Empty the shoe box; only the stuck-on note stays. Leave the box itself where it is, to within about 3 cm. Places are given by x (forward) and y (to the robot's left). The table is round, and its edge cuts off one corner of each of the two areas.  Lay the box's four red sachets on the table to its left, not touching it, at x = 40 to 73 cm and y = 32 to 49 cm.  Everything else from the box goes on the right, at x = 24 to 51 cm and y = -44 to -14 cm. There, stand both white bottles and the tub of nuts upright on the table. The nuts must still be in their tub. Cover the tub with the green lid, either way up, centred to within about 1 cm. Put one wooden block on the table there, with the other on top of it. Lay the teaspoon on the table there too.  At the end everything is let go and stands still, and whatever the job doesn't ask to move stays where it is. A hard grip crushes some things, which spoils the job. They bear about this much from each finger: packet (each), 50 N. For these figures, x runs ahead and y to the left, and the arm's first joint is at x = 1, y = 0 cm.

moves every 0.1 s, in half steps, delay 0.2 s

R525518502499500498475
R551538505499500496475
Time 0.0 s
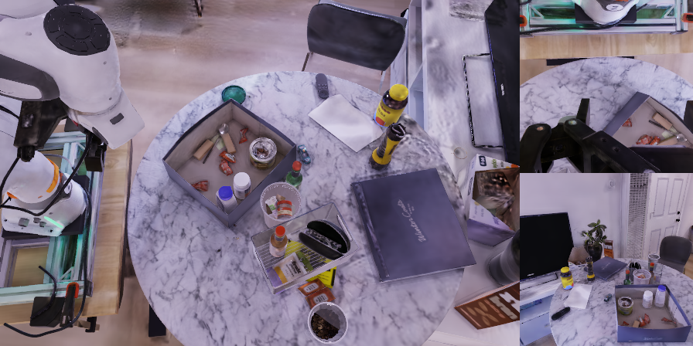C564 R427666346472595512499487599088e328597346

R590574511496498493478
R616602518495498491488
R647622524494496489500
R668630530494498489500
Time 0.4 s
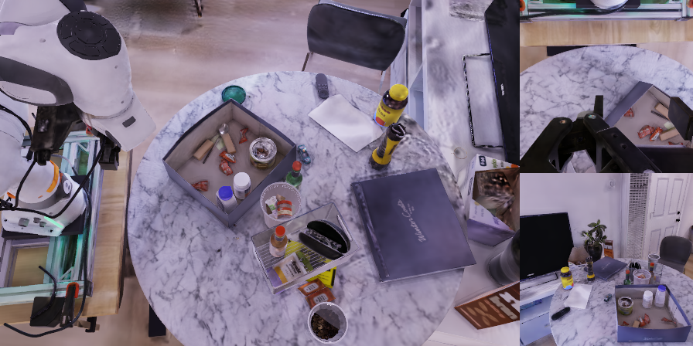C564 R434672347477597511498488599064e333595345

R680634533493498488500
R684636532491498486500
R669636529491500486500
R652638525493502485500
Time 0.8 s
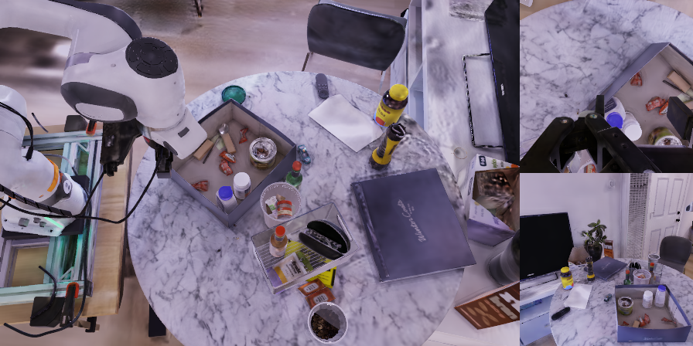C564 R454689350484599507495492600063e349588346

R626644521493502485500
R606650519493502485500
R571650514495502488500
R543648508495502491500
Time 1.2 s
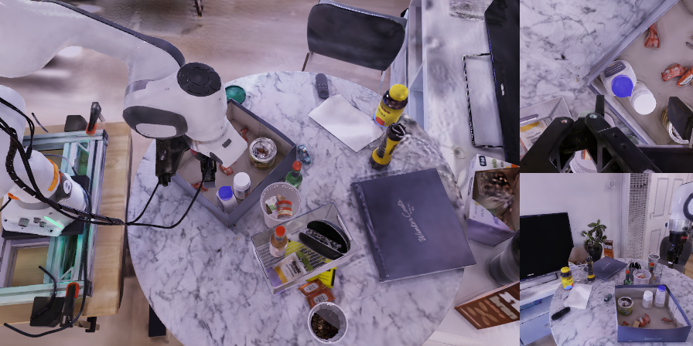C564 R477712354495600502492497600063e378586349

R513620503496504495500
R491594502
R488552502
R494520502
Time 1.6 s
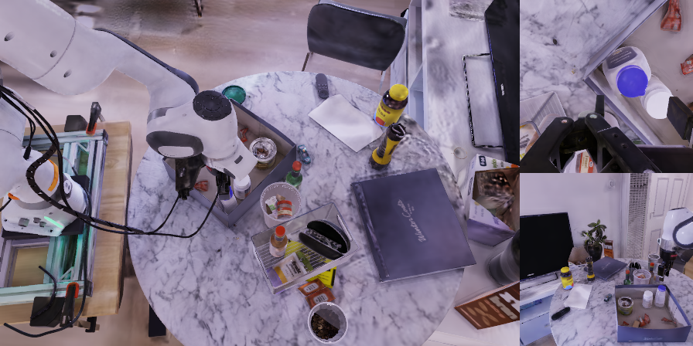C564 R483734354499600500492500600063e395590351

hold
R504496505
R503496503
R503496503
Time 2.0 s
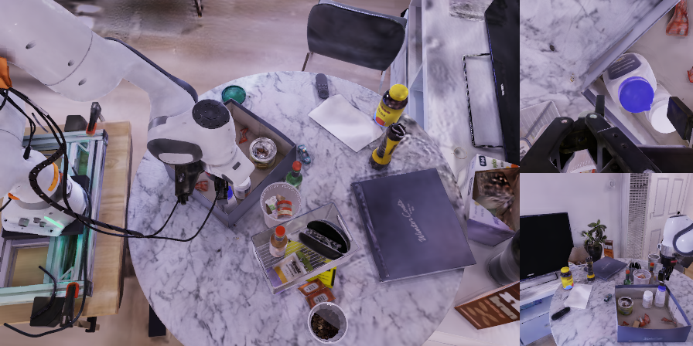C564 R482739354499600500492500600063e399591352

R501496504
R500496503
R498496501
R497496500
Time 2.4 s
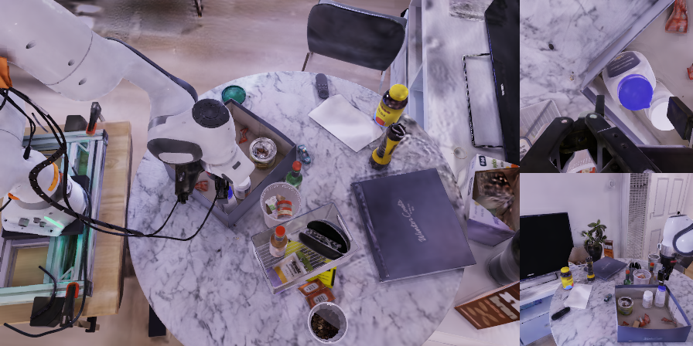C564 R482738355500600500493500600063e399591352

R497496500
R497498500
R499498498
hold
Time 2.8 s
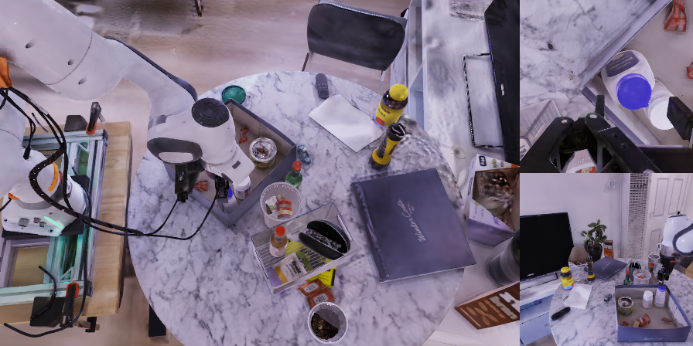C564 R482738355500600500494500600063e399591352

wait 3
R507514502
R515528506
R517544504
R515558503
R513562503
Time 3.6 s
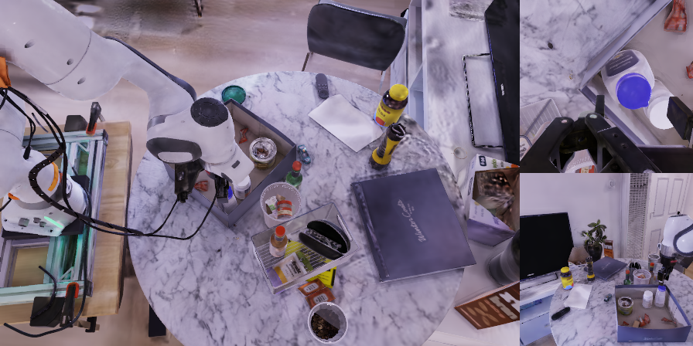C564 R482739355500600500493500600063e400591352

R514560501
R513550503
R513540503
R513528503501500502460
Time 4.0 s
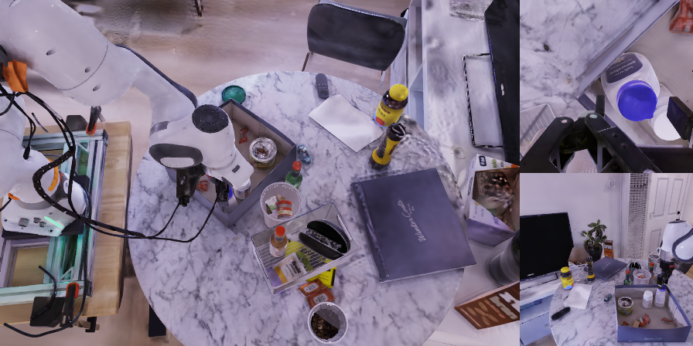C564 R482744355501600499493501600063e404593353

R513520503503502500460
R514514501503502500460
R514512501503502500460
R511512501501502502460
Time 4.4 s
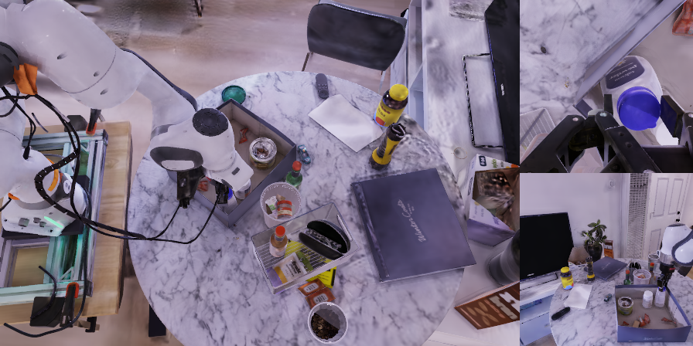C564 R482748355500600499493501600045e407595353

R511512501501502502460
R505490503501500502460
R498468504
R494422505
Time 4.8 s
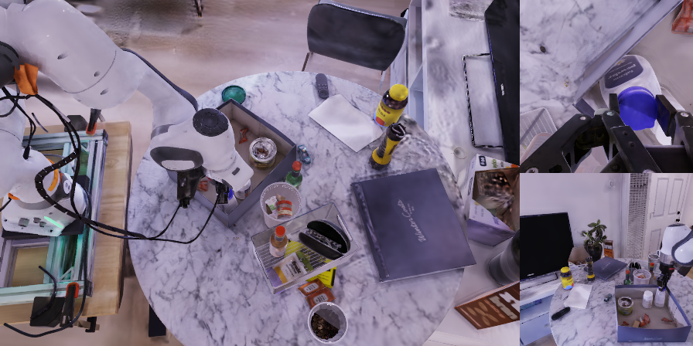C564 R482748355501600500493501600040e407594353

R490376503
R488340505
R486324501
R489348499
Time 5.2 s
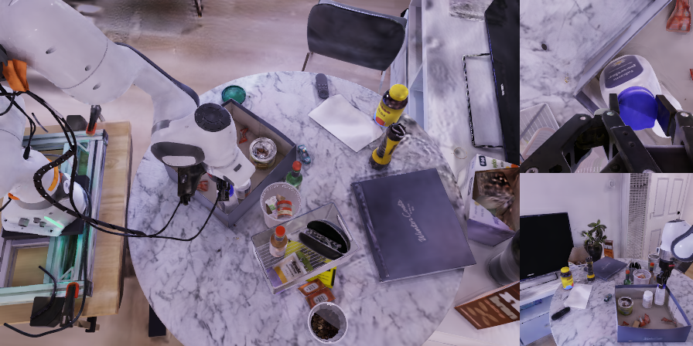C564 R483741356500600500493500600040e402592352

R492378496
R491426495
R491460492
R490480490
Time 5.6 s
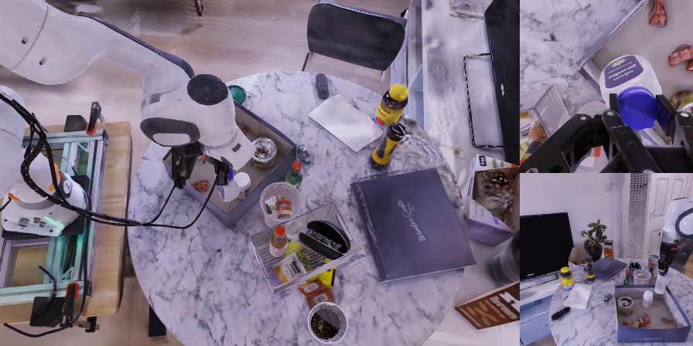C564 R484721357501600502493498600040e387587351

R490486490
R491486492
R491486492
R494486492
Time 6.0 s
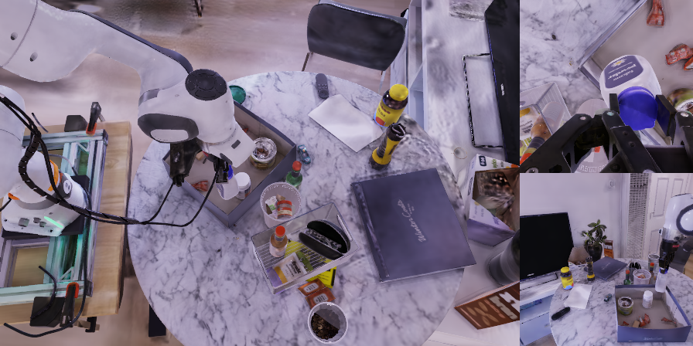C564 R483719357501600502493498600040e385587350

R496486495
R497490497
R499494498
hold
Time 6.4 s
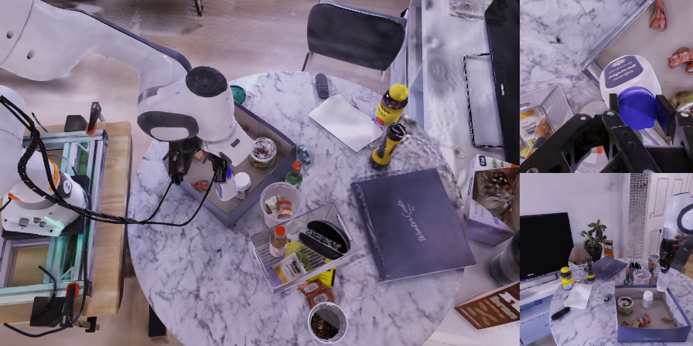C564 R483718356500600500493500600040e384587350

hold
hold
R498504501
hold
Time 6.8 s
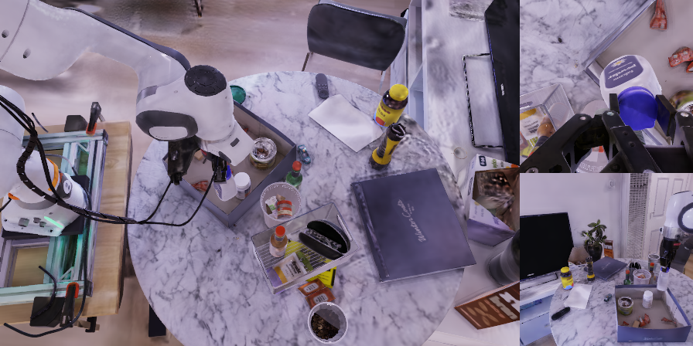C564 R483717356500600500493500600040e383587350

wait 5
R497486484
R495470468
R498468419
R502468374
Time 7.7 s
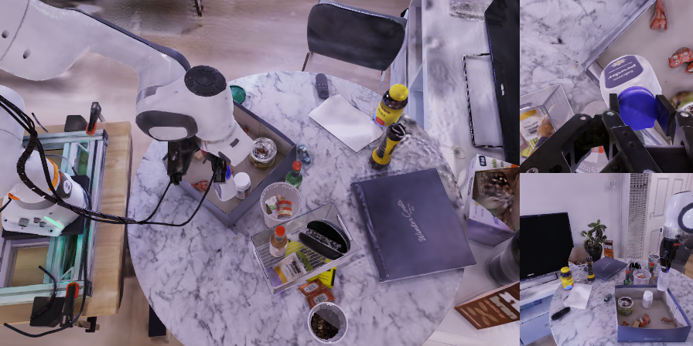C564 R482717355500600500493500600040e383586350

R515484327
R525498298
R526514279
R526530271
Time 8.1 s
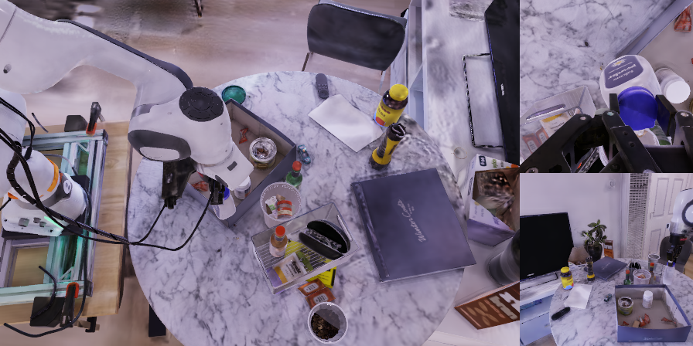C564 R482714341500600500495500600040e381586348

R529542268
R534552267
R539560286
R542568302
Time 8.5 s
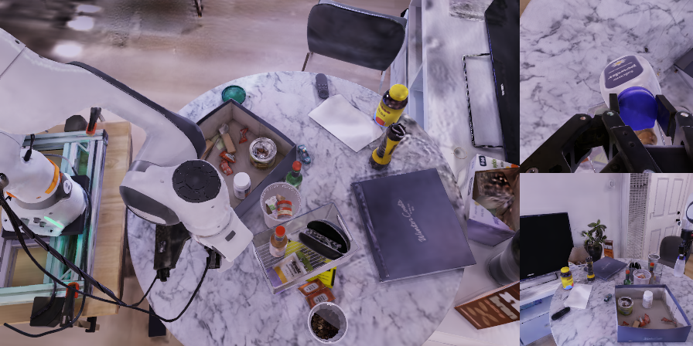C564 R482717303499600500495500600040e389588342

R542582328
R542592344500494497490
R539608380500494497490
R534620412
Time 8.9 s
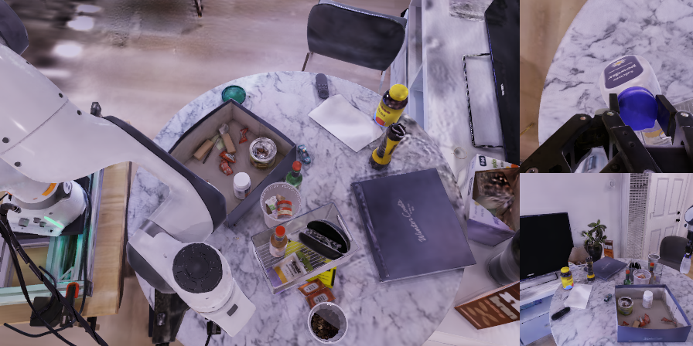C564 R483723278499600500495500600040e403594337

R528614461502496496490
R524600498502496496490
R519572510501496494490
R516548510502496493490
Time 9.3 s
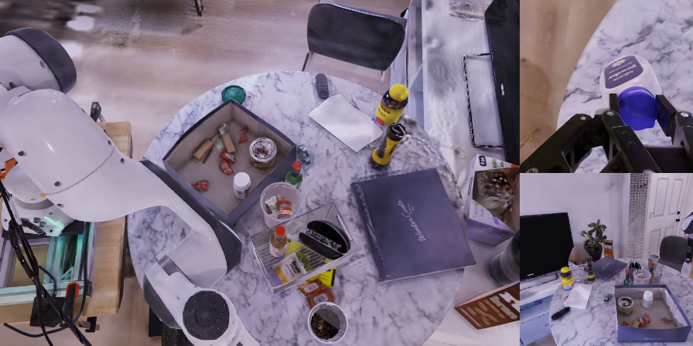C564 R484741264497600500495500600040e417604330

R514526501501496492490
R512512495501496492490
R511506494501498492490
R509504495502498493490
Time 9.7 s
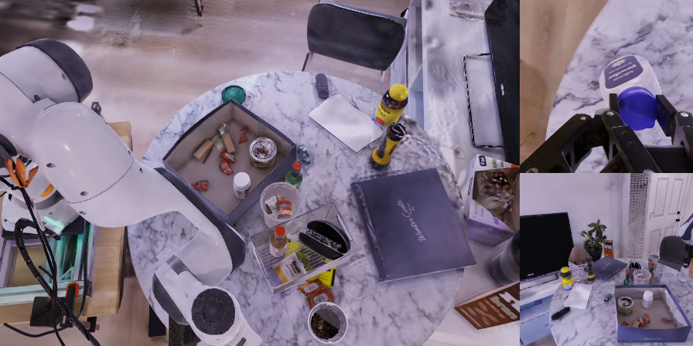C564 R484748266497600500494500600040e421607329

R507506496502498493490
R507506496502498493490
R507506496502498493490
R503504497
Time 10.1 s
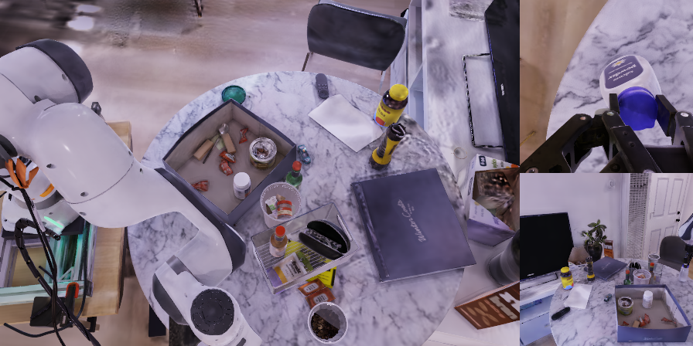C564 R485748265498600500494500600040e421607329

R502504499
hold
hold
hold
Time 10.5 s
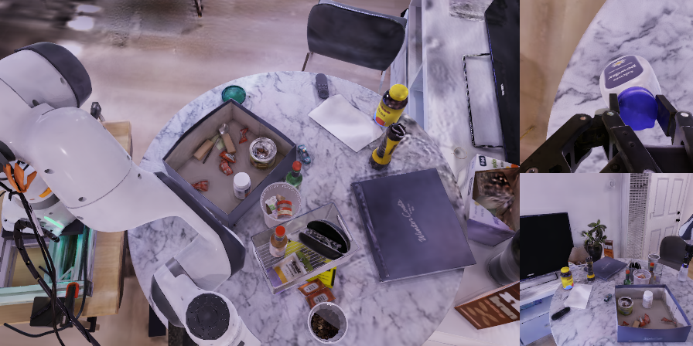C564 R486749265500600500493500600040e421608327

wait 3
R498500501500500503524
R500502503500500503524
R500502503500500503524
R498502501500500503517
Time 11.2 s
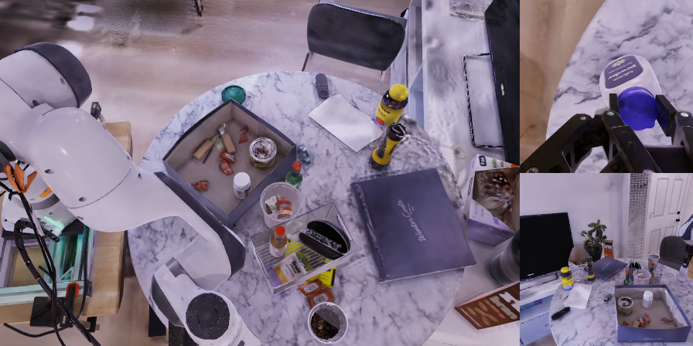C564 R486749265501600500493500600040e421608327

R495482507500500503508
R490462513
R494452552
R494444588
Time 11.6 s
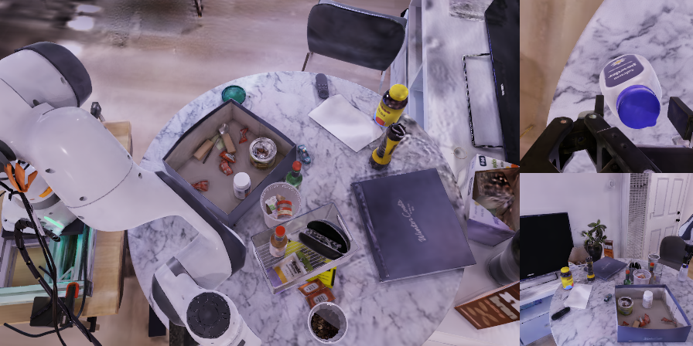C564 R486748265501600500493500600064e421607328

R496448646
R496454687
R497462720501504502506
R497466733500504500506
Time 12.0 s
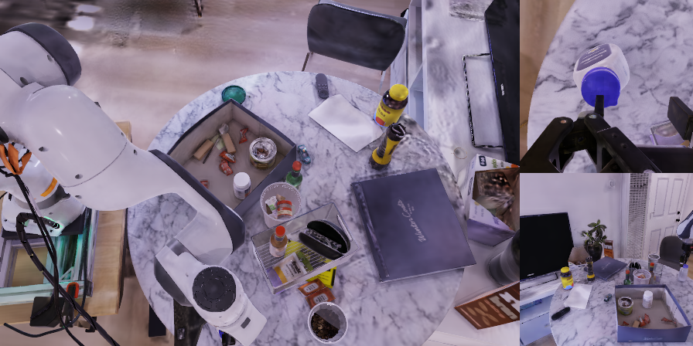C564 R488744274501600500492500600064e418604332

R498472737499504498505
R497474736
R498478717496504498500
R498480696496506498500
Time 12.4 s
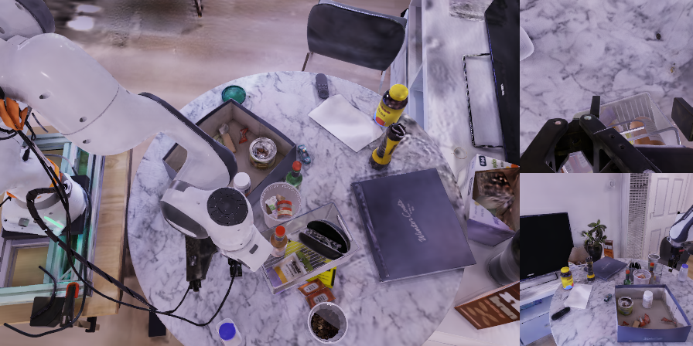C564 R491741314499600502491498600070e411597344

R503486679497506497500
R506490671499506498500
R510500660
R515506653
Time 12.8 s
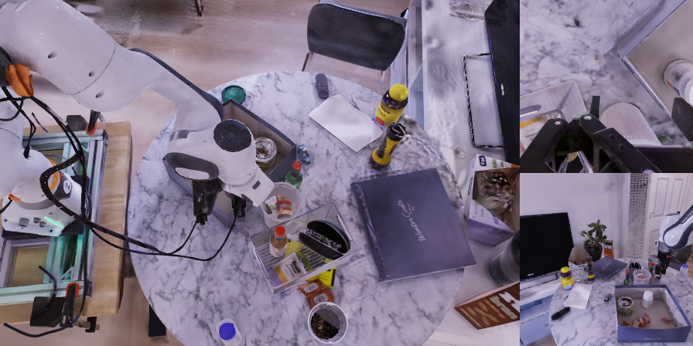C564 R493739347499600501491499600070e407595353

R517524615496504498500
R518542578496504498500
R511558522494504499500
R506566482496506501500
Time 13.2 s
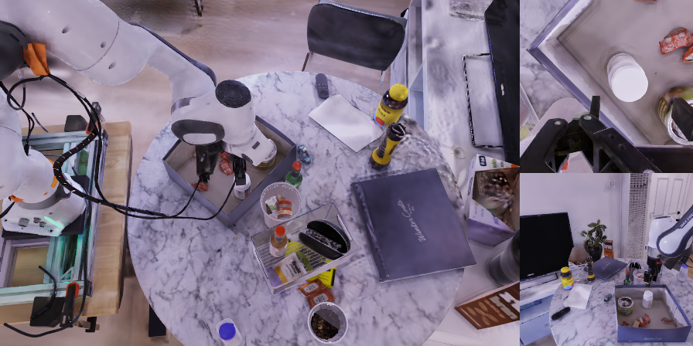C564 R493739369500600502491498600070e407595358

R507548474496506501500
R509528477
R511512488
R513502494
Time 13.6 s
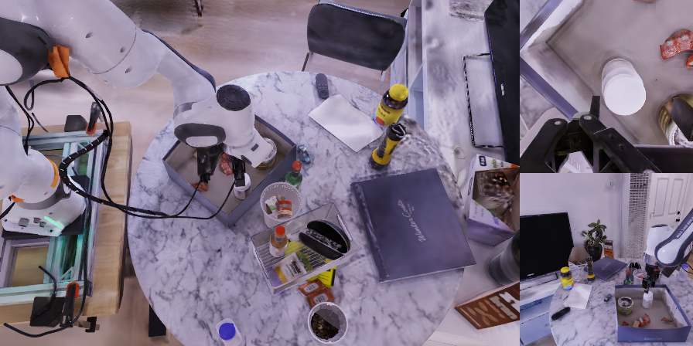C564 R492748371499600501492499600070e412598361

R513498497
R512500495
R509500495
R506502495
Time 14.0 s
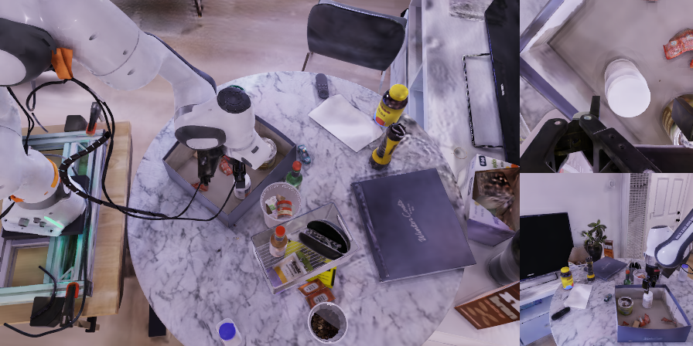C564 R492749371500600501492499600070e413599361

R503504497
hold
hold
hold
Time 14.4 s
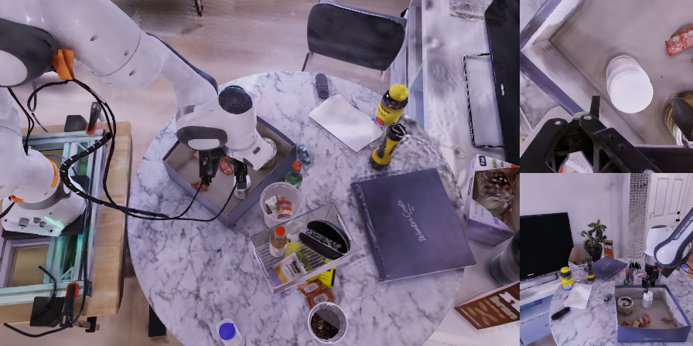C564 R493749370500600500493500600070e414599361

hold
hold
hold
R504512502
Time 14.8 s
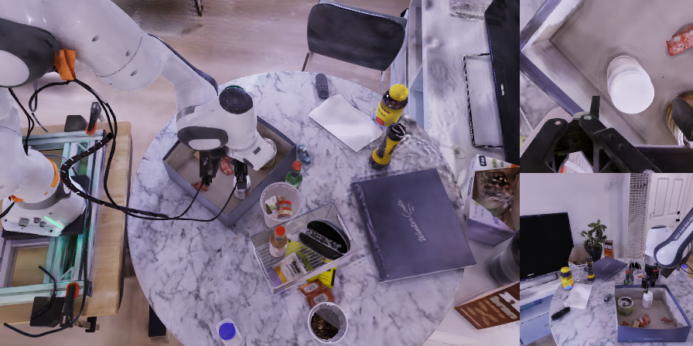C564 R494749370500600500494500600070e415600361

R511526504
R513540503
R511550504
R509552505
R507548505
R507538505
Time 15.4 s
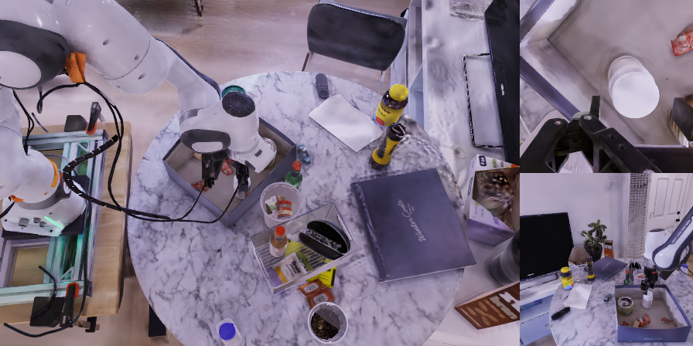C564 R494754370499600499493501600070e418602362

R504528505
R504516505503500497460
R501506504503500497460
R501502504503500497460
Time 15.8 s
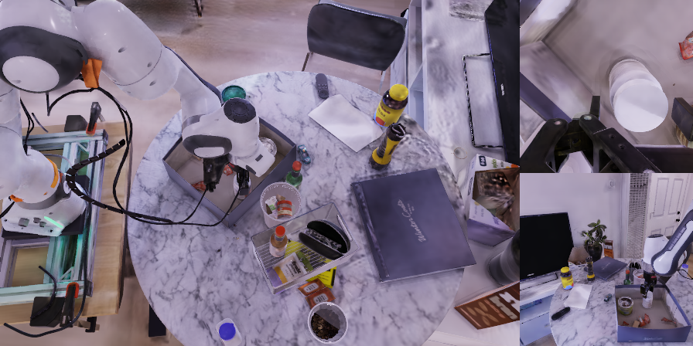C564 R494759370499600499493501600069e421605363

R499500506503500497460
R498500504503500497460
R498500504503500497460
R493482504503500497460
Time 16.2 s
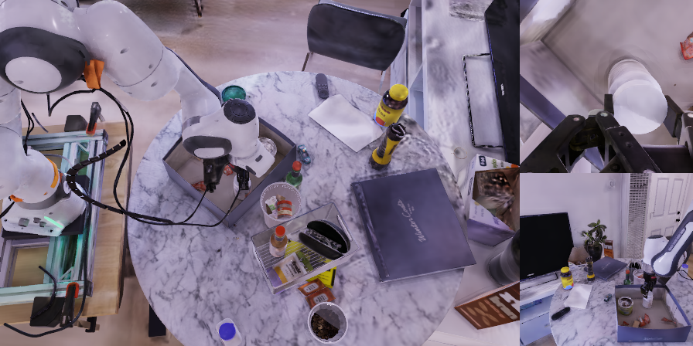C564 R494760370499600498493501600049e422606363

R488464502
R483426501
R480388501
R473366499
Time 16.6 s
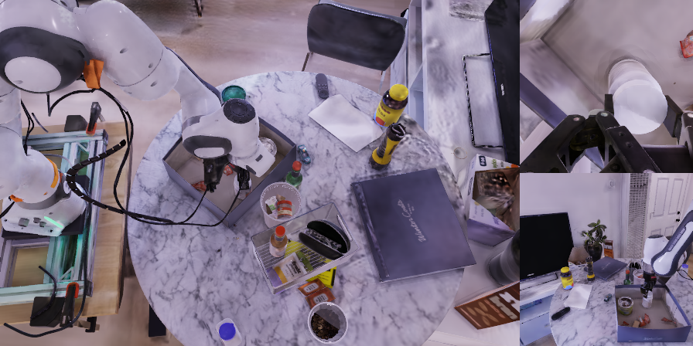C564 R495759370500600499493501600049e421605363

R471356496
R473378496
R477404498
R477442498
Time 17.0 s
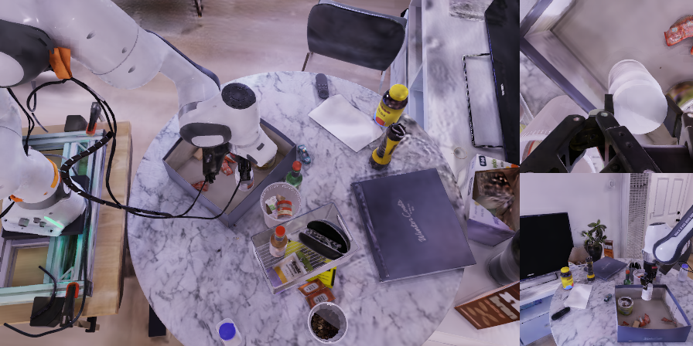C564 R496743371501600500493500600049e412598360

R476470496
R476488496
R476494496
R479492497
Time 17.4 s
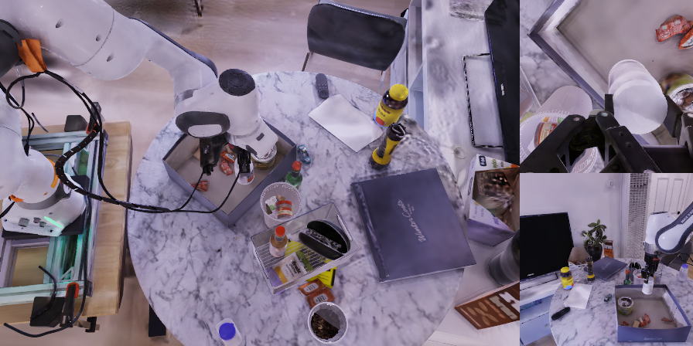C564 R496735371502600501493500600049e406594358

R480490498
R483490498
R487490500
R492492499
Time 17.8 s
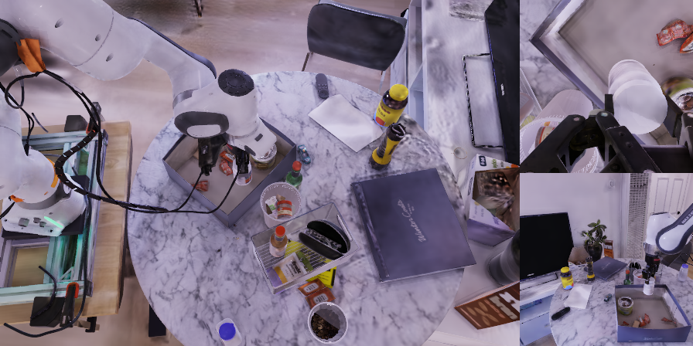C564 R495735370501600500493500600049e405594358

R496496498
hold
hold
hold
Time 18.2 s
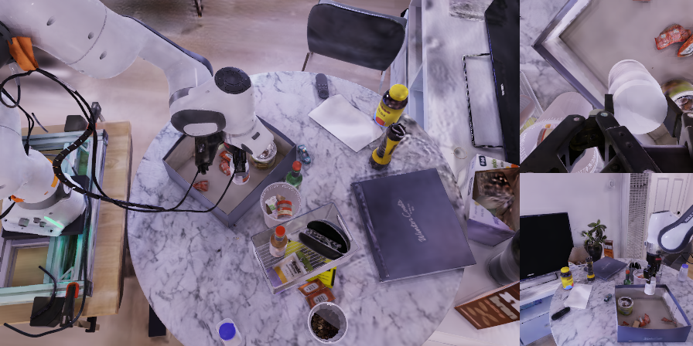C564 R493734370500600500493500600049e403593357

R503502500
R503502500
R503502500
R503502500
R503502500
R503502500
R499474496
R492448491
R489414455
R486388421
R485402365
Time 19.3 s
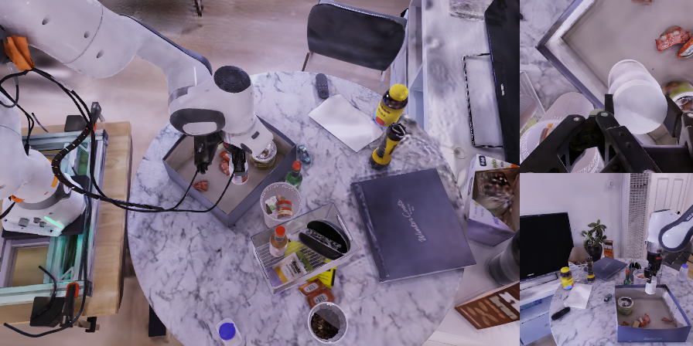C564 R493732370500600500492500600049e402593357

R481426323
R482466287
R485496268
R484524267503494500490
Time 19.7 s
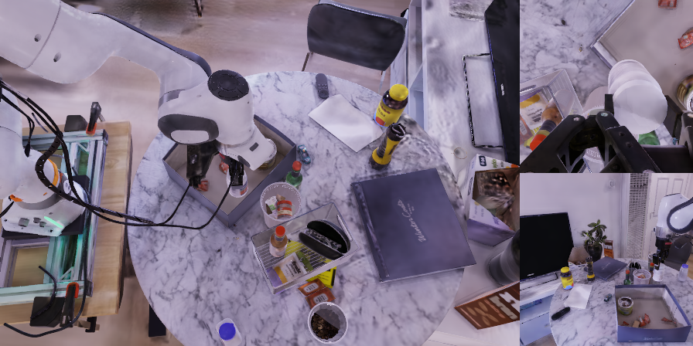C564 R492718350500600499495501600049e392589350

R486540273503494500490
R497562305503494500490
R509580329502494499490
R521612368500494497490
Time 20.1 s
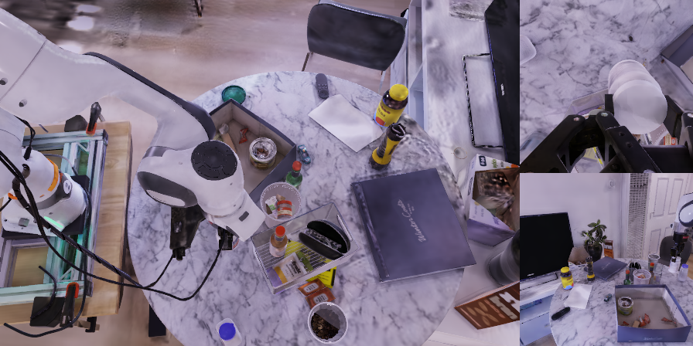C564 R487719314499600500496500600049e393589344

R526638396500494497490
R526658434
R525668464
R522648489
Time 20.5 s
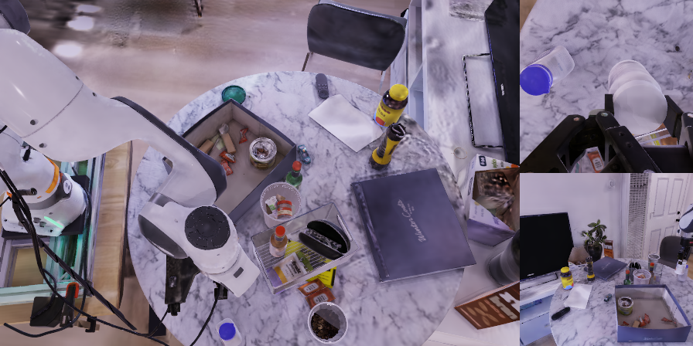C564 R485733294499600501495499600049e405594341

R517622502
R515584503
R514556499
R515530493501498494490
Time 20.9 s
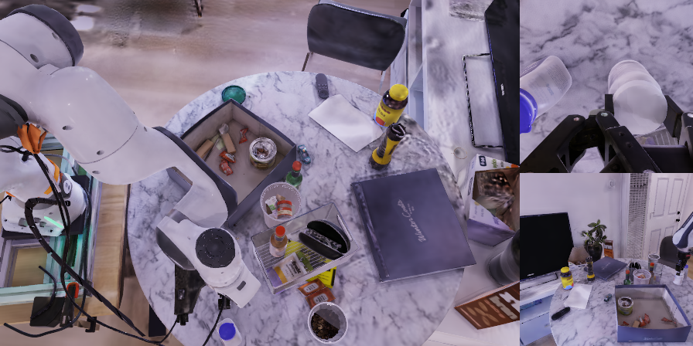C564 R484754293498600500494500600049e420604339

R515514490501498494490
R517508489501498494490
R518506490501498494490
R515508490501498494490
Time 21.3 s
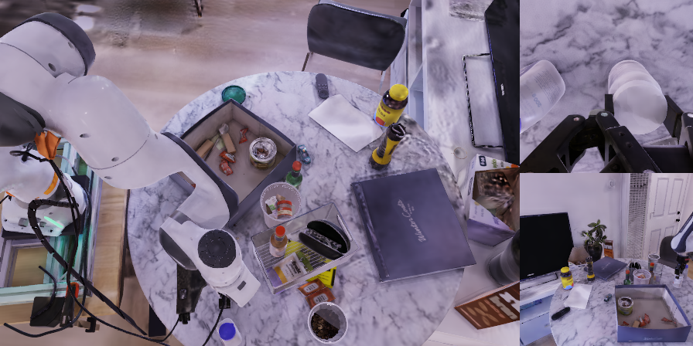C564 R484758294497600500494500600048e423606339

R514508491501498494490
R512508493
R508508494
R506506498
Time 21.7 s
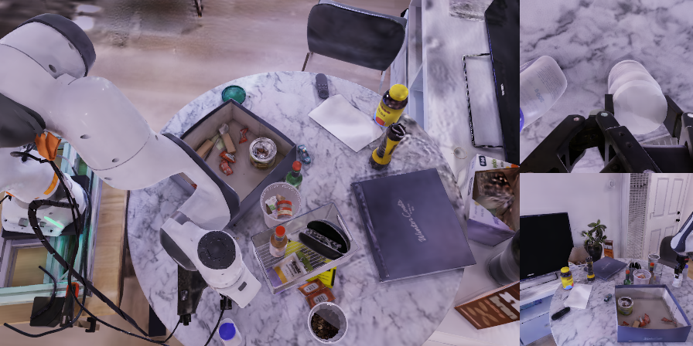C564 R485758293499600500494500600048e423607338

R503502500
hold
hold
hold
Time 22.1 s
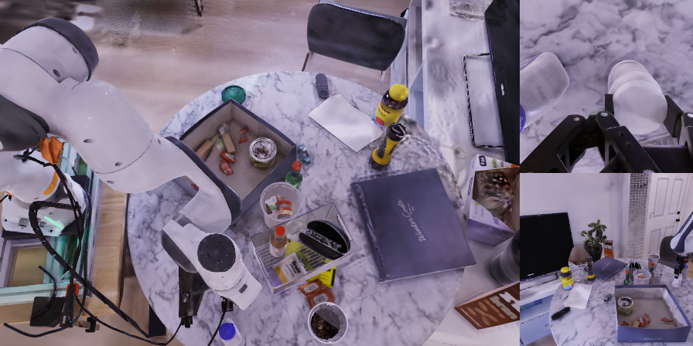C564 R486759293500600500493500600048e424607338

hold
R498498501500500500524
R498498501500500500524
R498498501500500500524
R498498501500500500517
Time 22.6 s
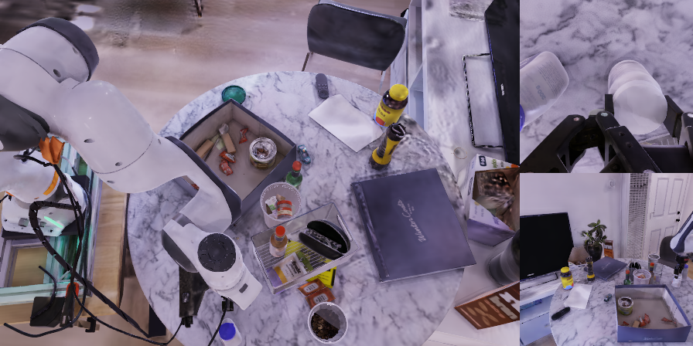C564 R486759293500600500493500600052e424608338

R494472505500500500508
R491446508
R497412544
R496386581501502502500
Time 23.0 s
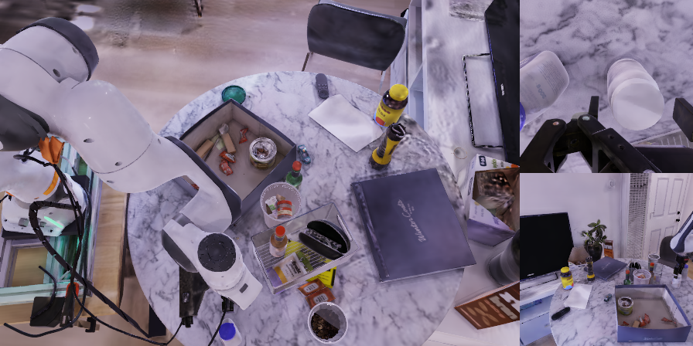C564 R487758293500600500493500600072e423607338

R506388640503506503460
R512400682503508503460
R518424716501510504460
R519446731499512506470
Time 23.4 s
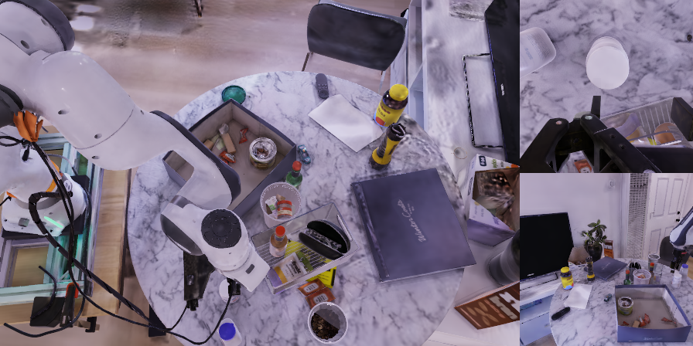C564 R492745303502600500492500600064e416600343

R523464735499514506480
R527474734498514507490
R528482713498514507500
R534486692495514507500
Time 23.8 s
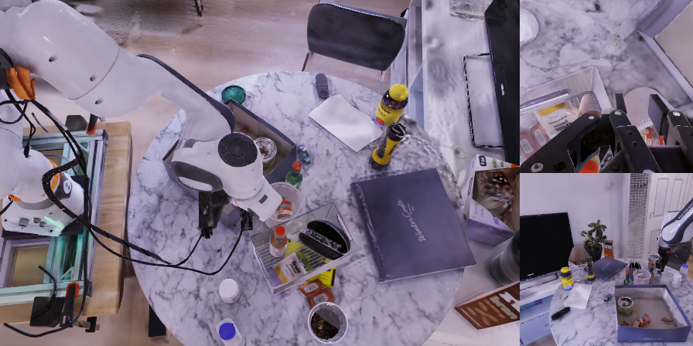C564 R499736340503600502496498600029e409596353

R543498672495514507500
R551514663495514507500
R551544647492512506500
R548568634492512506500
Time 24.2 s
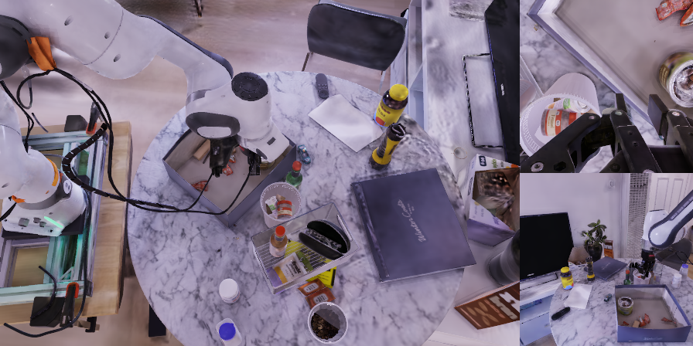C564 R504733372503600503500497600029e409597361

R533604587492510506500
R518628544492510506500
R506622501494508505500
R495604478494508502500
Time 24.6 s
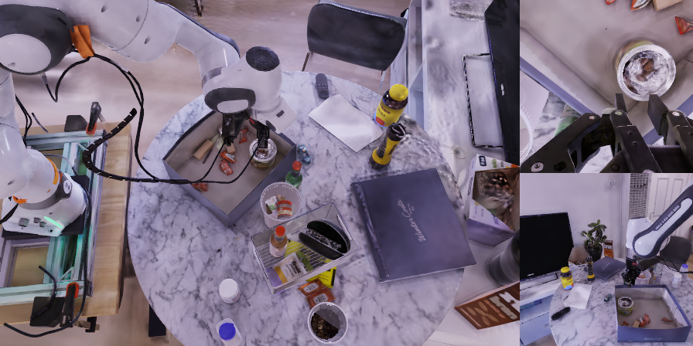C564 R509741392501600503502497600029e417603369

R496564480496506501500
R498532488
R500510497
hold
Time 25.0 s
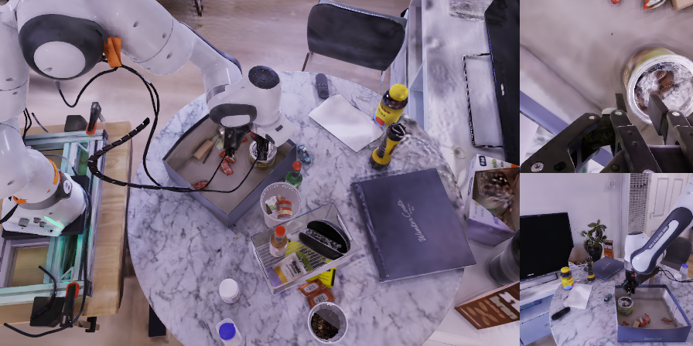C564 R509755390500600500504500600029e424611373

hold
hold
R498504501
R498504501
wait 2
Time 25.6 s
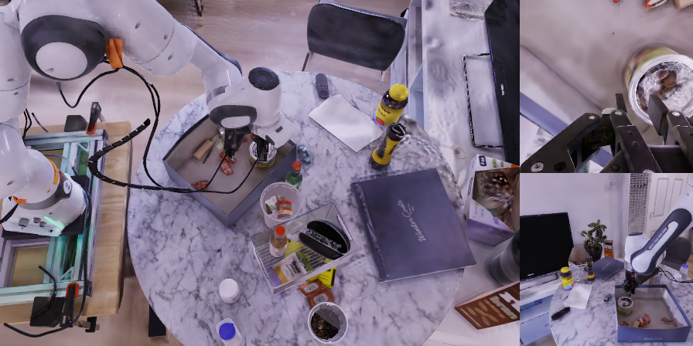C564 R509756390501600500505500600029e424611373

hold
hold
hold
hold
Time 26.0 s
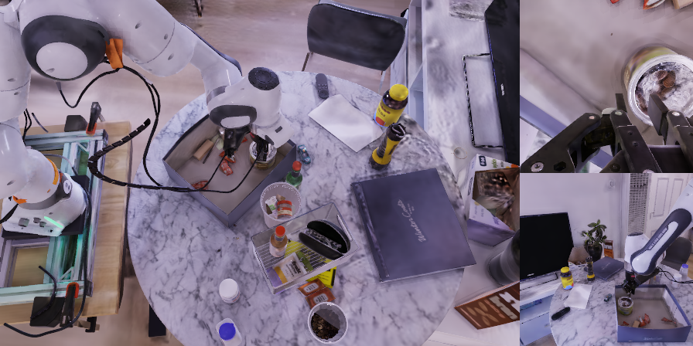C564 R509756391500600500506500600029e424611373

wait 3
R504512502
R508528504
R511542504
R510550502
R510550502
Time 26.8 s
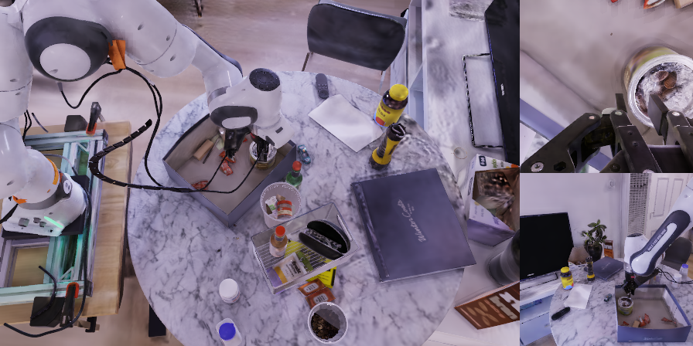C564 R509758391500600500506500600029e426613373

R510546502
R507536502
R506526501
R504514502
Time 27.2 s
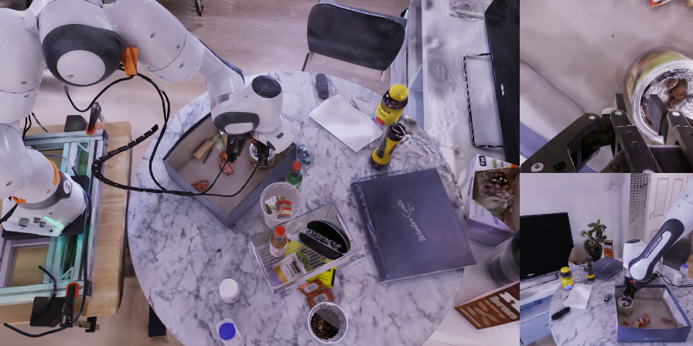C564 R509765391499600499506501600029e429617374

R504506502
R504500502503502497471
R503498503503502497471
R501498502503502497474
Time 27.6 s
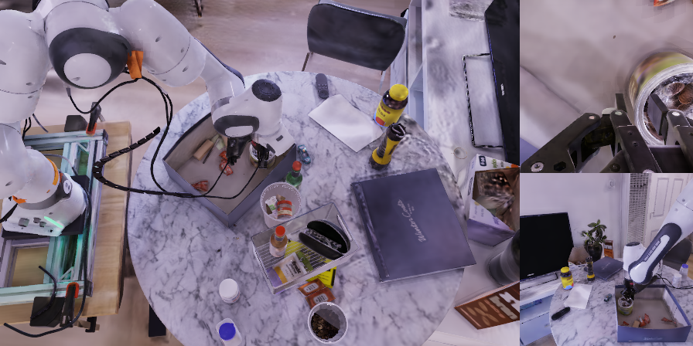C564 R509767391499600499505501600029e430619375

R501498502503502497484
R497500500502500499488
R497502500502500499488
R486480493502500499488
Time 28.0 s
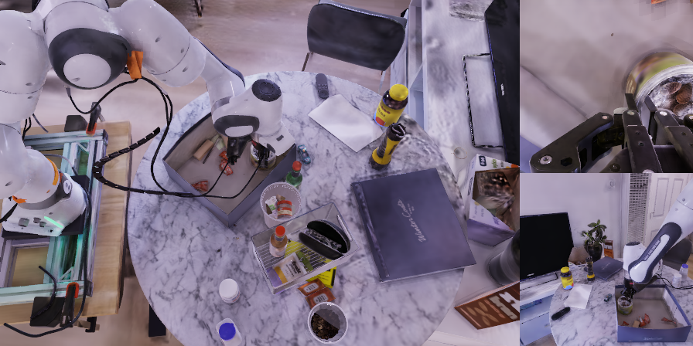C564 R510767391499600500506501600011e430618374

R474456488
R466414484
R461376481
R466374481498498501490
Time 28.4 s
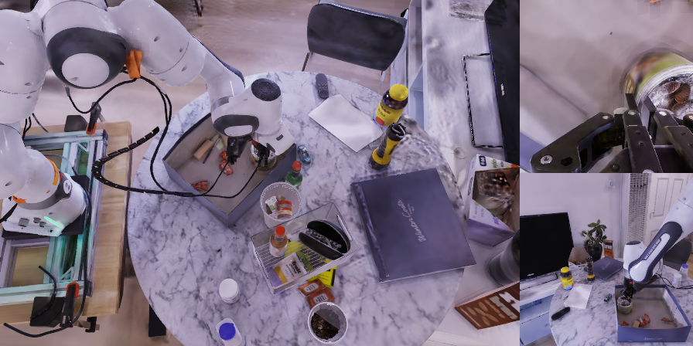C564 R510766391500600500507500600010e430618374

R472382484497498503491
R474418488497498503491
R473452489
R473476489495498504491
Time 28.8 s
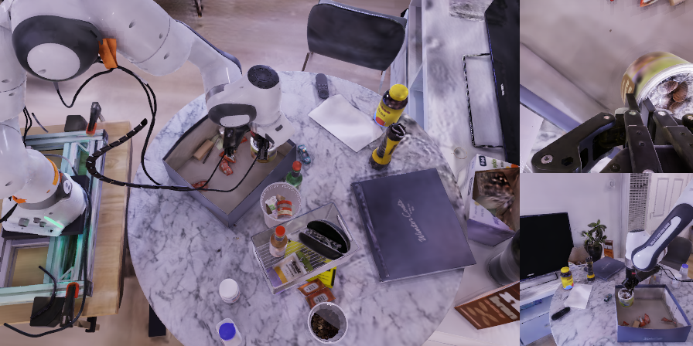C564 R510750390502600502507498600009e423609371

R474488488494498505491
R475488489494498505491
R480486491495498504491
R484486493
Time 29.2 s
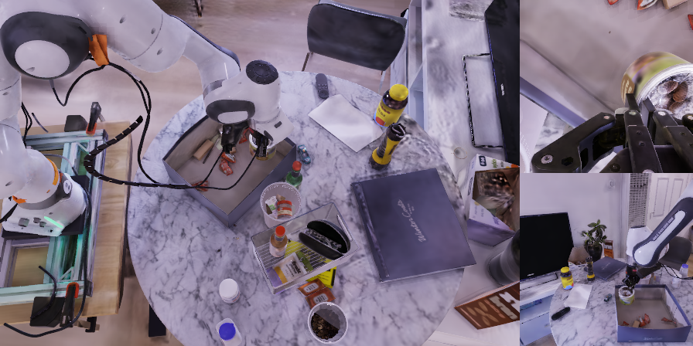C564 R509748390501600502507498600009e420606370

R488486495
R492490496
R496494498
hold
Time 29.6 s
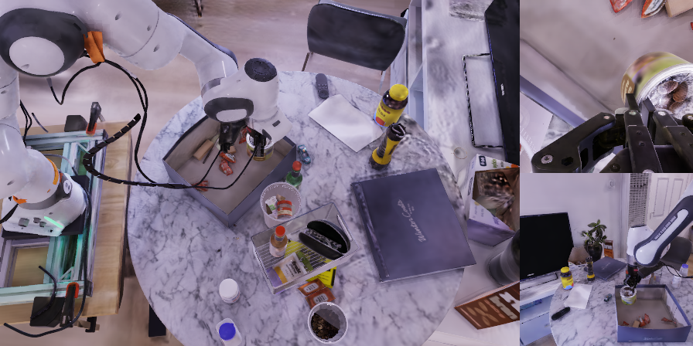C564 R507746389500600500506500600009e419605370

hold
R503504500
R503504500
R504504502
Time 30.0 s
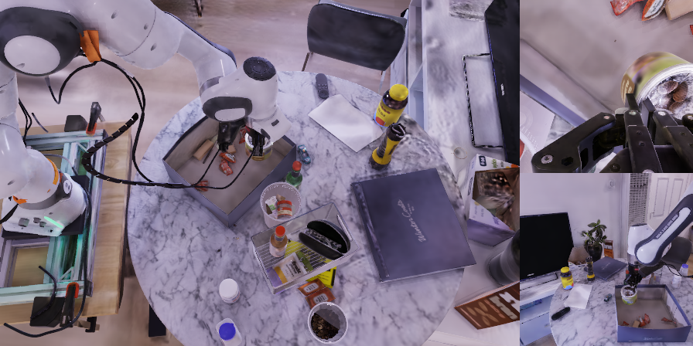C564 R506746389500600500506500600009e418604369

R504504502
R504504502
R504504502
R504504502
R504504502
R498480494
R491456489
R477422457
R463392424
R443388381
R428398352
R414422327
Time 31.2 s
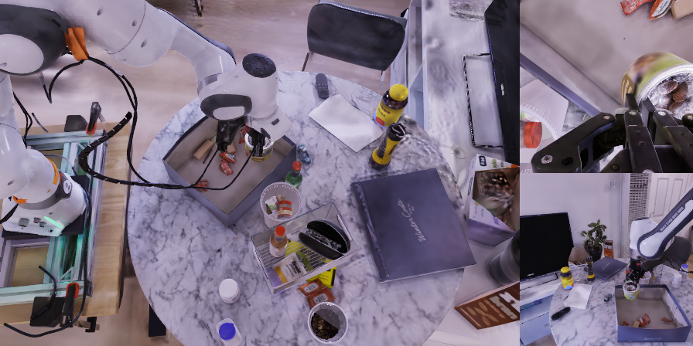C564 R506738383500600499507501600009e413600366

R407442315503494500491
R402460303503494500491
R400470300503494500491
R403480297504492499491
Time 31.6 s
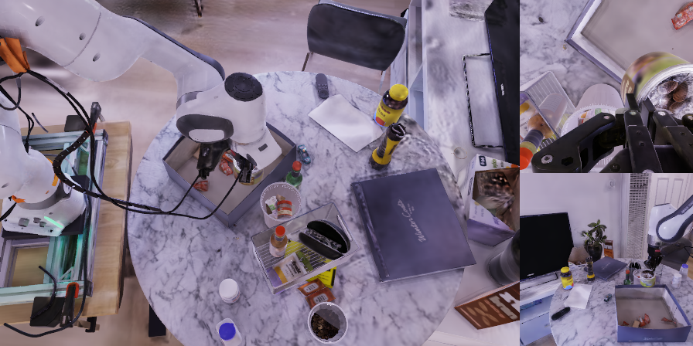C564 R497727356500600498509502600009e401592355

R406484298506492498491
R413490297505492496491
R420494296503492495491
R429502307502492496491
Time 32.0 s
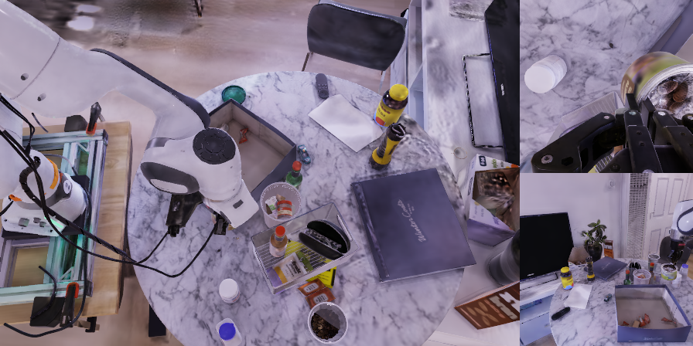C564 R483725323498600499510501600009e393589346

R438510318501492494491
R445524333501492494491
R456540339501492494491
R471562364500494497491
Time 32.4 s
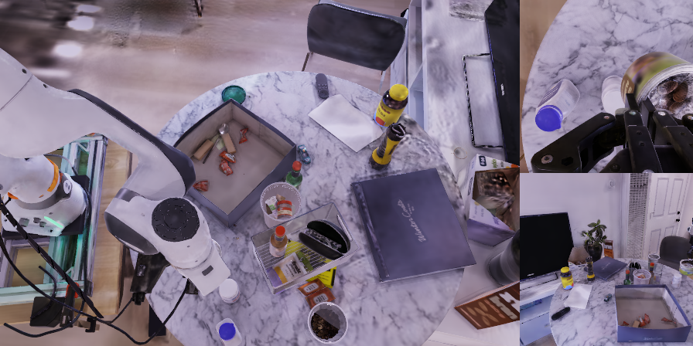C564 R471725293498600500509500600009e391589340

R484580383499494498491
R503608428497494500491
R518628465497492500491
R522646489497492500491
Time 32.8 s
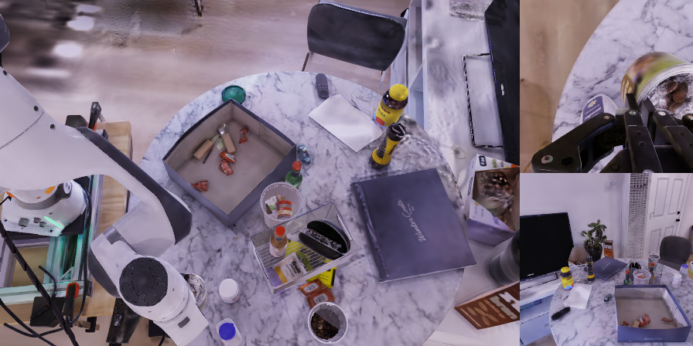C564 R463732275500600502509498600009e398592337

R522656498497494500491
R512636493497494500491
R504614489
R503578485
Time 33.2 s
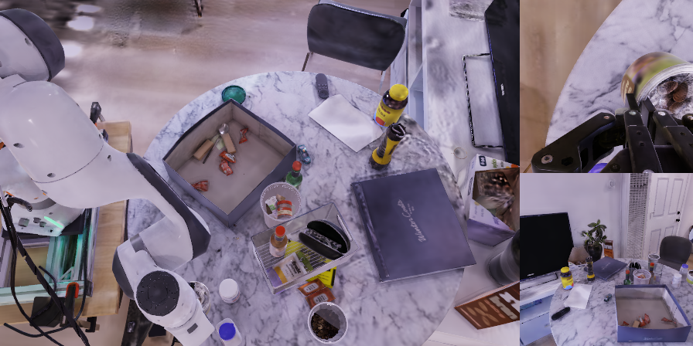C564 R464752275499600501508499600009e414600334

R504552486498496494491
R509526485498496494491
R510512487499496493491
R511504485499498493491
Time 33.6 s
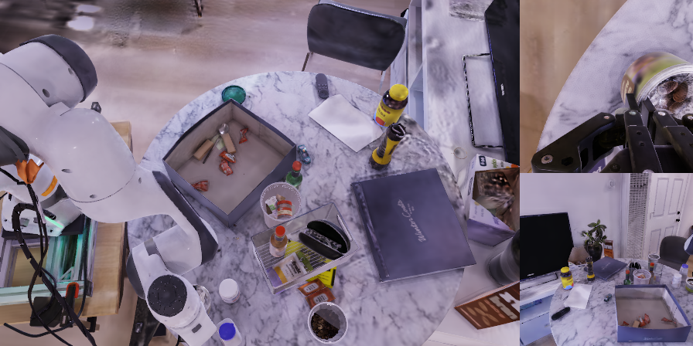C564 R462764276497600501508499600009e423608331

R510502487499498493491
R510502487498498494491
R508502488499496496491
R508502491
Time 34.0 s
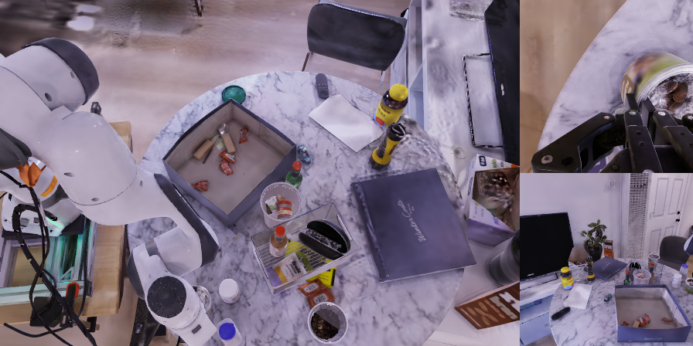C564 R463765275498600501508499600009e423608330

R505504493
R502504496
R500504497
hold
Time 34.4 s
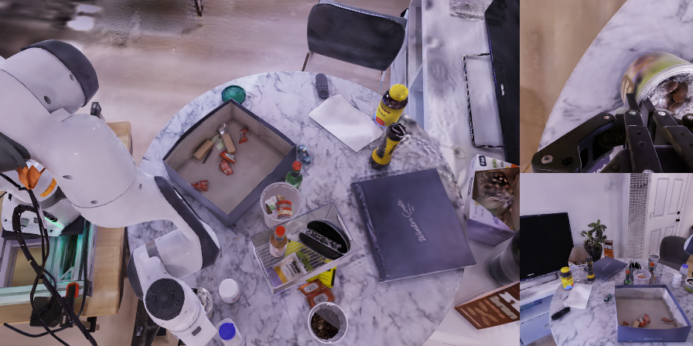C564 R464765274500600501506499600009e423609329

hold
hold
hold
hold
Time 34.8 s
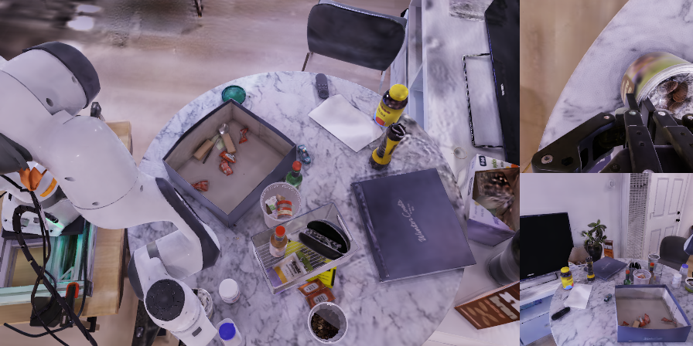C564 R464766274500600500506500600009e423609329

R498498501500500500524
R498498501500500500524
R498500501500500500523
R498500501500500500514
R495476507500500500505
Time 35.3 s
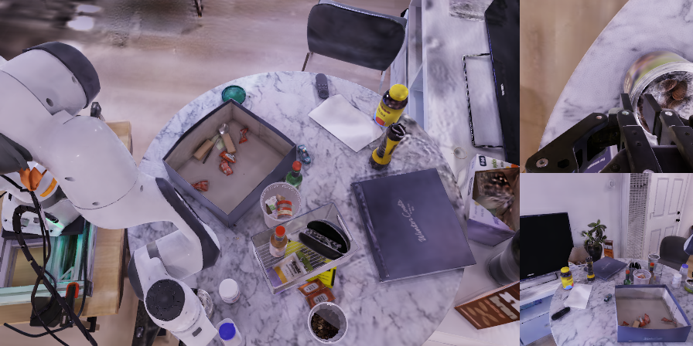C564 R464766274500600500506500600024e423609329

R492452512
R495430553500504503500
R492414597501508504500
R492416654504514507540
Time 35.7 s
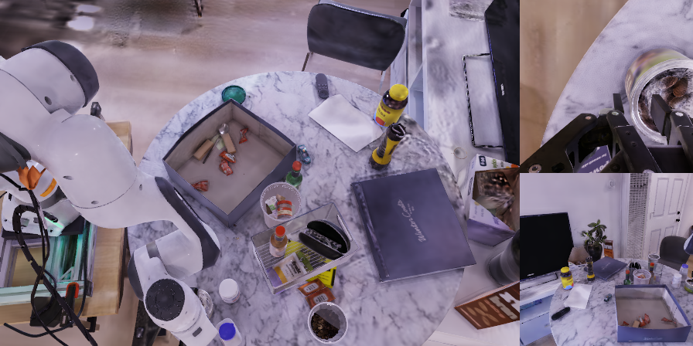C564 R465764273500600500506500600033e422608331

R492424691505518509540
R487438723506522513540
R483448740506526513540
R482456748506530516533
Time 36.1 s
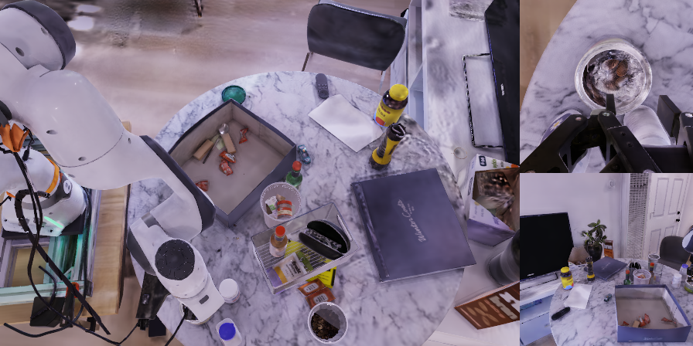C564 R468754291498600499510501600051e415600341

R479460748506532516523
R480464742506532516514
R481468738505532519505
R483474721505532519500
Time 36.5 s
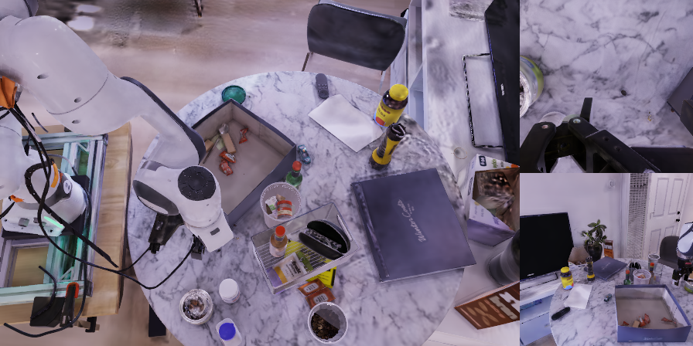C564 R470749329492600502522500598086e406594352

R485480705504534520500
R493490693505534519500
R497498689505534519500
R496518684504532520500
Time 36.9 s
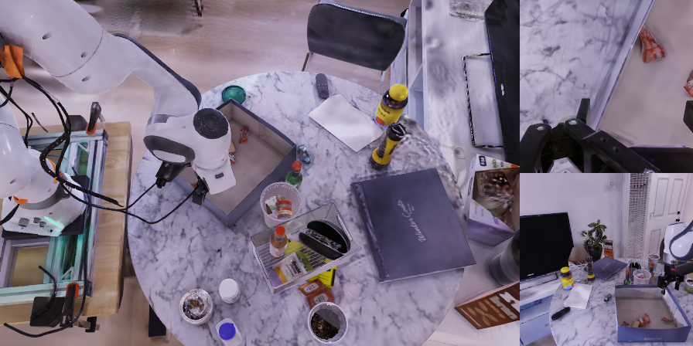C564 R470745364486599507535498594088e402593358

R491536681502530522500
R483566662501528520500
R475590643500526518500
R467618595498522517500
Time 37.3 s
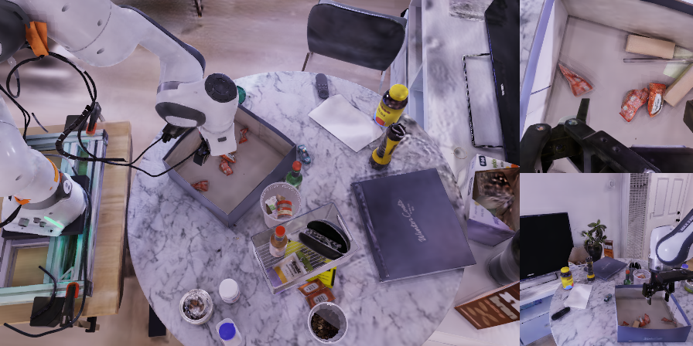C564 R469746393481597515547496588088e404595366

R466636554497520513500
R472624510496514508500
R480604485497508505500
R492564481498504504500
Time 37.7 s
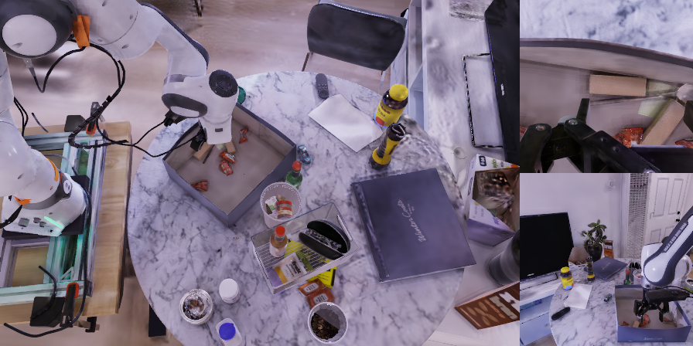C564 R464760408476595518556498583088e413603376

R500532487
R503512497
R501502502
R498502504
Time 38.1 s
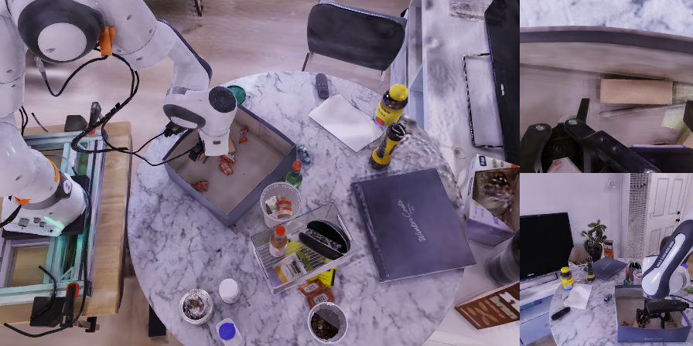C564 R462770406475595517558500581088e419609379

R496504501
R494504499
R496504498
R497502497
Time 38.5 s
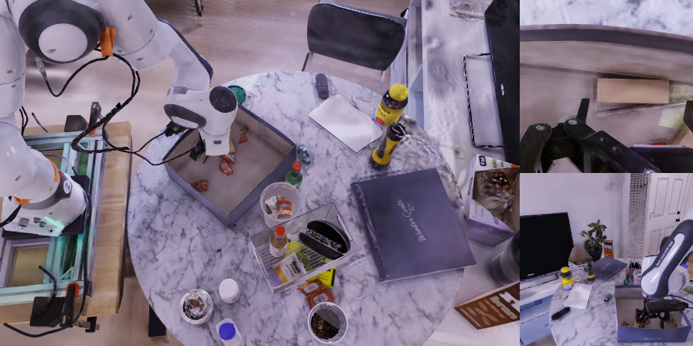C564 R463770406476595518558500581088e419609379

hold
hold
hold
hold
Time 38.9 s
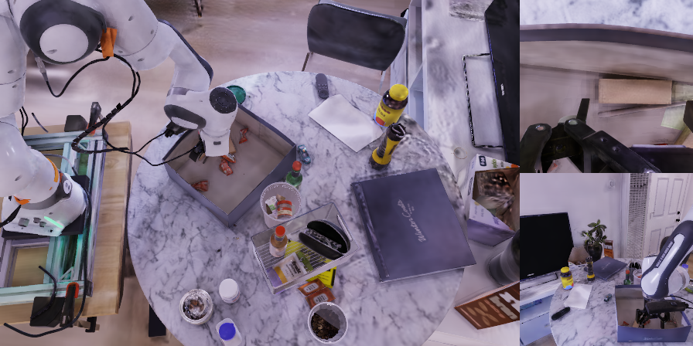C564 R463771406475595518558500581088e420610380

R500514510
R500528518
R497540518
R494550515
R494544505
R493536498
R496522495
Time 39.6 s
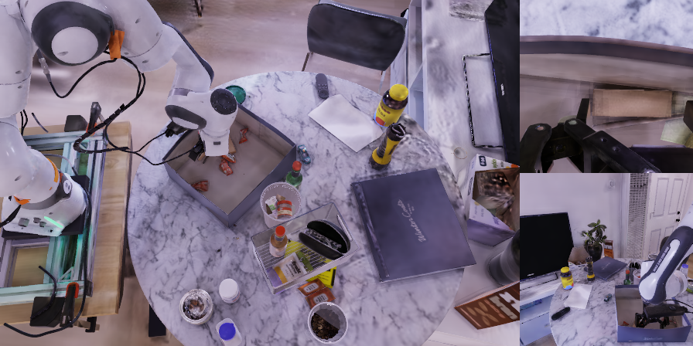C564 R461775409474595518558501581088e422613381

R502512496
R506504498
R507502499
R507502499
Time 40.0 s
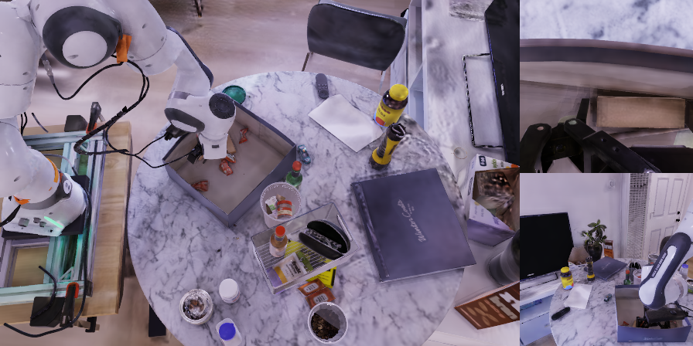C564 R459779409473595518558501581088e424615382

R506502498
R504502499
hold
hold
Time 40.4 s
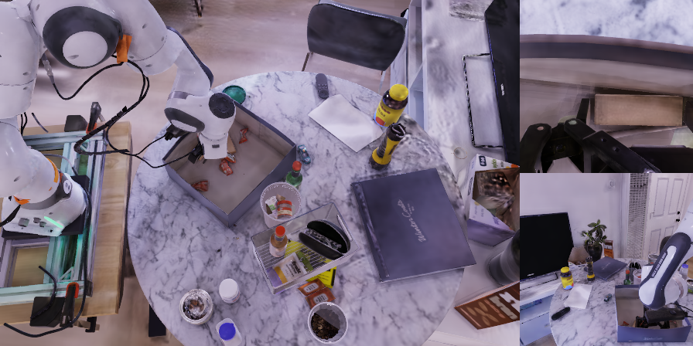C564 R460779409474595518558500581088e424615382

hold
R499500498500500500460
R499498498500500500460
R499498498500500500460
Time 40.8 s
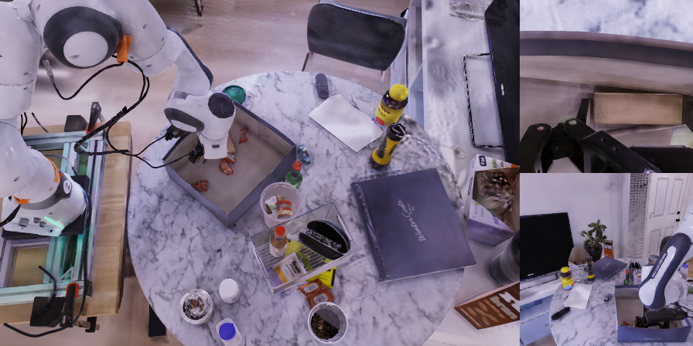C564 R460779409475595518558500581086e424615382

R499498498500500500460
R498478491500500500460
R497460484500500500460
R508426472
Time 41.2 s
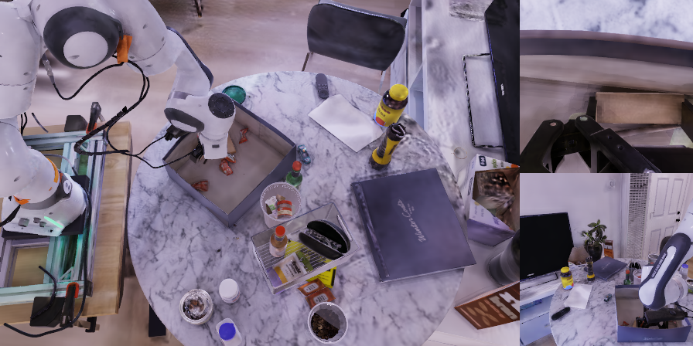C564 R460779409475595518558500581075e423615382

R518396462
R523392465
R521400475
R506430485497502505490
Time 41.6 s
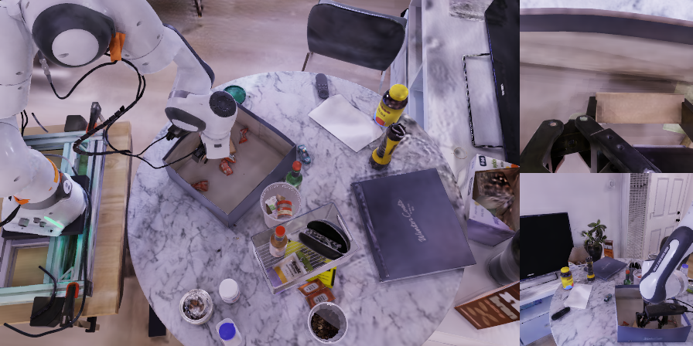C564 R464773406477595518558498582075e421612380

R491458489497502505490
R482478491495502507490
R480486491495502507490
R482486491495502507490
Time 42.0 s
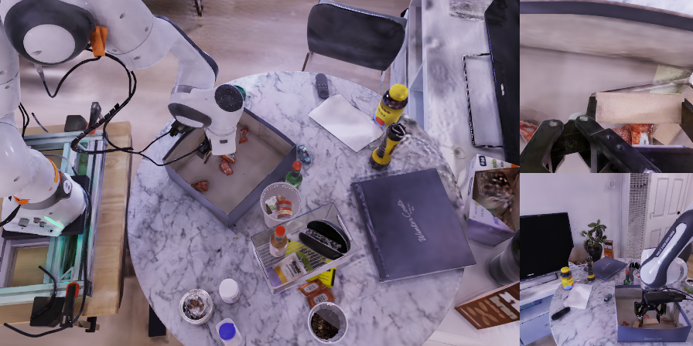C564 R468764404477595520557497582075e417606376

R485484491494502505490
R489484493495502504490
R493486498
R494490499
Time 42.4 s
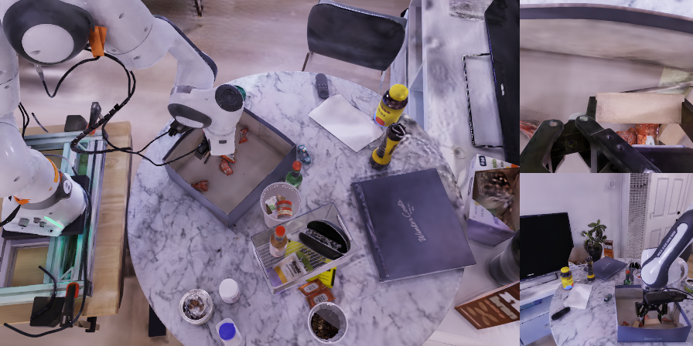C564 R467764403475595518558499582075e417606376

R497496500
hold
hold
hold
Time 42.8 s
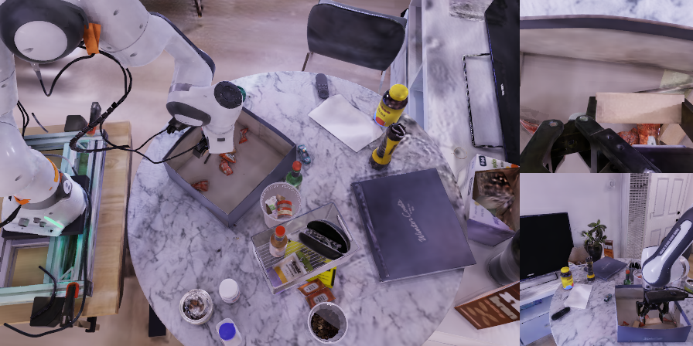C564 R466762403475595518558500581075e415604375

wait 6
R498478491500504500490
R495454481500508500490
R496424441500516500490
R492398405502524499490
R495398365503532500490
R491406339503538500490
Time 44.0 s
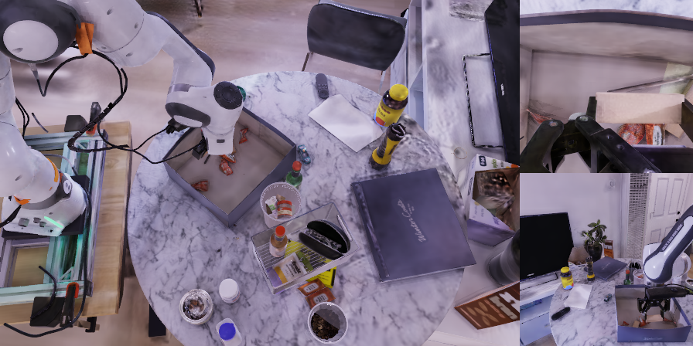C564 R467758399476595518561501579075e413602372

R493426312504544499490
R493442296504546499490
R498458287504548499490
R502468283504548499490
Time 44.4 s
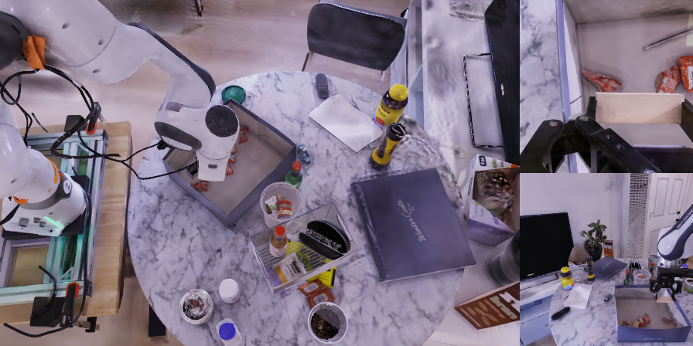C564 R468747377479596521573501568075e405595362

R511486294504546499490
R521500302504544499490
R525530329503542497490
R532560350502542499490
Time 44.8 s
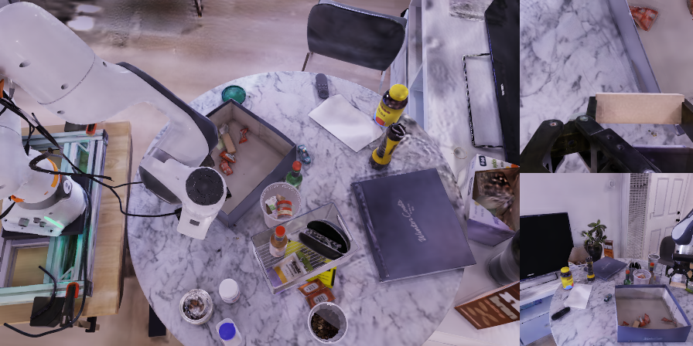C564 R468742339486595527591501542075e403592350

R528606389503538500490
R527642416501534502490
R522666454498526501490
R519678479497520500490
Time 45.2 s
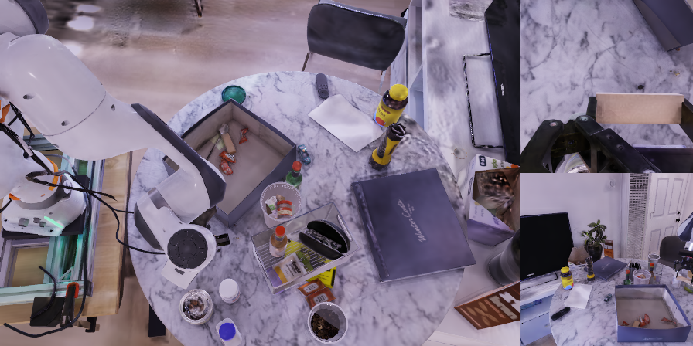C564 R469748318494595531598500519075e411597345

R513654497497512500490
R508626501
R509588498
R511560494
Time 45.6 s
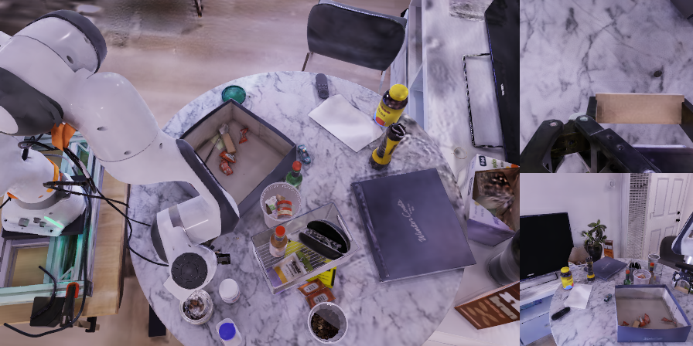C564 R469769315496595531600502508075e427609344

R514536491499500493490
R515520490499500493490
R516514492499498493490
R516512492499498493490
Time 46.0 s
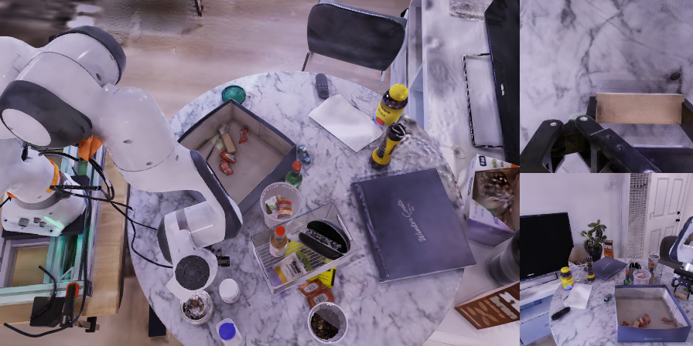C564 R468777316495595531600503507075e433616344

R515512493499498493490
R513512494501500494490
R511512494
R506510495
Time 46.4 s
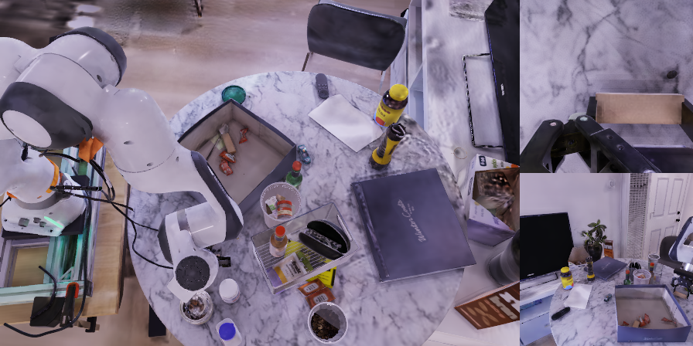C564 R469778316496595531600502507075e433616343

R503508497
R502504499
hold
hold
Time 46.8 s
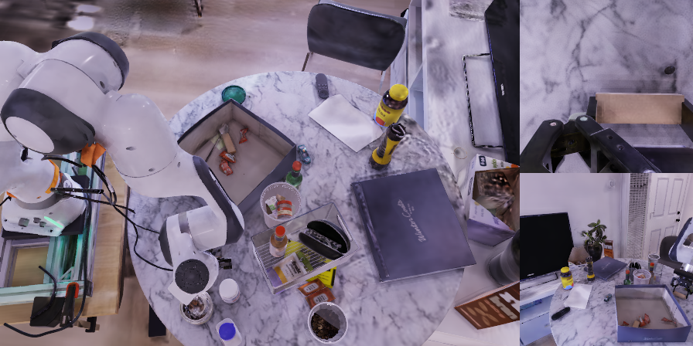C564 R470779315497595531600500507075e434617342

hold
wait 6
R498498501500500500514
R498498501500500500513
R495474497500500500513
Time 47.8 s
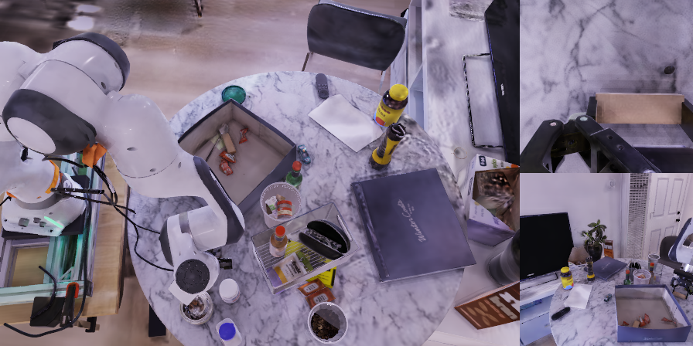C564 R470779315497595531600500507075e434617342

R491452489500500500507
R491404489497498500500
R488360492496496501500
R493332532496494501460
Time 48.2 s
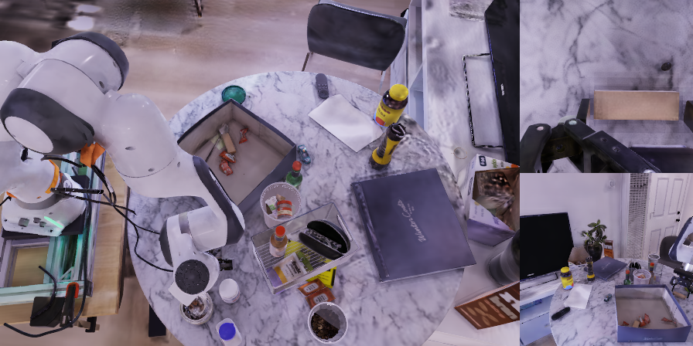C564 R471778313498595530600500508088e432615342

R494320572496494501460
R498344636496492501460
R496372684493492501468
R495412717491490502478
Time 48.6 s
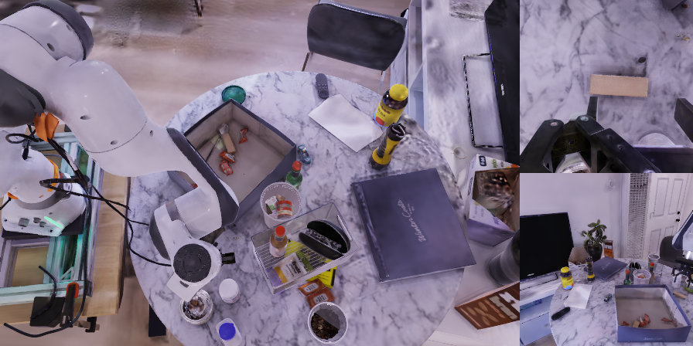C564 R474757314498597525599499512070e420603346

R495440724487490500488
R498466724486490499500
R502482719485490497500
R506494702483488498500
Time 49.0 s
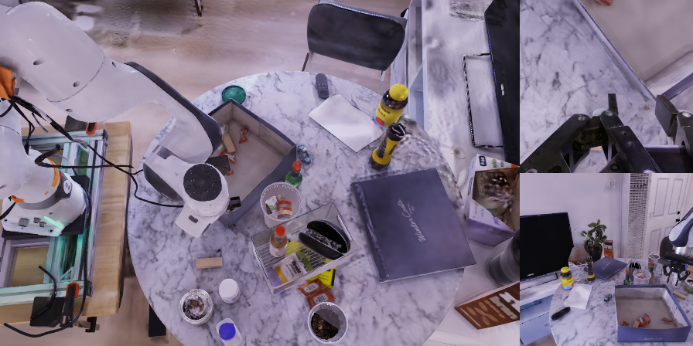C564 R477744345496598520598500519042e404593353

R512502684483488498500
R516512671483490498500
R524520664482490497500
R527538659482490497500
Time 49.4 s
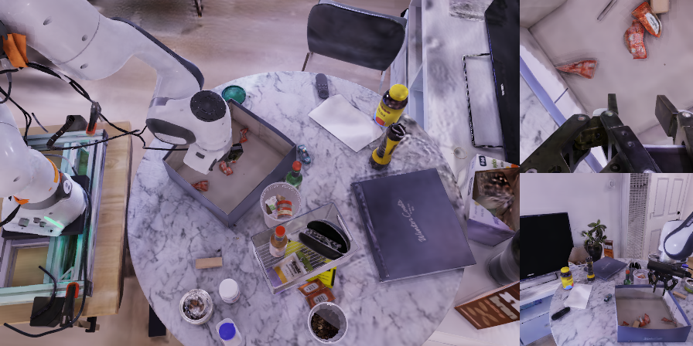C564 R478742378497599514596499527042e400592361

R527552659482490497500
R529576642483492498500
R531594625483494498500
R525616578485494497500
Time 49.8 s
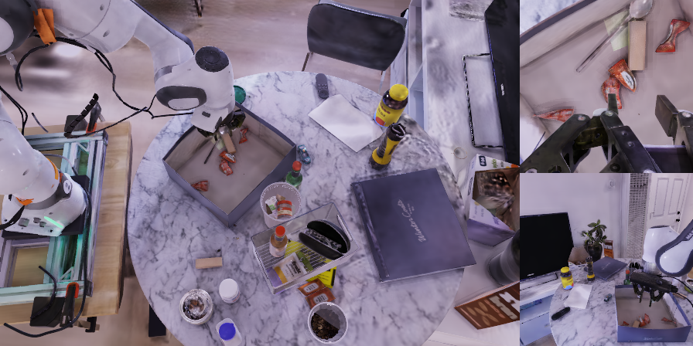C564 R480743401499600508595499532042e403595370

R519632536486496499500
R509620498489498499500
R502600480493500501500
R501562486
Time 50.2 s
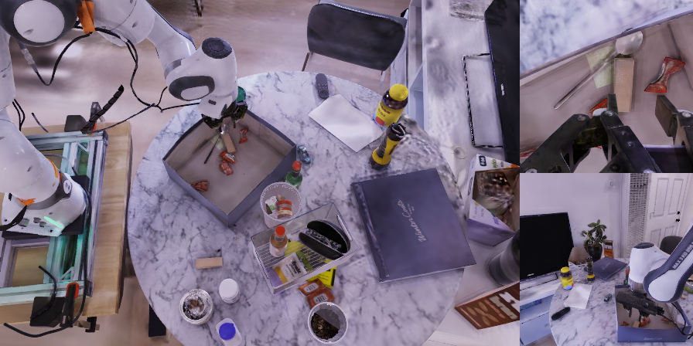C564 R481758416500600502593499537042e411605383

R503532495
R505510503
R505502506
R502502506
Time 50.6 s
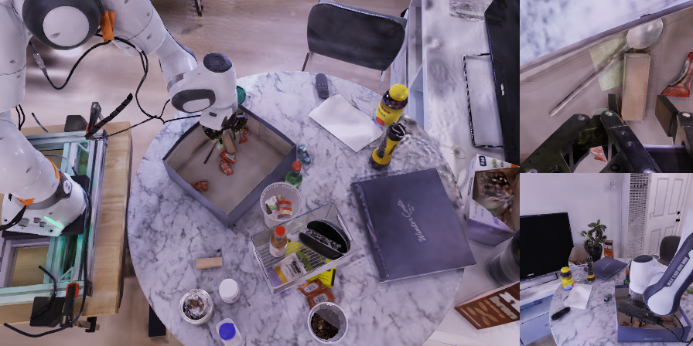C564 R481768413500600499593500537042e416611387

R498504501
R497506500
R497506497
R499504498
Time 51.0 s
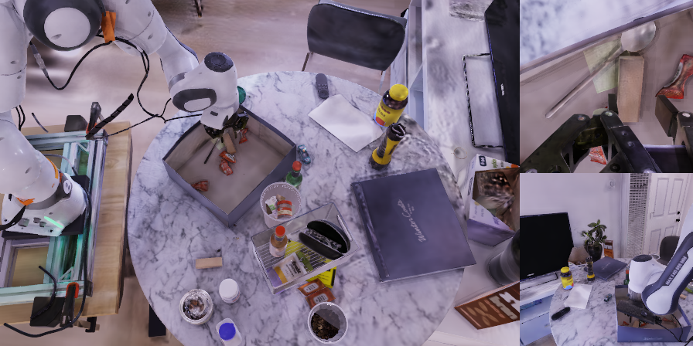C564 R482768414500600500593500536042e416612387

hold
hold
hold
hold
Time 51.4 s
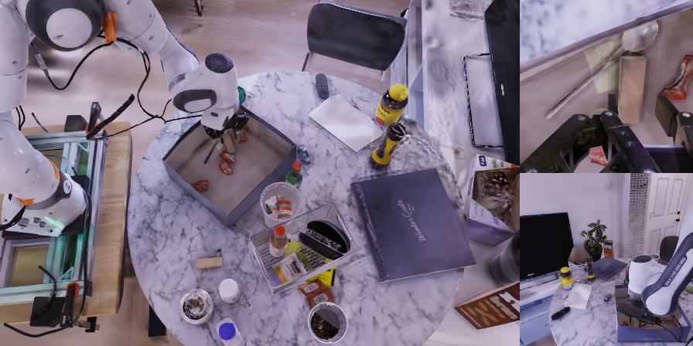C564 R481769414500600500593500537042e417612387

R503514503
R507530505
R508544504
R507550502
R504544499
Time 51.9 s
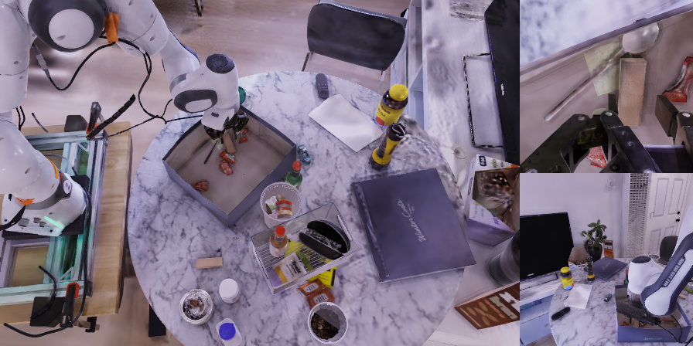C564 R481770414499600500593501537042e418613388

R500536497
R502522499
R503510500
R506502501
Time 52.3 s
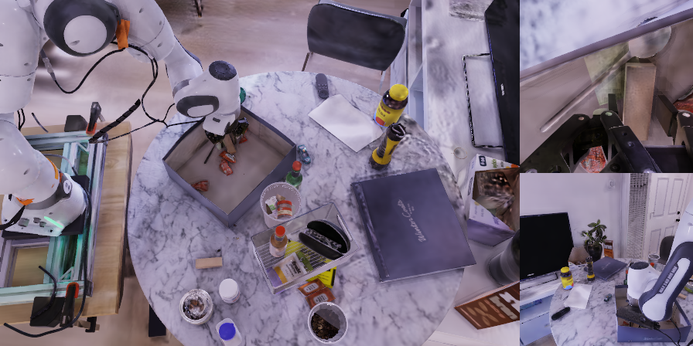C564 R481776414497600499593503537042e421617390

R507500502501500494500
R507498502
R507500502
hold
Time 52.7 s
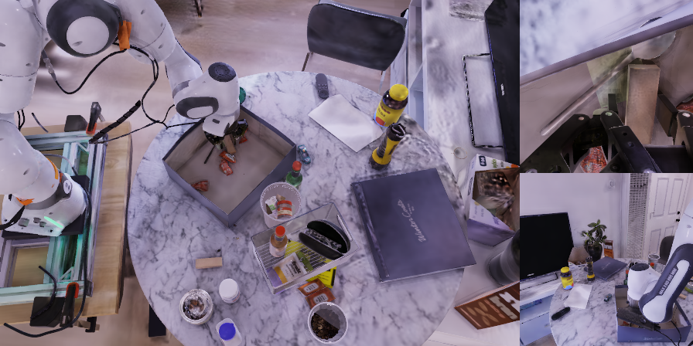C564 R480777414497600499593503537042e421618390

hold
hold
R496500498
R496498498
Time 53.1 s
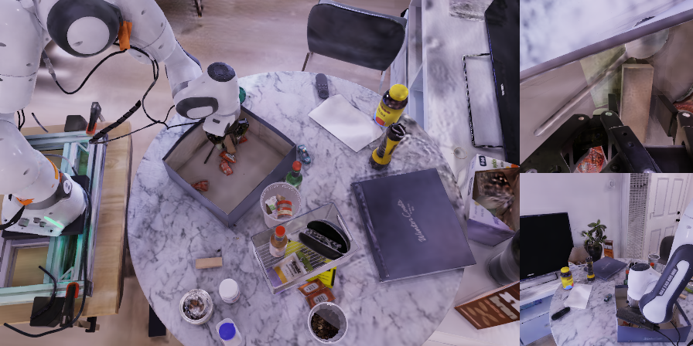C564 R482777414499600500593501537042e421618390

R496498498
R496498498
R496498498
R497498497
R499496498
R500496497
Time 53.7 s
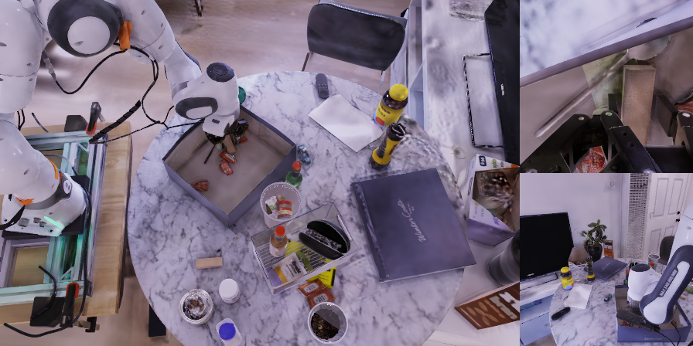C564 R481777414500600500593500537042e421618390

R500496497500500500460
R500496497500500500460
R500496497500500500460
R500496497500500500471
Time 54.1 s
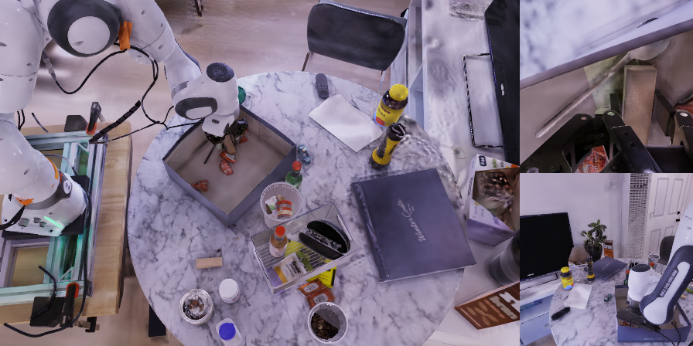C564 R481778414500600499593500537034e421618390

R500496497500500500475
R500496497500500500475
R499476498500500500475
R497458500
R497424500
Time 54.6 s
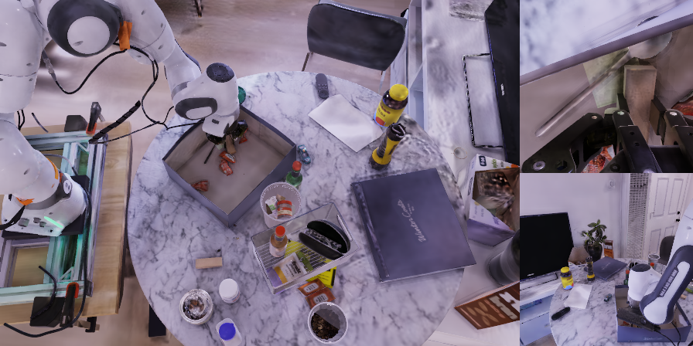C564 R481777414500600499593500537025e421618390

R494400502
R495402504
R498414504
R496446501
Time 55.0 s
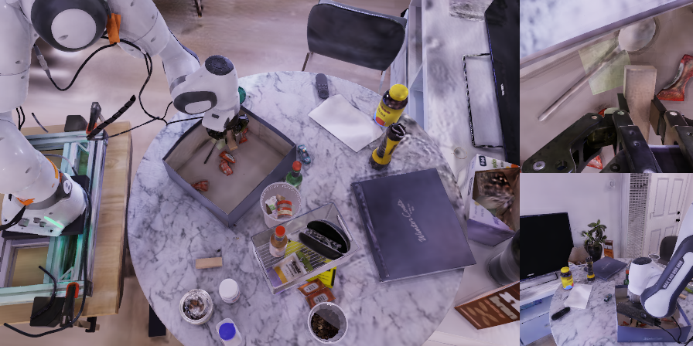C564 R483768414502600500593499537025e417613388

R493474498
R492494496
R492502496
R496502498
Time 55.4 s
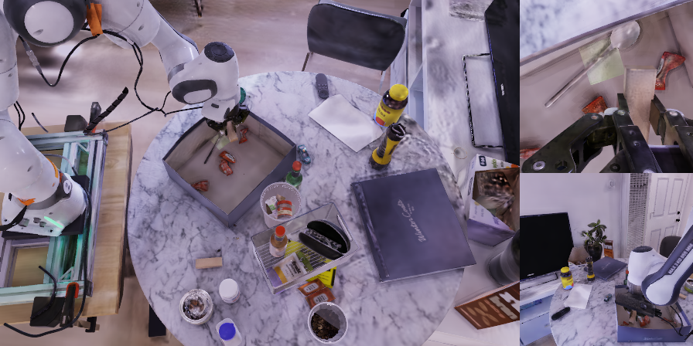C564 R483759415501600501593499537025e412607385

hold
hold
R504500502
R504500502
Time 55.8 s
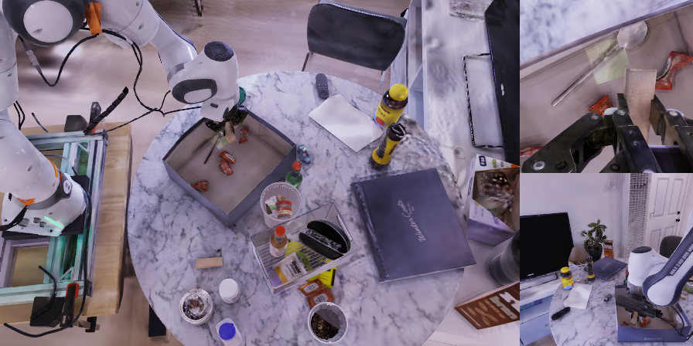C564 R482760414500600499593500537025e412607385

R504500502
R504500502
R504500502
R504500502
R504500502
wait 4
R494486477500496500490
R487470453500490500490
R481454404500478500490
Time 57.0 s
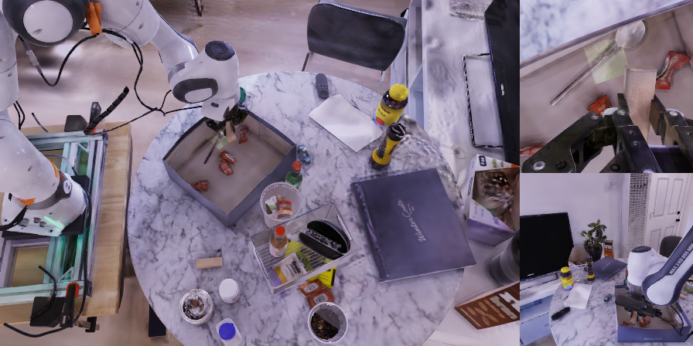C564 R483759414500600499593500537025e412607384

R471438364503464500490
R461430327504452502490
R456428308506444501490
R449430293506436501490
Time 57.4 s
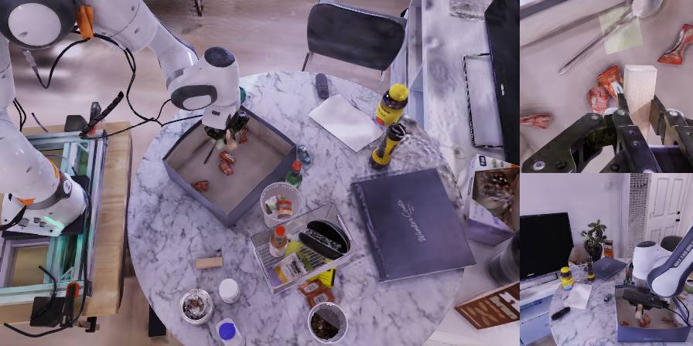C564 R483756402500600497589501546025e410603379

R445434286506430498490
R444440282506426498490
R446446280506424498490
R454456287506422498490
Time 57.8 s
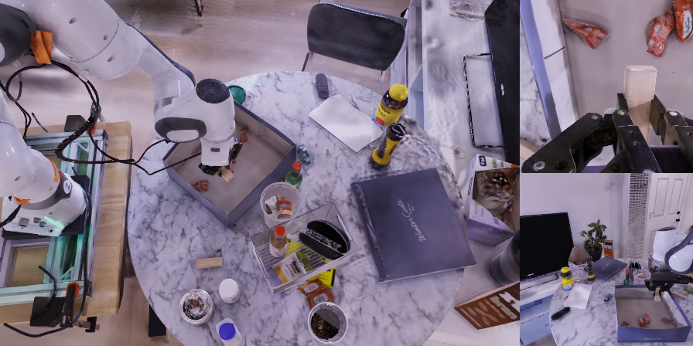C564 R479747369498600497572503570025e405595363

R460468297506422498490
R472492318506424498490
R483514335503426497490
R491560373503430497490
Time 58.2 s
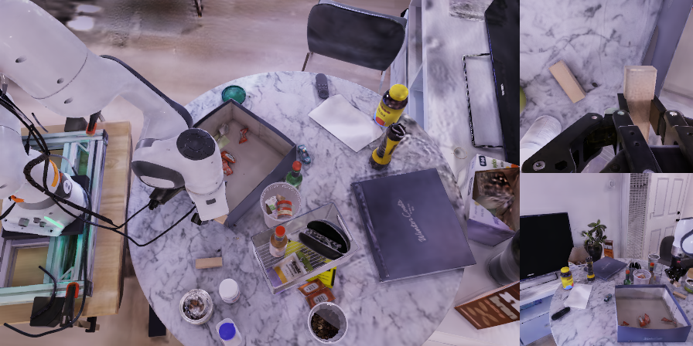C564 R475742334499600498542502591025e399591350

R498598398502436499490
R504638439499444498490
R507666474496452498490
R505654496496468498490
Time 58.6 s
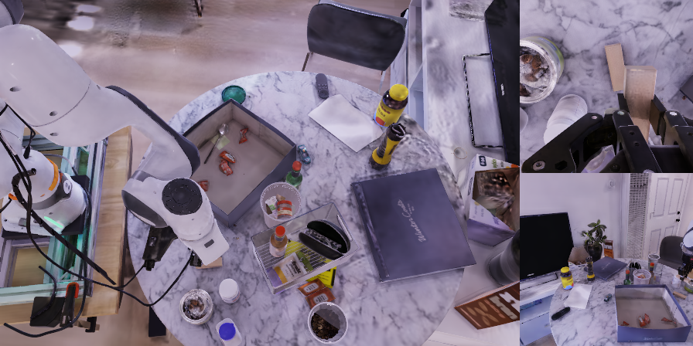C564 R471745316500600502514498599025e402592346

R501632507497480500490
R501592504497488497490
R504560499499494496490
R506530492498496494490
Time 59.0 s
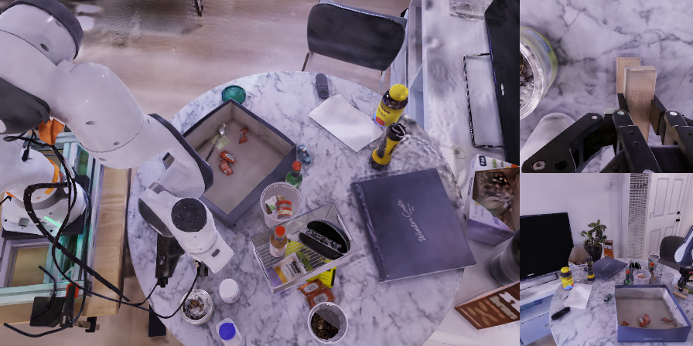C564 R469767315498600501496499600025e422604343

R508514491498496494490
R508504491498496494490
R506502492498498494490
R506504492498498494490
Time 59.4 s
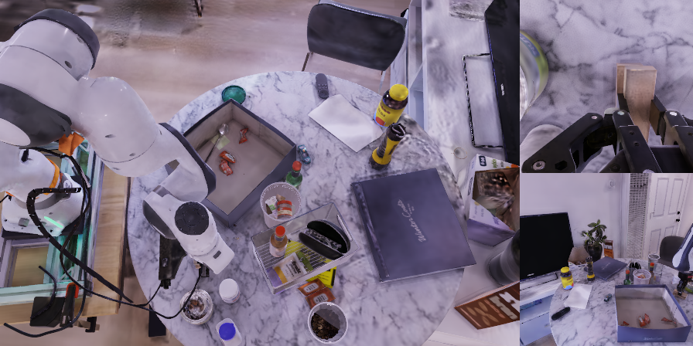C564 R469773315497600501495499600025e426609341

R505504493498498494490
R502504493
R499504496
R497502497
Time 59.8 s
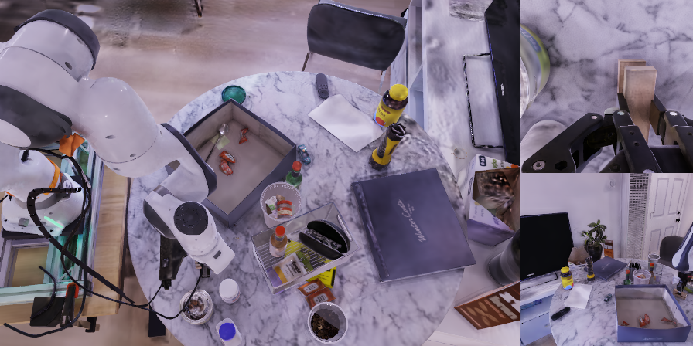C564 R470773315499600501494499600025e426609341

hold
hold
hold
hold
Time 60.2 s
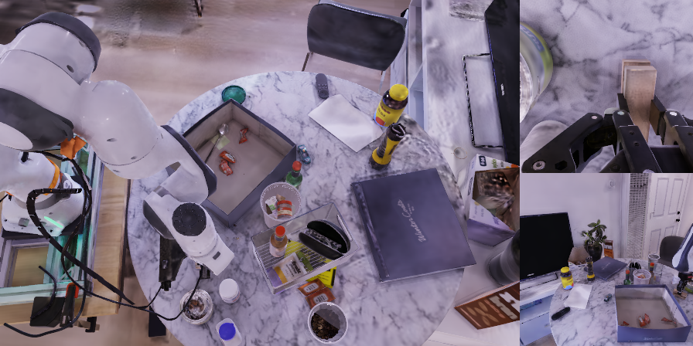C564 R470773314500600500494500600025e427609340

R498498501500500500516
R498498501500500500516
R494476502500500500516
R488452505500500500509
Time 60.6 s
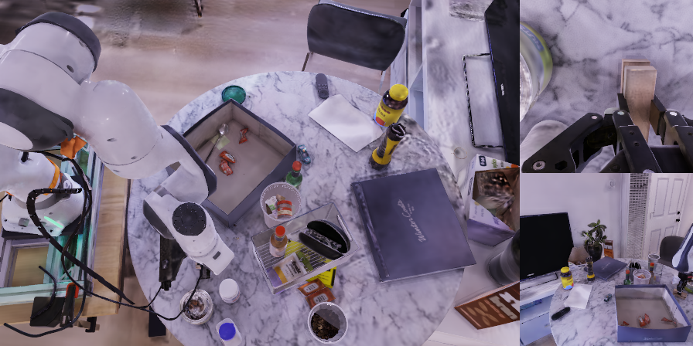C564 R470773314500600500494500600028e426609341

R490404519500512500500
R488360533501524502500
R496340583503540500531
R500336629506552501531
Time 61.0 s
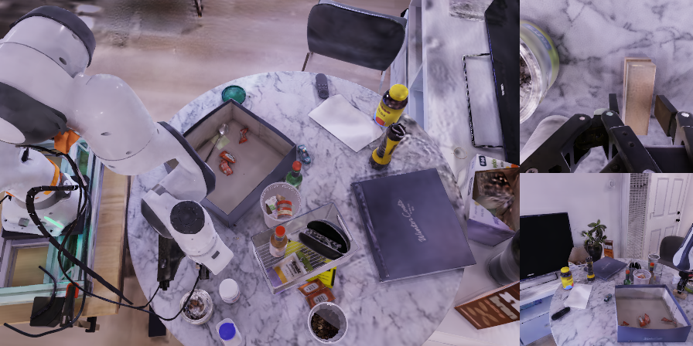C564 R470769313500600499496501600041e423606343

R505368685506564501527
R506400718507572502518
R510438735505578503509
R517462740501584504500
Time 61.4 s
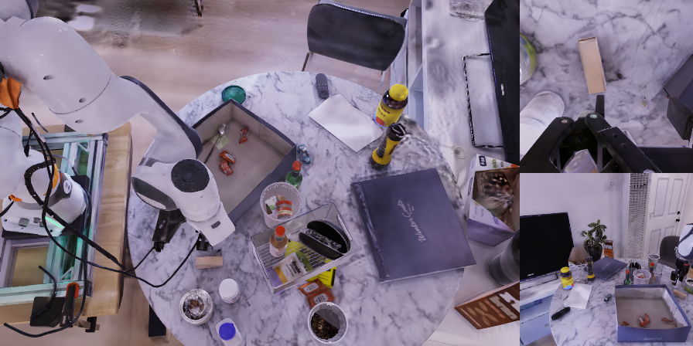C564 R475748330502600499518501598067e406594352

R524486724499588506500
R531502705498588507500
R535520681498584507500
R535540663495582507500
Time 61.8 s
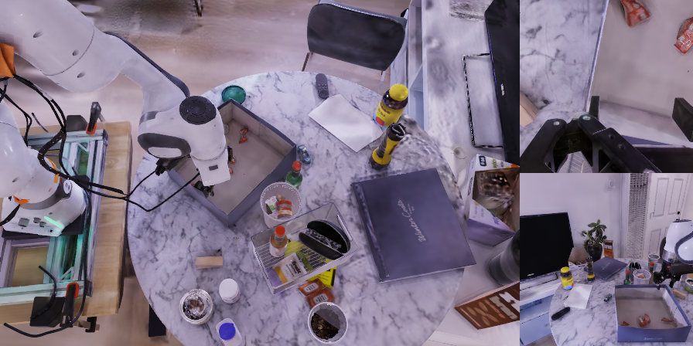C564 R478742365503600502554497584072e399592358

R533572634495576507500
R530598615495570507500
R522622567495556507500
R516638529494544505500
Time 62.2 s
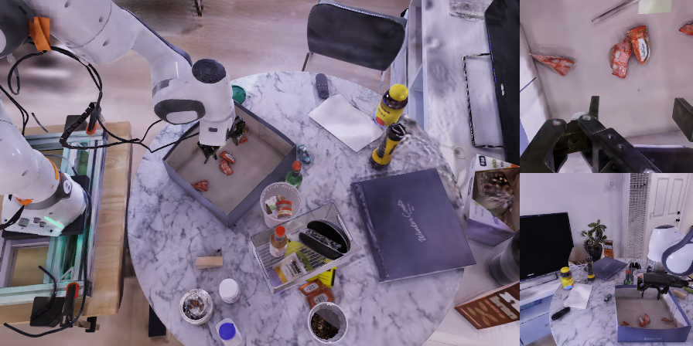C564 R482746390502600502581497558072e404596369

R506622495494530502500
R500600482494520502500
R503560485497512503500
R507528496498508501500
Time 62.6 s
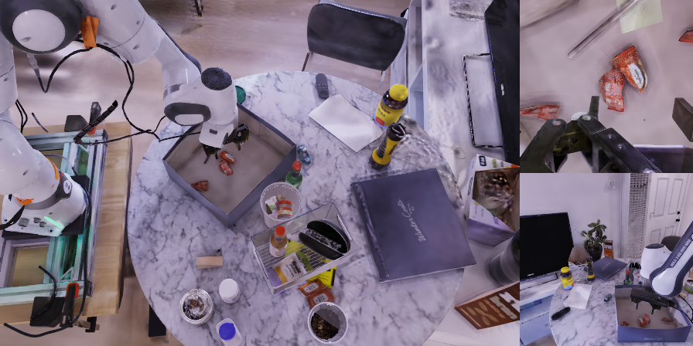C564 R482763395501600500591499541072e414606380

R509508505
R510498510
R508498509
R506500508
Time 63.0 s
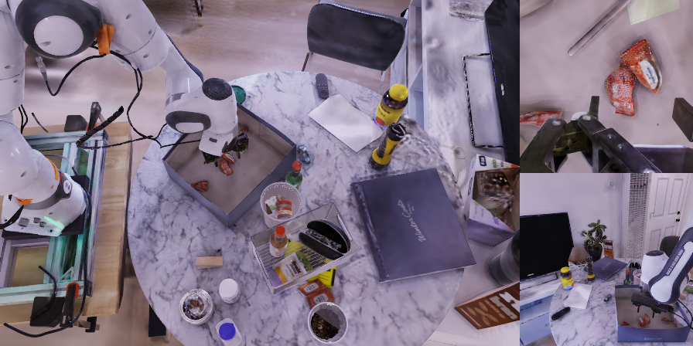C564 R481769393500600499592500539072e418610382

R502500506
R500502503
R498504501
R497504500
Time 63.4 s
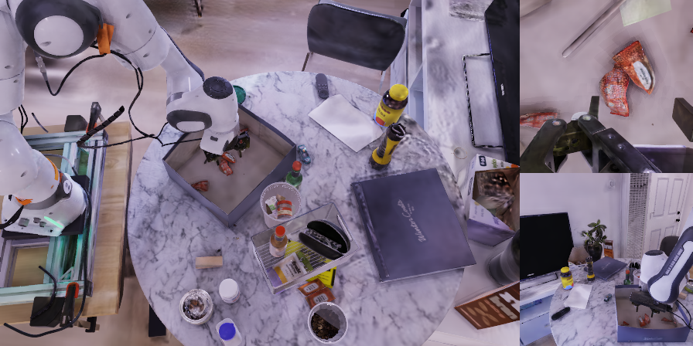C564 R483768394501600500592499538072e418610382

hold
hold
hold
hold
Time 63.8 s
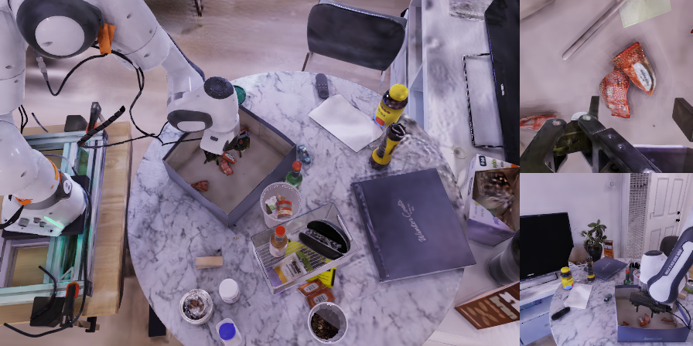C564 R482769394500600499593500537072e418610382

hold
R504514499500506500500
R508530501500510500500
R508542501500510500500
R507548502502506499500
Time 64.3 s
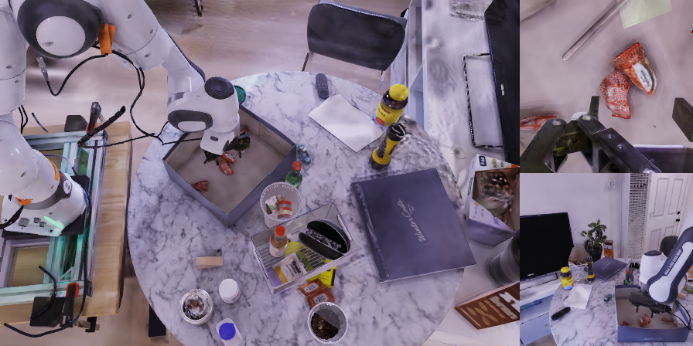C564 R482769394500600499593500536072e419611382

R506542501
R504534499
R503522497
R500514497
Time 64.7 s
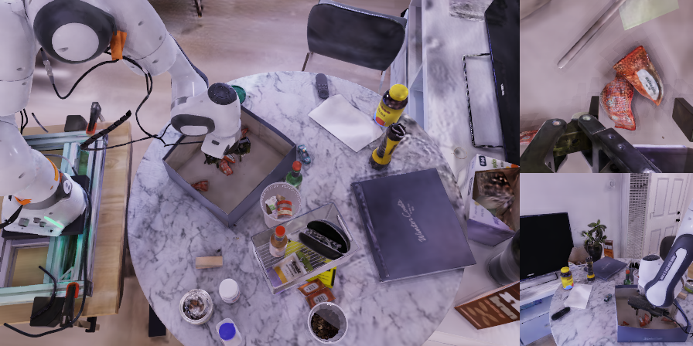C564 R482775394498600499594502533072e422614383

R502508499
R504504499
R506502498
R506500498
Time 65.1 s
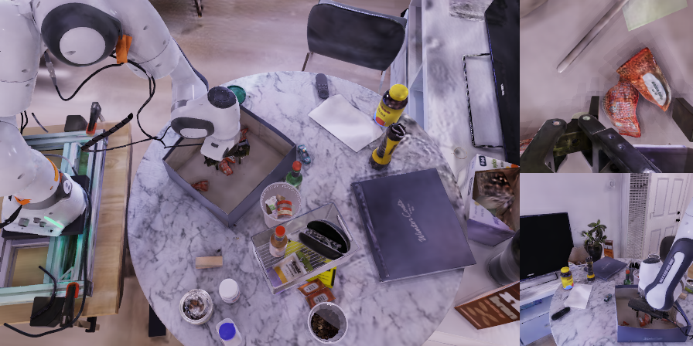C564 R481778394498600499595502532072e424616383

R506500498
R506500498
hold
hold
hold
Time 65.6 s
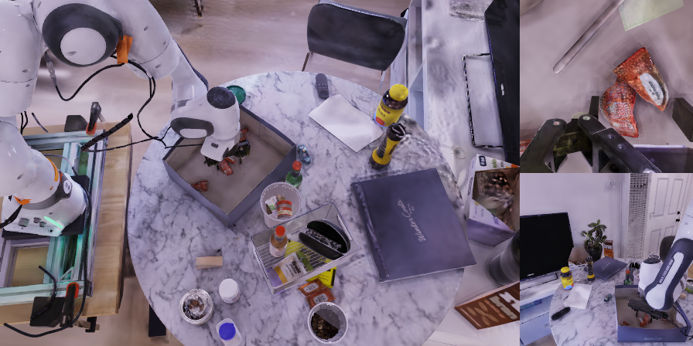C564 R482778394499600500595501532072e424616383

R496498498
R496498498
R496498498
R496498498
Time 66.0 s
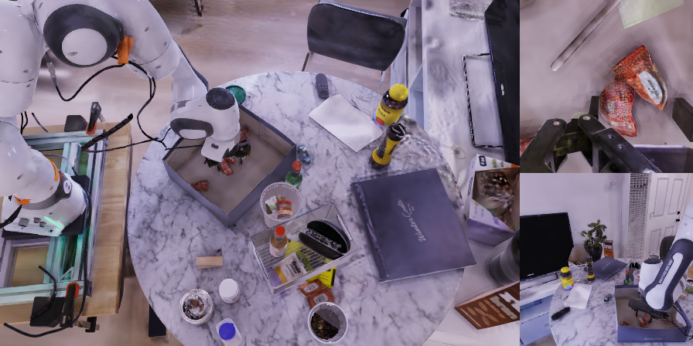C564 R482778394500600500594500533072e424617384

R497496500
R497496500500502500484
R498496501500500500484
R498496501500500500480
R498496501500500500490
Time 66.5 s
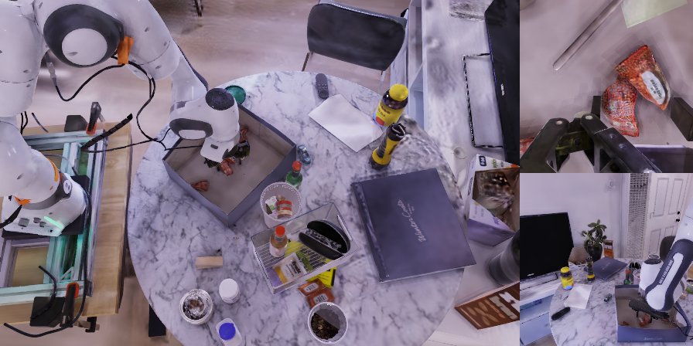C564 R482778394500600500594500533069e424617384

R498496501500500500483
R498496501500500500490
R498496501500500500481
R498498501498500501490
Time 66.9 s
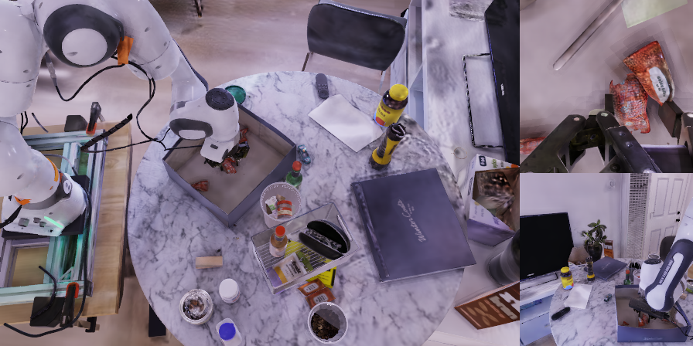C564 R482778394500600500594500533044e424617384

R498498501498500501462
R500500500498500501468
R496480498498500501469
R492460494498502501469
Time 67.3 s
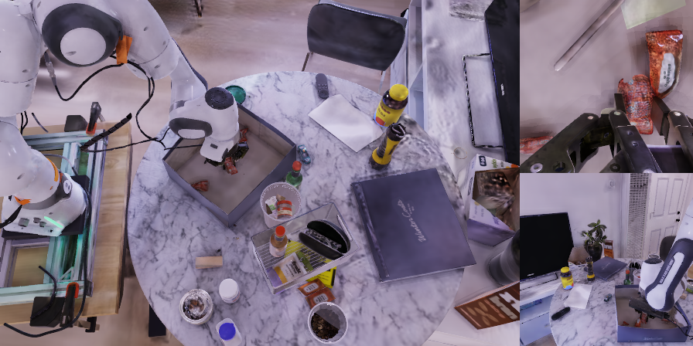C564 R482778394500600500594500533030e424616383

R491426492
R488396495
R493396498
R498408501
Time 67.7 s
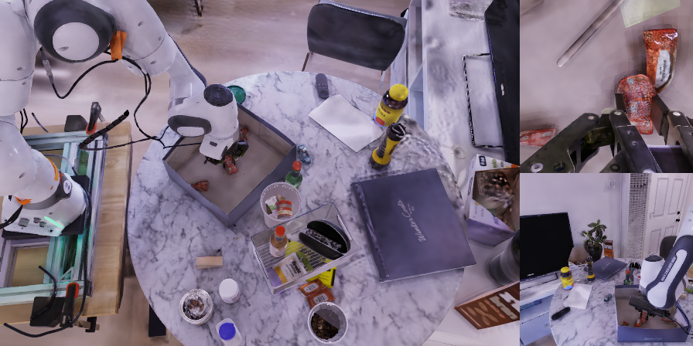C564 R482775394501600500594499534030e422614383

R496442498
R495470494
R494490492
R494498492
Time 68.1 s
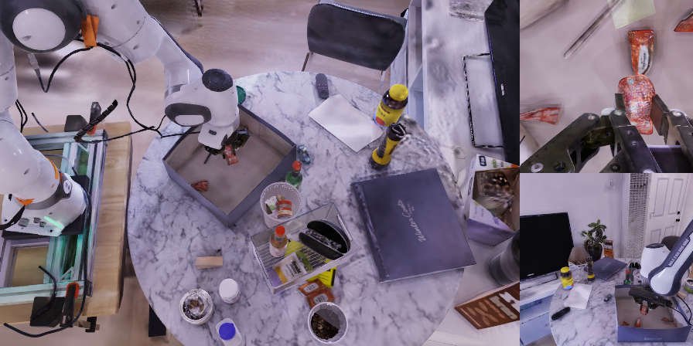C564 R483761395501600501594499534030e413605380

R495500494
R498498494
R499498496
hold
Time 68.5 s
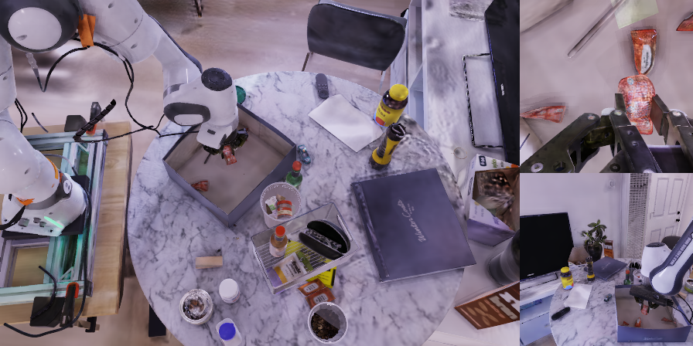C564 R482760394500600500594500533030e413605380

hold
hold
hold
hold
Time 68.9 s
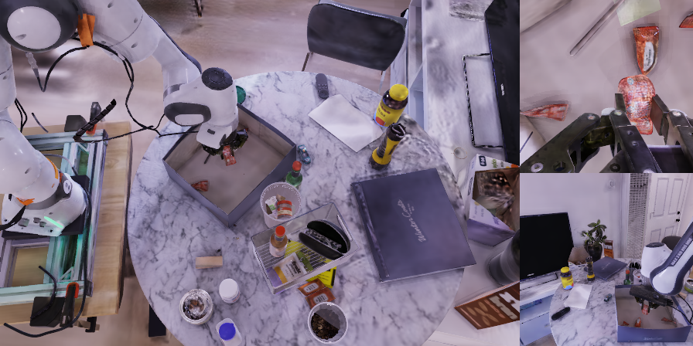C564 R482760394500600499595500532030e412604380

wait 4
R498474501500494500490
R497448503500488500490
R514412527502476499490
R531386550503466500490
R566394596503454500490
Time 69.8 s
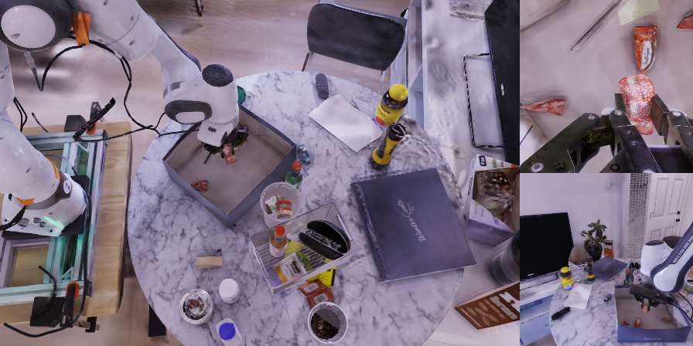C564 R482758394500600499594501535029e411603379

R600414630503444500490
R631454662502432499490
R650492682500426500490
R667532697498422501490
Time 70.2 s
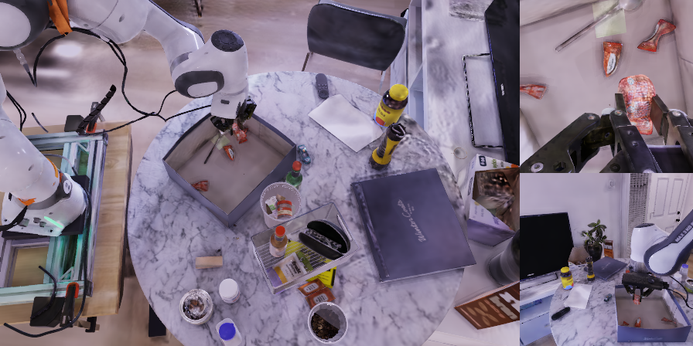C564 R491739407500600500583499555029e406600376

R675560693497424503490
R642568644497442503490
R631582628500444503490
R618586621501440502490
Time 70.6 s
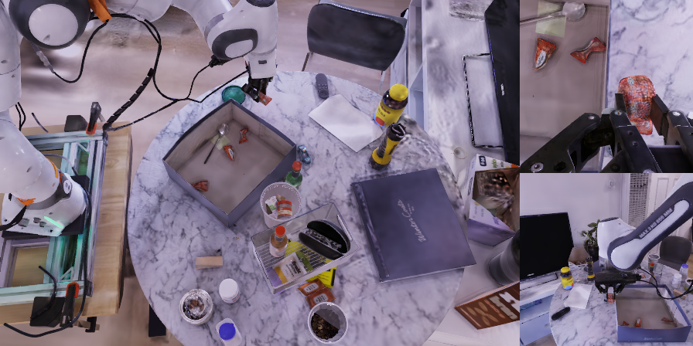C564 R509736433501600499559500580029e416611386

R598614603503438503490
R583644588504440502490
R552672553504456502490
R528684524505468503490
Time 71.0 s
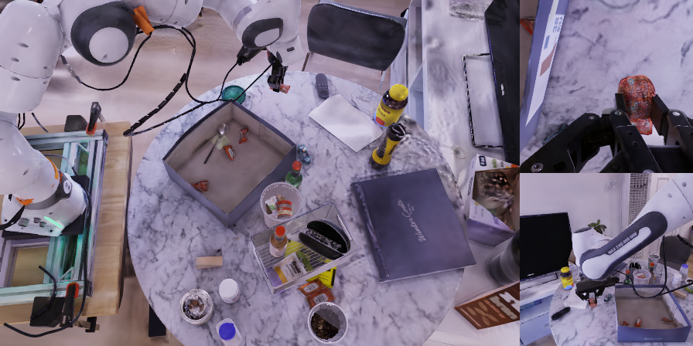C564 R523745448501600498535502593029e427630394

R510658510507480502490
R506626508507488499490
R506586511509492498490
R504560515509492498490
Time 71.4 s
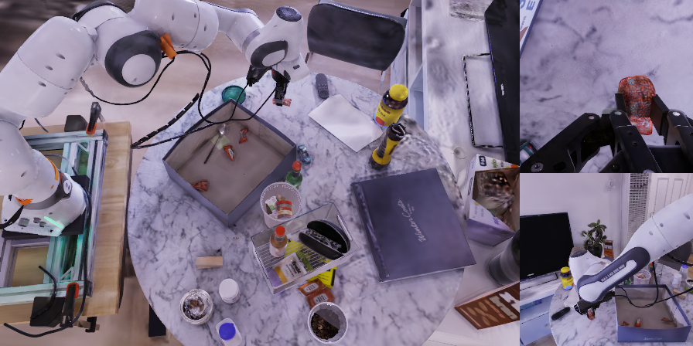C564 R525767449499600496523504597029e433648397

R506538516510492500490
R507528518510494500490
R508524516510494500490
R507524515510494500490
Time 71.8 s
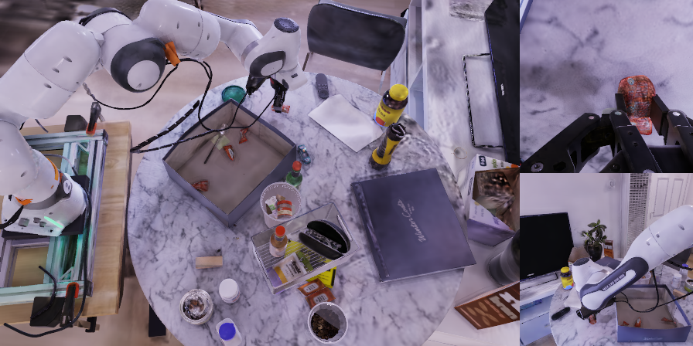C564 R524774449499600496522504598029e434652397

R507526515510494500490
R506526516508494501490
R505524512507496499490
R505518509
R504510507
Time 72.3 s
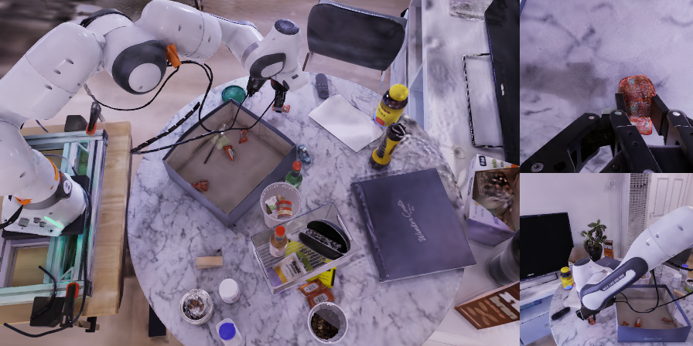C564 R525775450500600498520502598029e435653396

R501502507
R499498506
R498496504
hold
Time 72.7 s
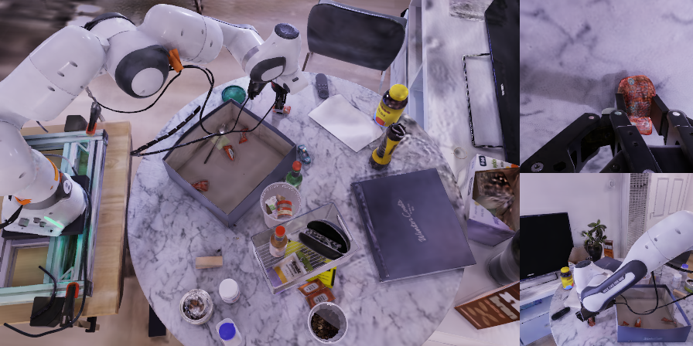C564 R526777450500600500519500598029e435655396

R496498498
R497500497
R497500497
R497500497
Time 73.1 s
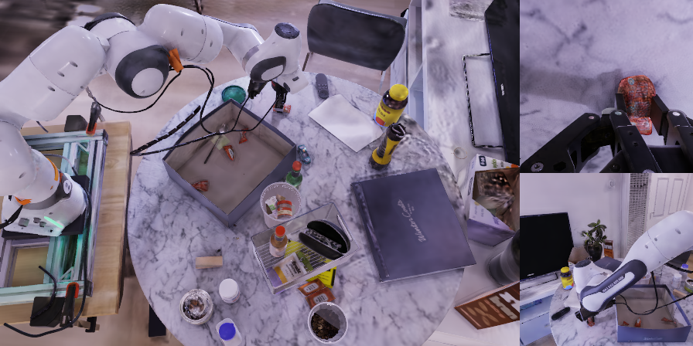C564 R526777451500600501519499598029e435655396

R497500497
R497500497
R497500497498500501516
R497500497498500501516
R492474494498500501516
R490450490498500501510
R479400481498510501500
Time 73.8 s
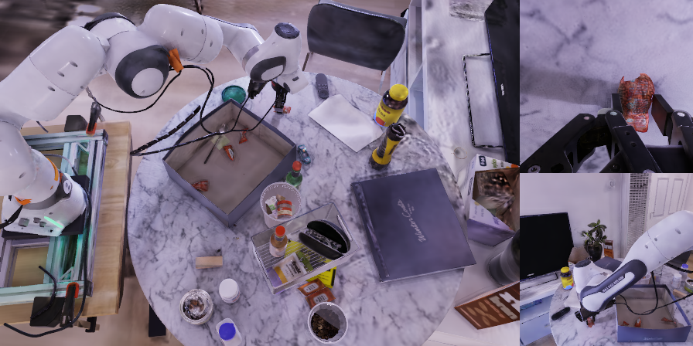C564 R526777451500600501519499598040e435654396

R467356470498520501500
R432330437497534503500
R400324407495544504500
R354350364497554505500
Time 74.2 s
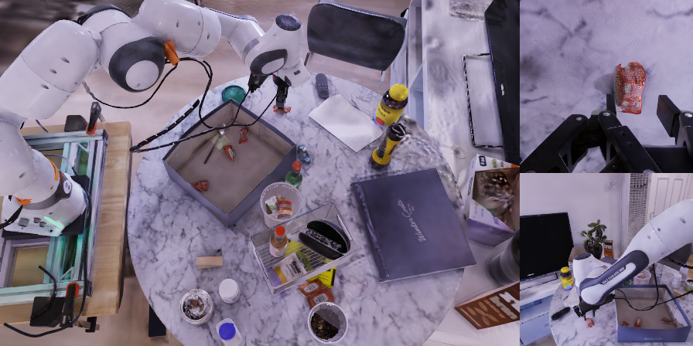C564 R527766451501600502523498597045e433646395

R320376332497560505500
R303416318498564504500
R284456307497566505500
R290506321498566507500
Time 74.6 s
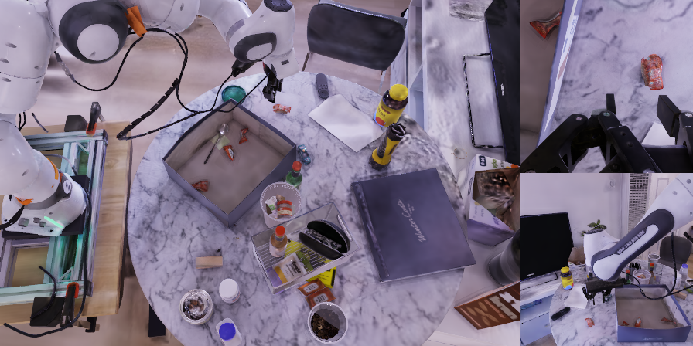C564 R517743437502600501545498589045e423620389

R313532346498564504500
R363566393502558499500
R401592426503554497500
R437616461502544496500
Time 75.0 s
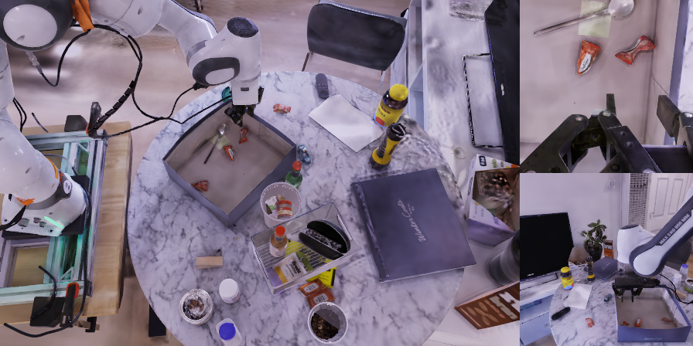C564 R494743412499600499570502572045e411603380

R463632484500536497500
R479618499500524497500
R488600505499516498500
R498562504500510497500
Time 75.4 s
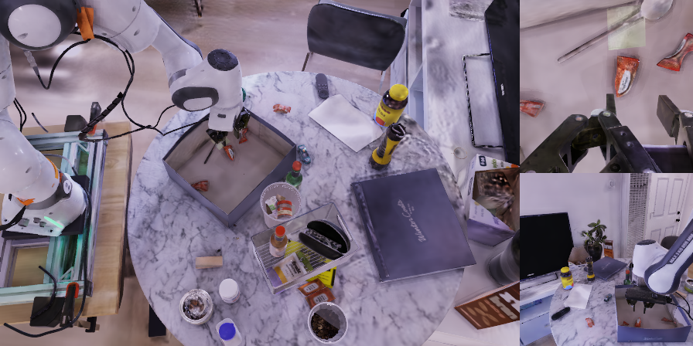C564 R483759405499600500583501556045e412605381

R506528508500508497500
R509508511502506496500
R508498509503506497500
R505498509503506497500
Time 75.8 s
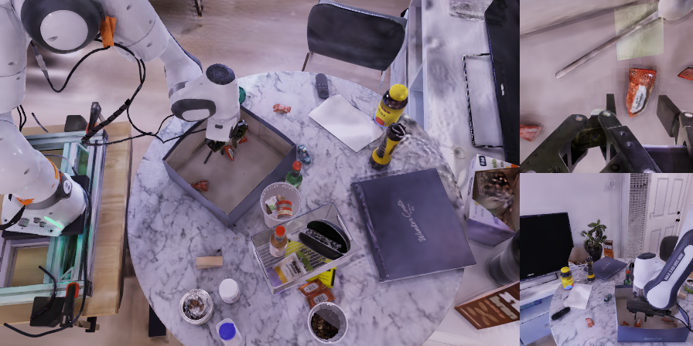C564 R482769404499600499584502554045e417611385

R504500507502506499500
R502500506
R501500504
hold
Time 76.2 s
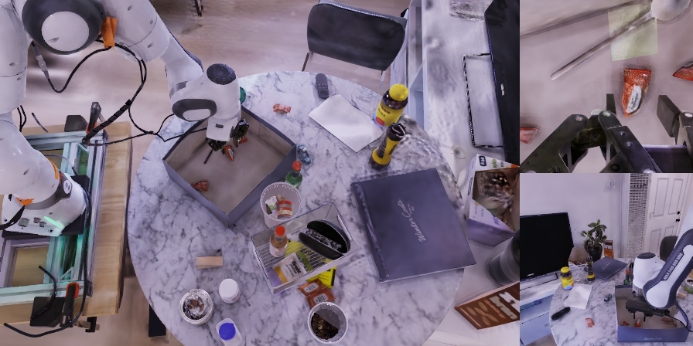C564 R482769405499600500585501552045e418611385

hold
hold
hold
R507514502499494498500
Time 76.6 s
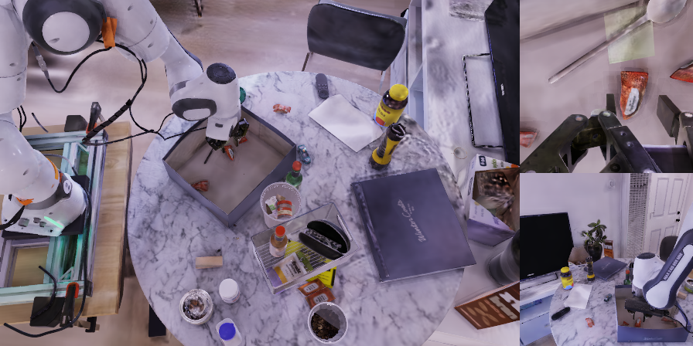C564 R483769406499600500586500551045e418612385

R515530506499490498500
R512542505500492500500
R510550502500494500500
R506546498
R503536497500494500500
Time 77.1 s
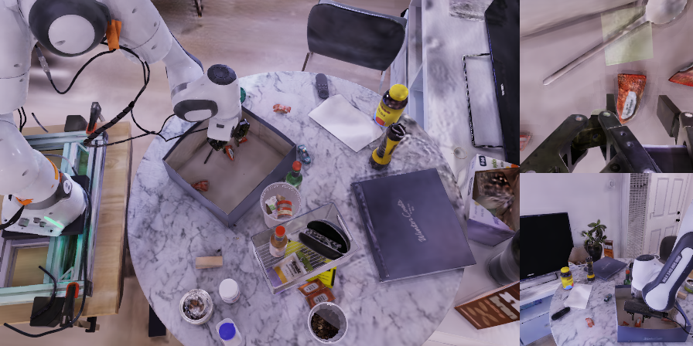C564 R483771406500600500585500552045e419613386

R500526497500494500500
R497518497500494500500
R499510498500494500500
R502506499500494500500
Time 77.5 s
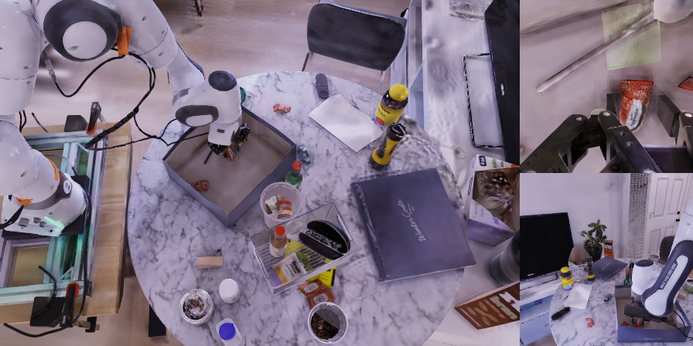C564 R483777406500600499585500552045e422617387

R502504499
R502502499
R502504499
R502504499
R502504499
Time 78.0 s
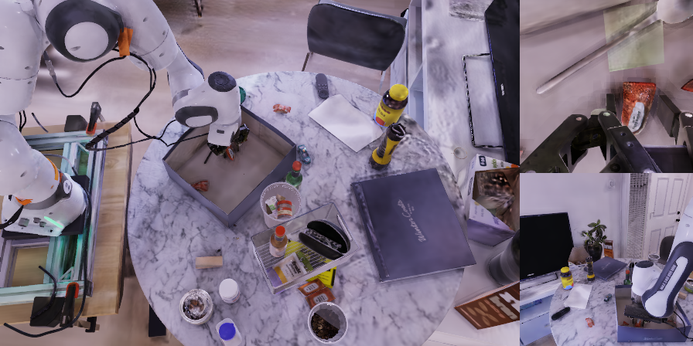C564 R483777406500600499585500552045e423617387

hold
hold
R502500499500500500460
R502498499500500500460
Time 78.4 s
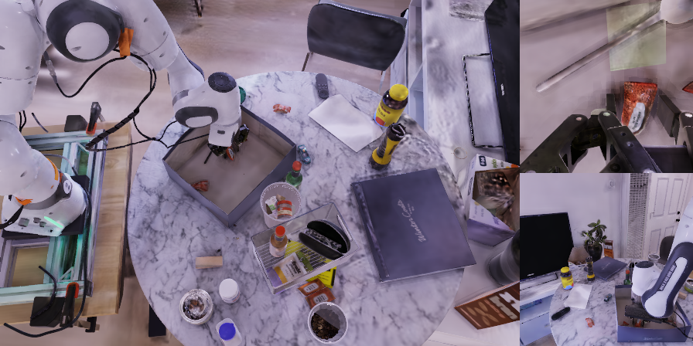C564 R483778406500600499584500554045e423618387

R502498499500500500460
R500498500500500500468
R500498500500500500475
R499498498500500500476
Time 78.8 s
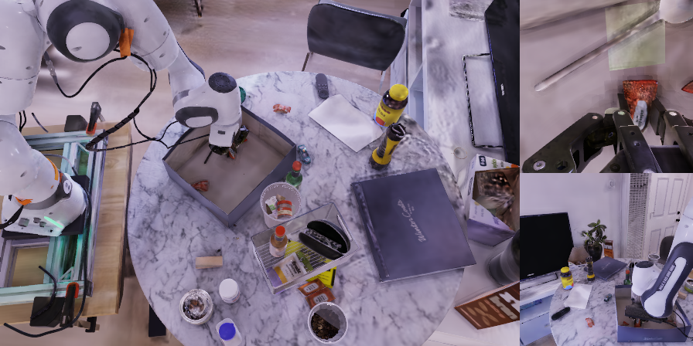C564 R483778406500600500584500555024e423618387

R495480497500500500477
R491460495500500500477
R491426495
R485394494
R483390496
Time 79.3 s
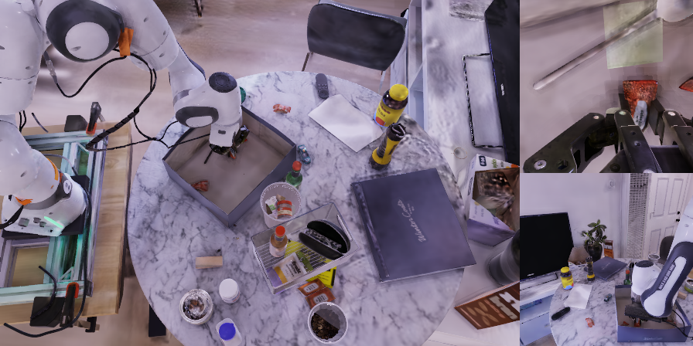C564 R484777406501600500584500555023e422617387

R483398498
R478430495
R475458492
R473480489497504505490
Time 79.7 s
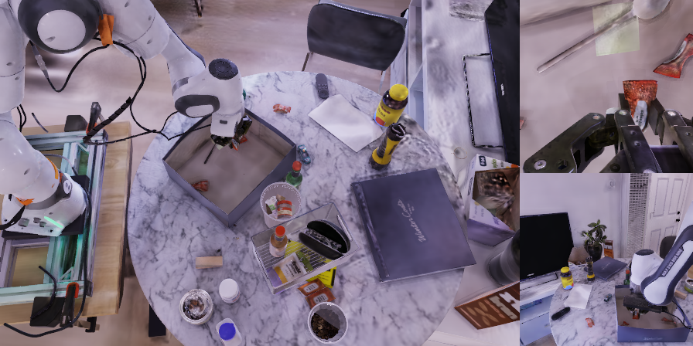C564 R486764407502600501583498556023e416610384

R474490488495504504490
R477490488495504504490
R478490489495504504490
R481488492
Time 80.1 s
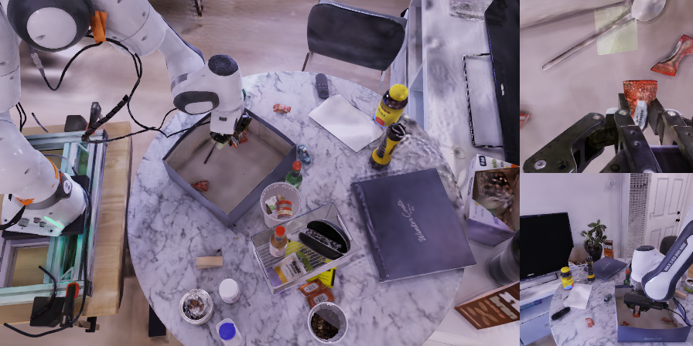C564 R486762407501600501583498556023e415608383

R487488497
R493490498
R497494500
hold
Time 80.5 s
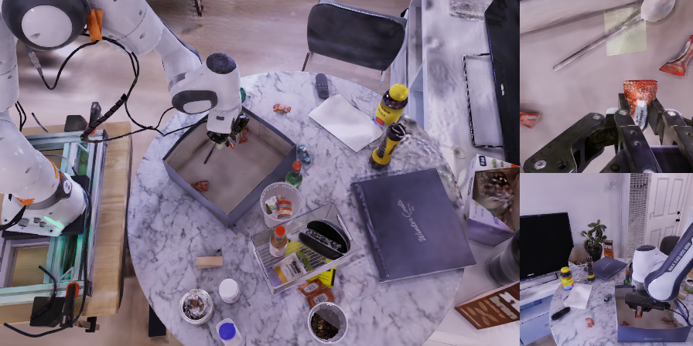C564 R483761406500600499584501554023e413607383

hold
R503504500
R503504500
R503504500
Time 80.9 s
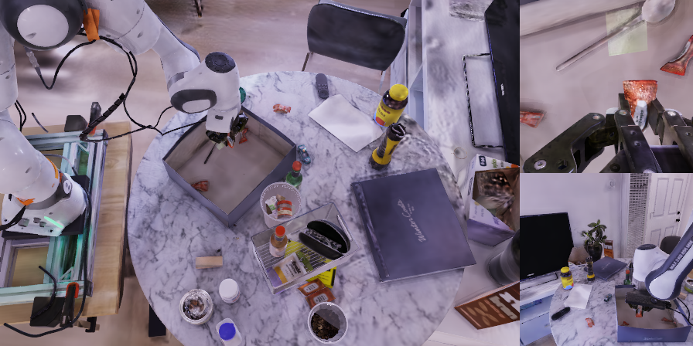C564 R483760406500600499584501554023e412606382

R503504500
R503504500
R503504500
R503504500
R500480500500494500490
R497454503500490500490
R509416526502480499490
R519384552503472500490
R547386601503460500490
R572400638503450500490
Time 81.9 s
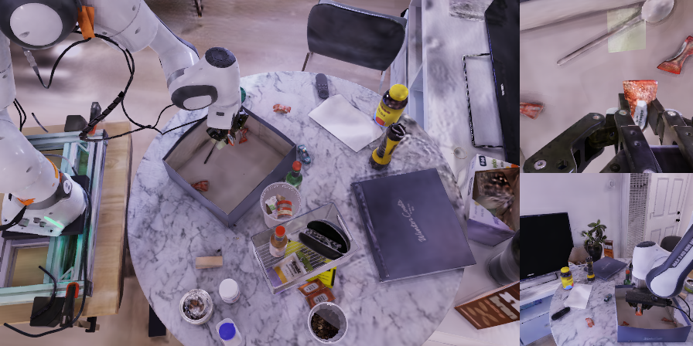C564 R484755407500600498581501559023e411604381

R597440674503442500490
R613478697501436502490
R629518713500434503490
R638548715498434501490
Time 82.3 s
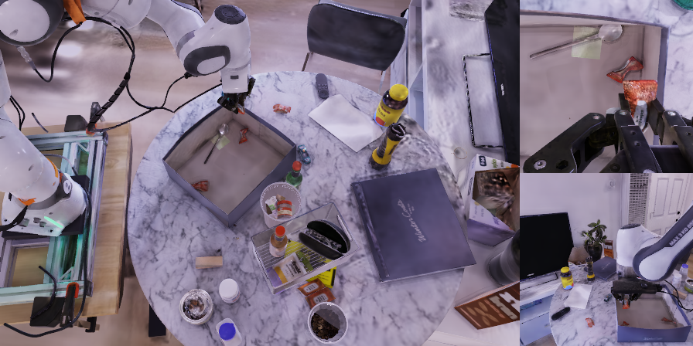C564 R492738426501600500565499576023e408603382

R614556660500450503490
R605572637501452502490
R594578620501450502490
R577604600503450503490
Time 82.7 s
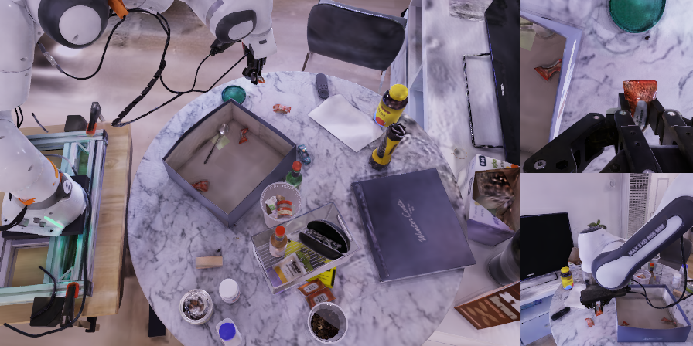C564 R506740453501600499542501591023e418619393

R562632584504452502490
R539652548505464503490
R522658521505476503490
R515630509506486501490
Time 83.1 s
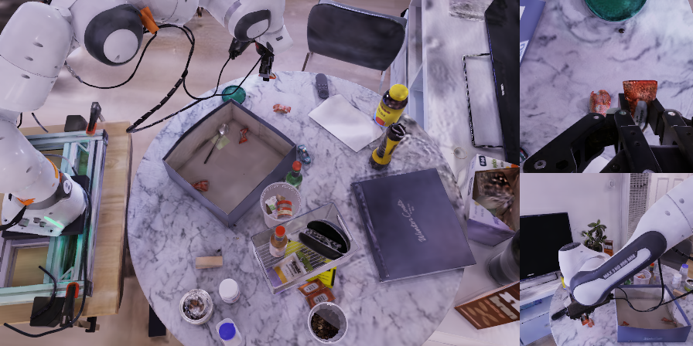C564 R514754464501600497521503598023e426637400

R511598507507490499490
R509562514509492498490
R508538516510494500490
R510520518510494500490
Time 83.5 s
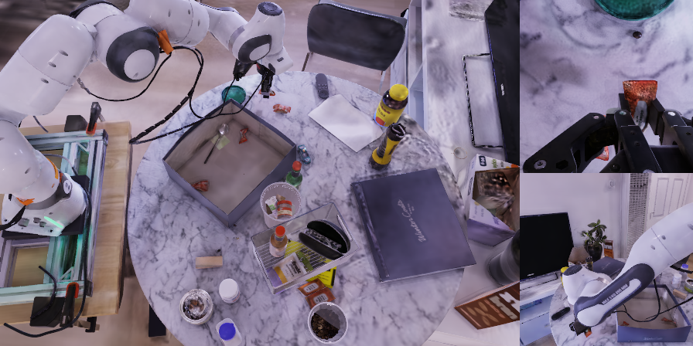C564 R513774463499600496515504599023e430650402

R510510518510494500490
R511508517510494500490
R510508518508494501490
R508508516508496501490
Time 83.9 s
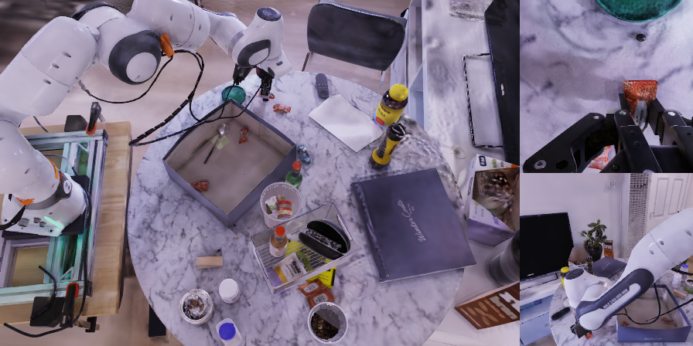C564 R513776463500600496514504599023e430652402

R508508516508496501490
R509508514507496499490
R508506509
R504504507
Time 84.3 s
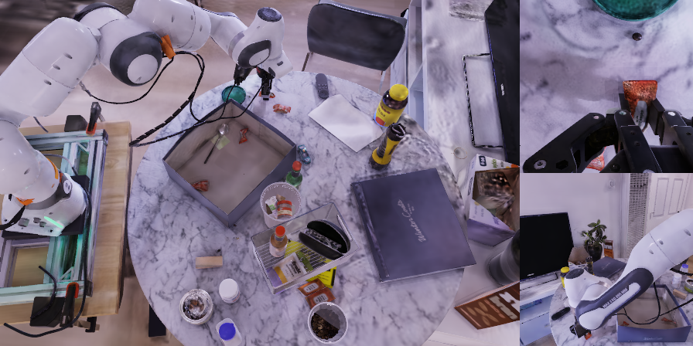C564 R514777464500600498513502599023e431653402

R501502504
R498500504
hold
hold
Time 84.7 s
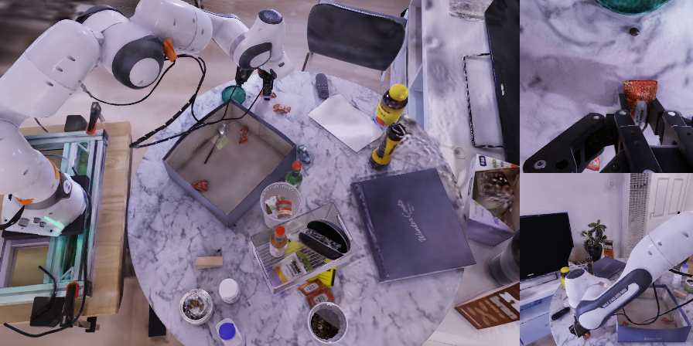C564 R515778465500600500512500599023e431654401

hold
hold
R497498500500500500518
R497498500500500500518
R499500498500500500518
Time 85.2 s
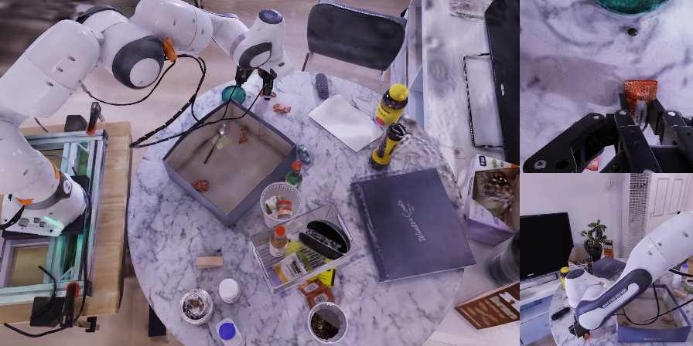C564 R515778465500600500512500599023e431654401

R499500498500500500510
R495476497
R491454492
R483406480497484497500
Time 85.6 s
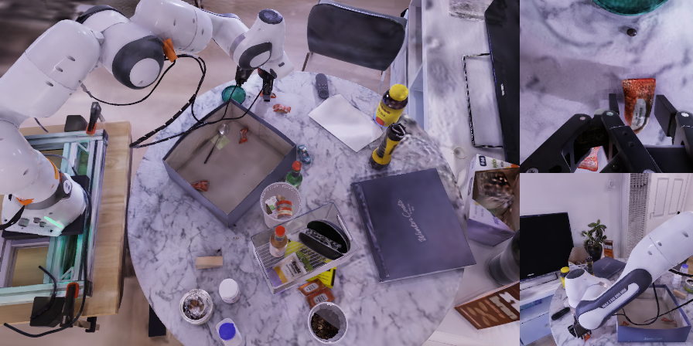C564 R515778465500600500512500599041e431653401

R476366465498468494500
R456346422498438488506
R437344383497416484506
R412370337498400481505
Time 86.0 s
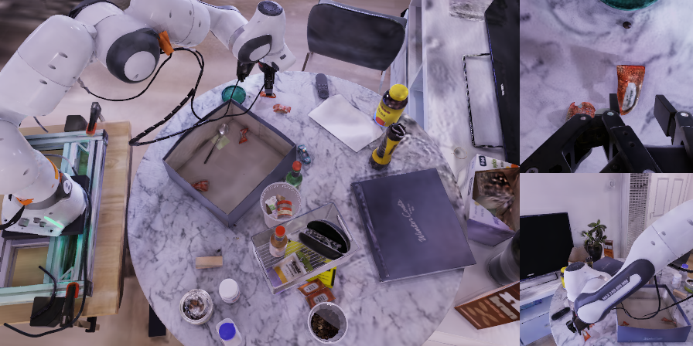C564 R516767466503600502502498600041e430645399

R389396306500392482500
R366430284503388485500
R363472318498416494500
R358492324499420496500
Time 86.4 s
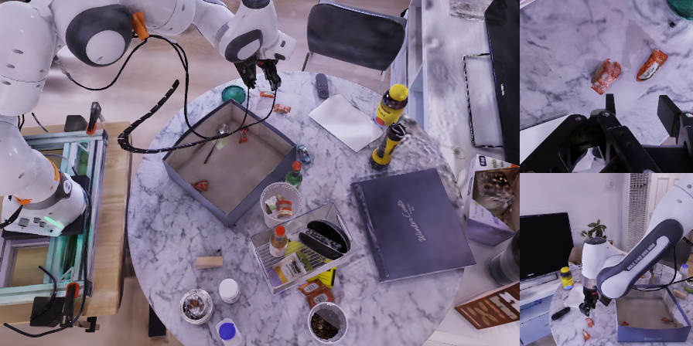C564 R516746451515598510455498590046e425621388

R390488379501438494500
R411478395506434492500
R433474418506446492500
R439476413508438491500
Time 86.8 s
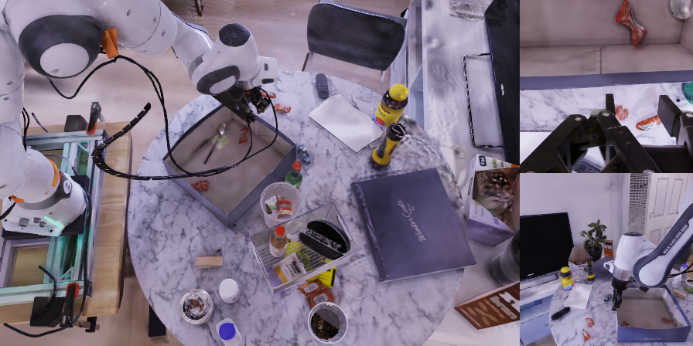C564 R502746427512598516425498566047e421607370

R447480427508446491500
R458498439509446492500
R467516454508444494500
R481554492506456495500
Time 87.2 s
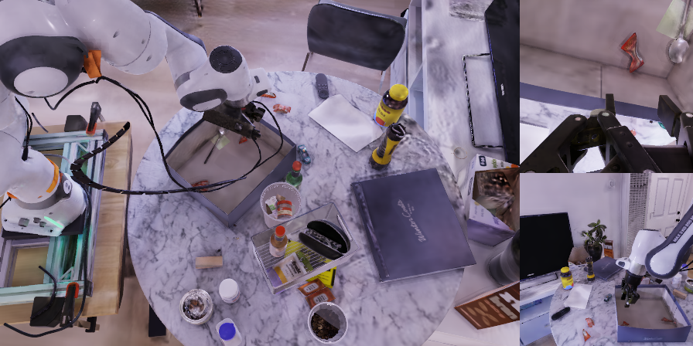C564 R496744417509596525409498542047e419603359

R493590529505468496500
R495620551504480499500
R499636558503488497500
R498620535502492499500
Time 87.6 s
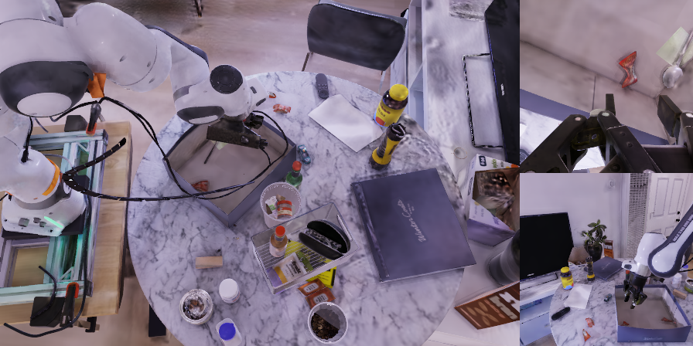C564 R493750414506595529403499523047e423606353

R497598513
R501558502
R507528496
R509508498
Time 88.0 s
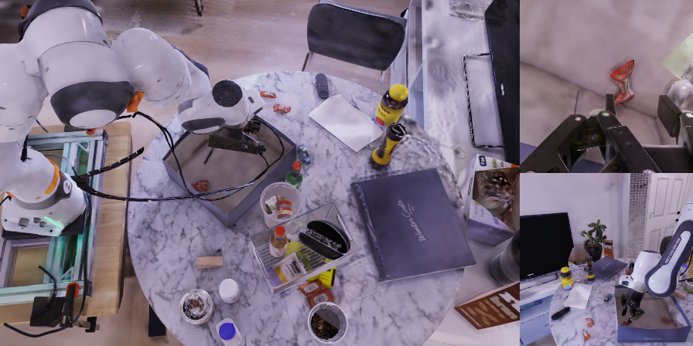C564 R491765419505595531402498520047e433617356

R508500501
R504498502
R503500500
hold
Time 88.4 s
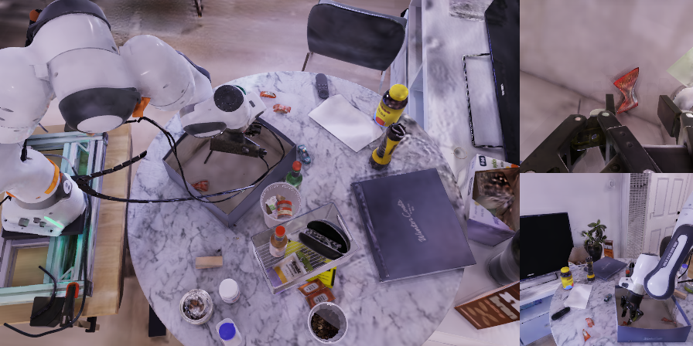C564 R492769419505595532402498520047e436619356

hold
hold
hold
hold
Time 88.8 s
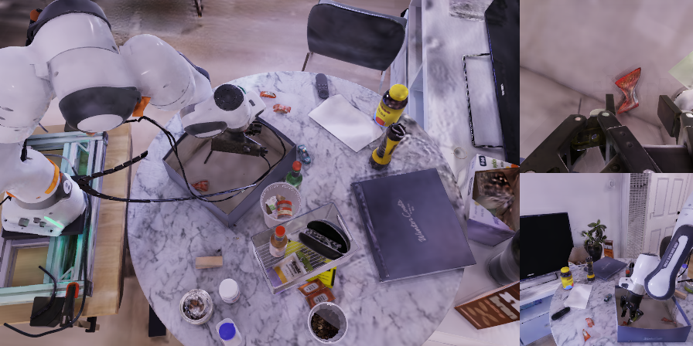C564 R492769419505595531402499518047e436619356

R505512509
R511526517
R511538520
R508546522
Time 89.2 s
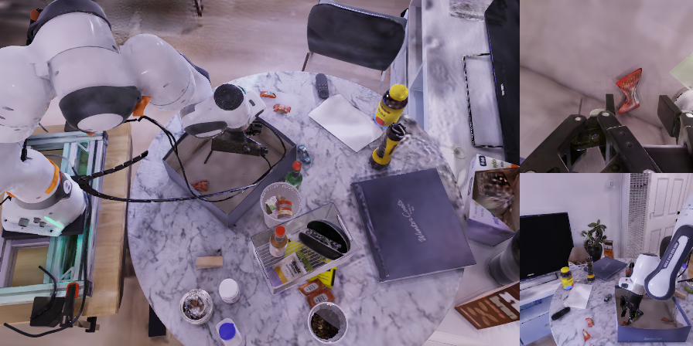C564 R493769419505595530402500518047e436620357

R504542517
R502536512
R499526506
R498518501
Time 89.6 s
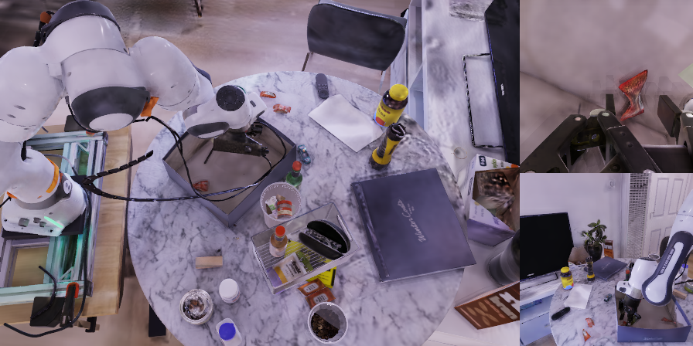C564 R493774421505595530402500518047e438624359

R498512501
R500506503
R500504503
R500502503
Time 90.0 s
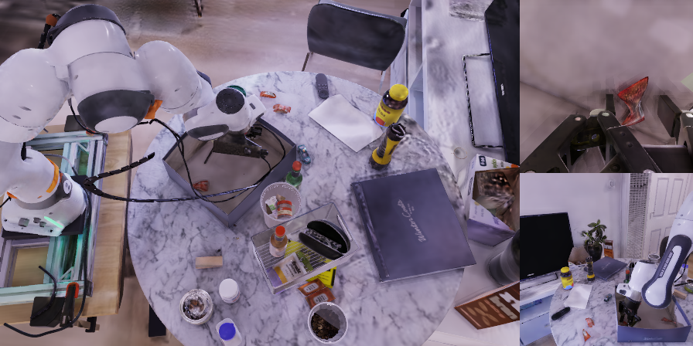C564 R493777421505595530402500518047e439626359

R500504503
R500504503
hold
hold
R501500502500500500460
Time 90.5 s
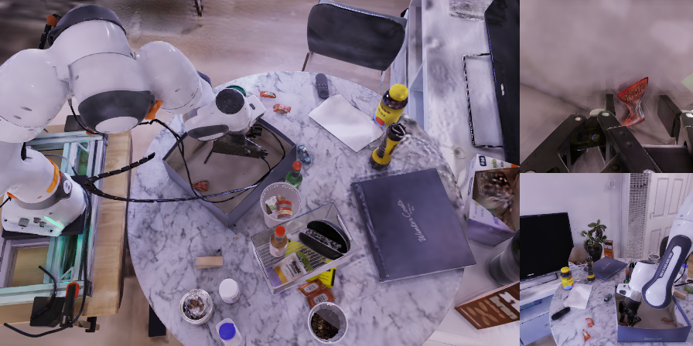C564 R493777421505595530402500518047e439626359

R501498502500500500460
R500498500500500500460
R497498500500500500466
R494494499500500500476
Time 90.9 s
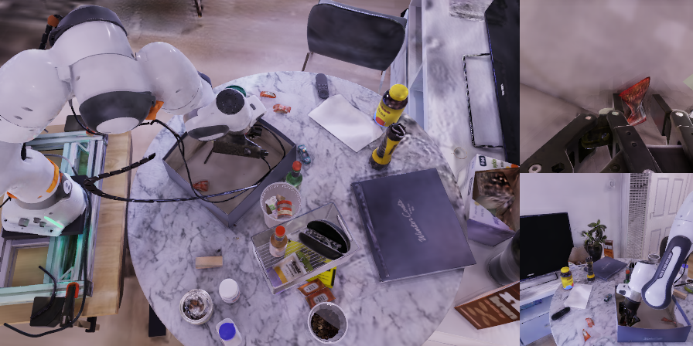C564 R493777422506595531402500519028e440626360

R493494498500500500477
R488474495500500500477
R482456491
R478422477
R471392462
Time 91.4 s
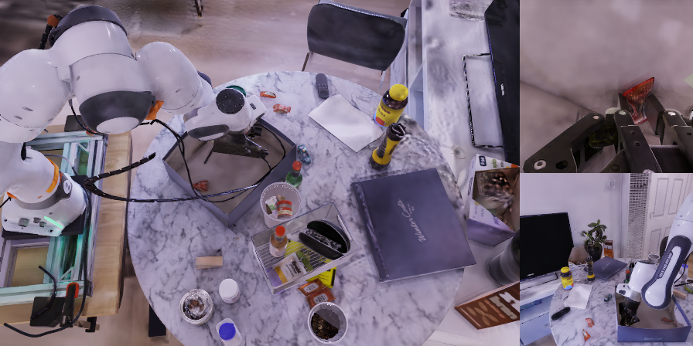C564 R493777422506595531402500519023e440626360

R474392456
R476404455
R474434462497498505490
R471462474497496505490
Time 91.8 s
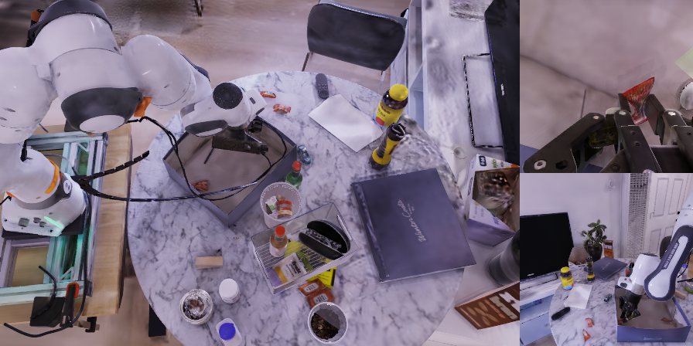C564 R494766420508594532402501520023e435619356

R470478483497496505490
R471488487497496505490
R473488489497498505490
R474488488
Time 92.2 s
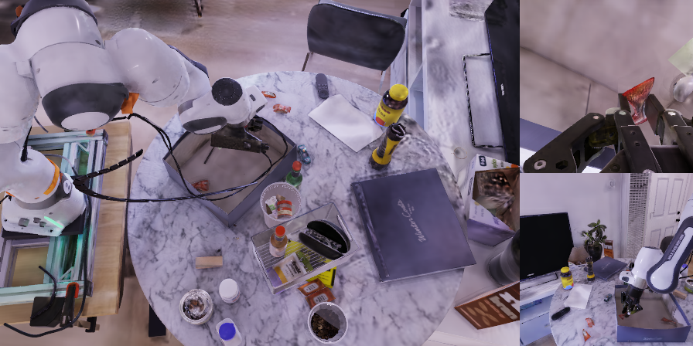C564 R494761418508595532402501520023e432615354

R480486488
R487486490
R494490492
R497496497
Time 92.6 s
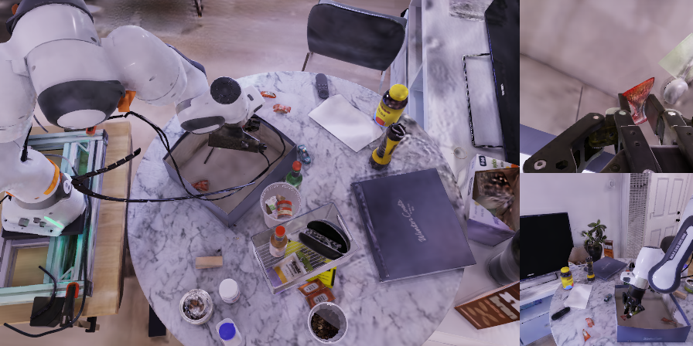C564 R491761417506595530402500519023e431613354

hold
R503504503
R503504503
R503504503
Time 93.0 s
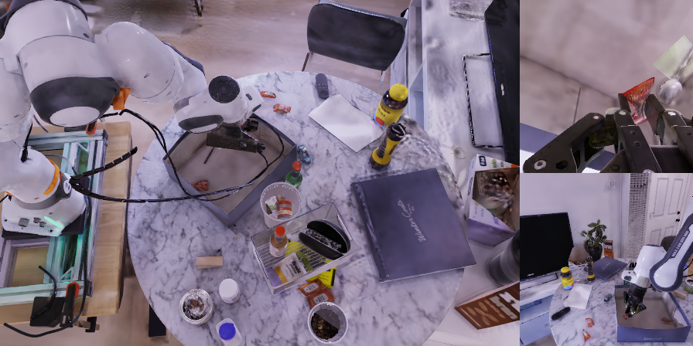C564 R490759416505595530402499519023e429611353

R503504503
R503504503
R503504503
R503504503
R503504503
R498478501
R494450499
R495404497502502499490
R494366492499506498490
R501368520496520498490
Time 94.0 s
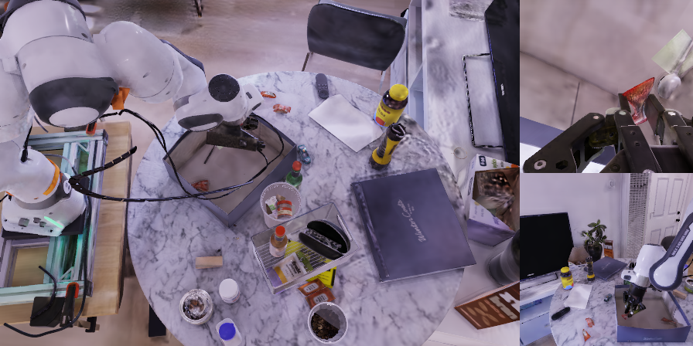C564 R491757418505595531402499520023e428610353

R505386550494532499490
R516436604493552501490
R517472608496550501490
R538502637496560501490
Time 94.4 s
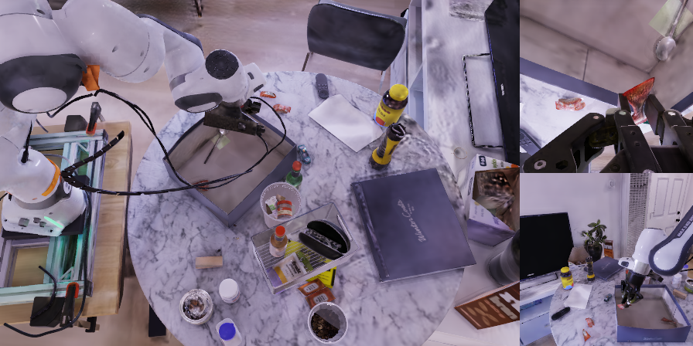C564 R493740423509594532404499529023e419602355

R546510612497552500490
R555530623497564497490
R550536601497556497490
R554550622497568497490
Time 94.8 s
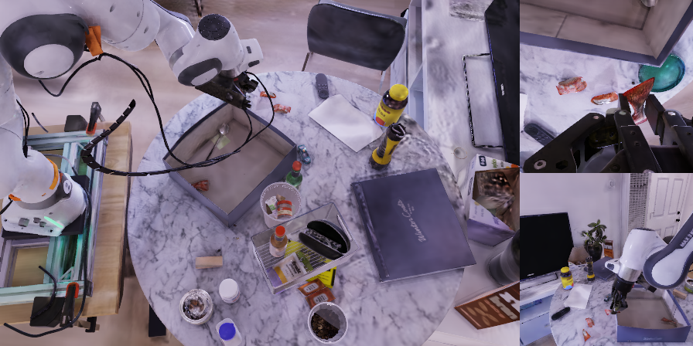C564 R494738441514595527415498552023e416603369

R548542606499556496490
R551556619498570494490
R553570627498586494490
R556592622496590495490
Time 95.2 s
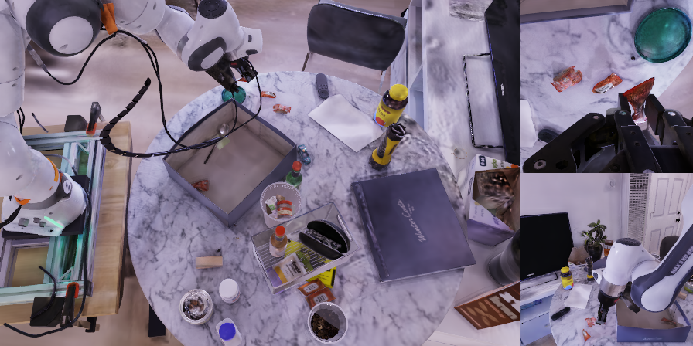C564 R497743458521595521434498575023e416611386

R555610620495586494490
R547626576496562493490
R544634534498540491490
R534618500498522491490
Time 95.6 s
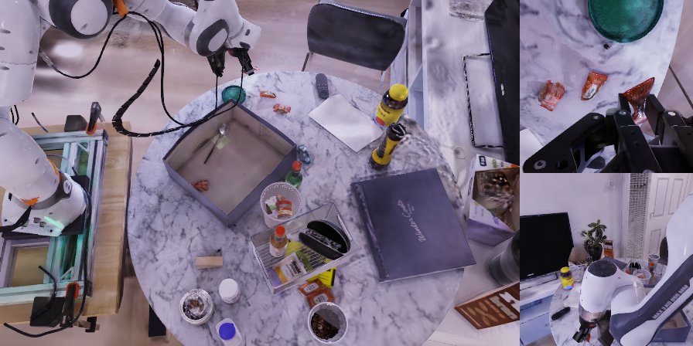C564 R499755474526596510470498595023e413624403

R528594487499514493490
R523560494502508493490
R517536502502506493490
R518516506502506493490
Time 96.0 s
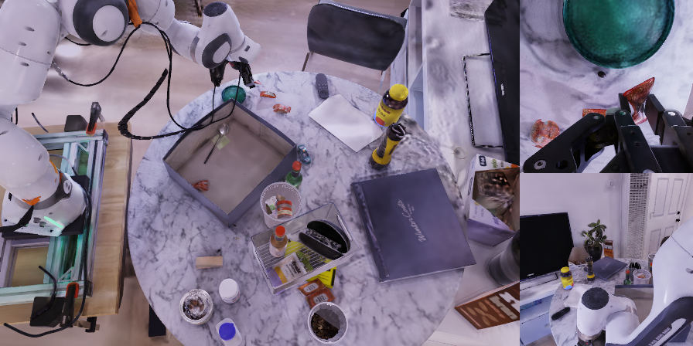C564 R501773473528596505481501598023e414639411

R518504509503506495490
R519500510503504495490
R518498509502504493490
R518500509502504493490
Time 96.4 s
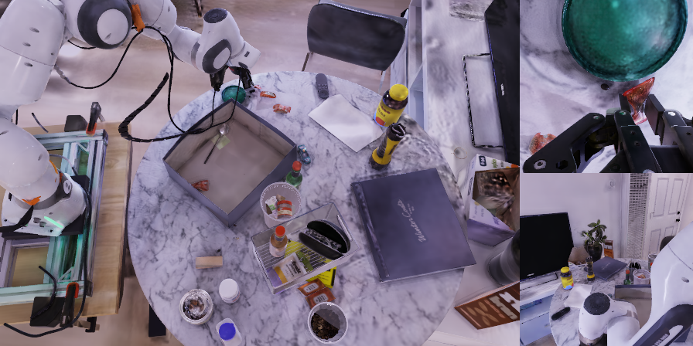C564 R500777473528596504482501598023e415641412

R516500507502504493490
R515500506
R509502505
R505500503
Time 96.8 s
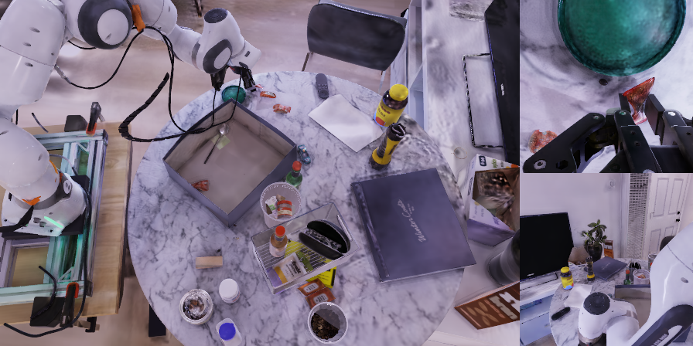C564 R502776473529595505483500599023e415642412

hold
hold
hold
hold
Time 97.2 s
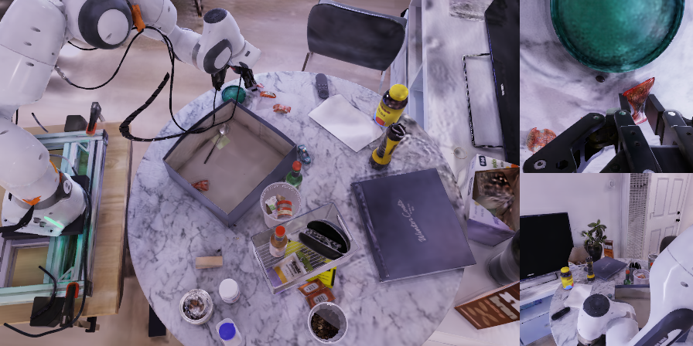C564 R503777474531595505484500599023e415643413

hold
hold
hold
R499500498500500503518
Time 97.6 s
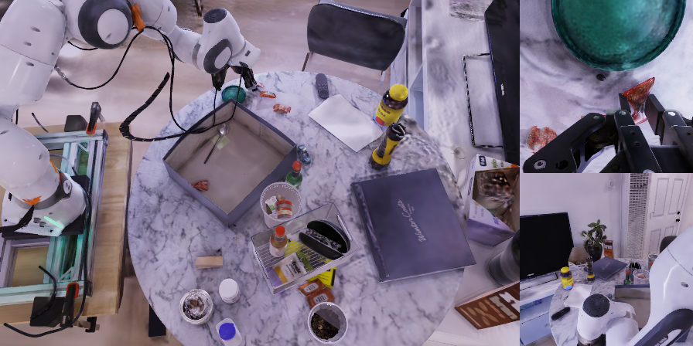C564 R503777474531595505484500599023e415643413

R499500498500500503518
R499500498500500503518
R499500498500500503510
R486476493
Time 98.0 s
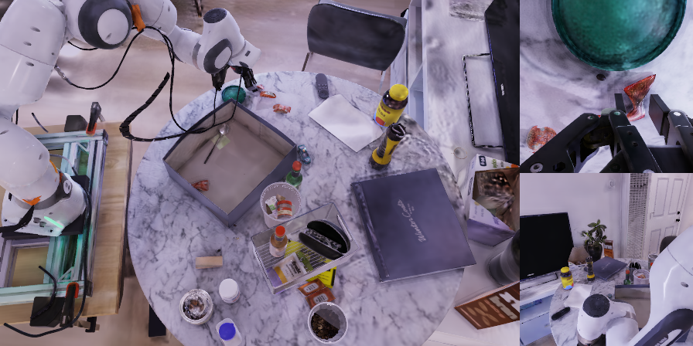C564 R503777474531595505484500599035e415643413

R474452490
R453406474499488506500
R432368455498476510500
R409348414496462514526
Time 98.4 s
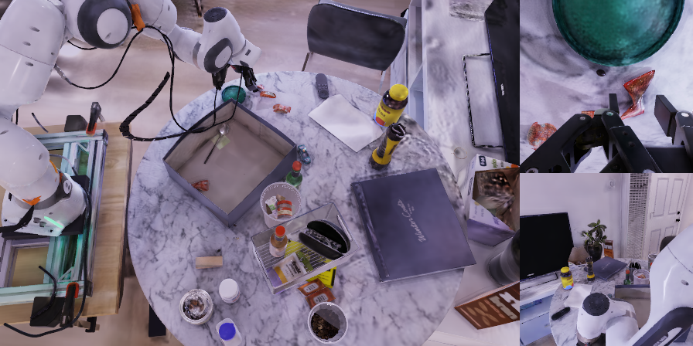C564 R503774474532595505484500599041e414640412

R391342377494450518526
R380362327491440520523
R374382290491432520513
R372408263489426522500
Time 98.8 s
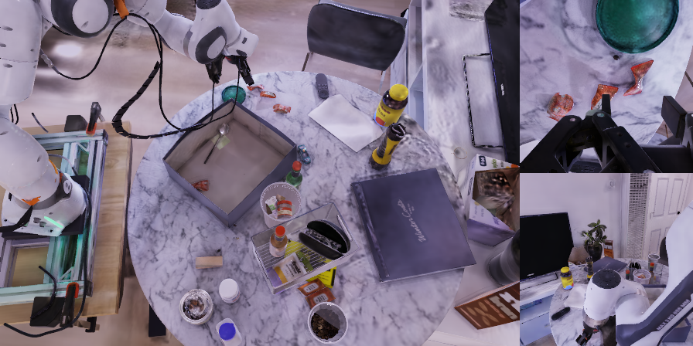C564 R499758469529595508471500596053e412625405

R376426252488422520500
R388448266488422517500
R397462287487422516500
R412488318486424514500
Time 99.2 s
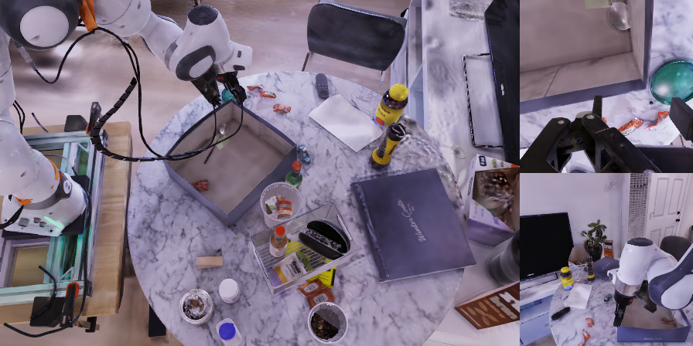C564 R486744434514598510438501578067e410603379

R424508342487426513500
R437550376489432512500
R445586402489438509500
R455618446491448508500
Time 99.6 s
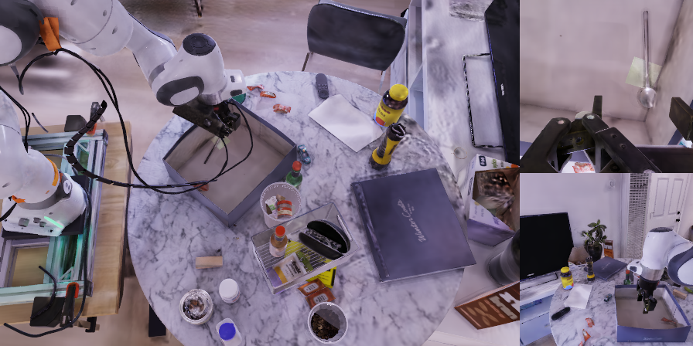C564 R478743406505600505414501551067e405595366

R468640480493458504500
R476628496497472503500
R483608504498482501500
R495566504500488500500
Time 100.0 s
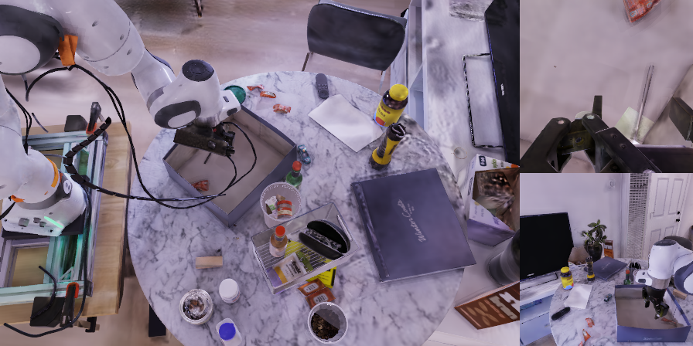C564 R471758396500600500405500530067e412599366

R505534503500492497500
R510512502500494497500
R507502499500494497500
R506500498500494497500
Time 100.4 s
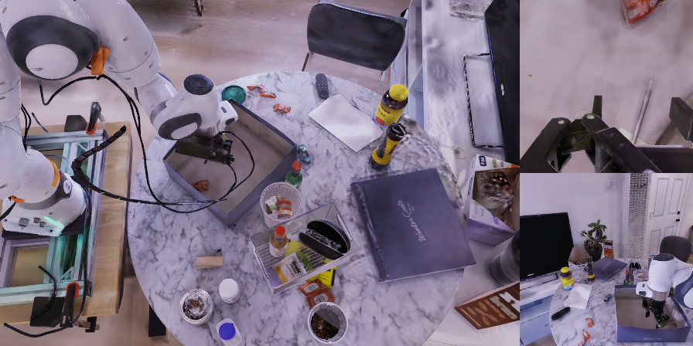C564 R469769397498600500403498526067e420606370

R503500497500494497500
hold
hold
R496502498
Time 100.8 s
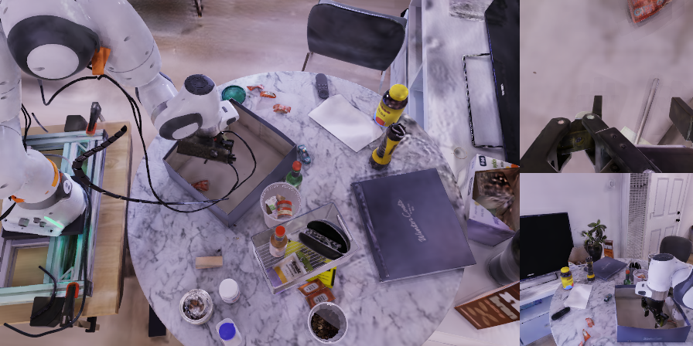C564 R470769397499600500403499525067e420606370

R496502498
R496502498
R496500498
R496500498
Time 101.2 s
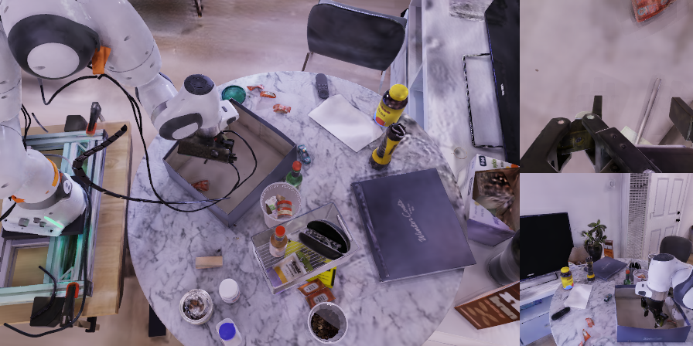C564 R470769397500600500403500523067e420607370

R496500498
R497498500
hold
hold
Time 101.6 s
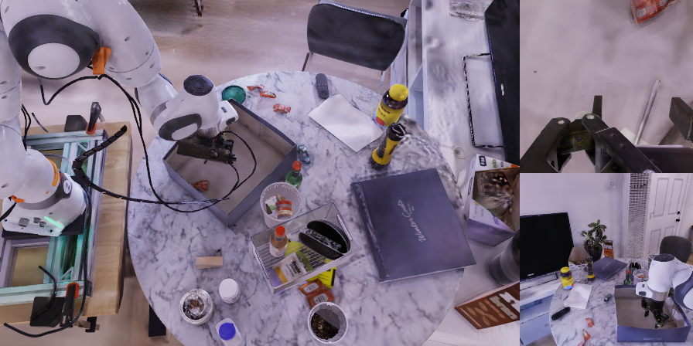C564 R470769397500600500403500523067e420607370

hold
R502514506
R505530512
R505544512
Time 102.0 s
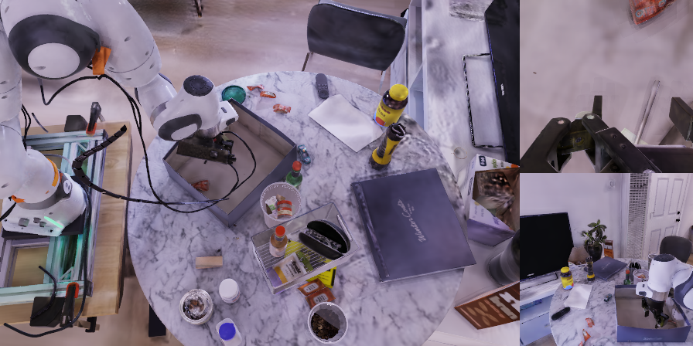C564 R470769397500600500403500524067e421607370

R505556509
R508552506
R507546505
R507534505
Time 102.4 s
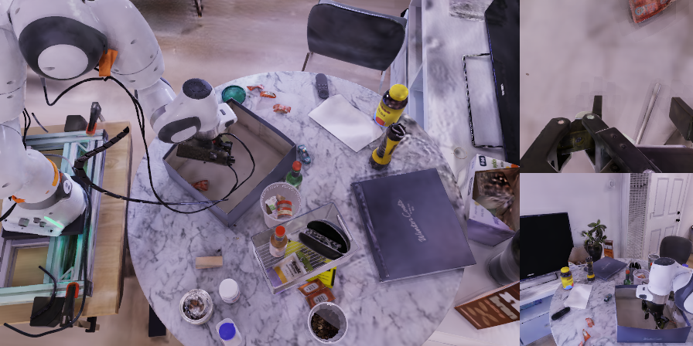C564 R469773397500600501403500523067e423609372

R504526505
R507516505
R507512505
R508508506
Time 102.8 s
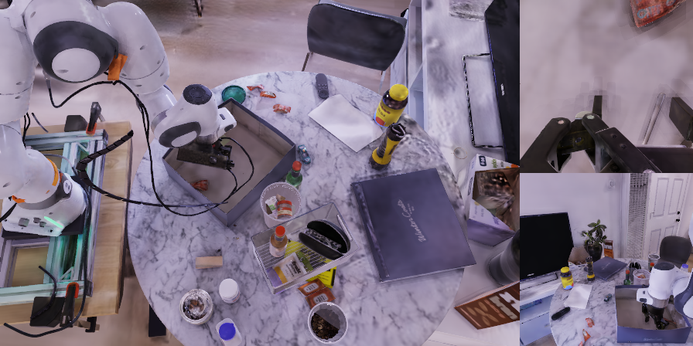C564 R468777397500600501403500523067e425612373

R508508506
R508508506
R508508506
R508508506
R505506503
R504504502
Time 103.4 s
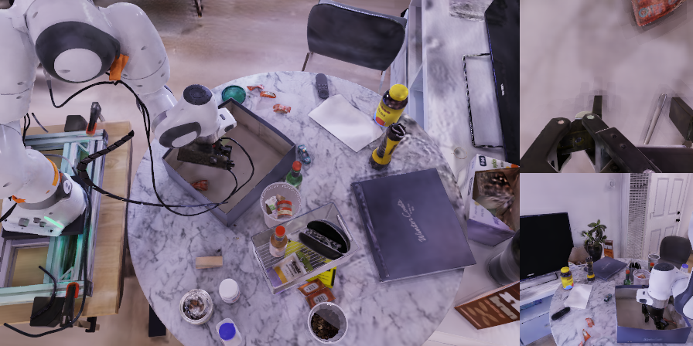C564 R468778397500600501403500523067e426613374

hold
hold
hold
hold
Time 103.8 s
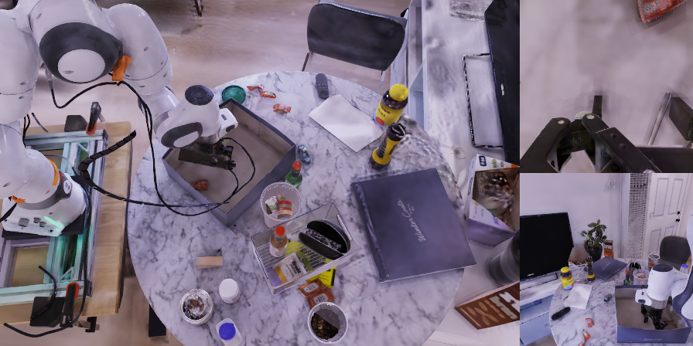C564 R469779398500600501403500523067e426614374

R499498498498500501489
R499498498498500501489
R499496498498500501485
R495490497498500501493
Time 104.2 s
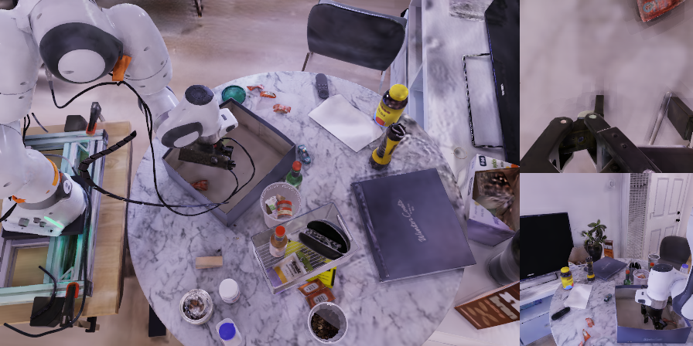C564 R469779398500600501403500524064e427614374

R493490495498500501484
R495492494498500501490
R495492494498500501483
R494492492498500501492
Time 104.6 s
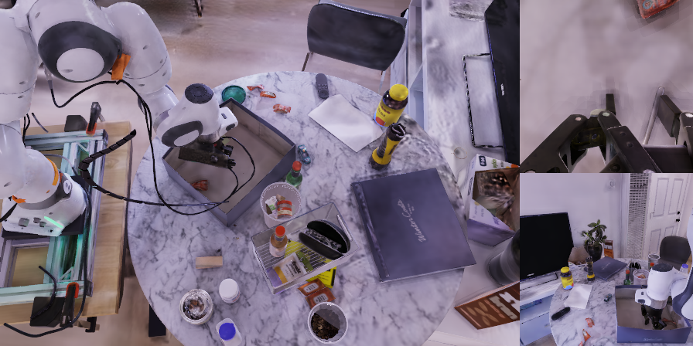C564 R469778399500600500403500524042e426614374

R495492494498500501476
R492488494498500501483
R492490494500500503473
R492490494500500503483
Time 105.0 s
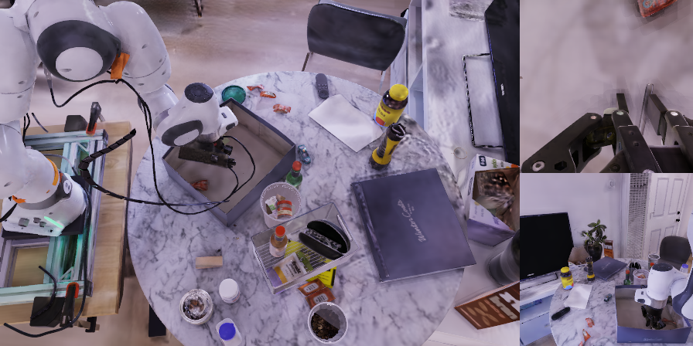C564 R469778399500600500403500524021e426613375

R493472482500500503488
R496452473500500503494
R496416467500498503495
R495384465500498503495
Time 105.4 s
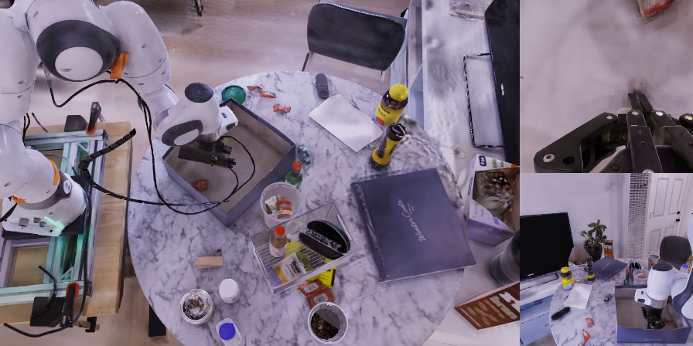C564 R470777398500600500403500524005e425612374

R495382475
R494392484
R488426489501494502495
R481456492501494502495
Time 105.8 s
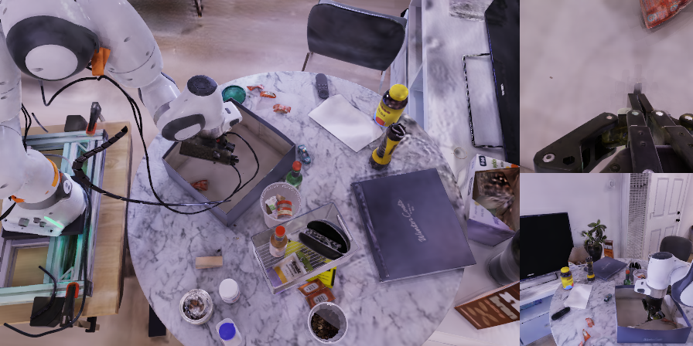C564 R473766395500600500404500526005e420606369

R477478491503494503495
R475488492501494504495
R480490491501494504495
R482488494503494503495
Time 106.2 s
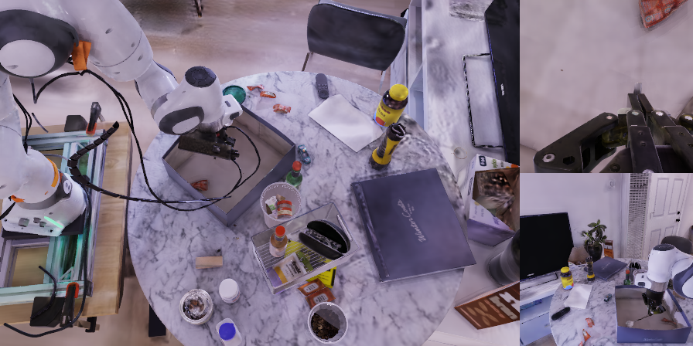C564 R473760395501600500404501526005e415601366

R486488493
R491488495
R493492498
R496496501
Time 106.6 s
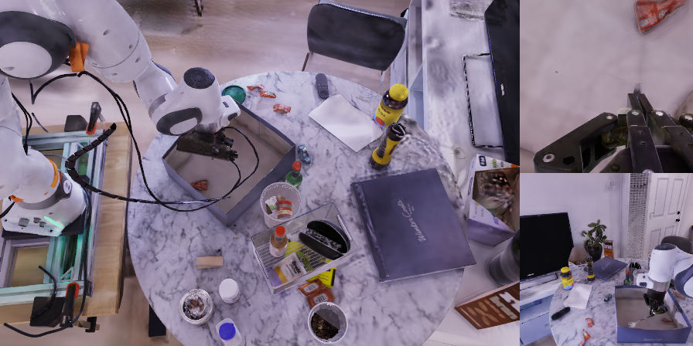C564 R472759394500600500403500524005e414601365

hold
hold
R503502500
R503502500
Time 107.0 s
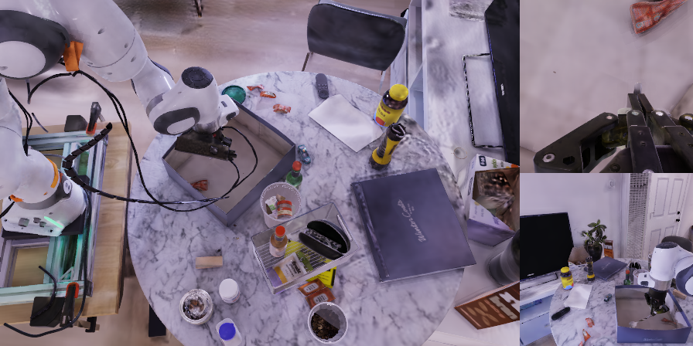C564 R471758394500600501403499523005e413600365

R503502500
R503502500
R503502500
R503502500
R503502500
R498474494500508500495
R491448486500516500495
R476412449499534498495
R461386415499550498495
R443392368499570498495
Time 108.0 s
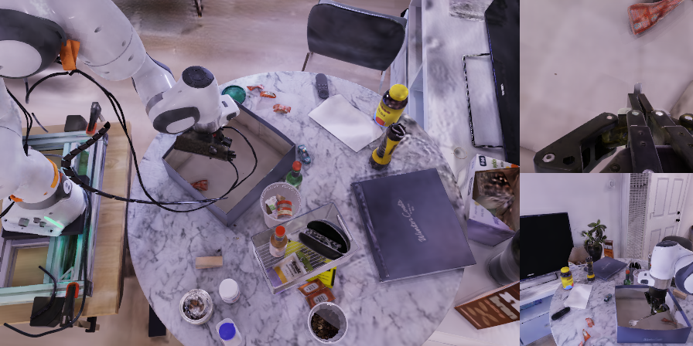C564 R471757394499600501403499526005e412599364

R431410334497584497495
R418442300497596497495
R410466284499602498495
R411486275499608498495
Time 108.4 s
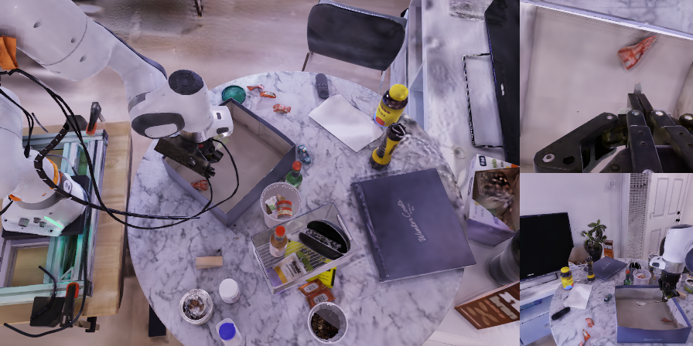C564 R466743375499600501418499557005e395590356

R419498276500610497495
R427510286499606496495
R430520293496602495495
R441538318495594497495
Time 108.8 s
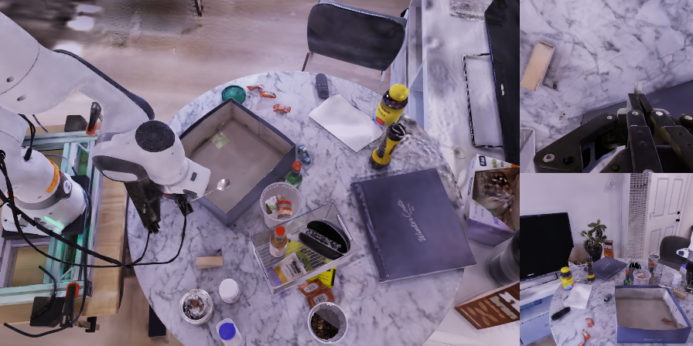C564 R453741340498600501458498591005e383587348

R447554339495588497495
R468584386496570498495
R485612425496556501495
R500642466495532504495
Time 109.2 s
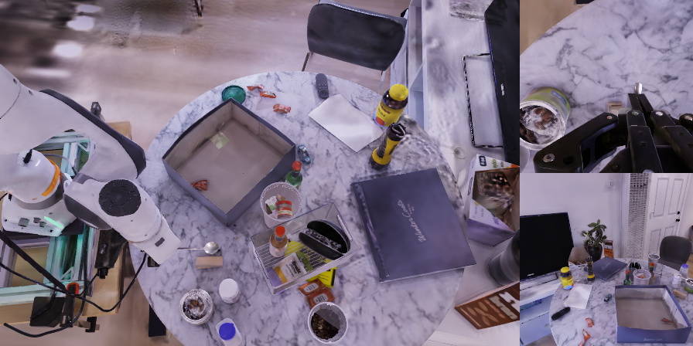C564 R444745313501600502504498600005e385588342

R512666493494516505495
R508658504495506507495
R504642505
R502608499
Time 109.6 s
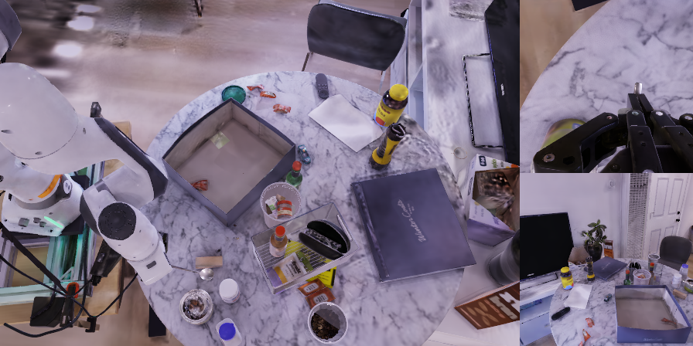C564 R442760309501600501523499597005e404595336

R502576493
R507546489
R510526490
R512514490
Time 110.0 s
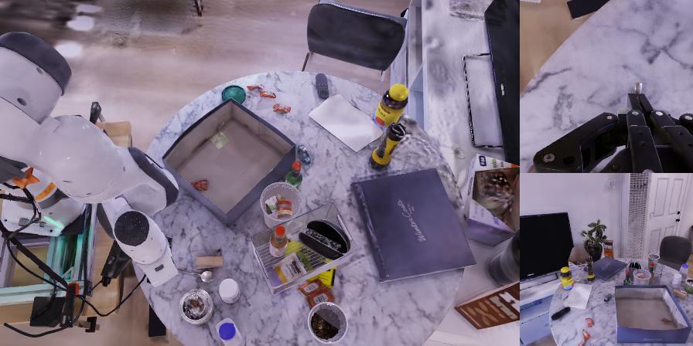C564 R440775310498600501524499597005e418606325

R511508491
R511506491
R508508491
R506508492
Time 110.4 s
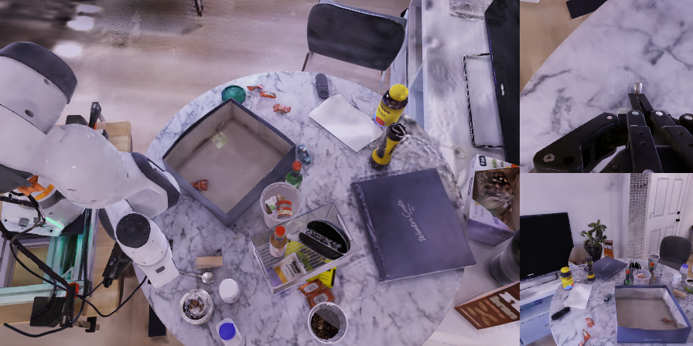C564 R440777310499600501524499597005e420608323

R503508495
R503506497
hold
hold
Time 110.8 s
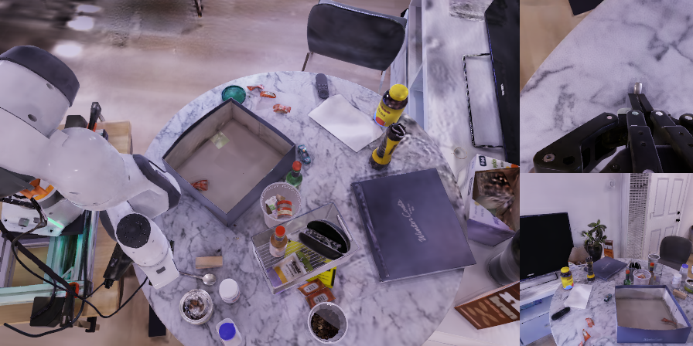C564 R441777309499600500524500597005e420609322

hold
hold
hold
hold
hold
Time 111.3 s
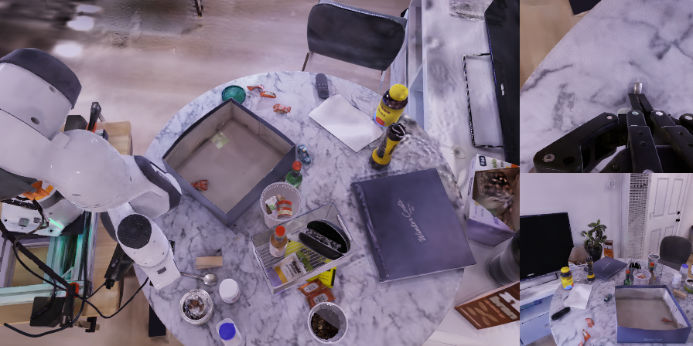C564 R442778309500600500524500597005e421610322

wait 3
R497498500500500500517
R497498500500500500517
R494472502500500500516
R488448505500500500506
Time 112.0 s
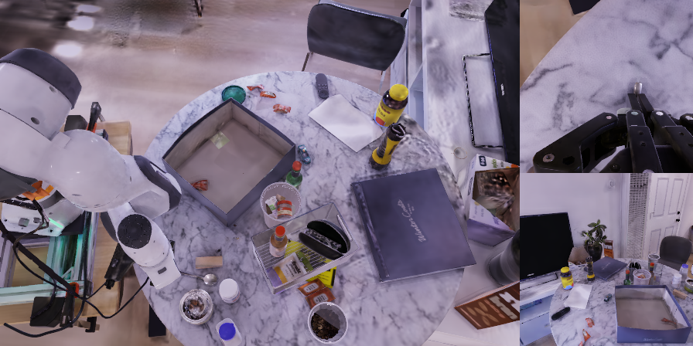C564 R442778309500600500524500597006e421610322

R492400525501492502500
R496358545501486504500
R516338595502474506521
R533334647505468506521e296382617
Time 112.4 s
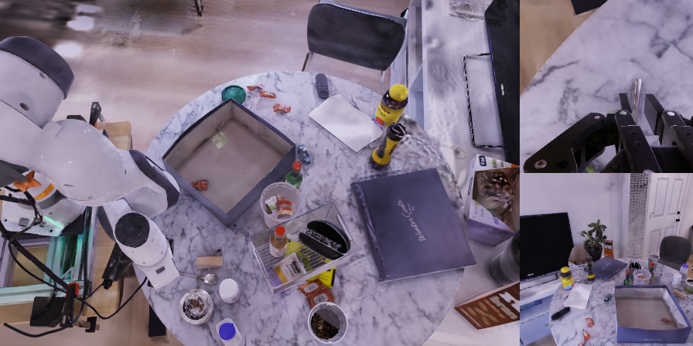C564 R441773308499600499522501598022e417605327

R544352707506460508518e301406579
R548370743505456512508e326432553
R550392759503454513500e378456546
R554416754500454513500
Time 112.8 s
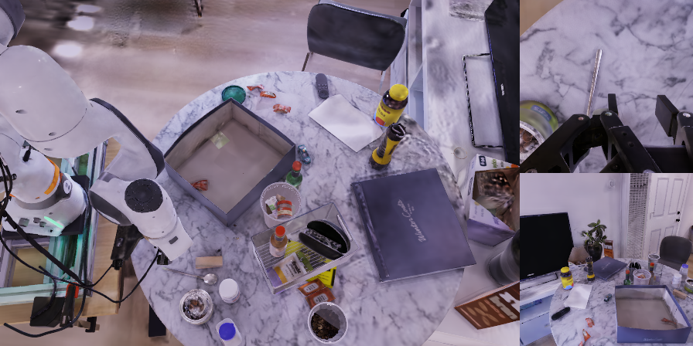C564 R449755324496600499503501600043e401592344

R555446721499456514500
R558468693496458514500
R554498657496464514500
R551524634496470514500
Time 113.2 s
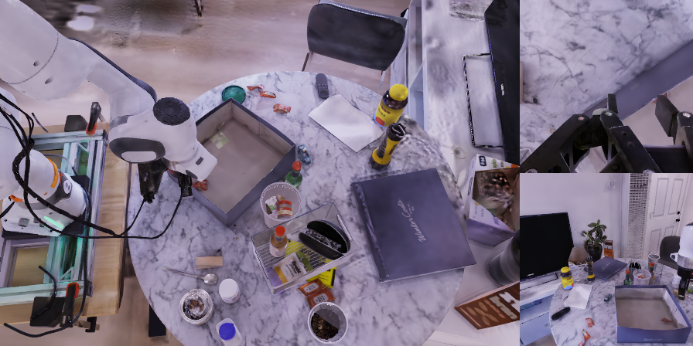C564 R457742361492600498476500597043e389588352

R528568581496482514500
R506602536497488513500
R486634501498496510500
R477652485499498508500
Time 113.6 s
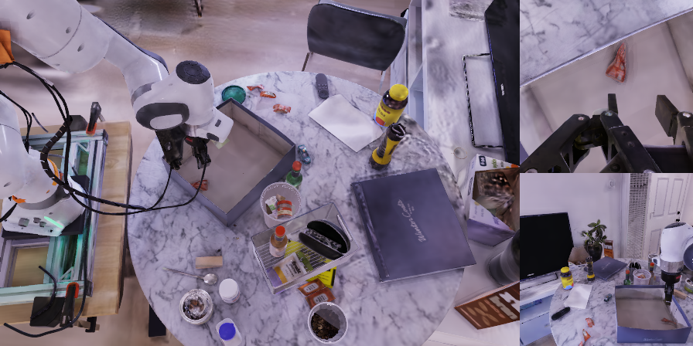C564 R463743379489599495461501592043e396591359

R477634488
R481610492
R491568502
R502536509
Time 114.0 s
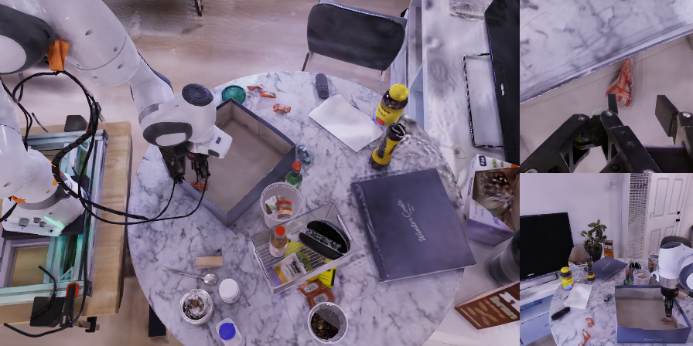C564 R460760377487599493459501591043e410597365

R507516512
R509506511
R508504509
R504506507
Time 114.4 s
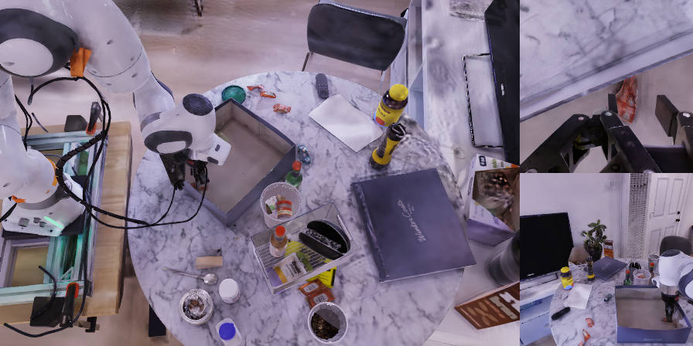C564 R458768376486599493459501591043e416602367

R501506504
R498506501
hold
hold
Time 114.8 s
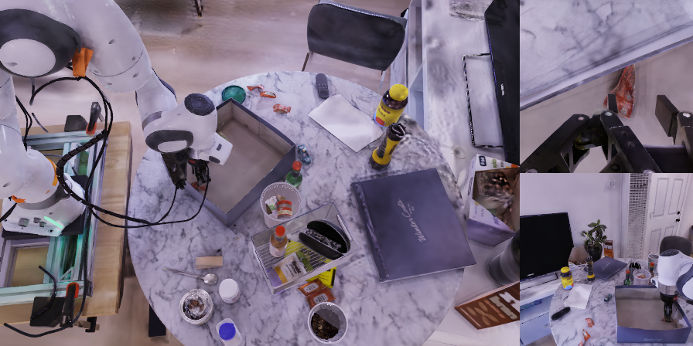C564 R459768377486599494459500591043e416603367

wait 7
R502510496500504500500
R505524491500506500500
R504536489
R504546492
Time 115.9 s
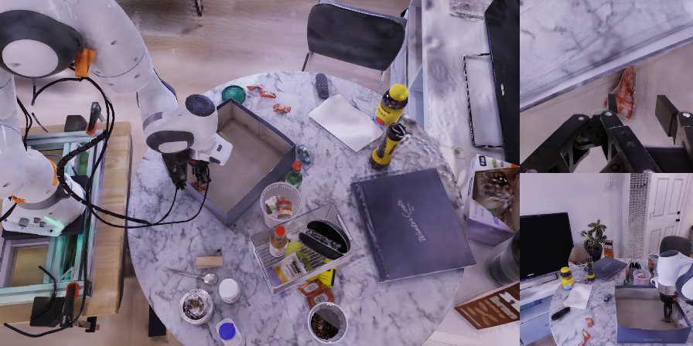C564 R459769377485599494460500592043e417604368

R499544496
R497538500
R497530500
R497522500
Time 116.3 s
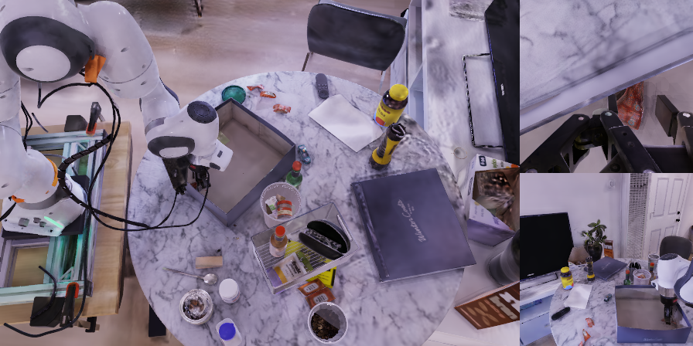C564 R458774376484598494462500592043e421606368

R500514500
R502510499
R504506499
R504506499
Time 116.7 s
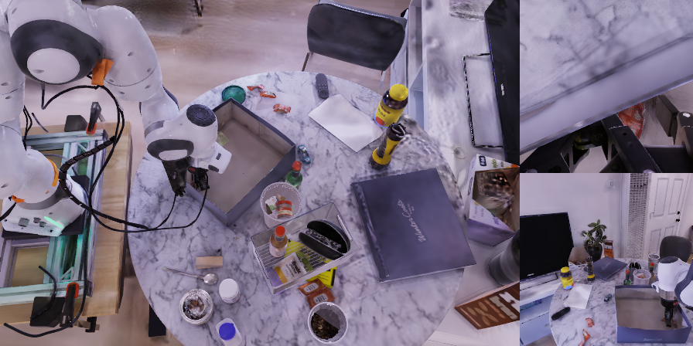C564 R457776376484598494462500592043e423608369

R504504499
R503504500
R503504500
R500504500
hold
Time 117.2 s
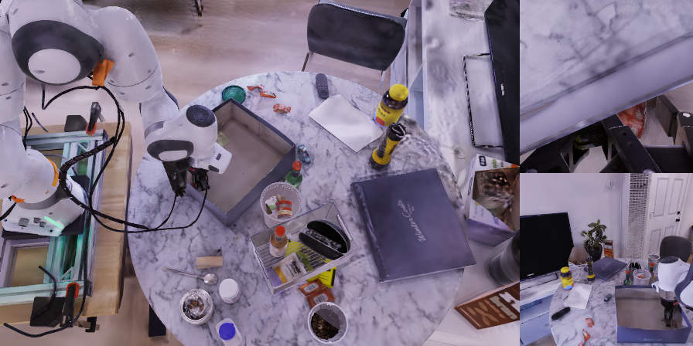C564 R457777375485599494462500592043e423608369

hold
hold
hold
R500498500500500500460
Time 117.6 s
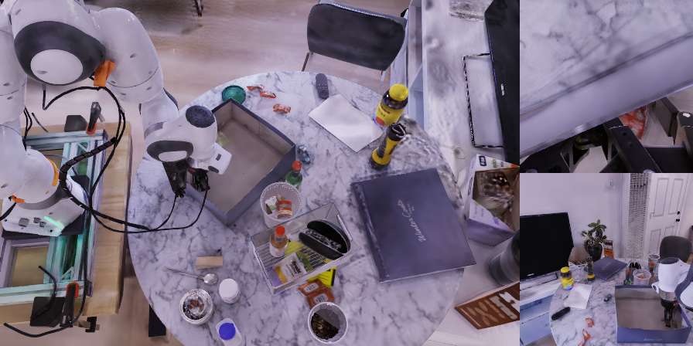C564 R457777375485599494462500592043e423609369

R500498500500500500460
R500498500500500500460
R500498500500500500470
R500498500500500500477
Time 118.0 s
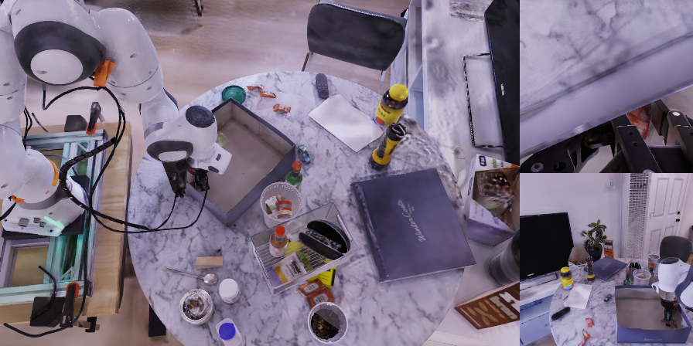C564 R457777375485599494462500592026e423609369

R500498500500500500477
R501480507500500500477
R501462514
R509426521
R513396525
R518392524
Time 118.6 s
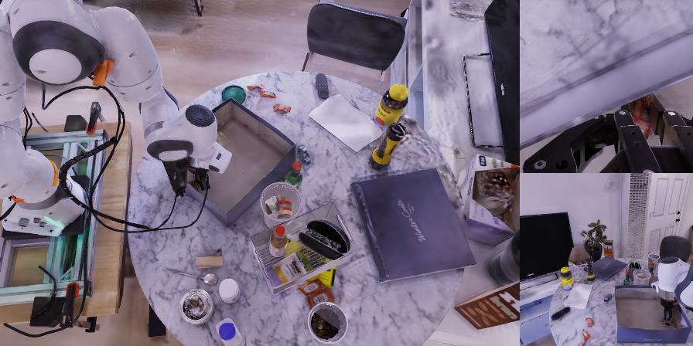C564 R458776376486599494462500592023e422608369

R519400520
R510432510
R501462502496504501490
R496482495494504502490
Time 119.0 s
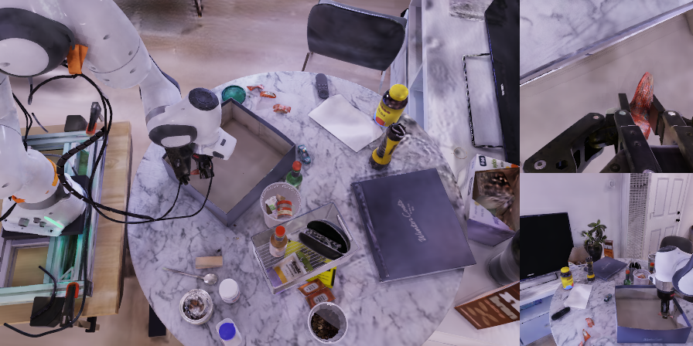C564 R462763380486599496460498592023e414601366

R492492494494504502490
R491494495494504502490
R491494495494504502490
R493494495494502502490
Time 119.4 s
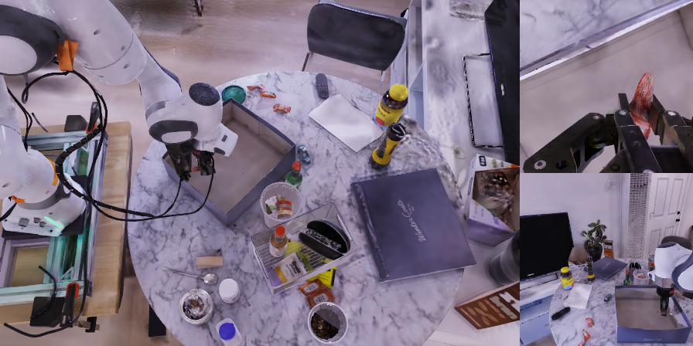C564 R463761381486599496461498592023e412599366

R497492497
R499492498
R502494499
hold
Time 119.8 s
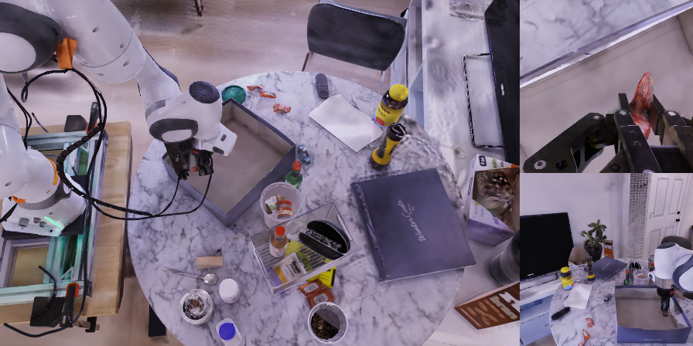C564 R462760380485599494462500592023e411599366

hold
hold
hold
R501478507502502499490
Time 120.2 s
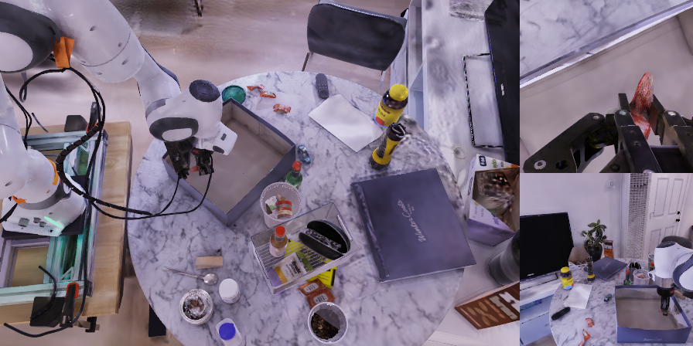C564 R462759380485599494462500592023e410598366

R501456514
R525434555502504499490
R549420591500506500490
R578428633500508500490
R597444659500510500490
R609466680501512502490
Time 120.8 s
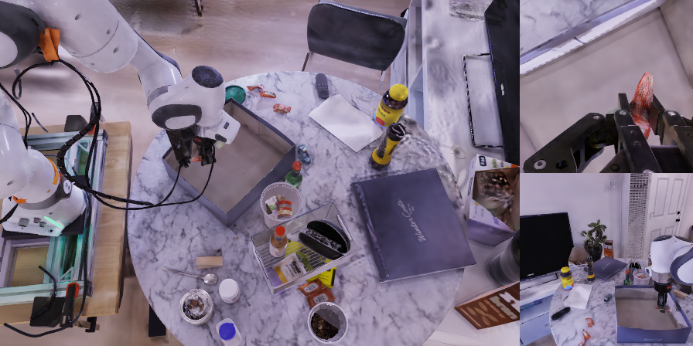C564 R466751387485599494464500593023e406596366

R619484695501512502490
R628500706501514504490
R633510715501514504490
R633520709502514506490
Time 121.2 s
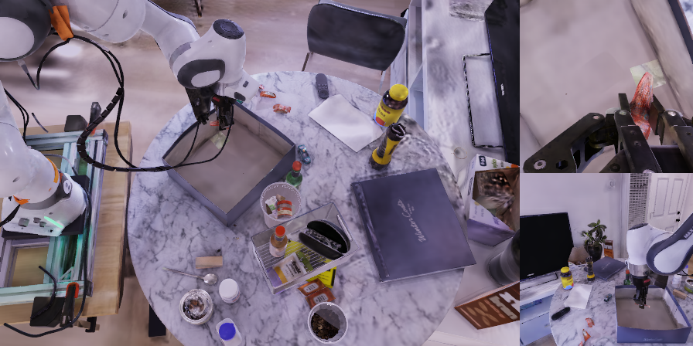C564 R480739411488599494469501595023e408599372

R632528705502514506490
R614556670504512507490
R599582642505510506490
R561630590505508506490
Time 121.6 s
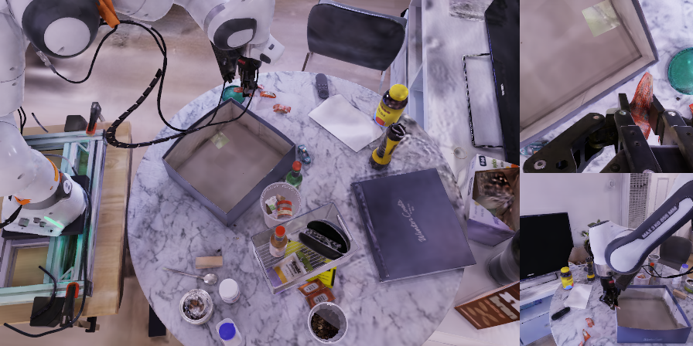C564 R497736438488599494474503597023e418612383

R531664547505506506490
R509680524505504506490
R504682517508504504490
R501652517510504502490
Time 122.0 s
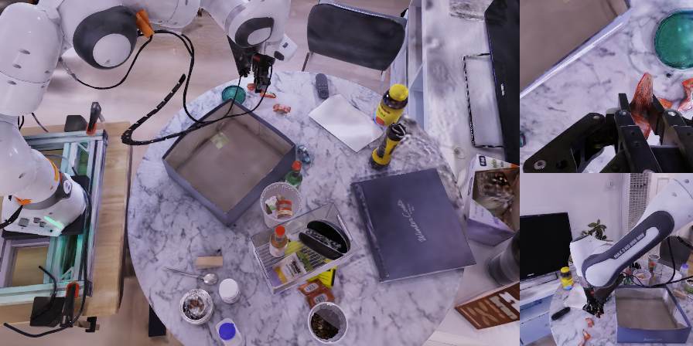C564 R505750448486599493477504597023e427628392

R501622517510504502490
R501586517510502502490
R501560520510502502490
R504540520511502501490
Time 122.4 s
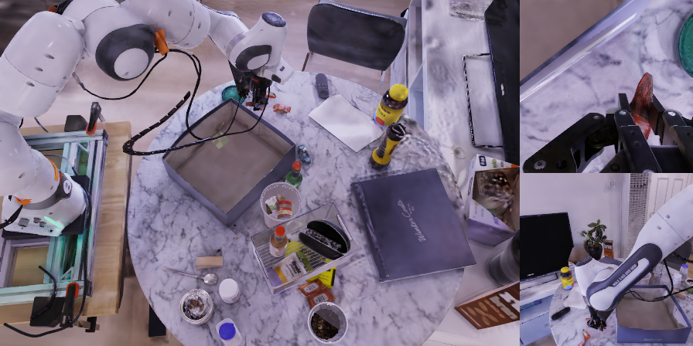C564 R503771447485599492478505597023e431638395

R505530522511502501490
R505526522511502501490
R502526522510502502490
R502526522510502502490
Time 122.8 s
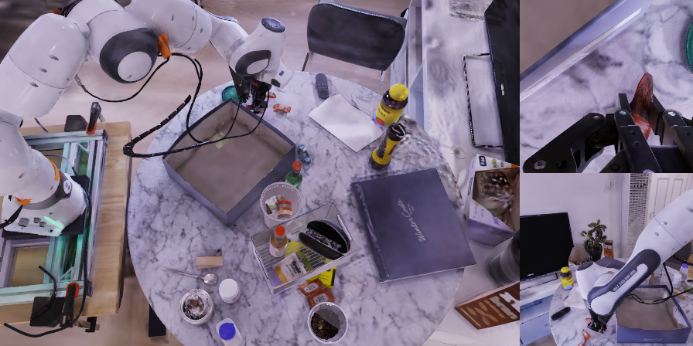C564 R503774447486599492478505597023e432641395

R502526522510502502490
R502524519510500502490
R503518513507500502490
R502510506
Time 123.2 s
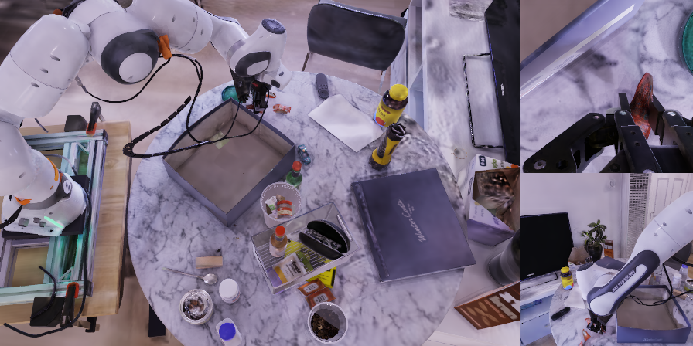C564 R503775448485599494479503598023e432642395

R503502503
hold
R498494501
R497496500
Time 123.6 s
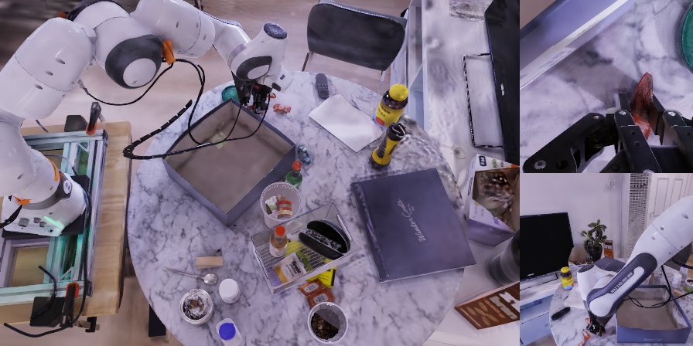C564 R504777449484599497479500598023e433644395

R496498498
R496498495
R496498495
R496498495
R496498495
R496498495
R496498495498500501518
R496498495498500501518
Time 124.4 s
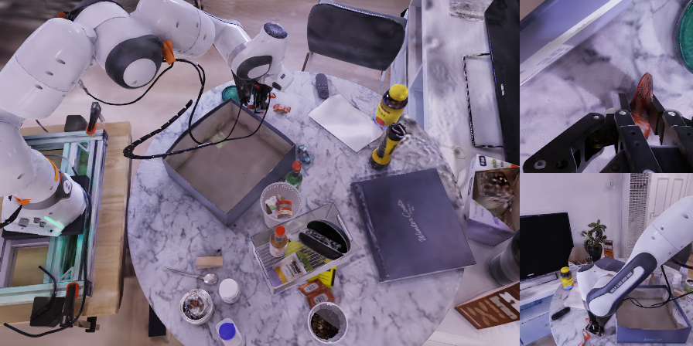C564 R504777450485599497479499598023e434644395

R496498495498500501518
R496498495498500501510
R496476495
R496452493
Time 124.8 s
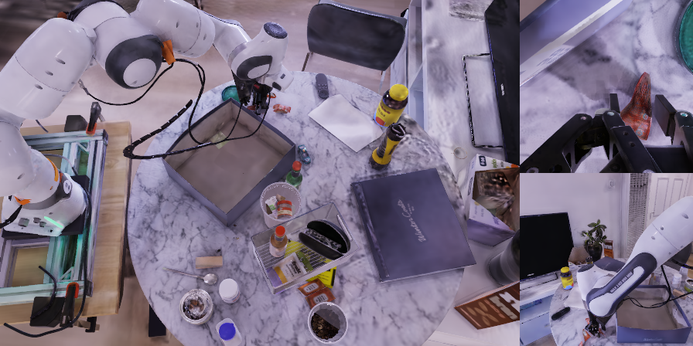C564 R504777450485599497479499598040e434644395

R483432514499500498500
R466418534499500496500
R413420590500500490500
R365426638500504484500
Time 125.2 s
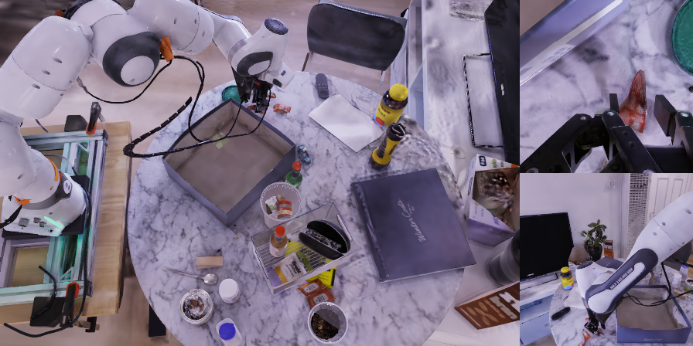C564 R504772451485599497478499598040e432641395

R359448647502506477483
R374466633502506475483
R427504578501506476487
R478534533499506480500
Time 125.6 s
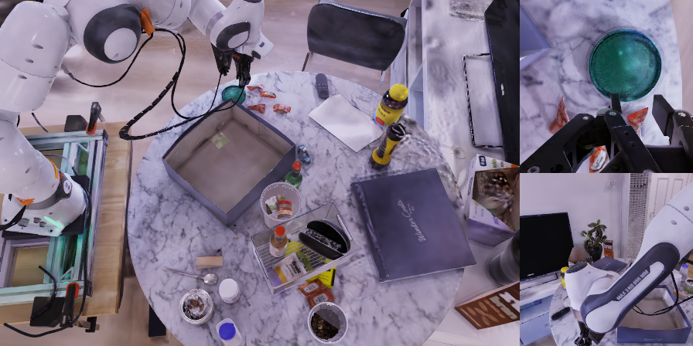C564 R487762471490600499477498597032e423633401

R512552490499508486500
R526560468500506490500
R525546474500506490500
R519530485501504492500
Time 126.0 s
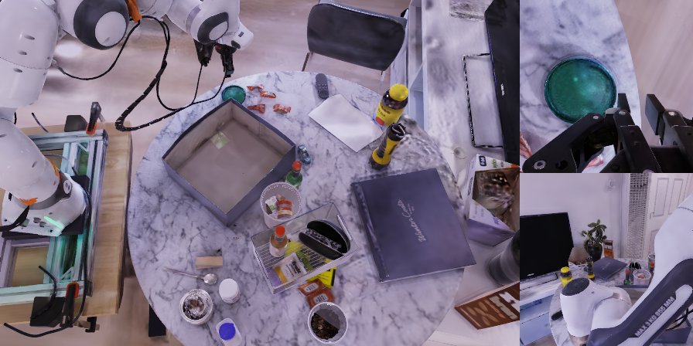C564 R479765478496600500478499598024e417631405

R513514497499502493500
R511506504501502494500
R511504504501502494500
R511504504501502494500
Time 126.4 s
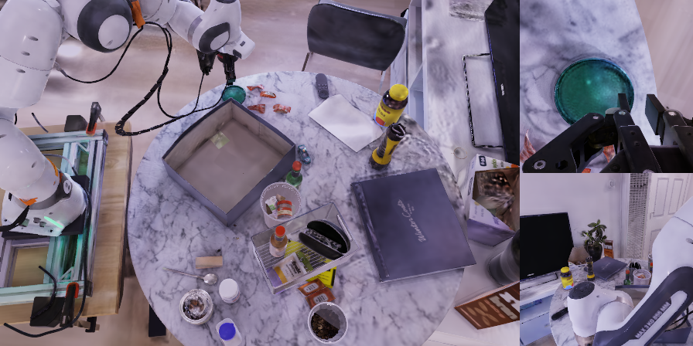C564 R480770475497600500480500598024e418633405

R508504504
R505504503
R504504502
R501504502
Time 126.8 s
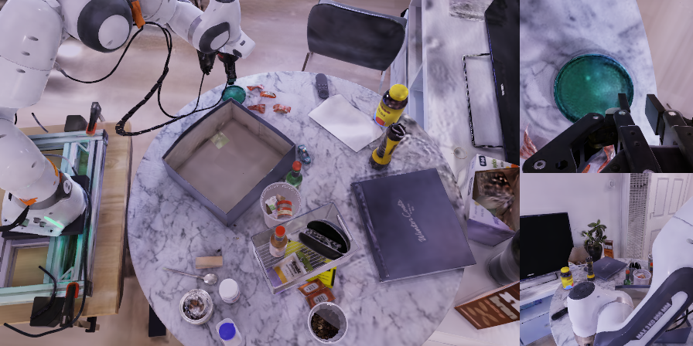C564 R481770475499600500480500598024e418633406

hold
hold
hold
R505514506
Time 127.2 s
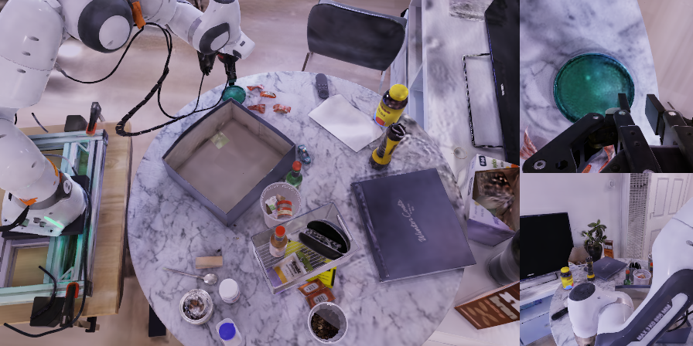C564 R482770475500600500481500598024e418634406

R510528512
R510540512
R509546511
R505540506
R501530502
R501516502
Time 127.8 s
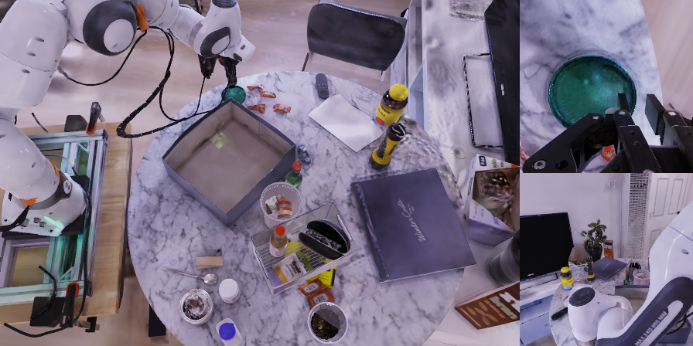C564 R482775476500600500480500598024e419637407

R503504503
R504502505
R503502503
R503502503
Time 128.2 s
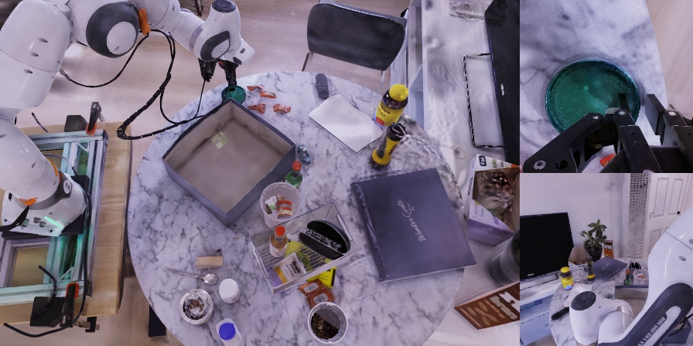C564 R482778475500600500480500598024e420639407

R503502503
R503502503
R503502503
R503502503
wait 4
R499502498500500500476
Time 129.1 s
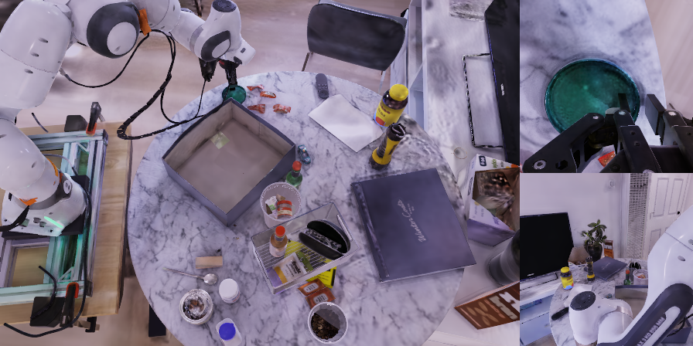C564 R482778476500600500480500598024e420639407

R499502498500500500476
R497502500500500500479
R496502498500500500489
hold
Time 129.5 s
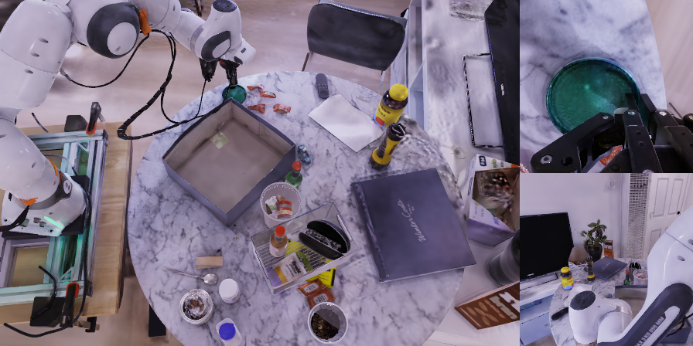C564 R482778476500600500481500598007e420639407

hold
R495482497
R492466494
R491436492
R490406490
R491398492
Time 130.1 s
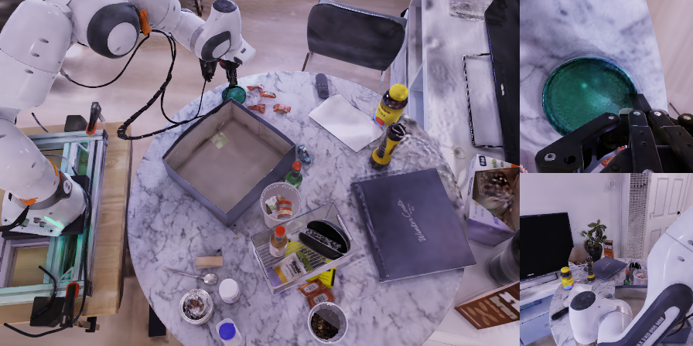C564 R482778476500600500481500598003e420639407

R491402492
R487428487
R484454484
R482474481
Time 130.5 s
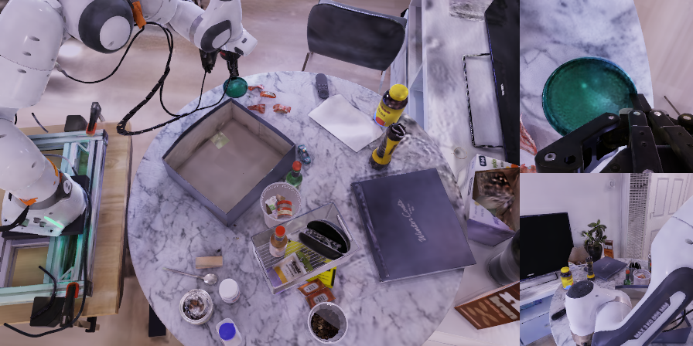C564 R484767478501600502481498598003e418633406

R482482481
R483482483
R486478486
R490480490
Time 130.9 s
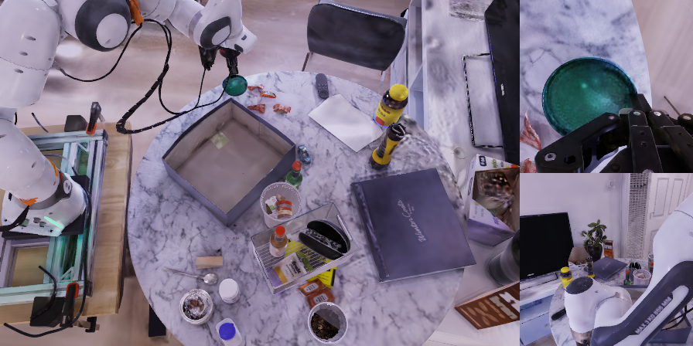C564 R483765477501600501481499598003e418631405

R495486494
R499494496
hold
R503506500
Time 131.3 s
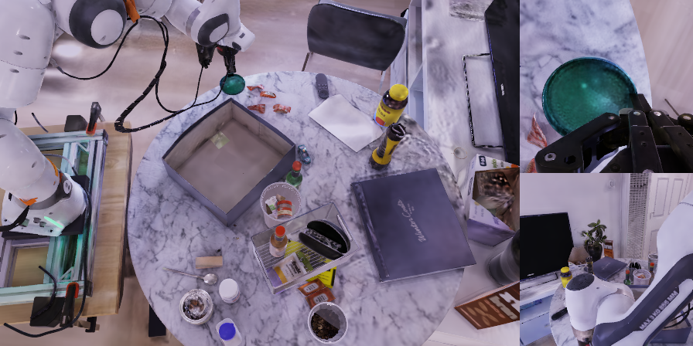C564 R482763476500600500481500598003e417629404

R504506502
R505504503
R505504503
R505504503
R505504503
R504504505
R504504505
R500478500
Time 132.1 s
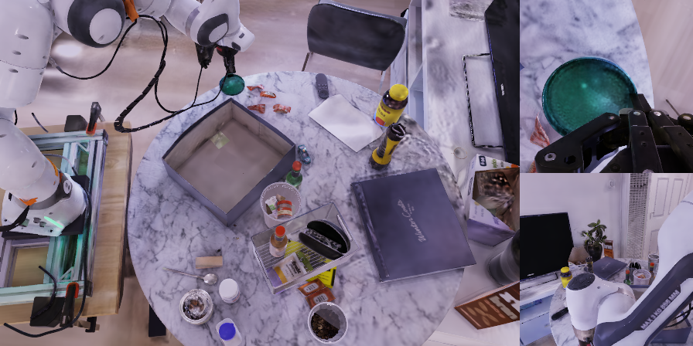C564 R481762475500600500481500598003e416627403

R496450493
R494400471
R489356449
R478342404
R469344368
R461378330
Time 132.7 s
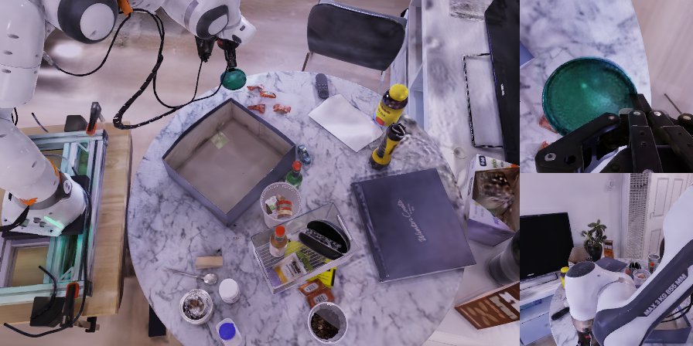C564 R483751474502600501481500598003e414621400

R455410307499494506497
R452446288499494506497
R451468281500492503497
R455486278503492500497
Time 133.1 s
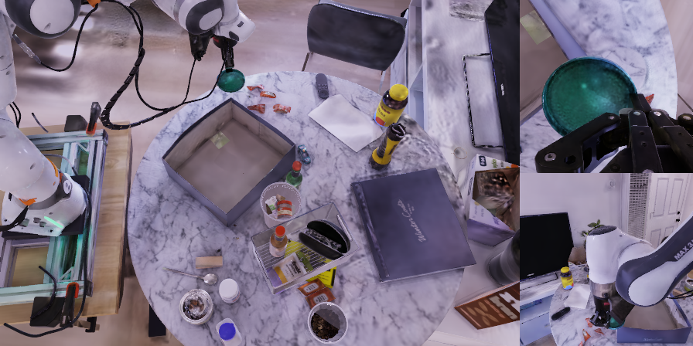C564 R482734453501600499483501599003e407605387

R459498280504492499497
R457504279504492499497
R456506280504492499497
R453506280506492498497
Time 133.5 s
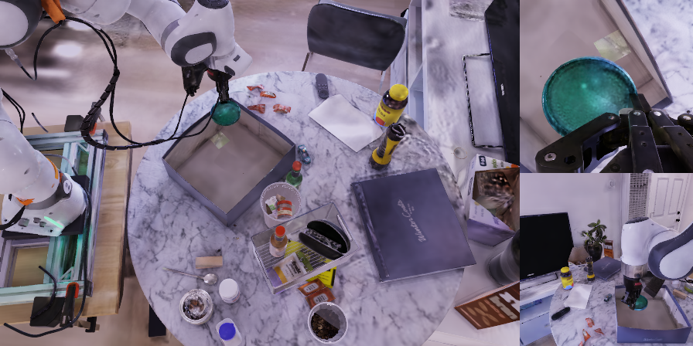C564 R480733420499600498483502599003e401595372

R454506281505492496497
R455506288505492496497
R457506294505494496497
R460508307505494496497
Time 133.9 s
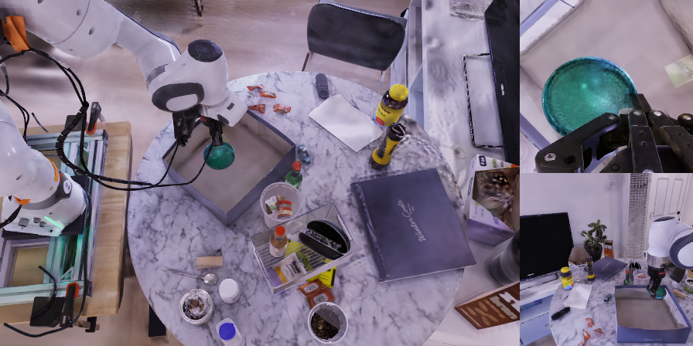C564 R476737386498600498483502599003e396591361

R464508315505492496497
R468510319505492496497
R470512322503492495497
R473514323503492495497
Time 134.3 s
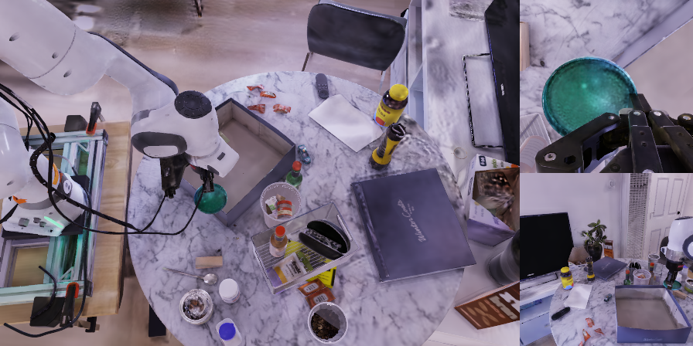C564 R471739355498600498483501599003e394589352

R476516323503494495497
R479524323503494495497
R482530321502494496497
R486540322500494497497
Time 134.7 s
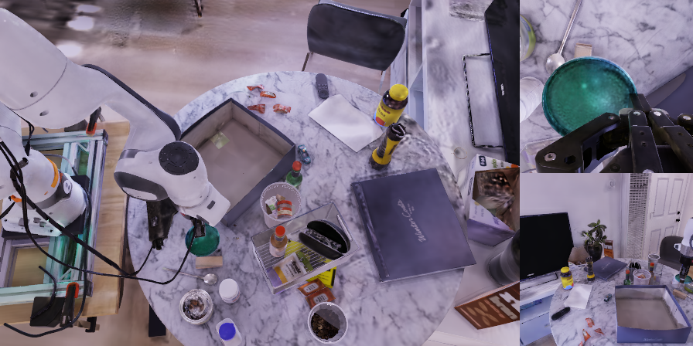C564 R467741327499600500483500598003e394589347

R493548322499494498497
R497560349497494500497
R502574377497494500497
R508582437497494500497
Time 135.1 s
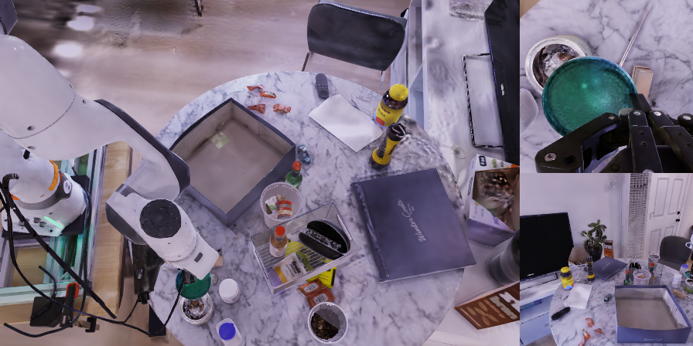C564 R463745305500600501483499599003e400591343

R510584484497494500497
R508572509497494500497
R504556515499494498497
R504532505500494497497
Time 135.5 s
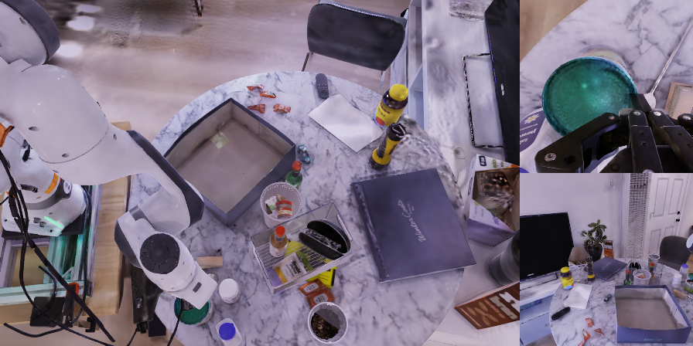C564 R462755292499600500483499598003e412598340

R505516493
R508504488
R508502488
R509502492
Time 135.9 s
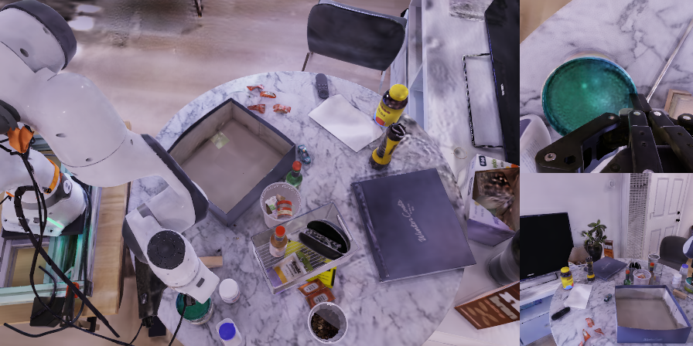C564 R461761295498600500481499598003e417601340

R506502495
R506502495
R503502495
hold
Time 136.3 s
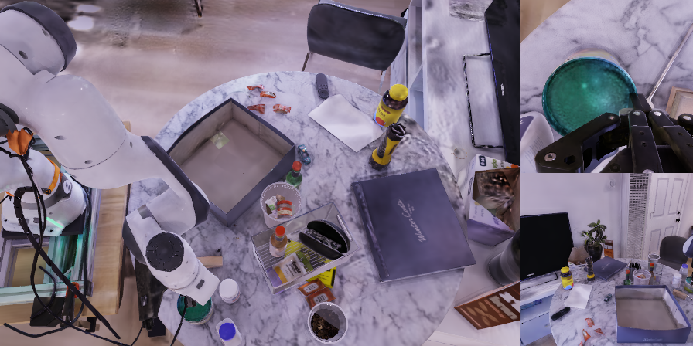C564 R462761294499600501481499598003e417602339

hold
hold
hold
hold
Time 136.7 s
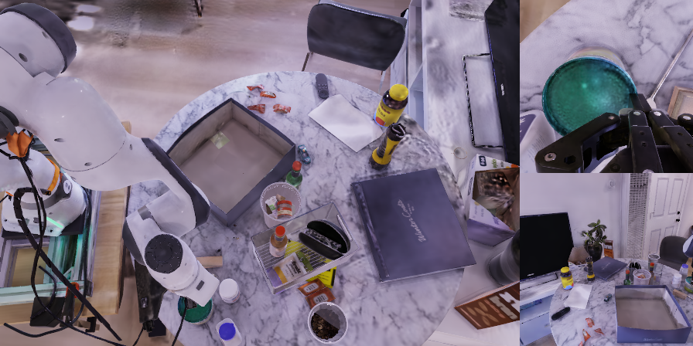C564 R462761293500600500480500598003e417602338

R498500501500500500517
R498500501500500500517
R495484504500500500515
R493468504500500500506
R491438505
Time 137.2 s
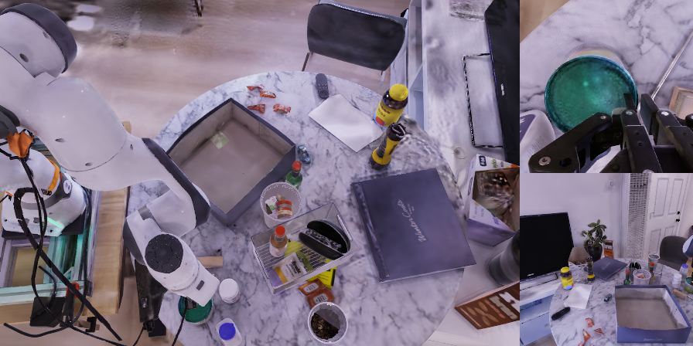C564 R462761293500600500480500598014e417602338

R489408509
R486388517503504500540
R483378527506504501540
R483394530506506501540
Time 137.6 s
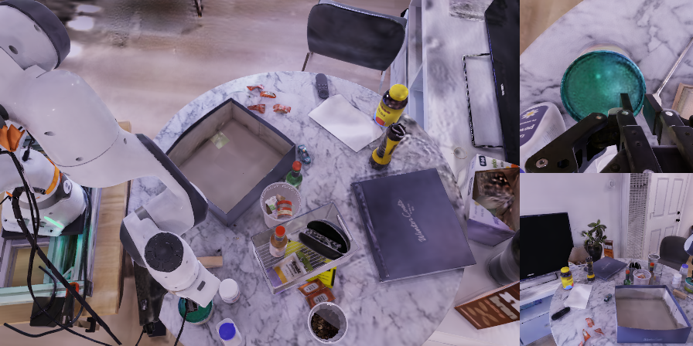C564 R464755291500600498478502598021e413599340

R483414527506506501540
R482446525506506501540
R479472525505506503538
R478488523505504503528
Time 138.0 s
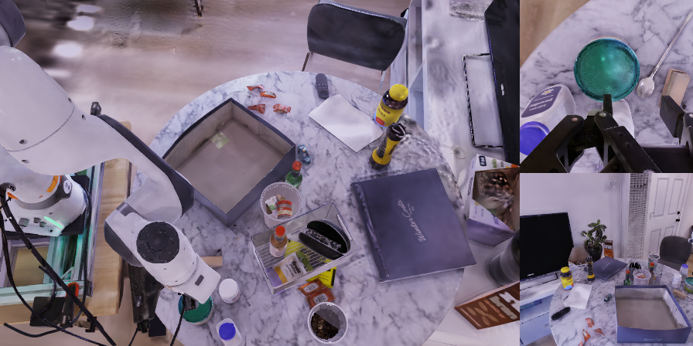C564 R465741290501600498478502598055e401592341

R478496521504504505519
R480496519504504505509
R481494518504504505500
R484494516
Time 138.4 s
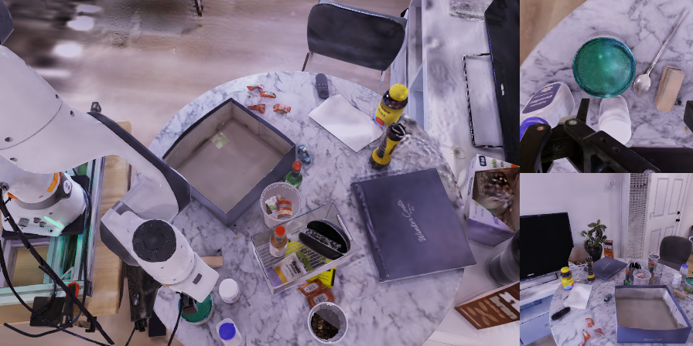C564 R465739291502600499479501598088e398591340

R489492512
R492494506
R497496503
hold
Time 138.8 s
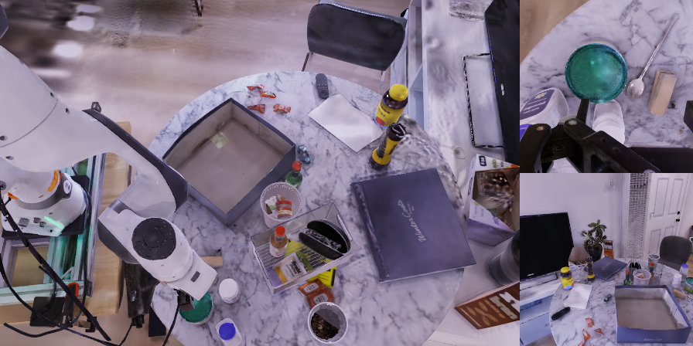C564 R463739293500600500480500598088e396590340

hold
hold
hold
hold
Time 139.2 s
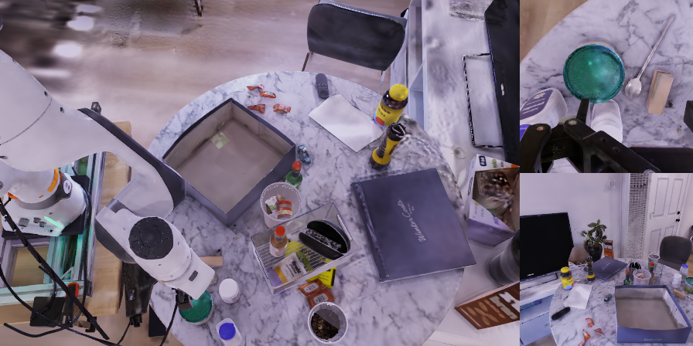C564 R462738294500600501480499598088e395590340

hold
hold
hold
hold
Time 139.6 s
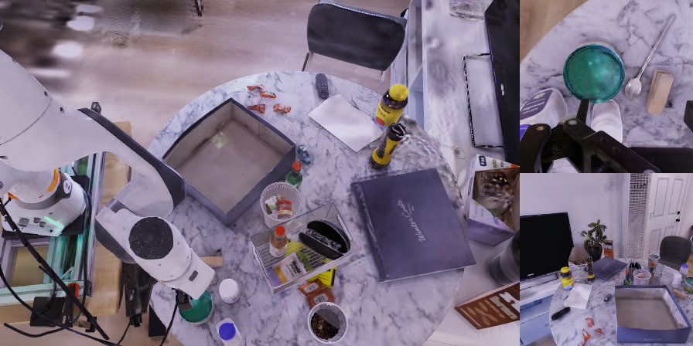C564 R462738294500600501480499598088e395590340

hold
hold
hold
hold
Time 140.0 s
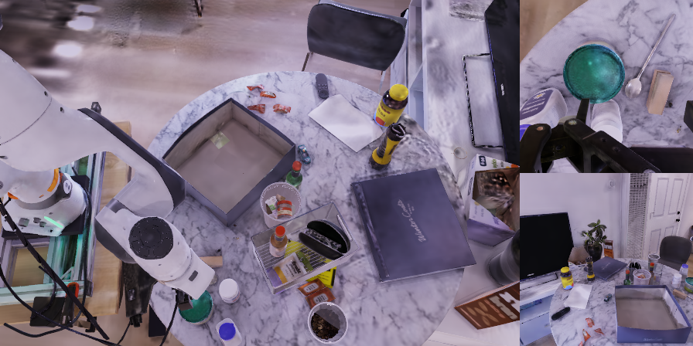C564 R462738294500600501480499598088e395590340

hold
hold
R503500497
R503500497
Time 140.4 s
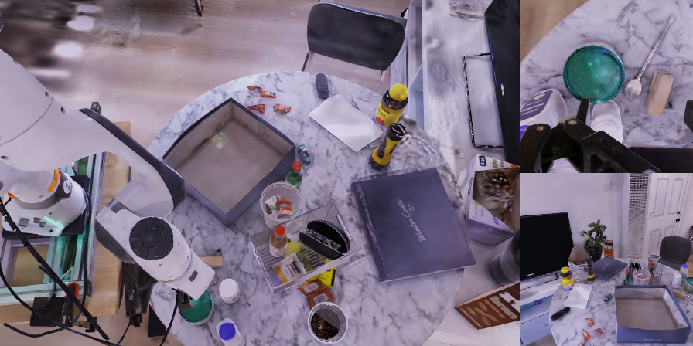C564 R462738294500600501480499598088e395590340

R503500497
done
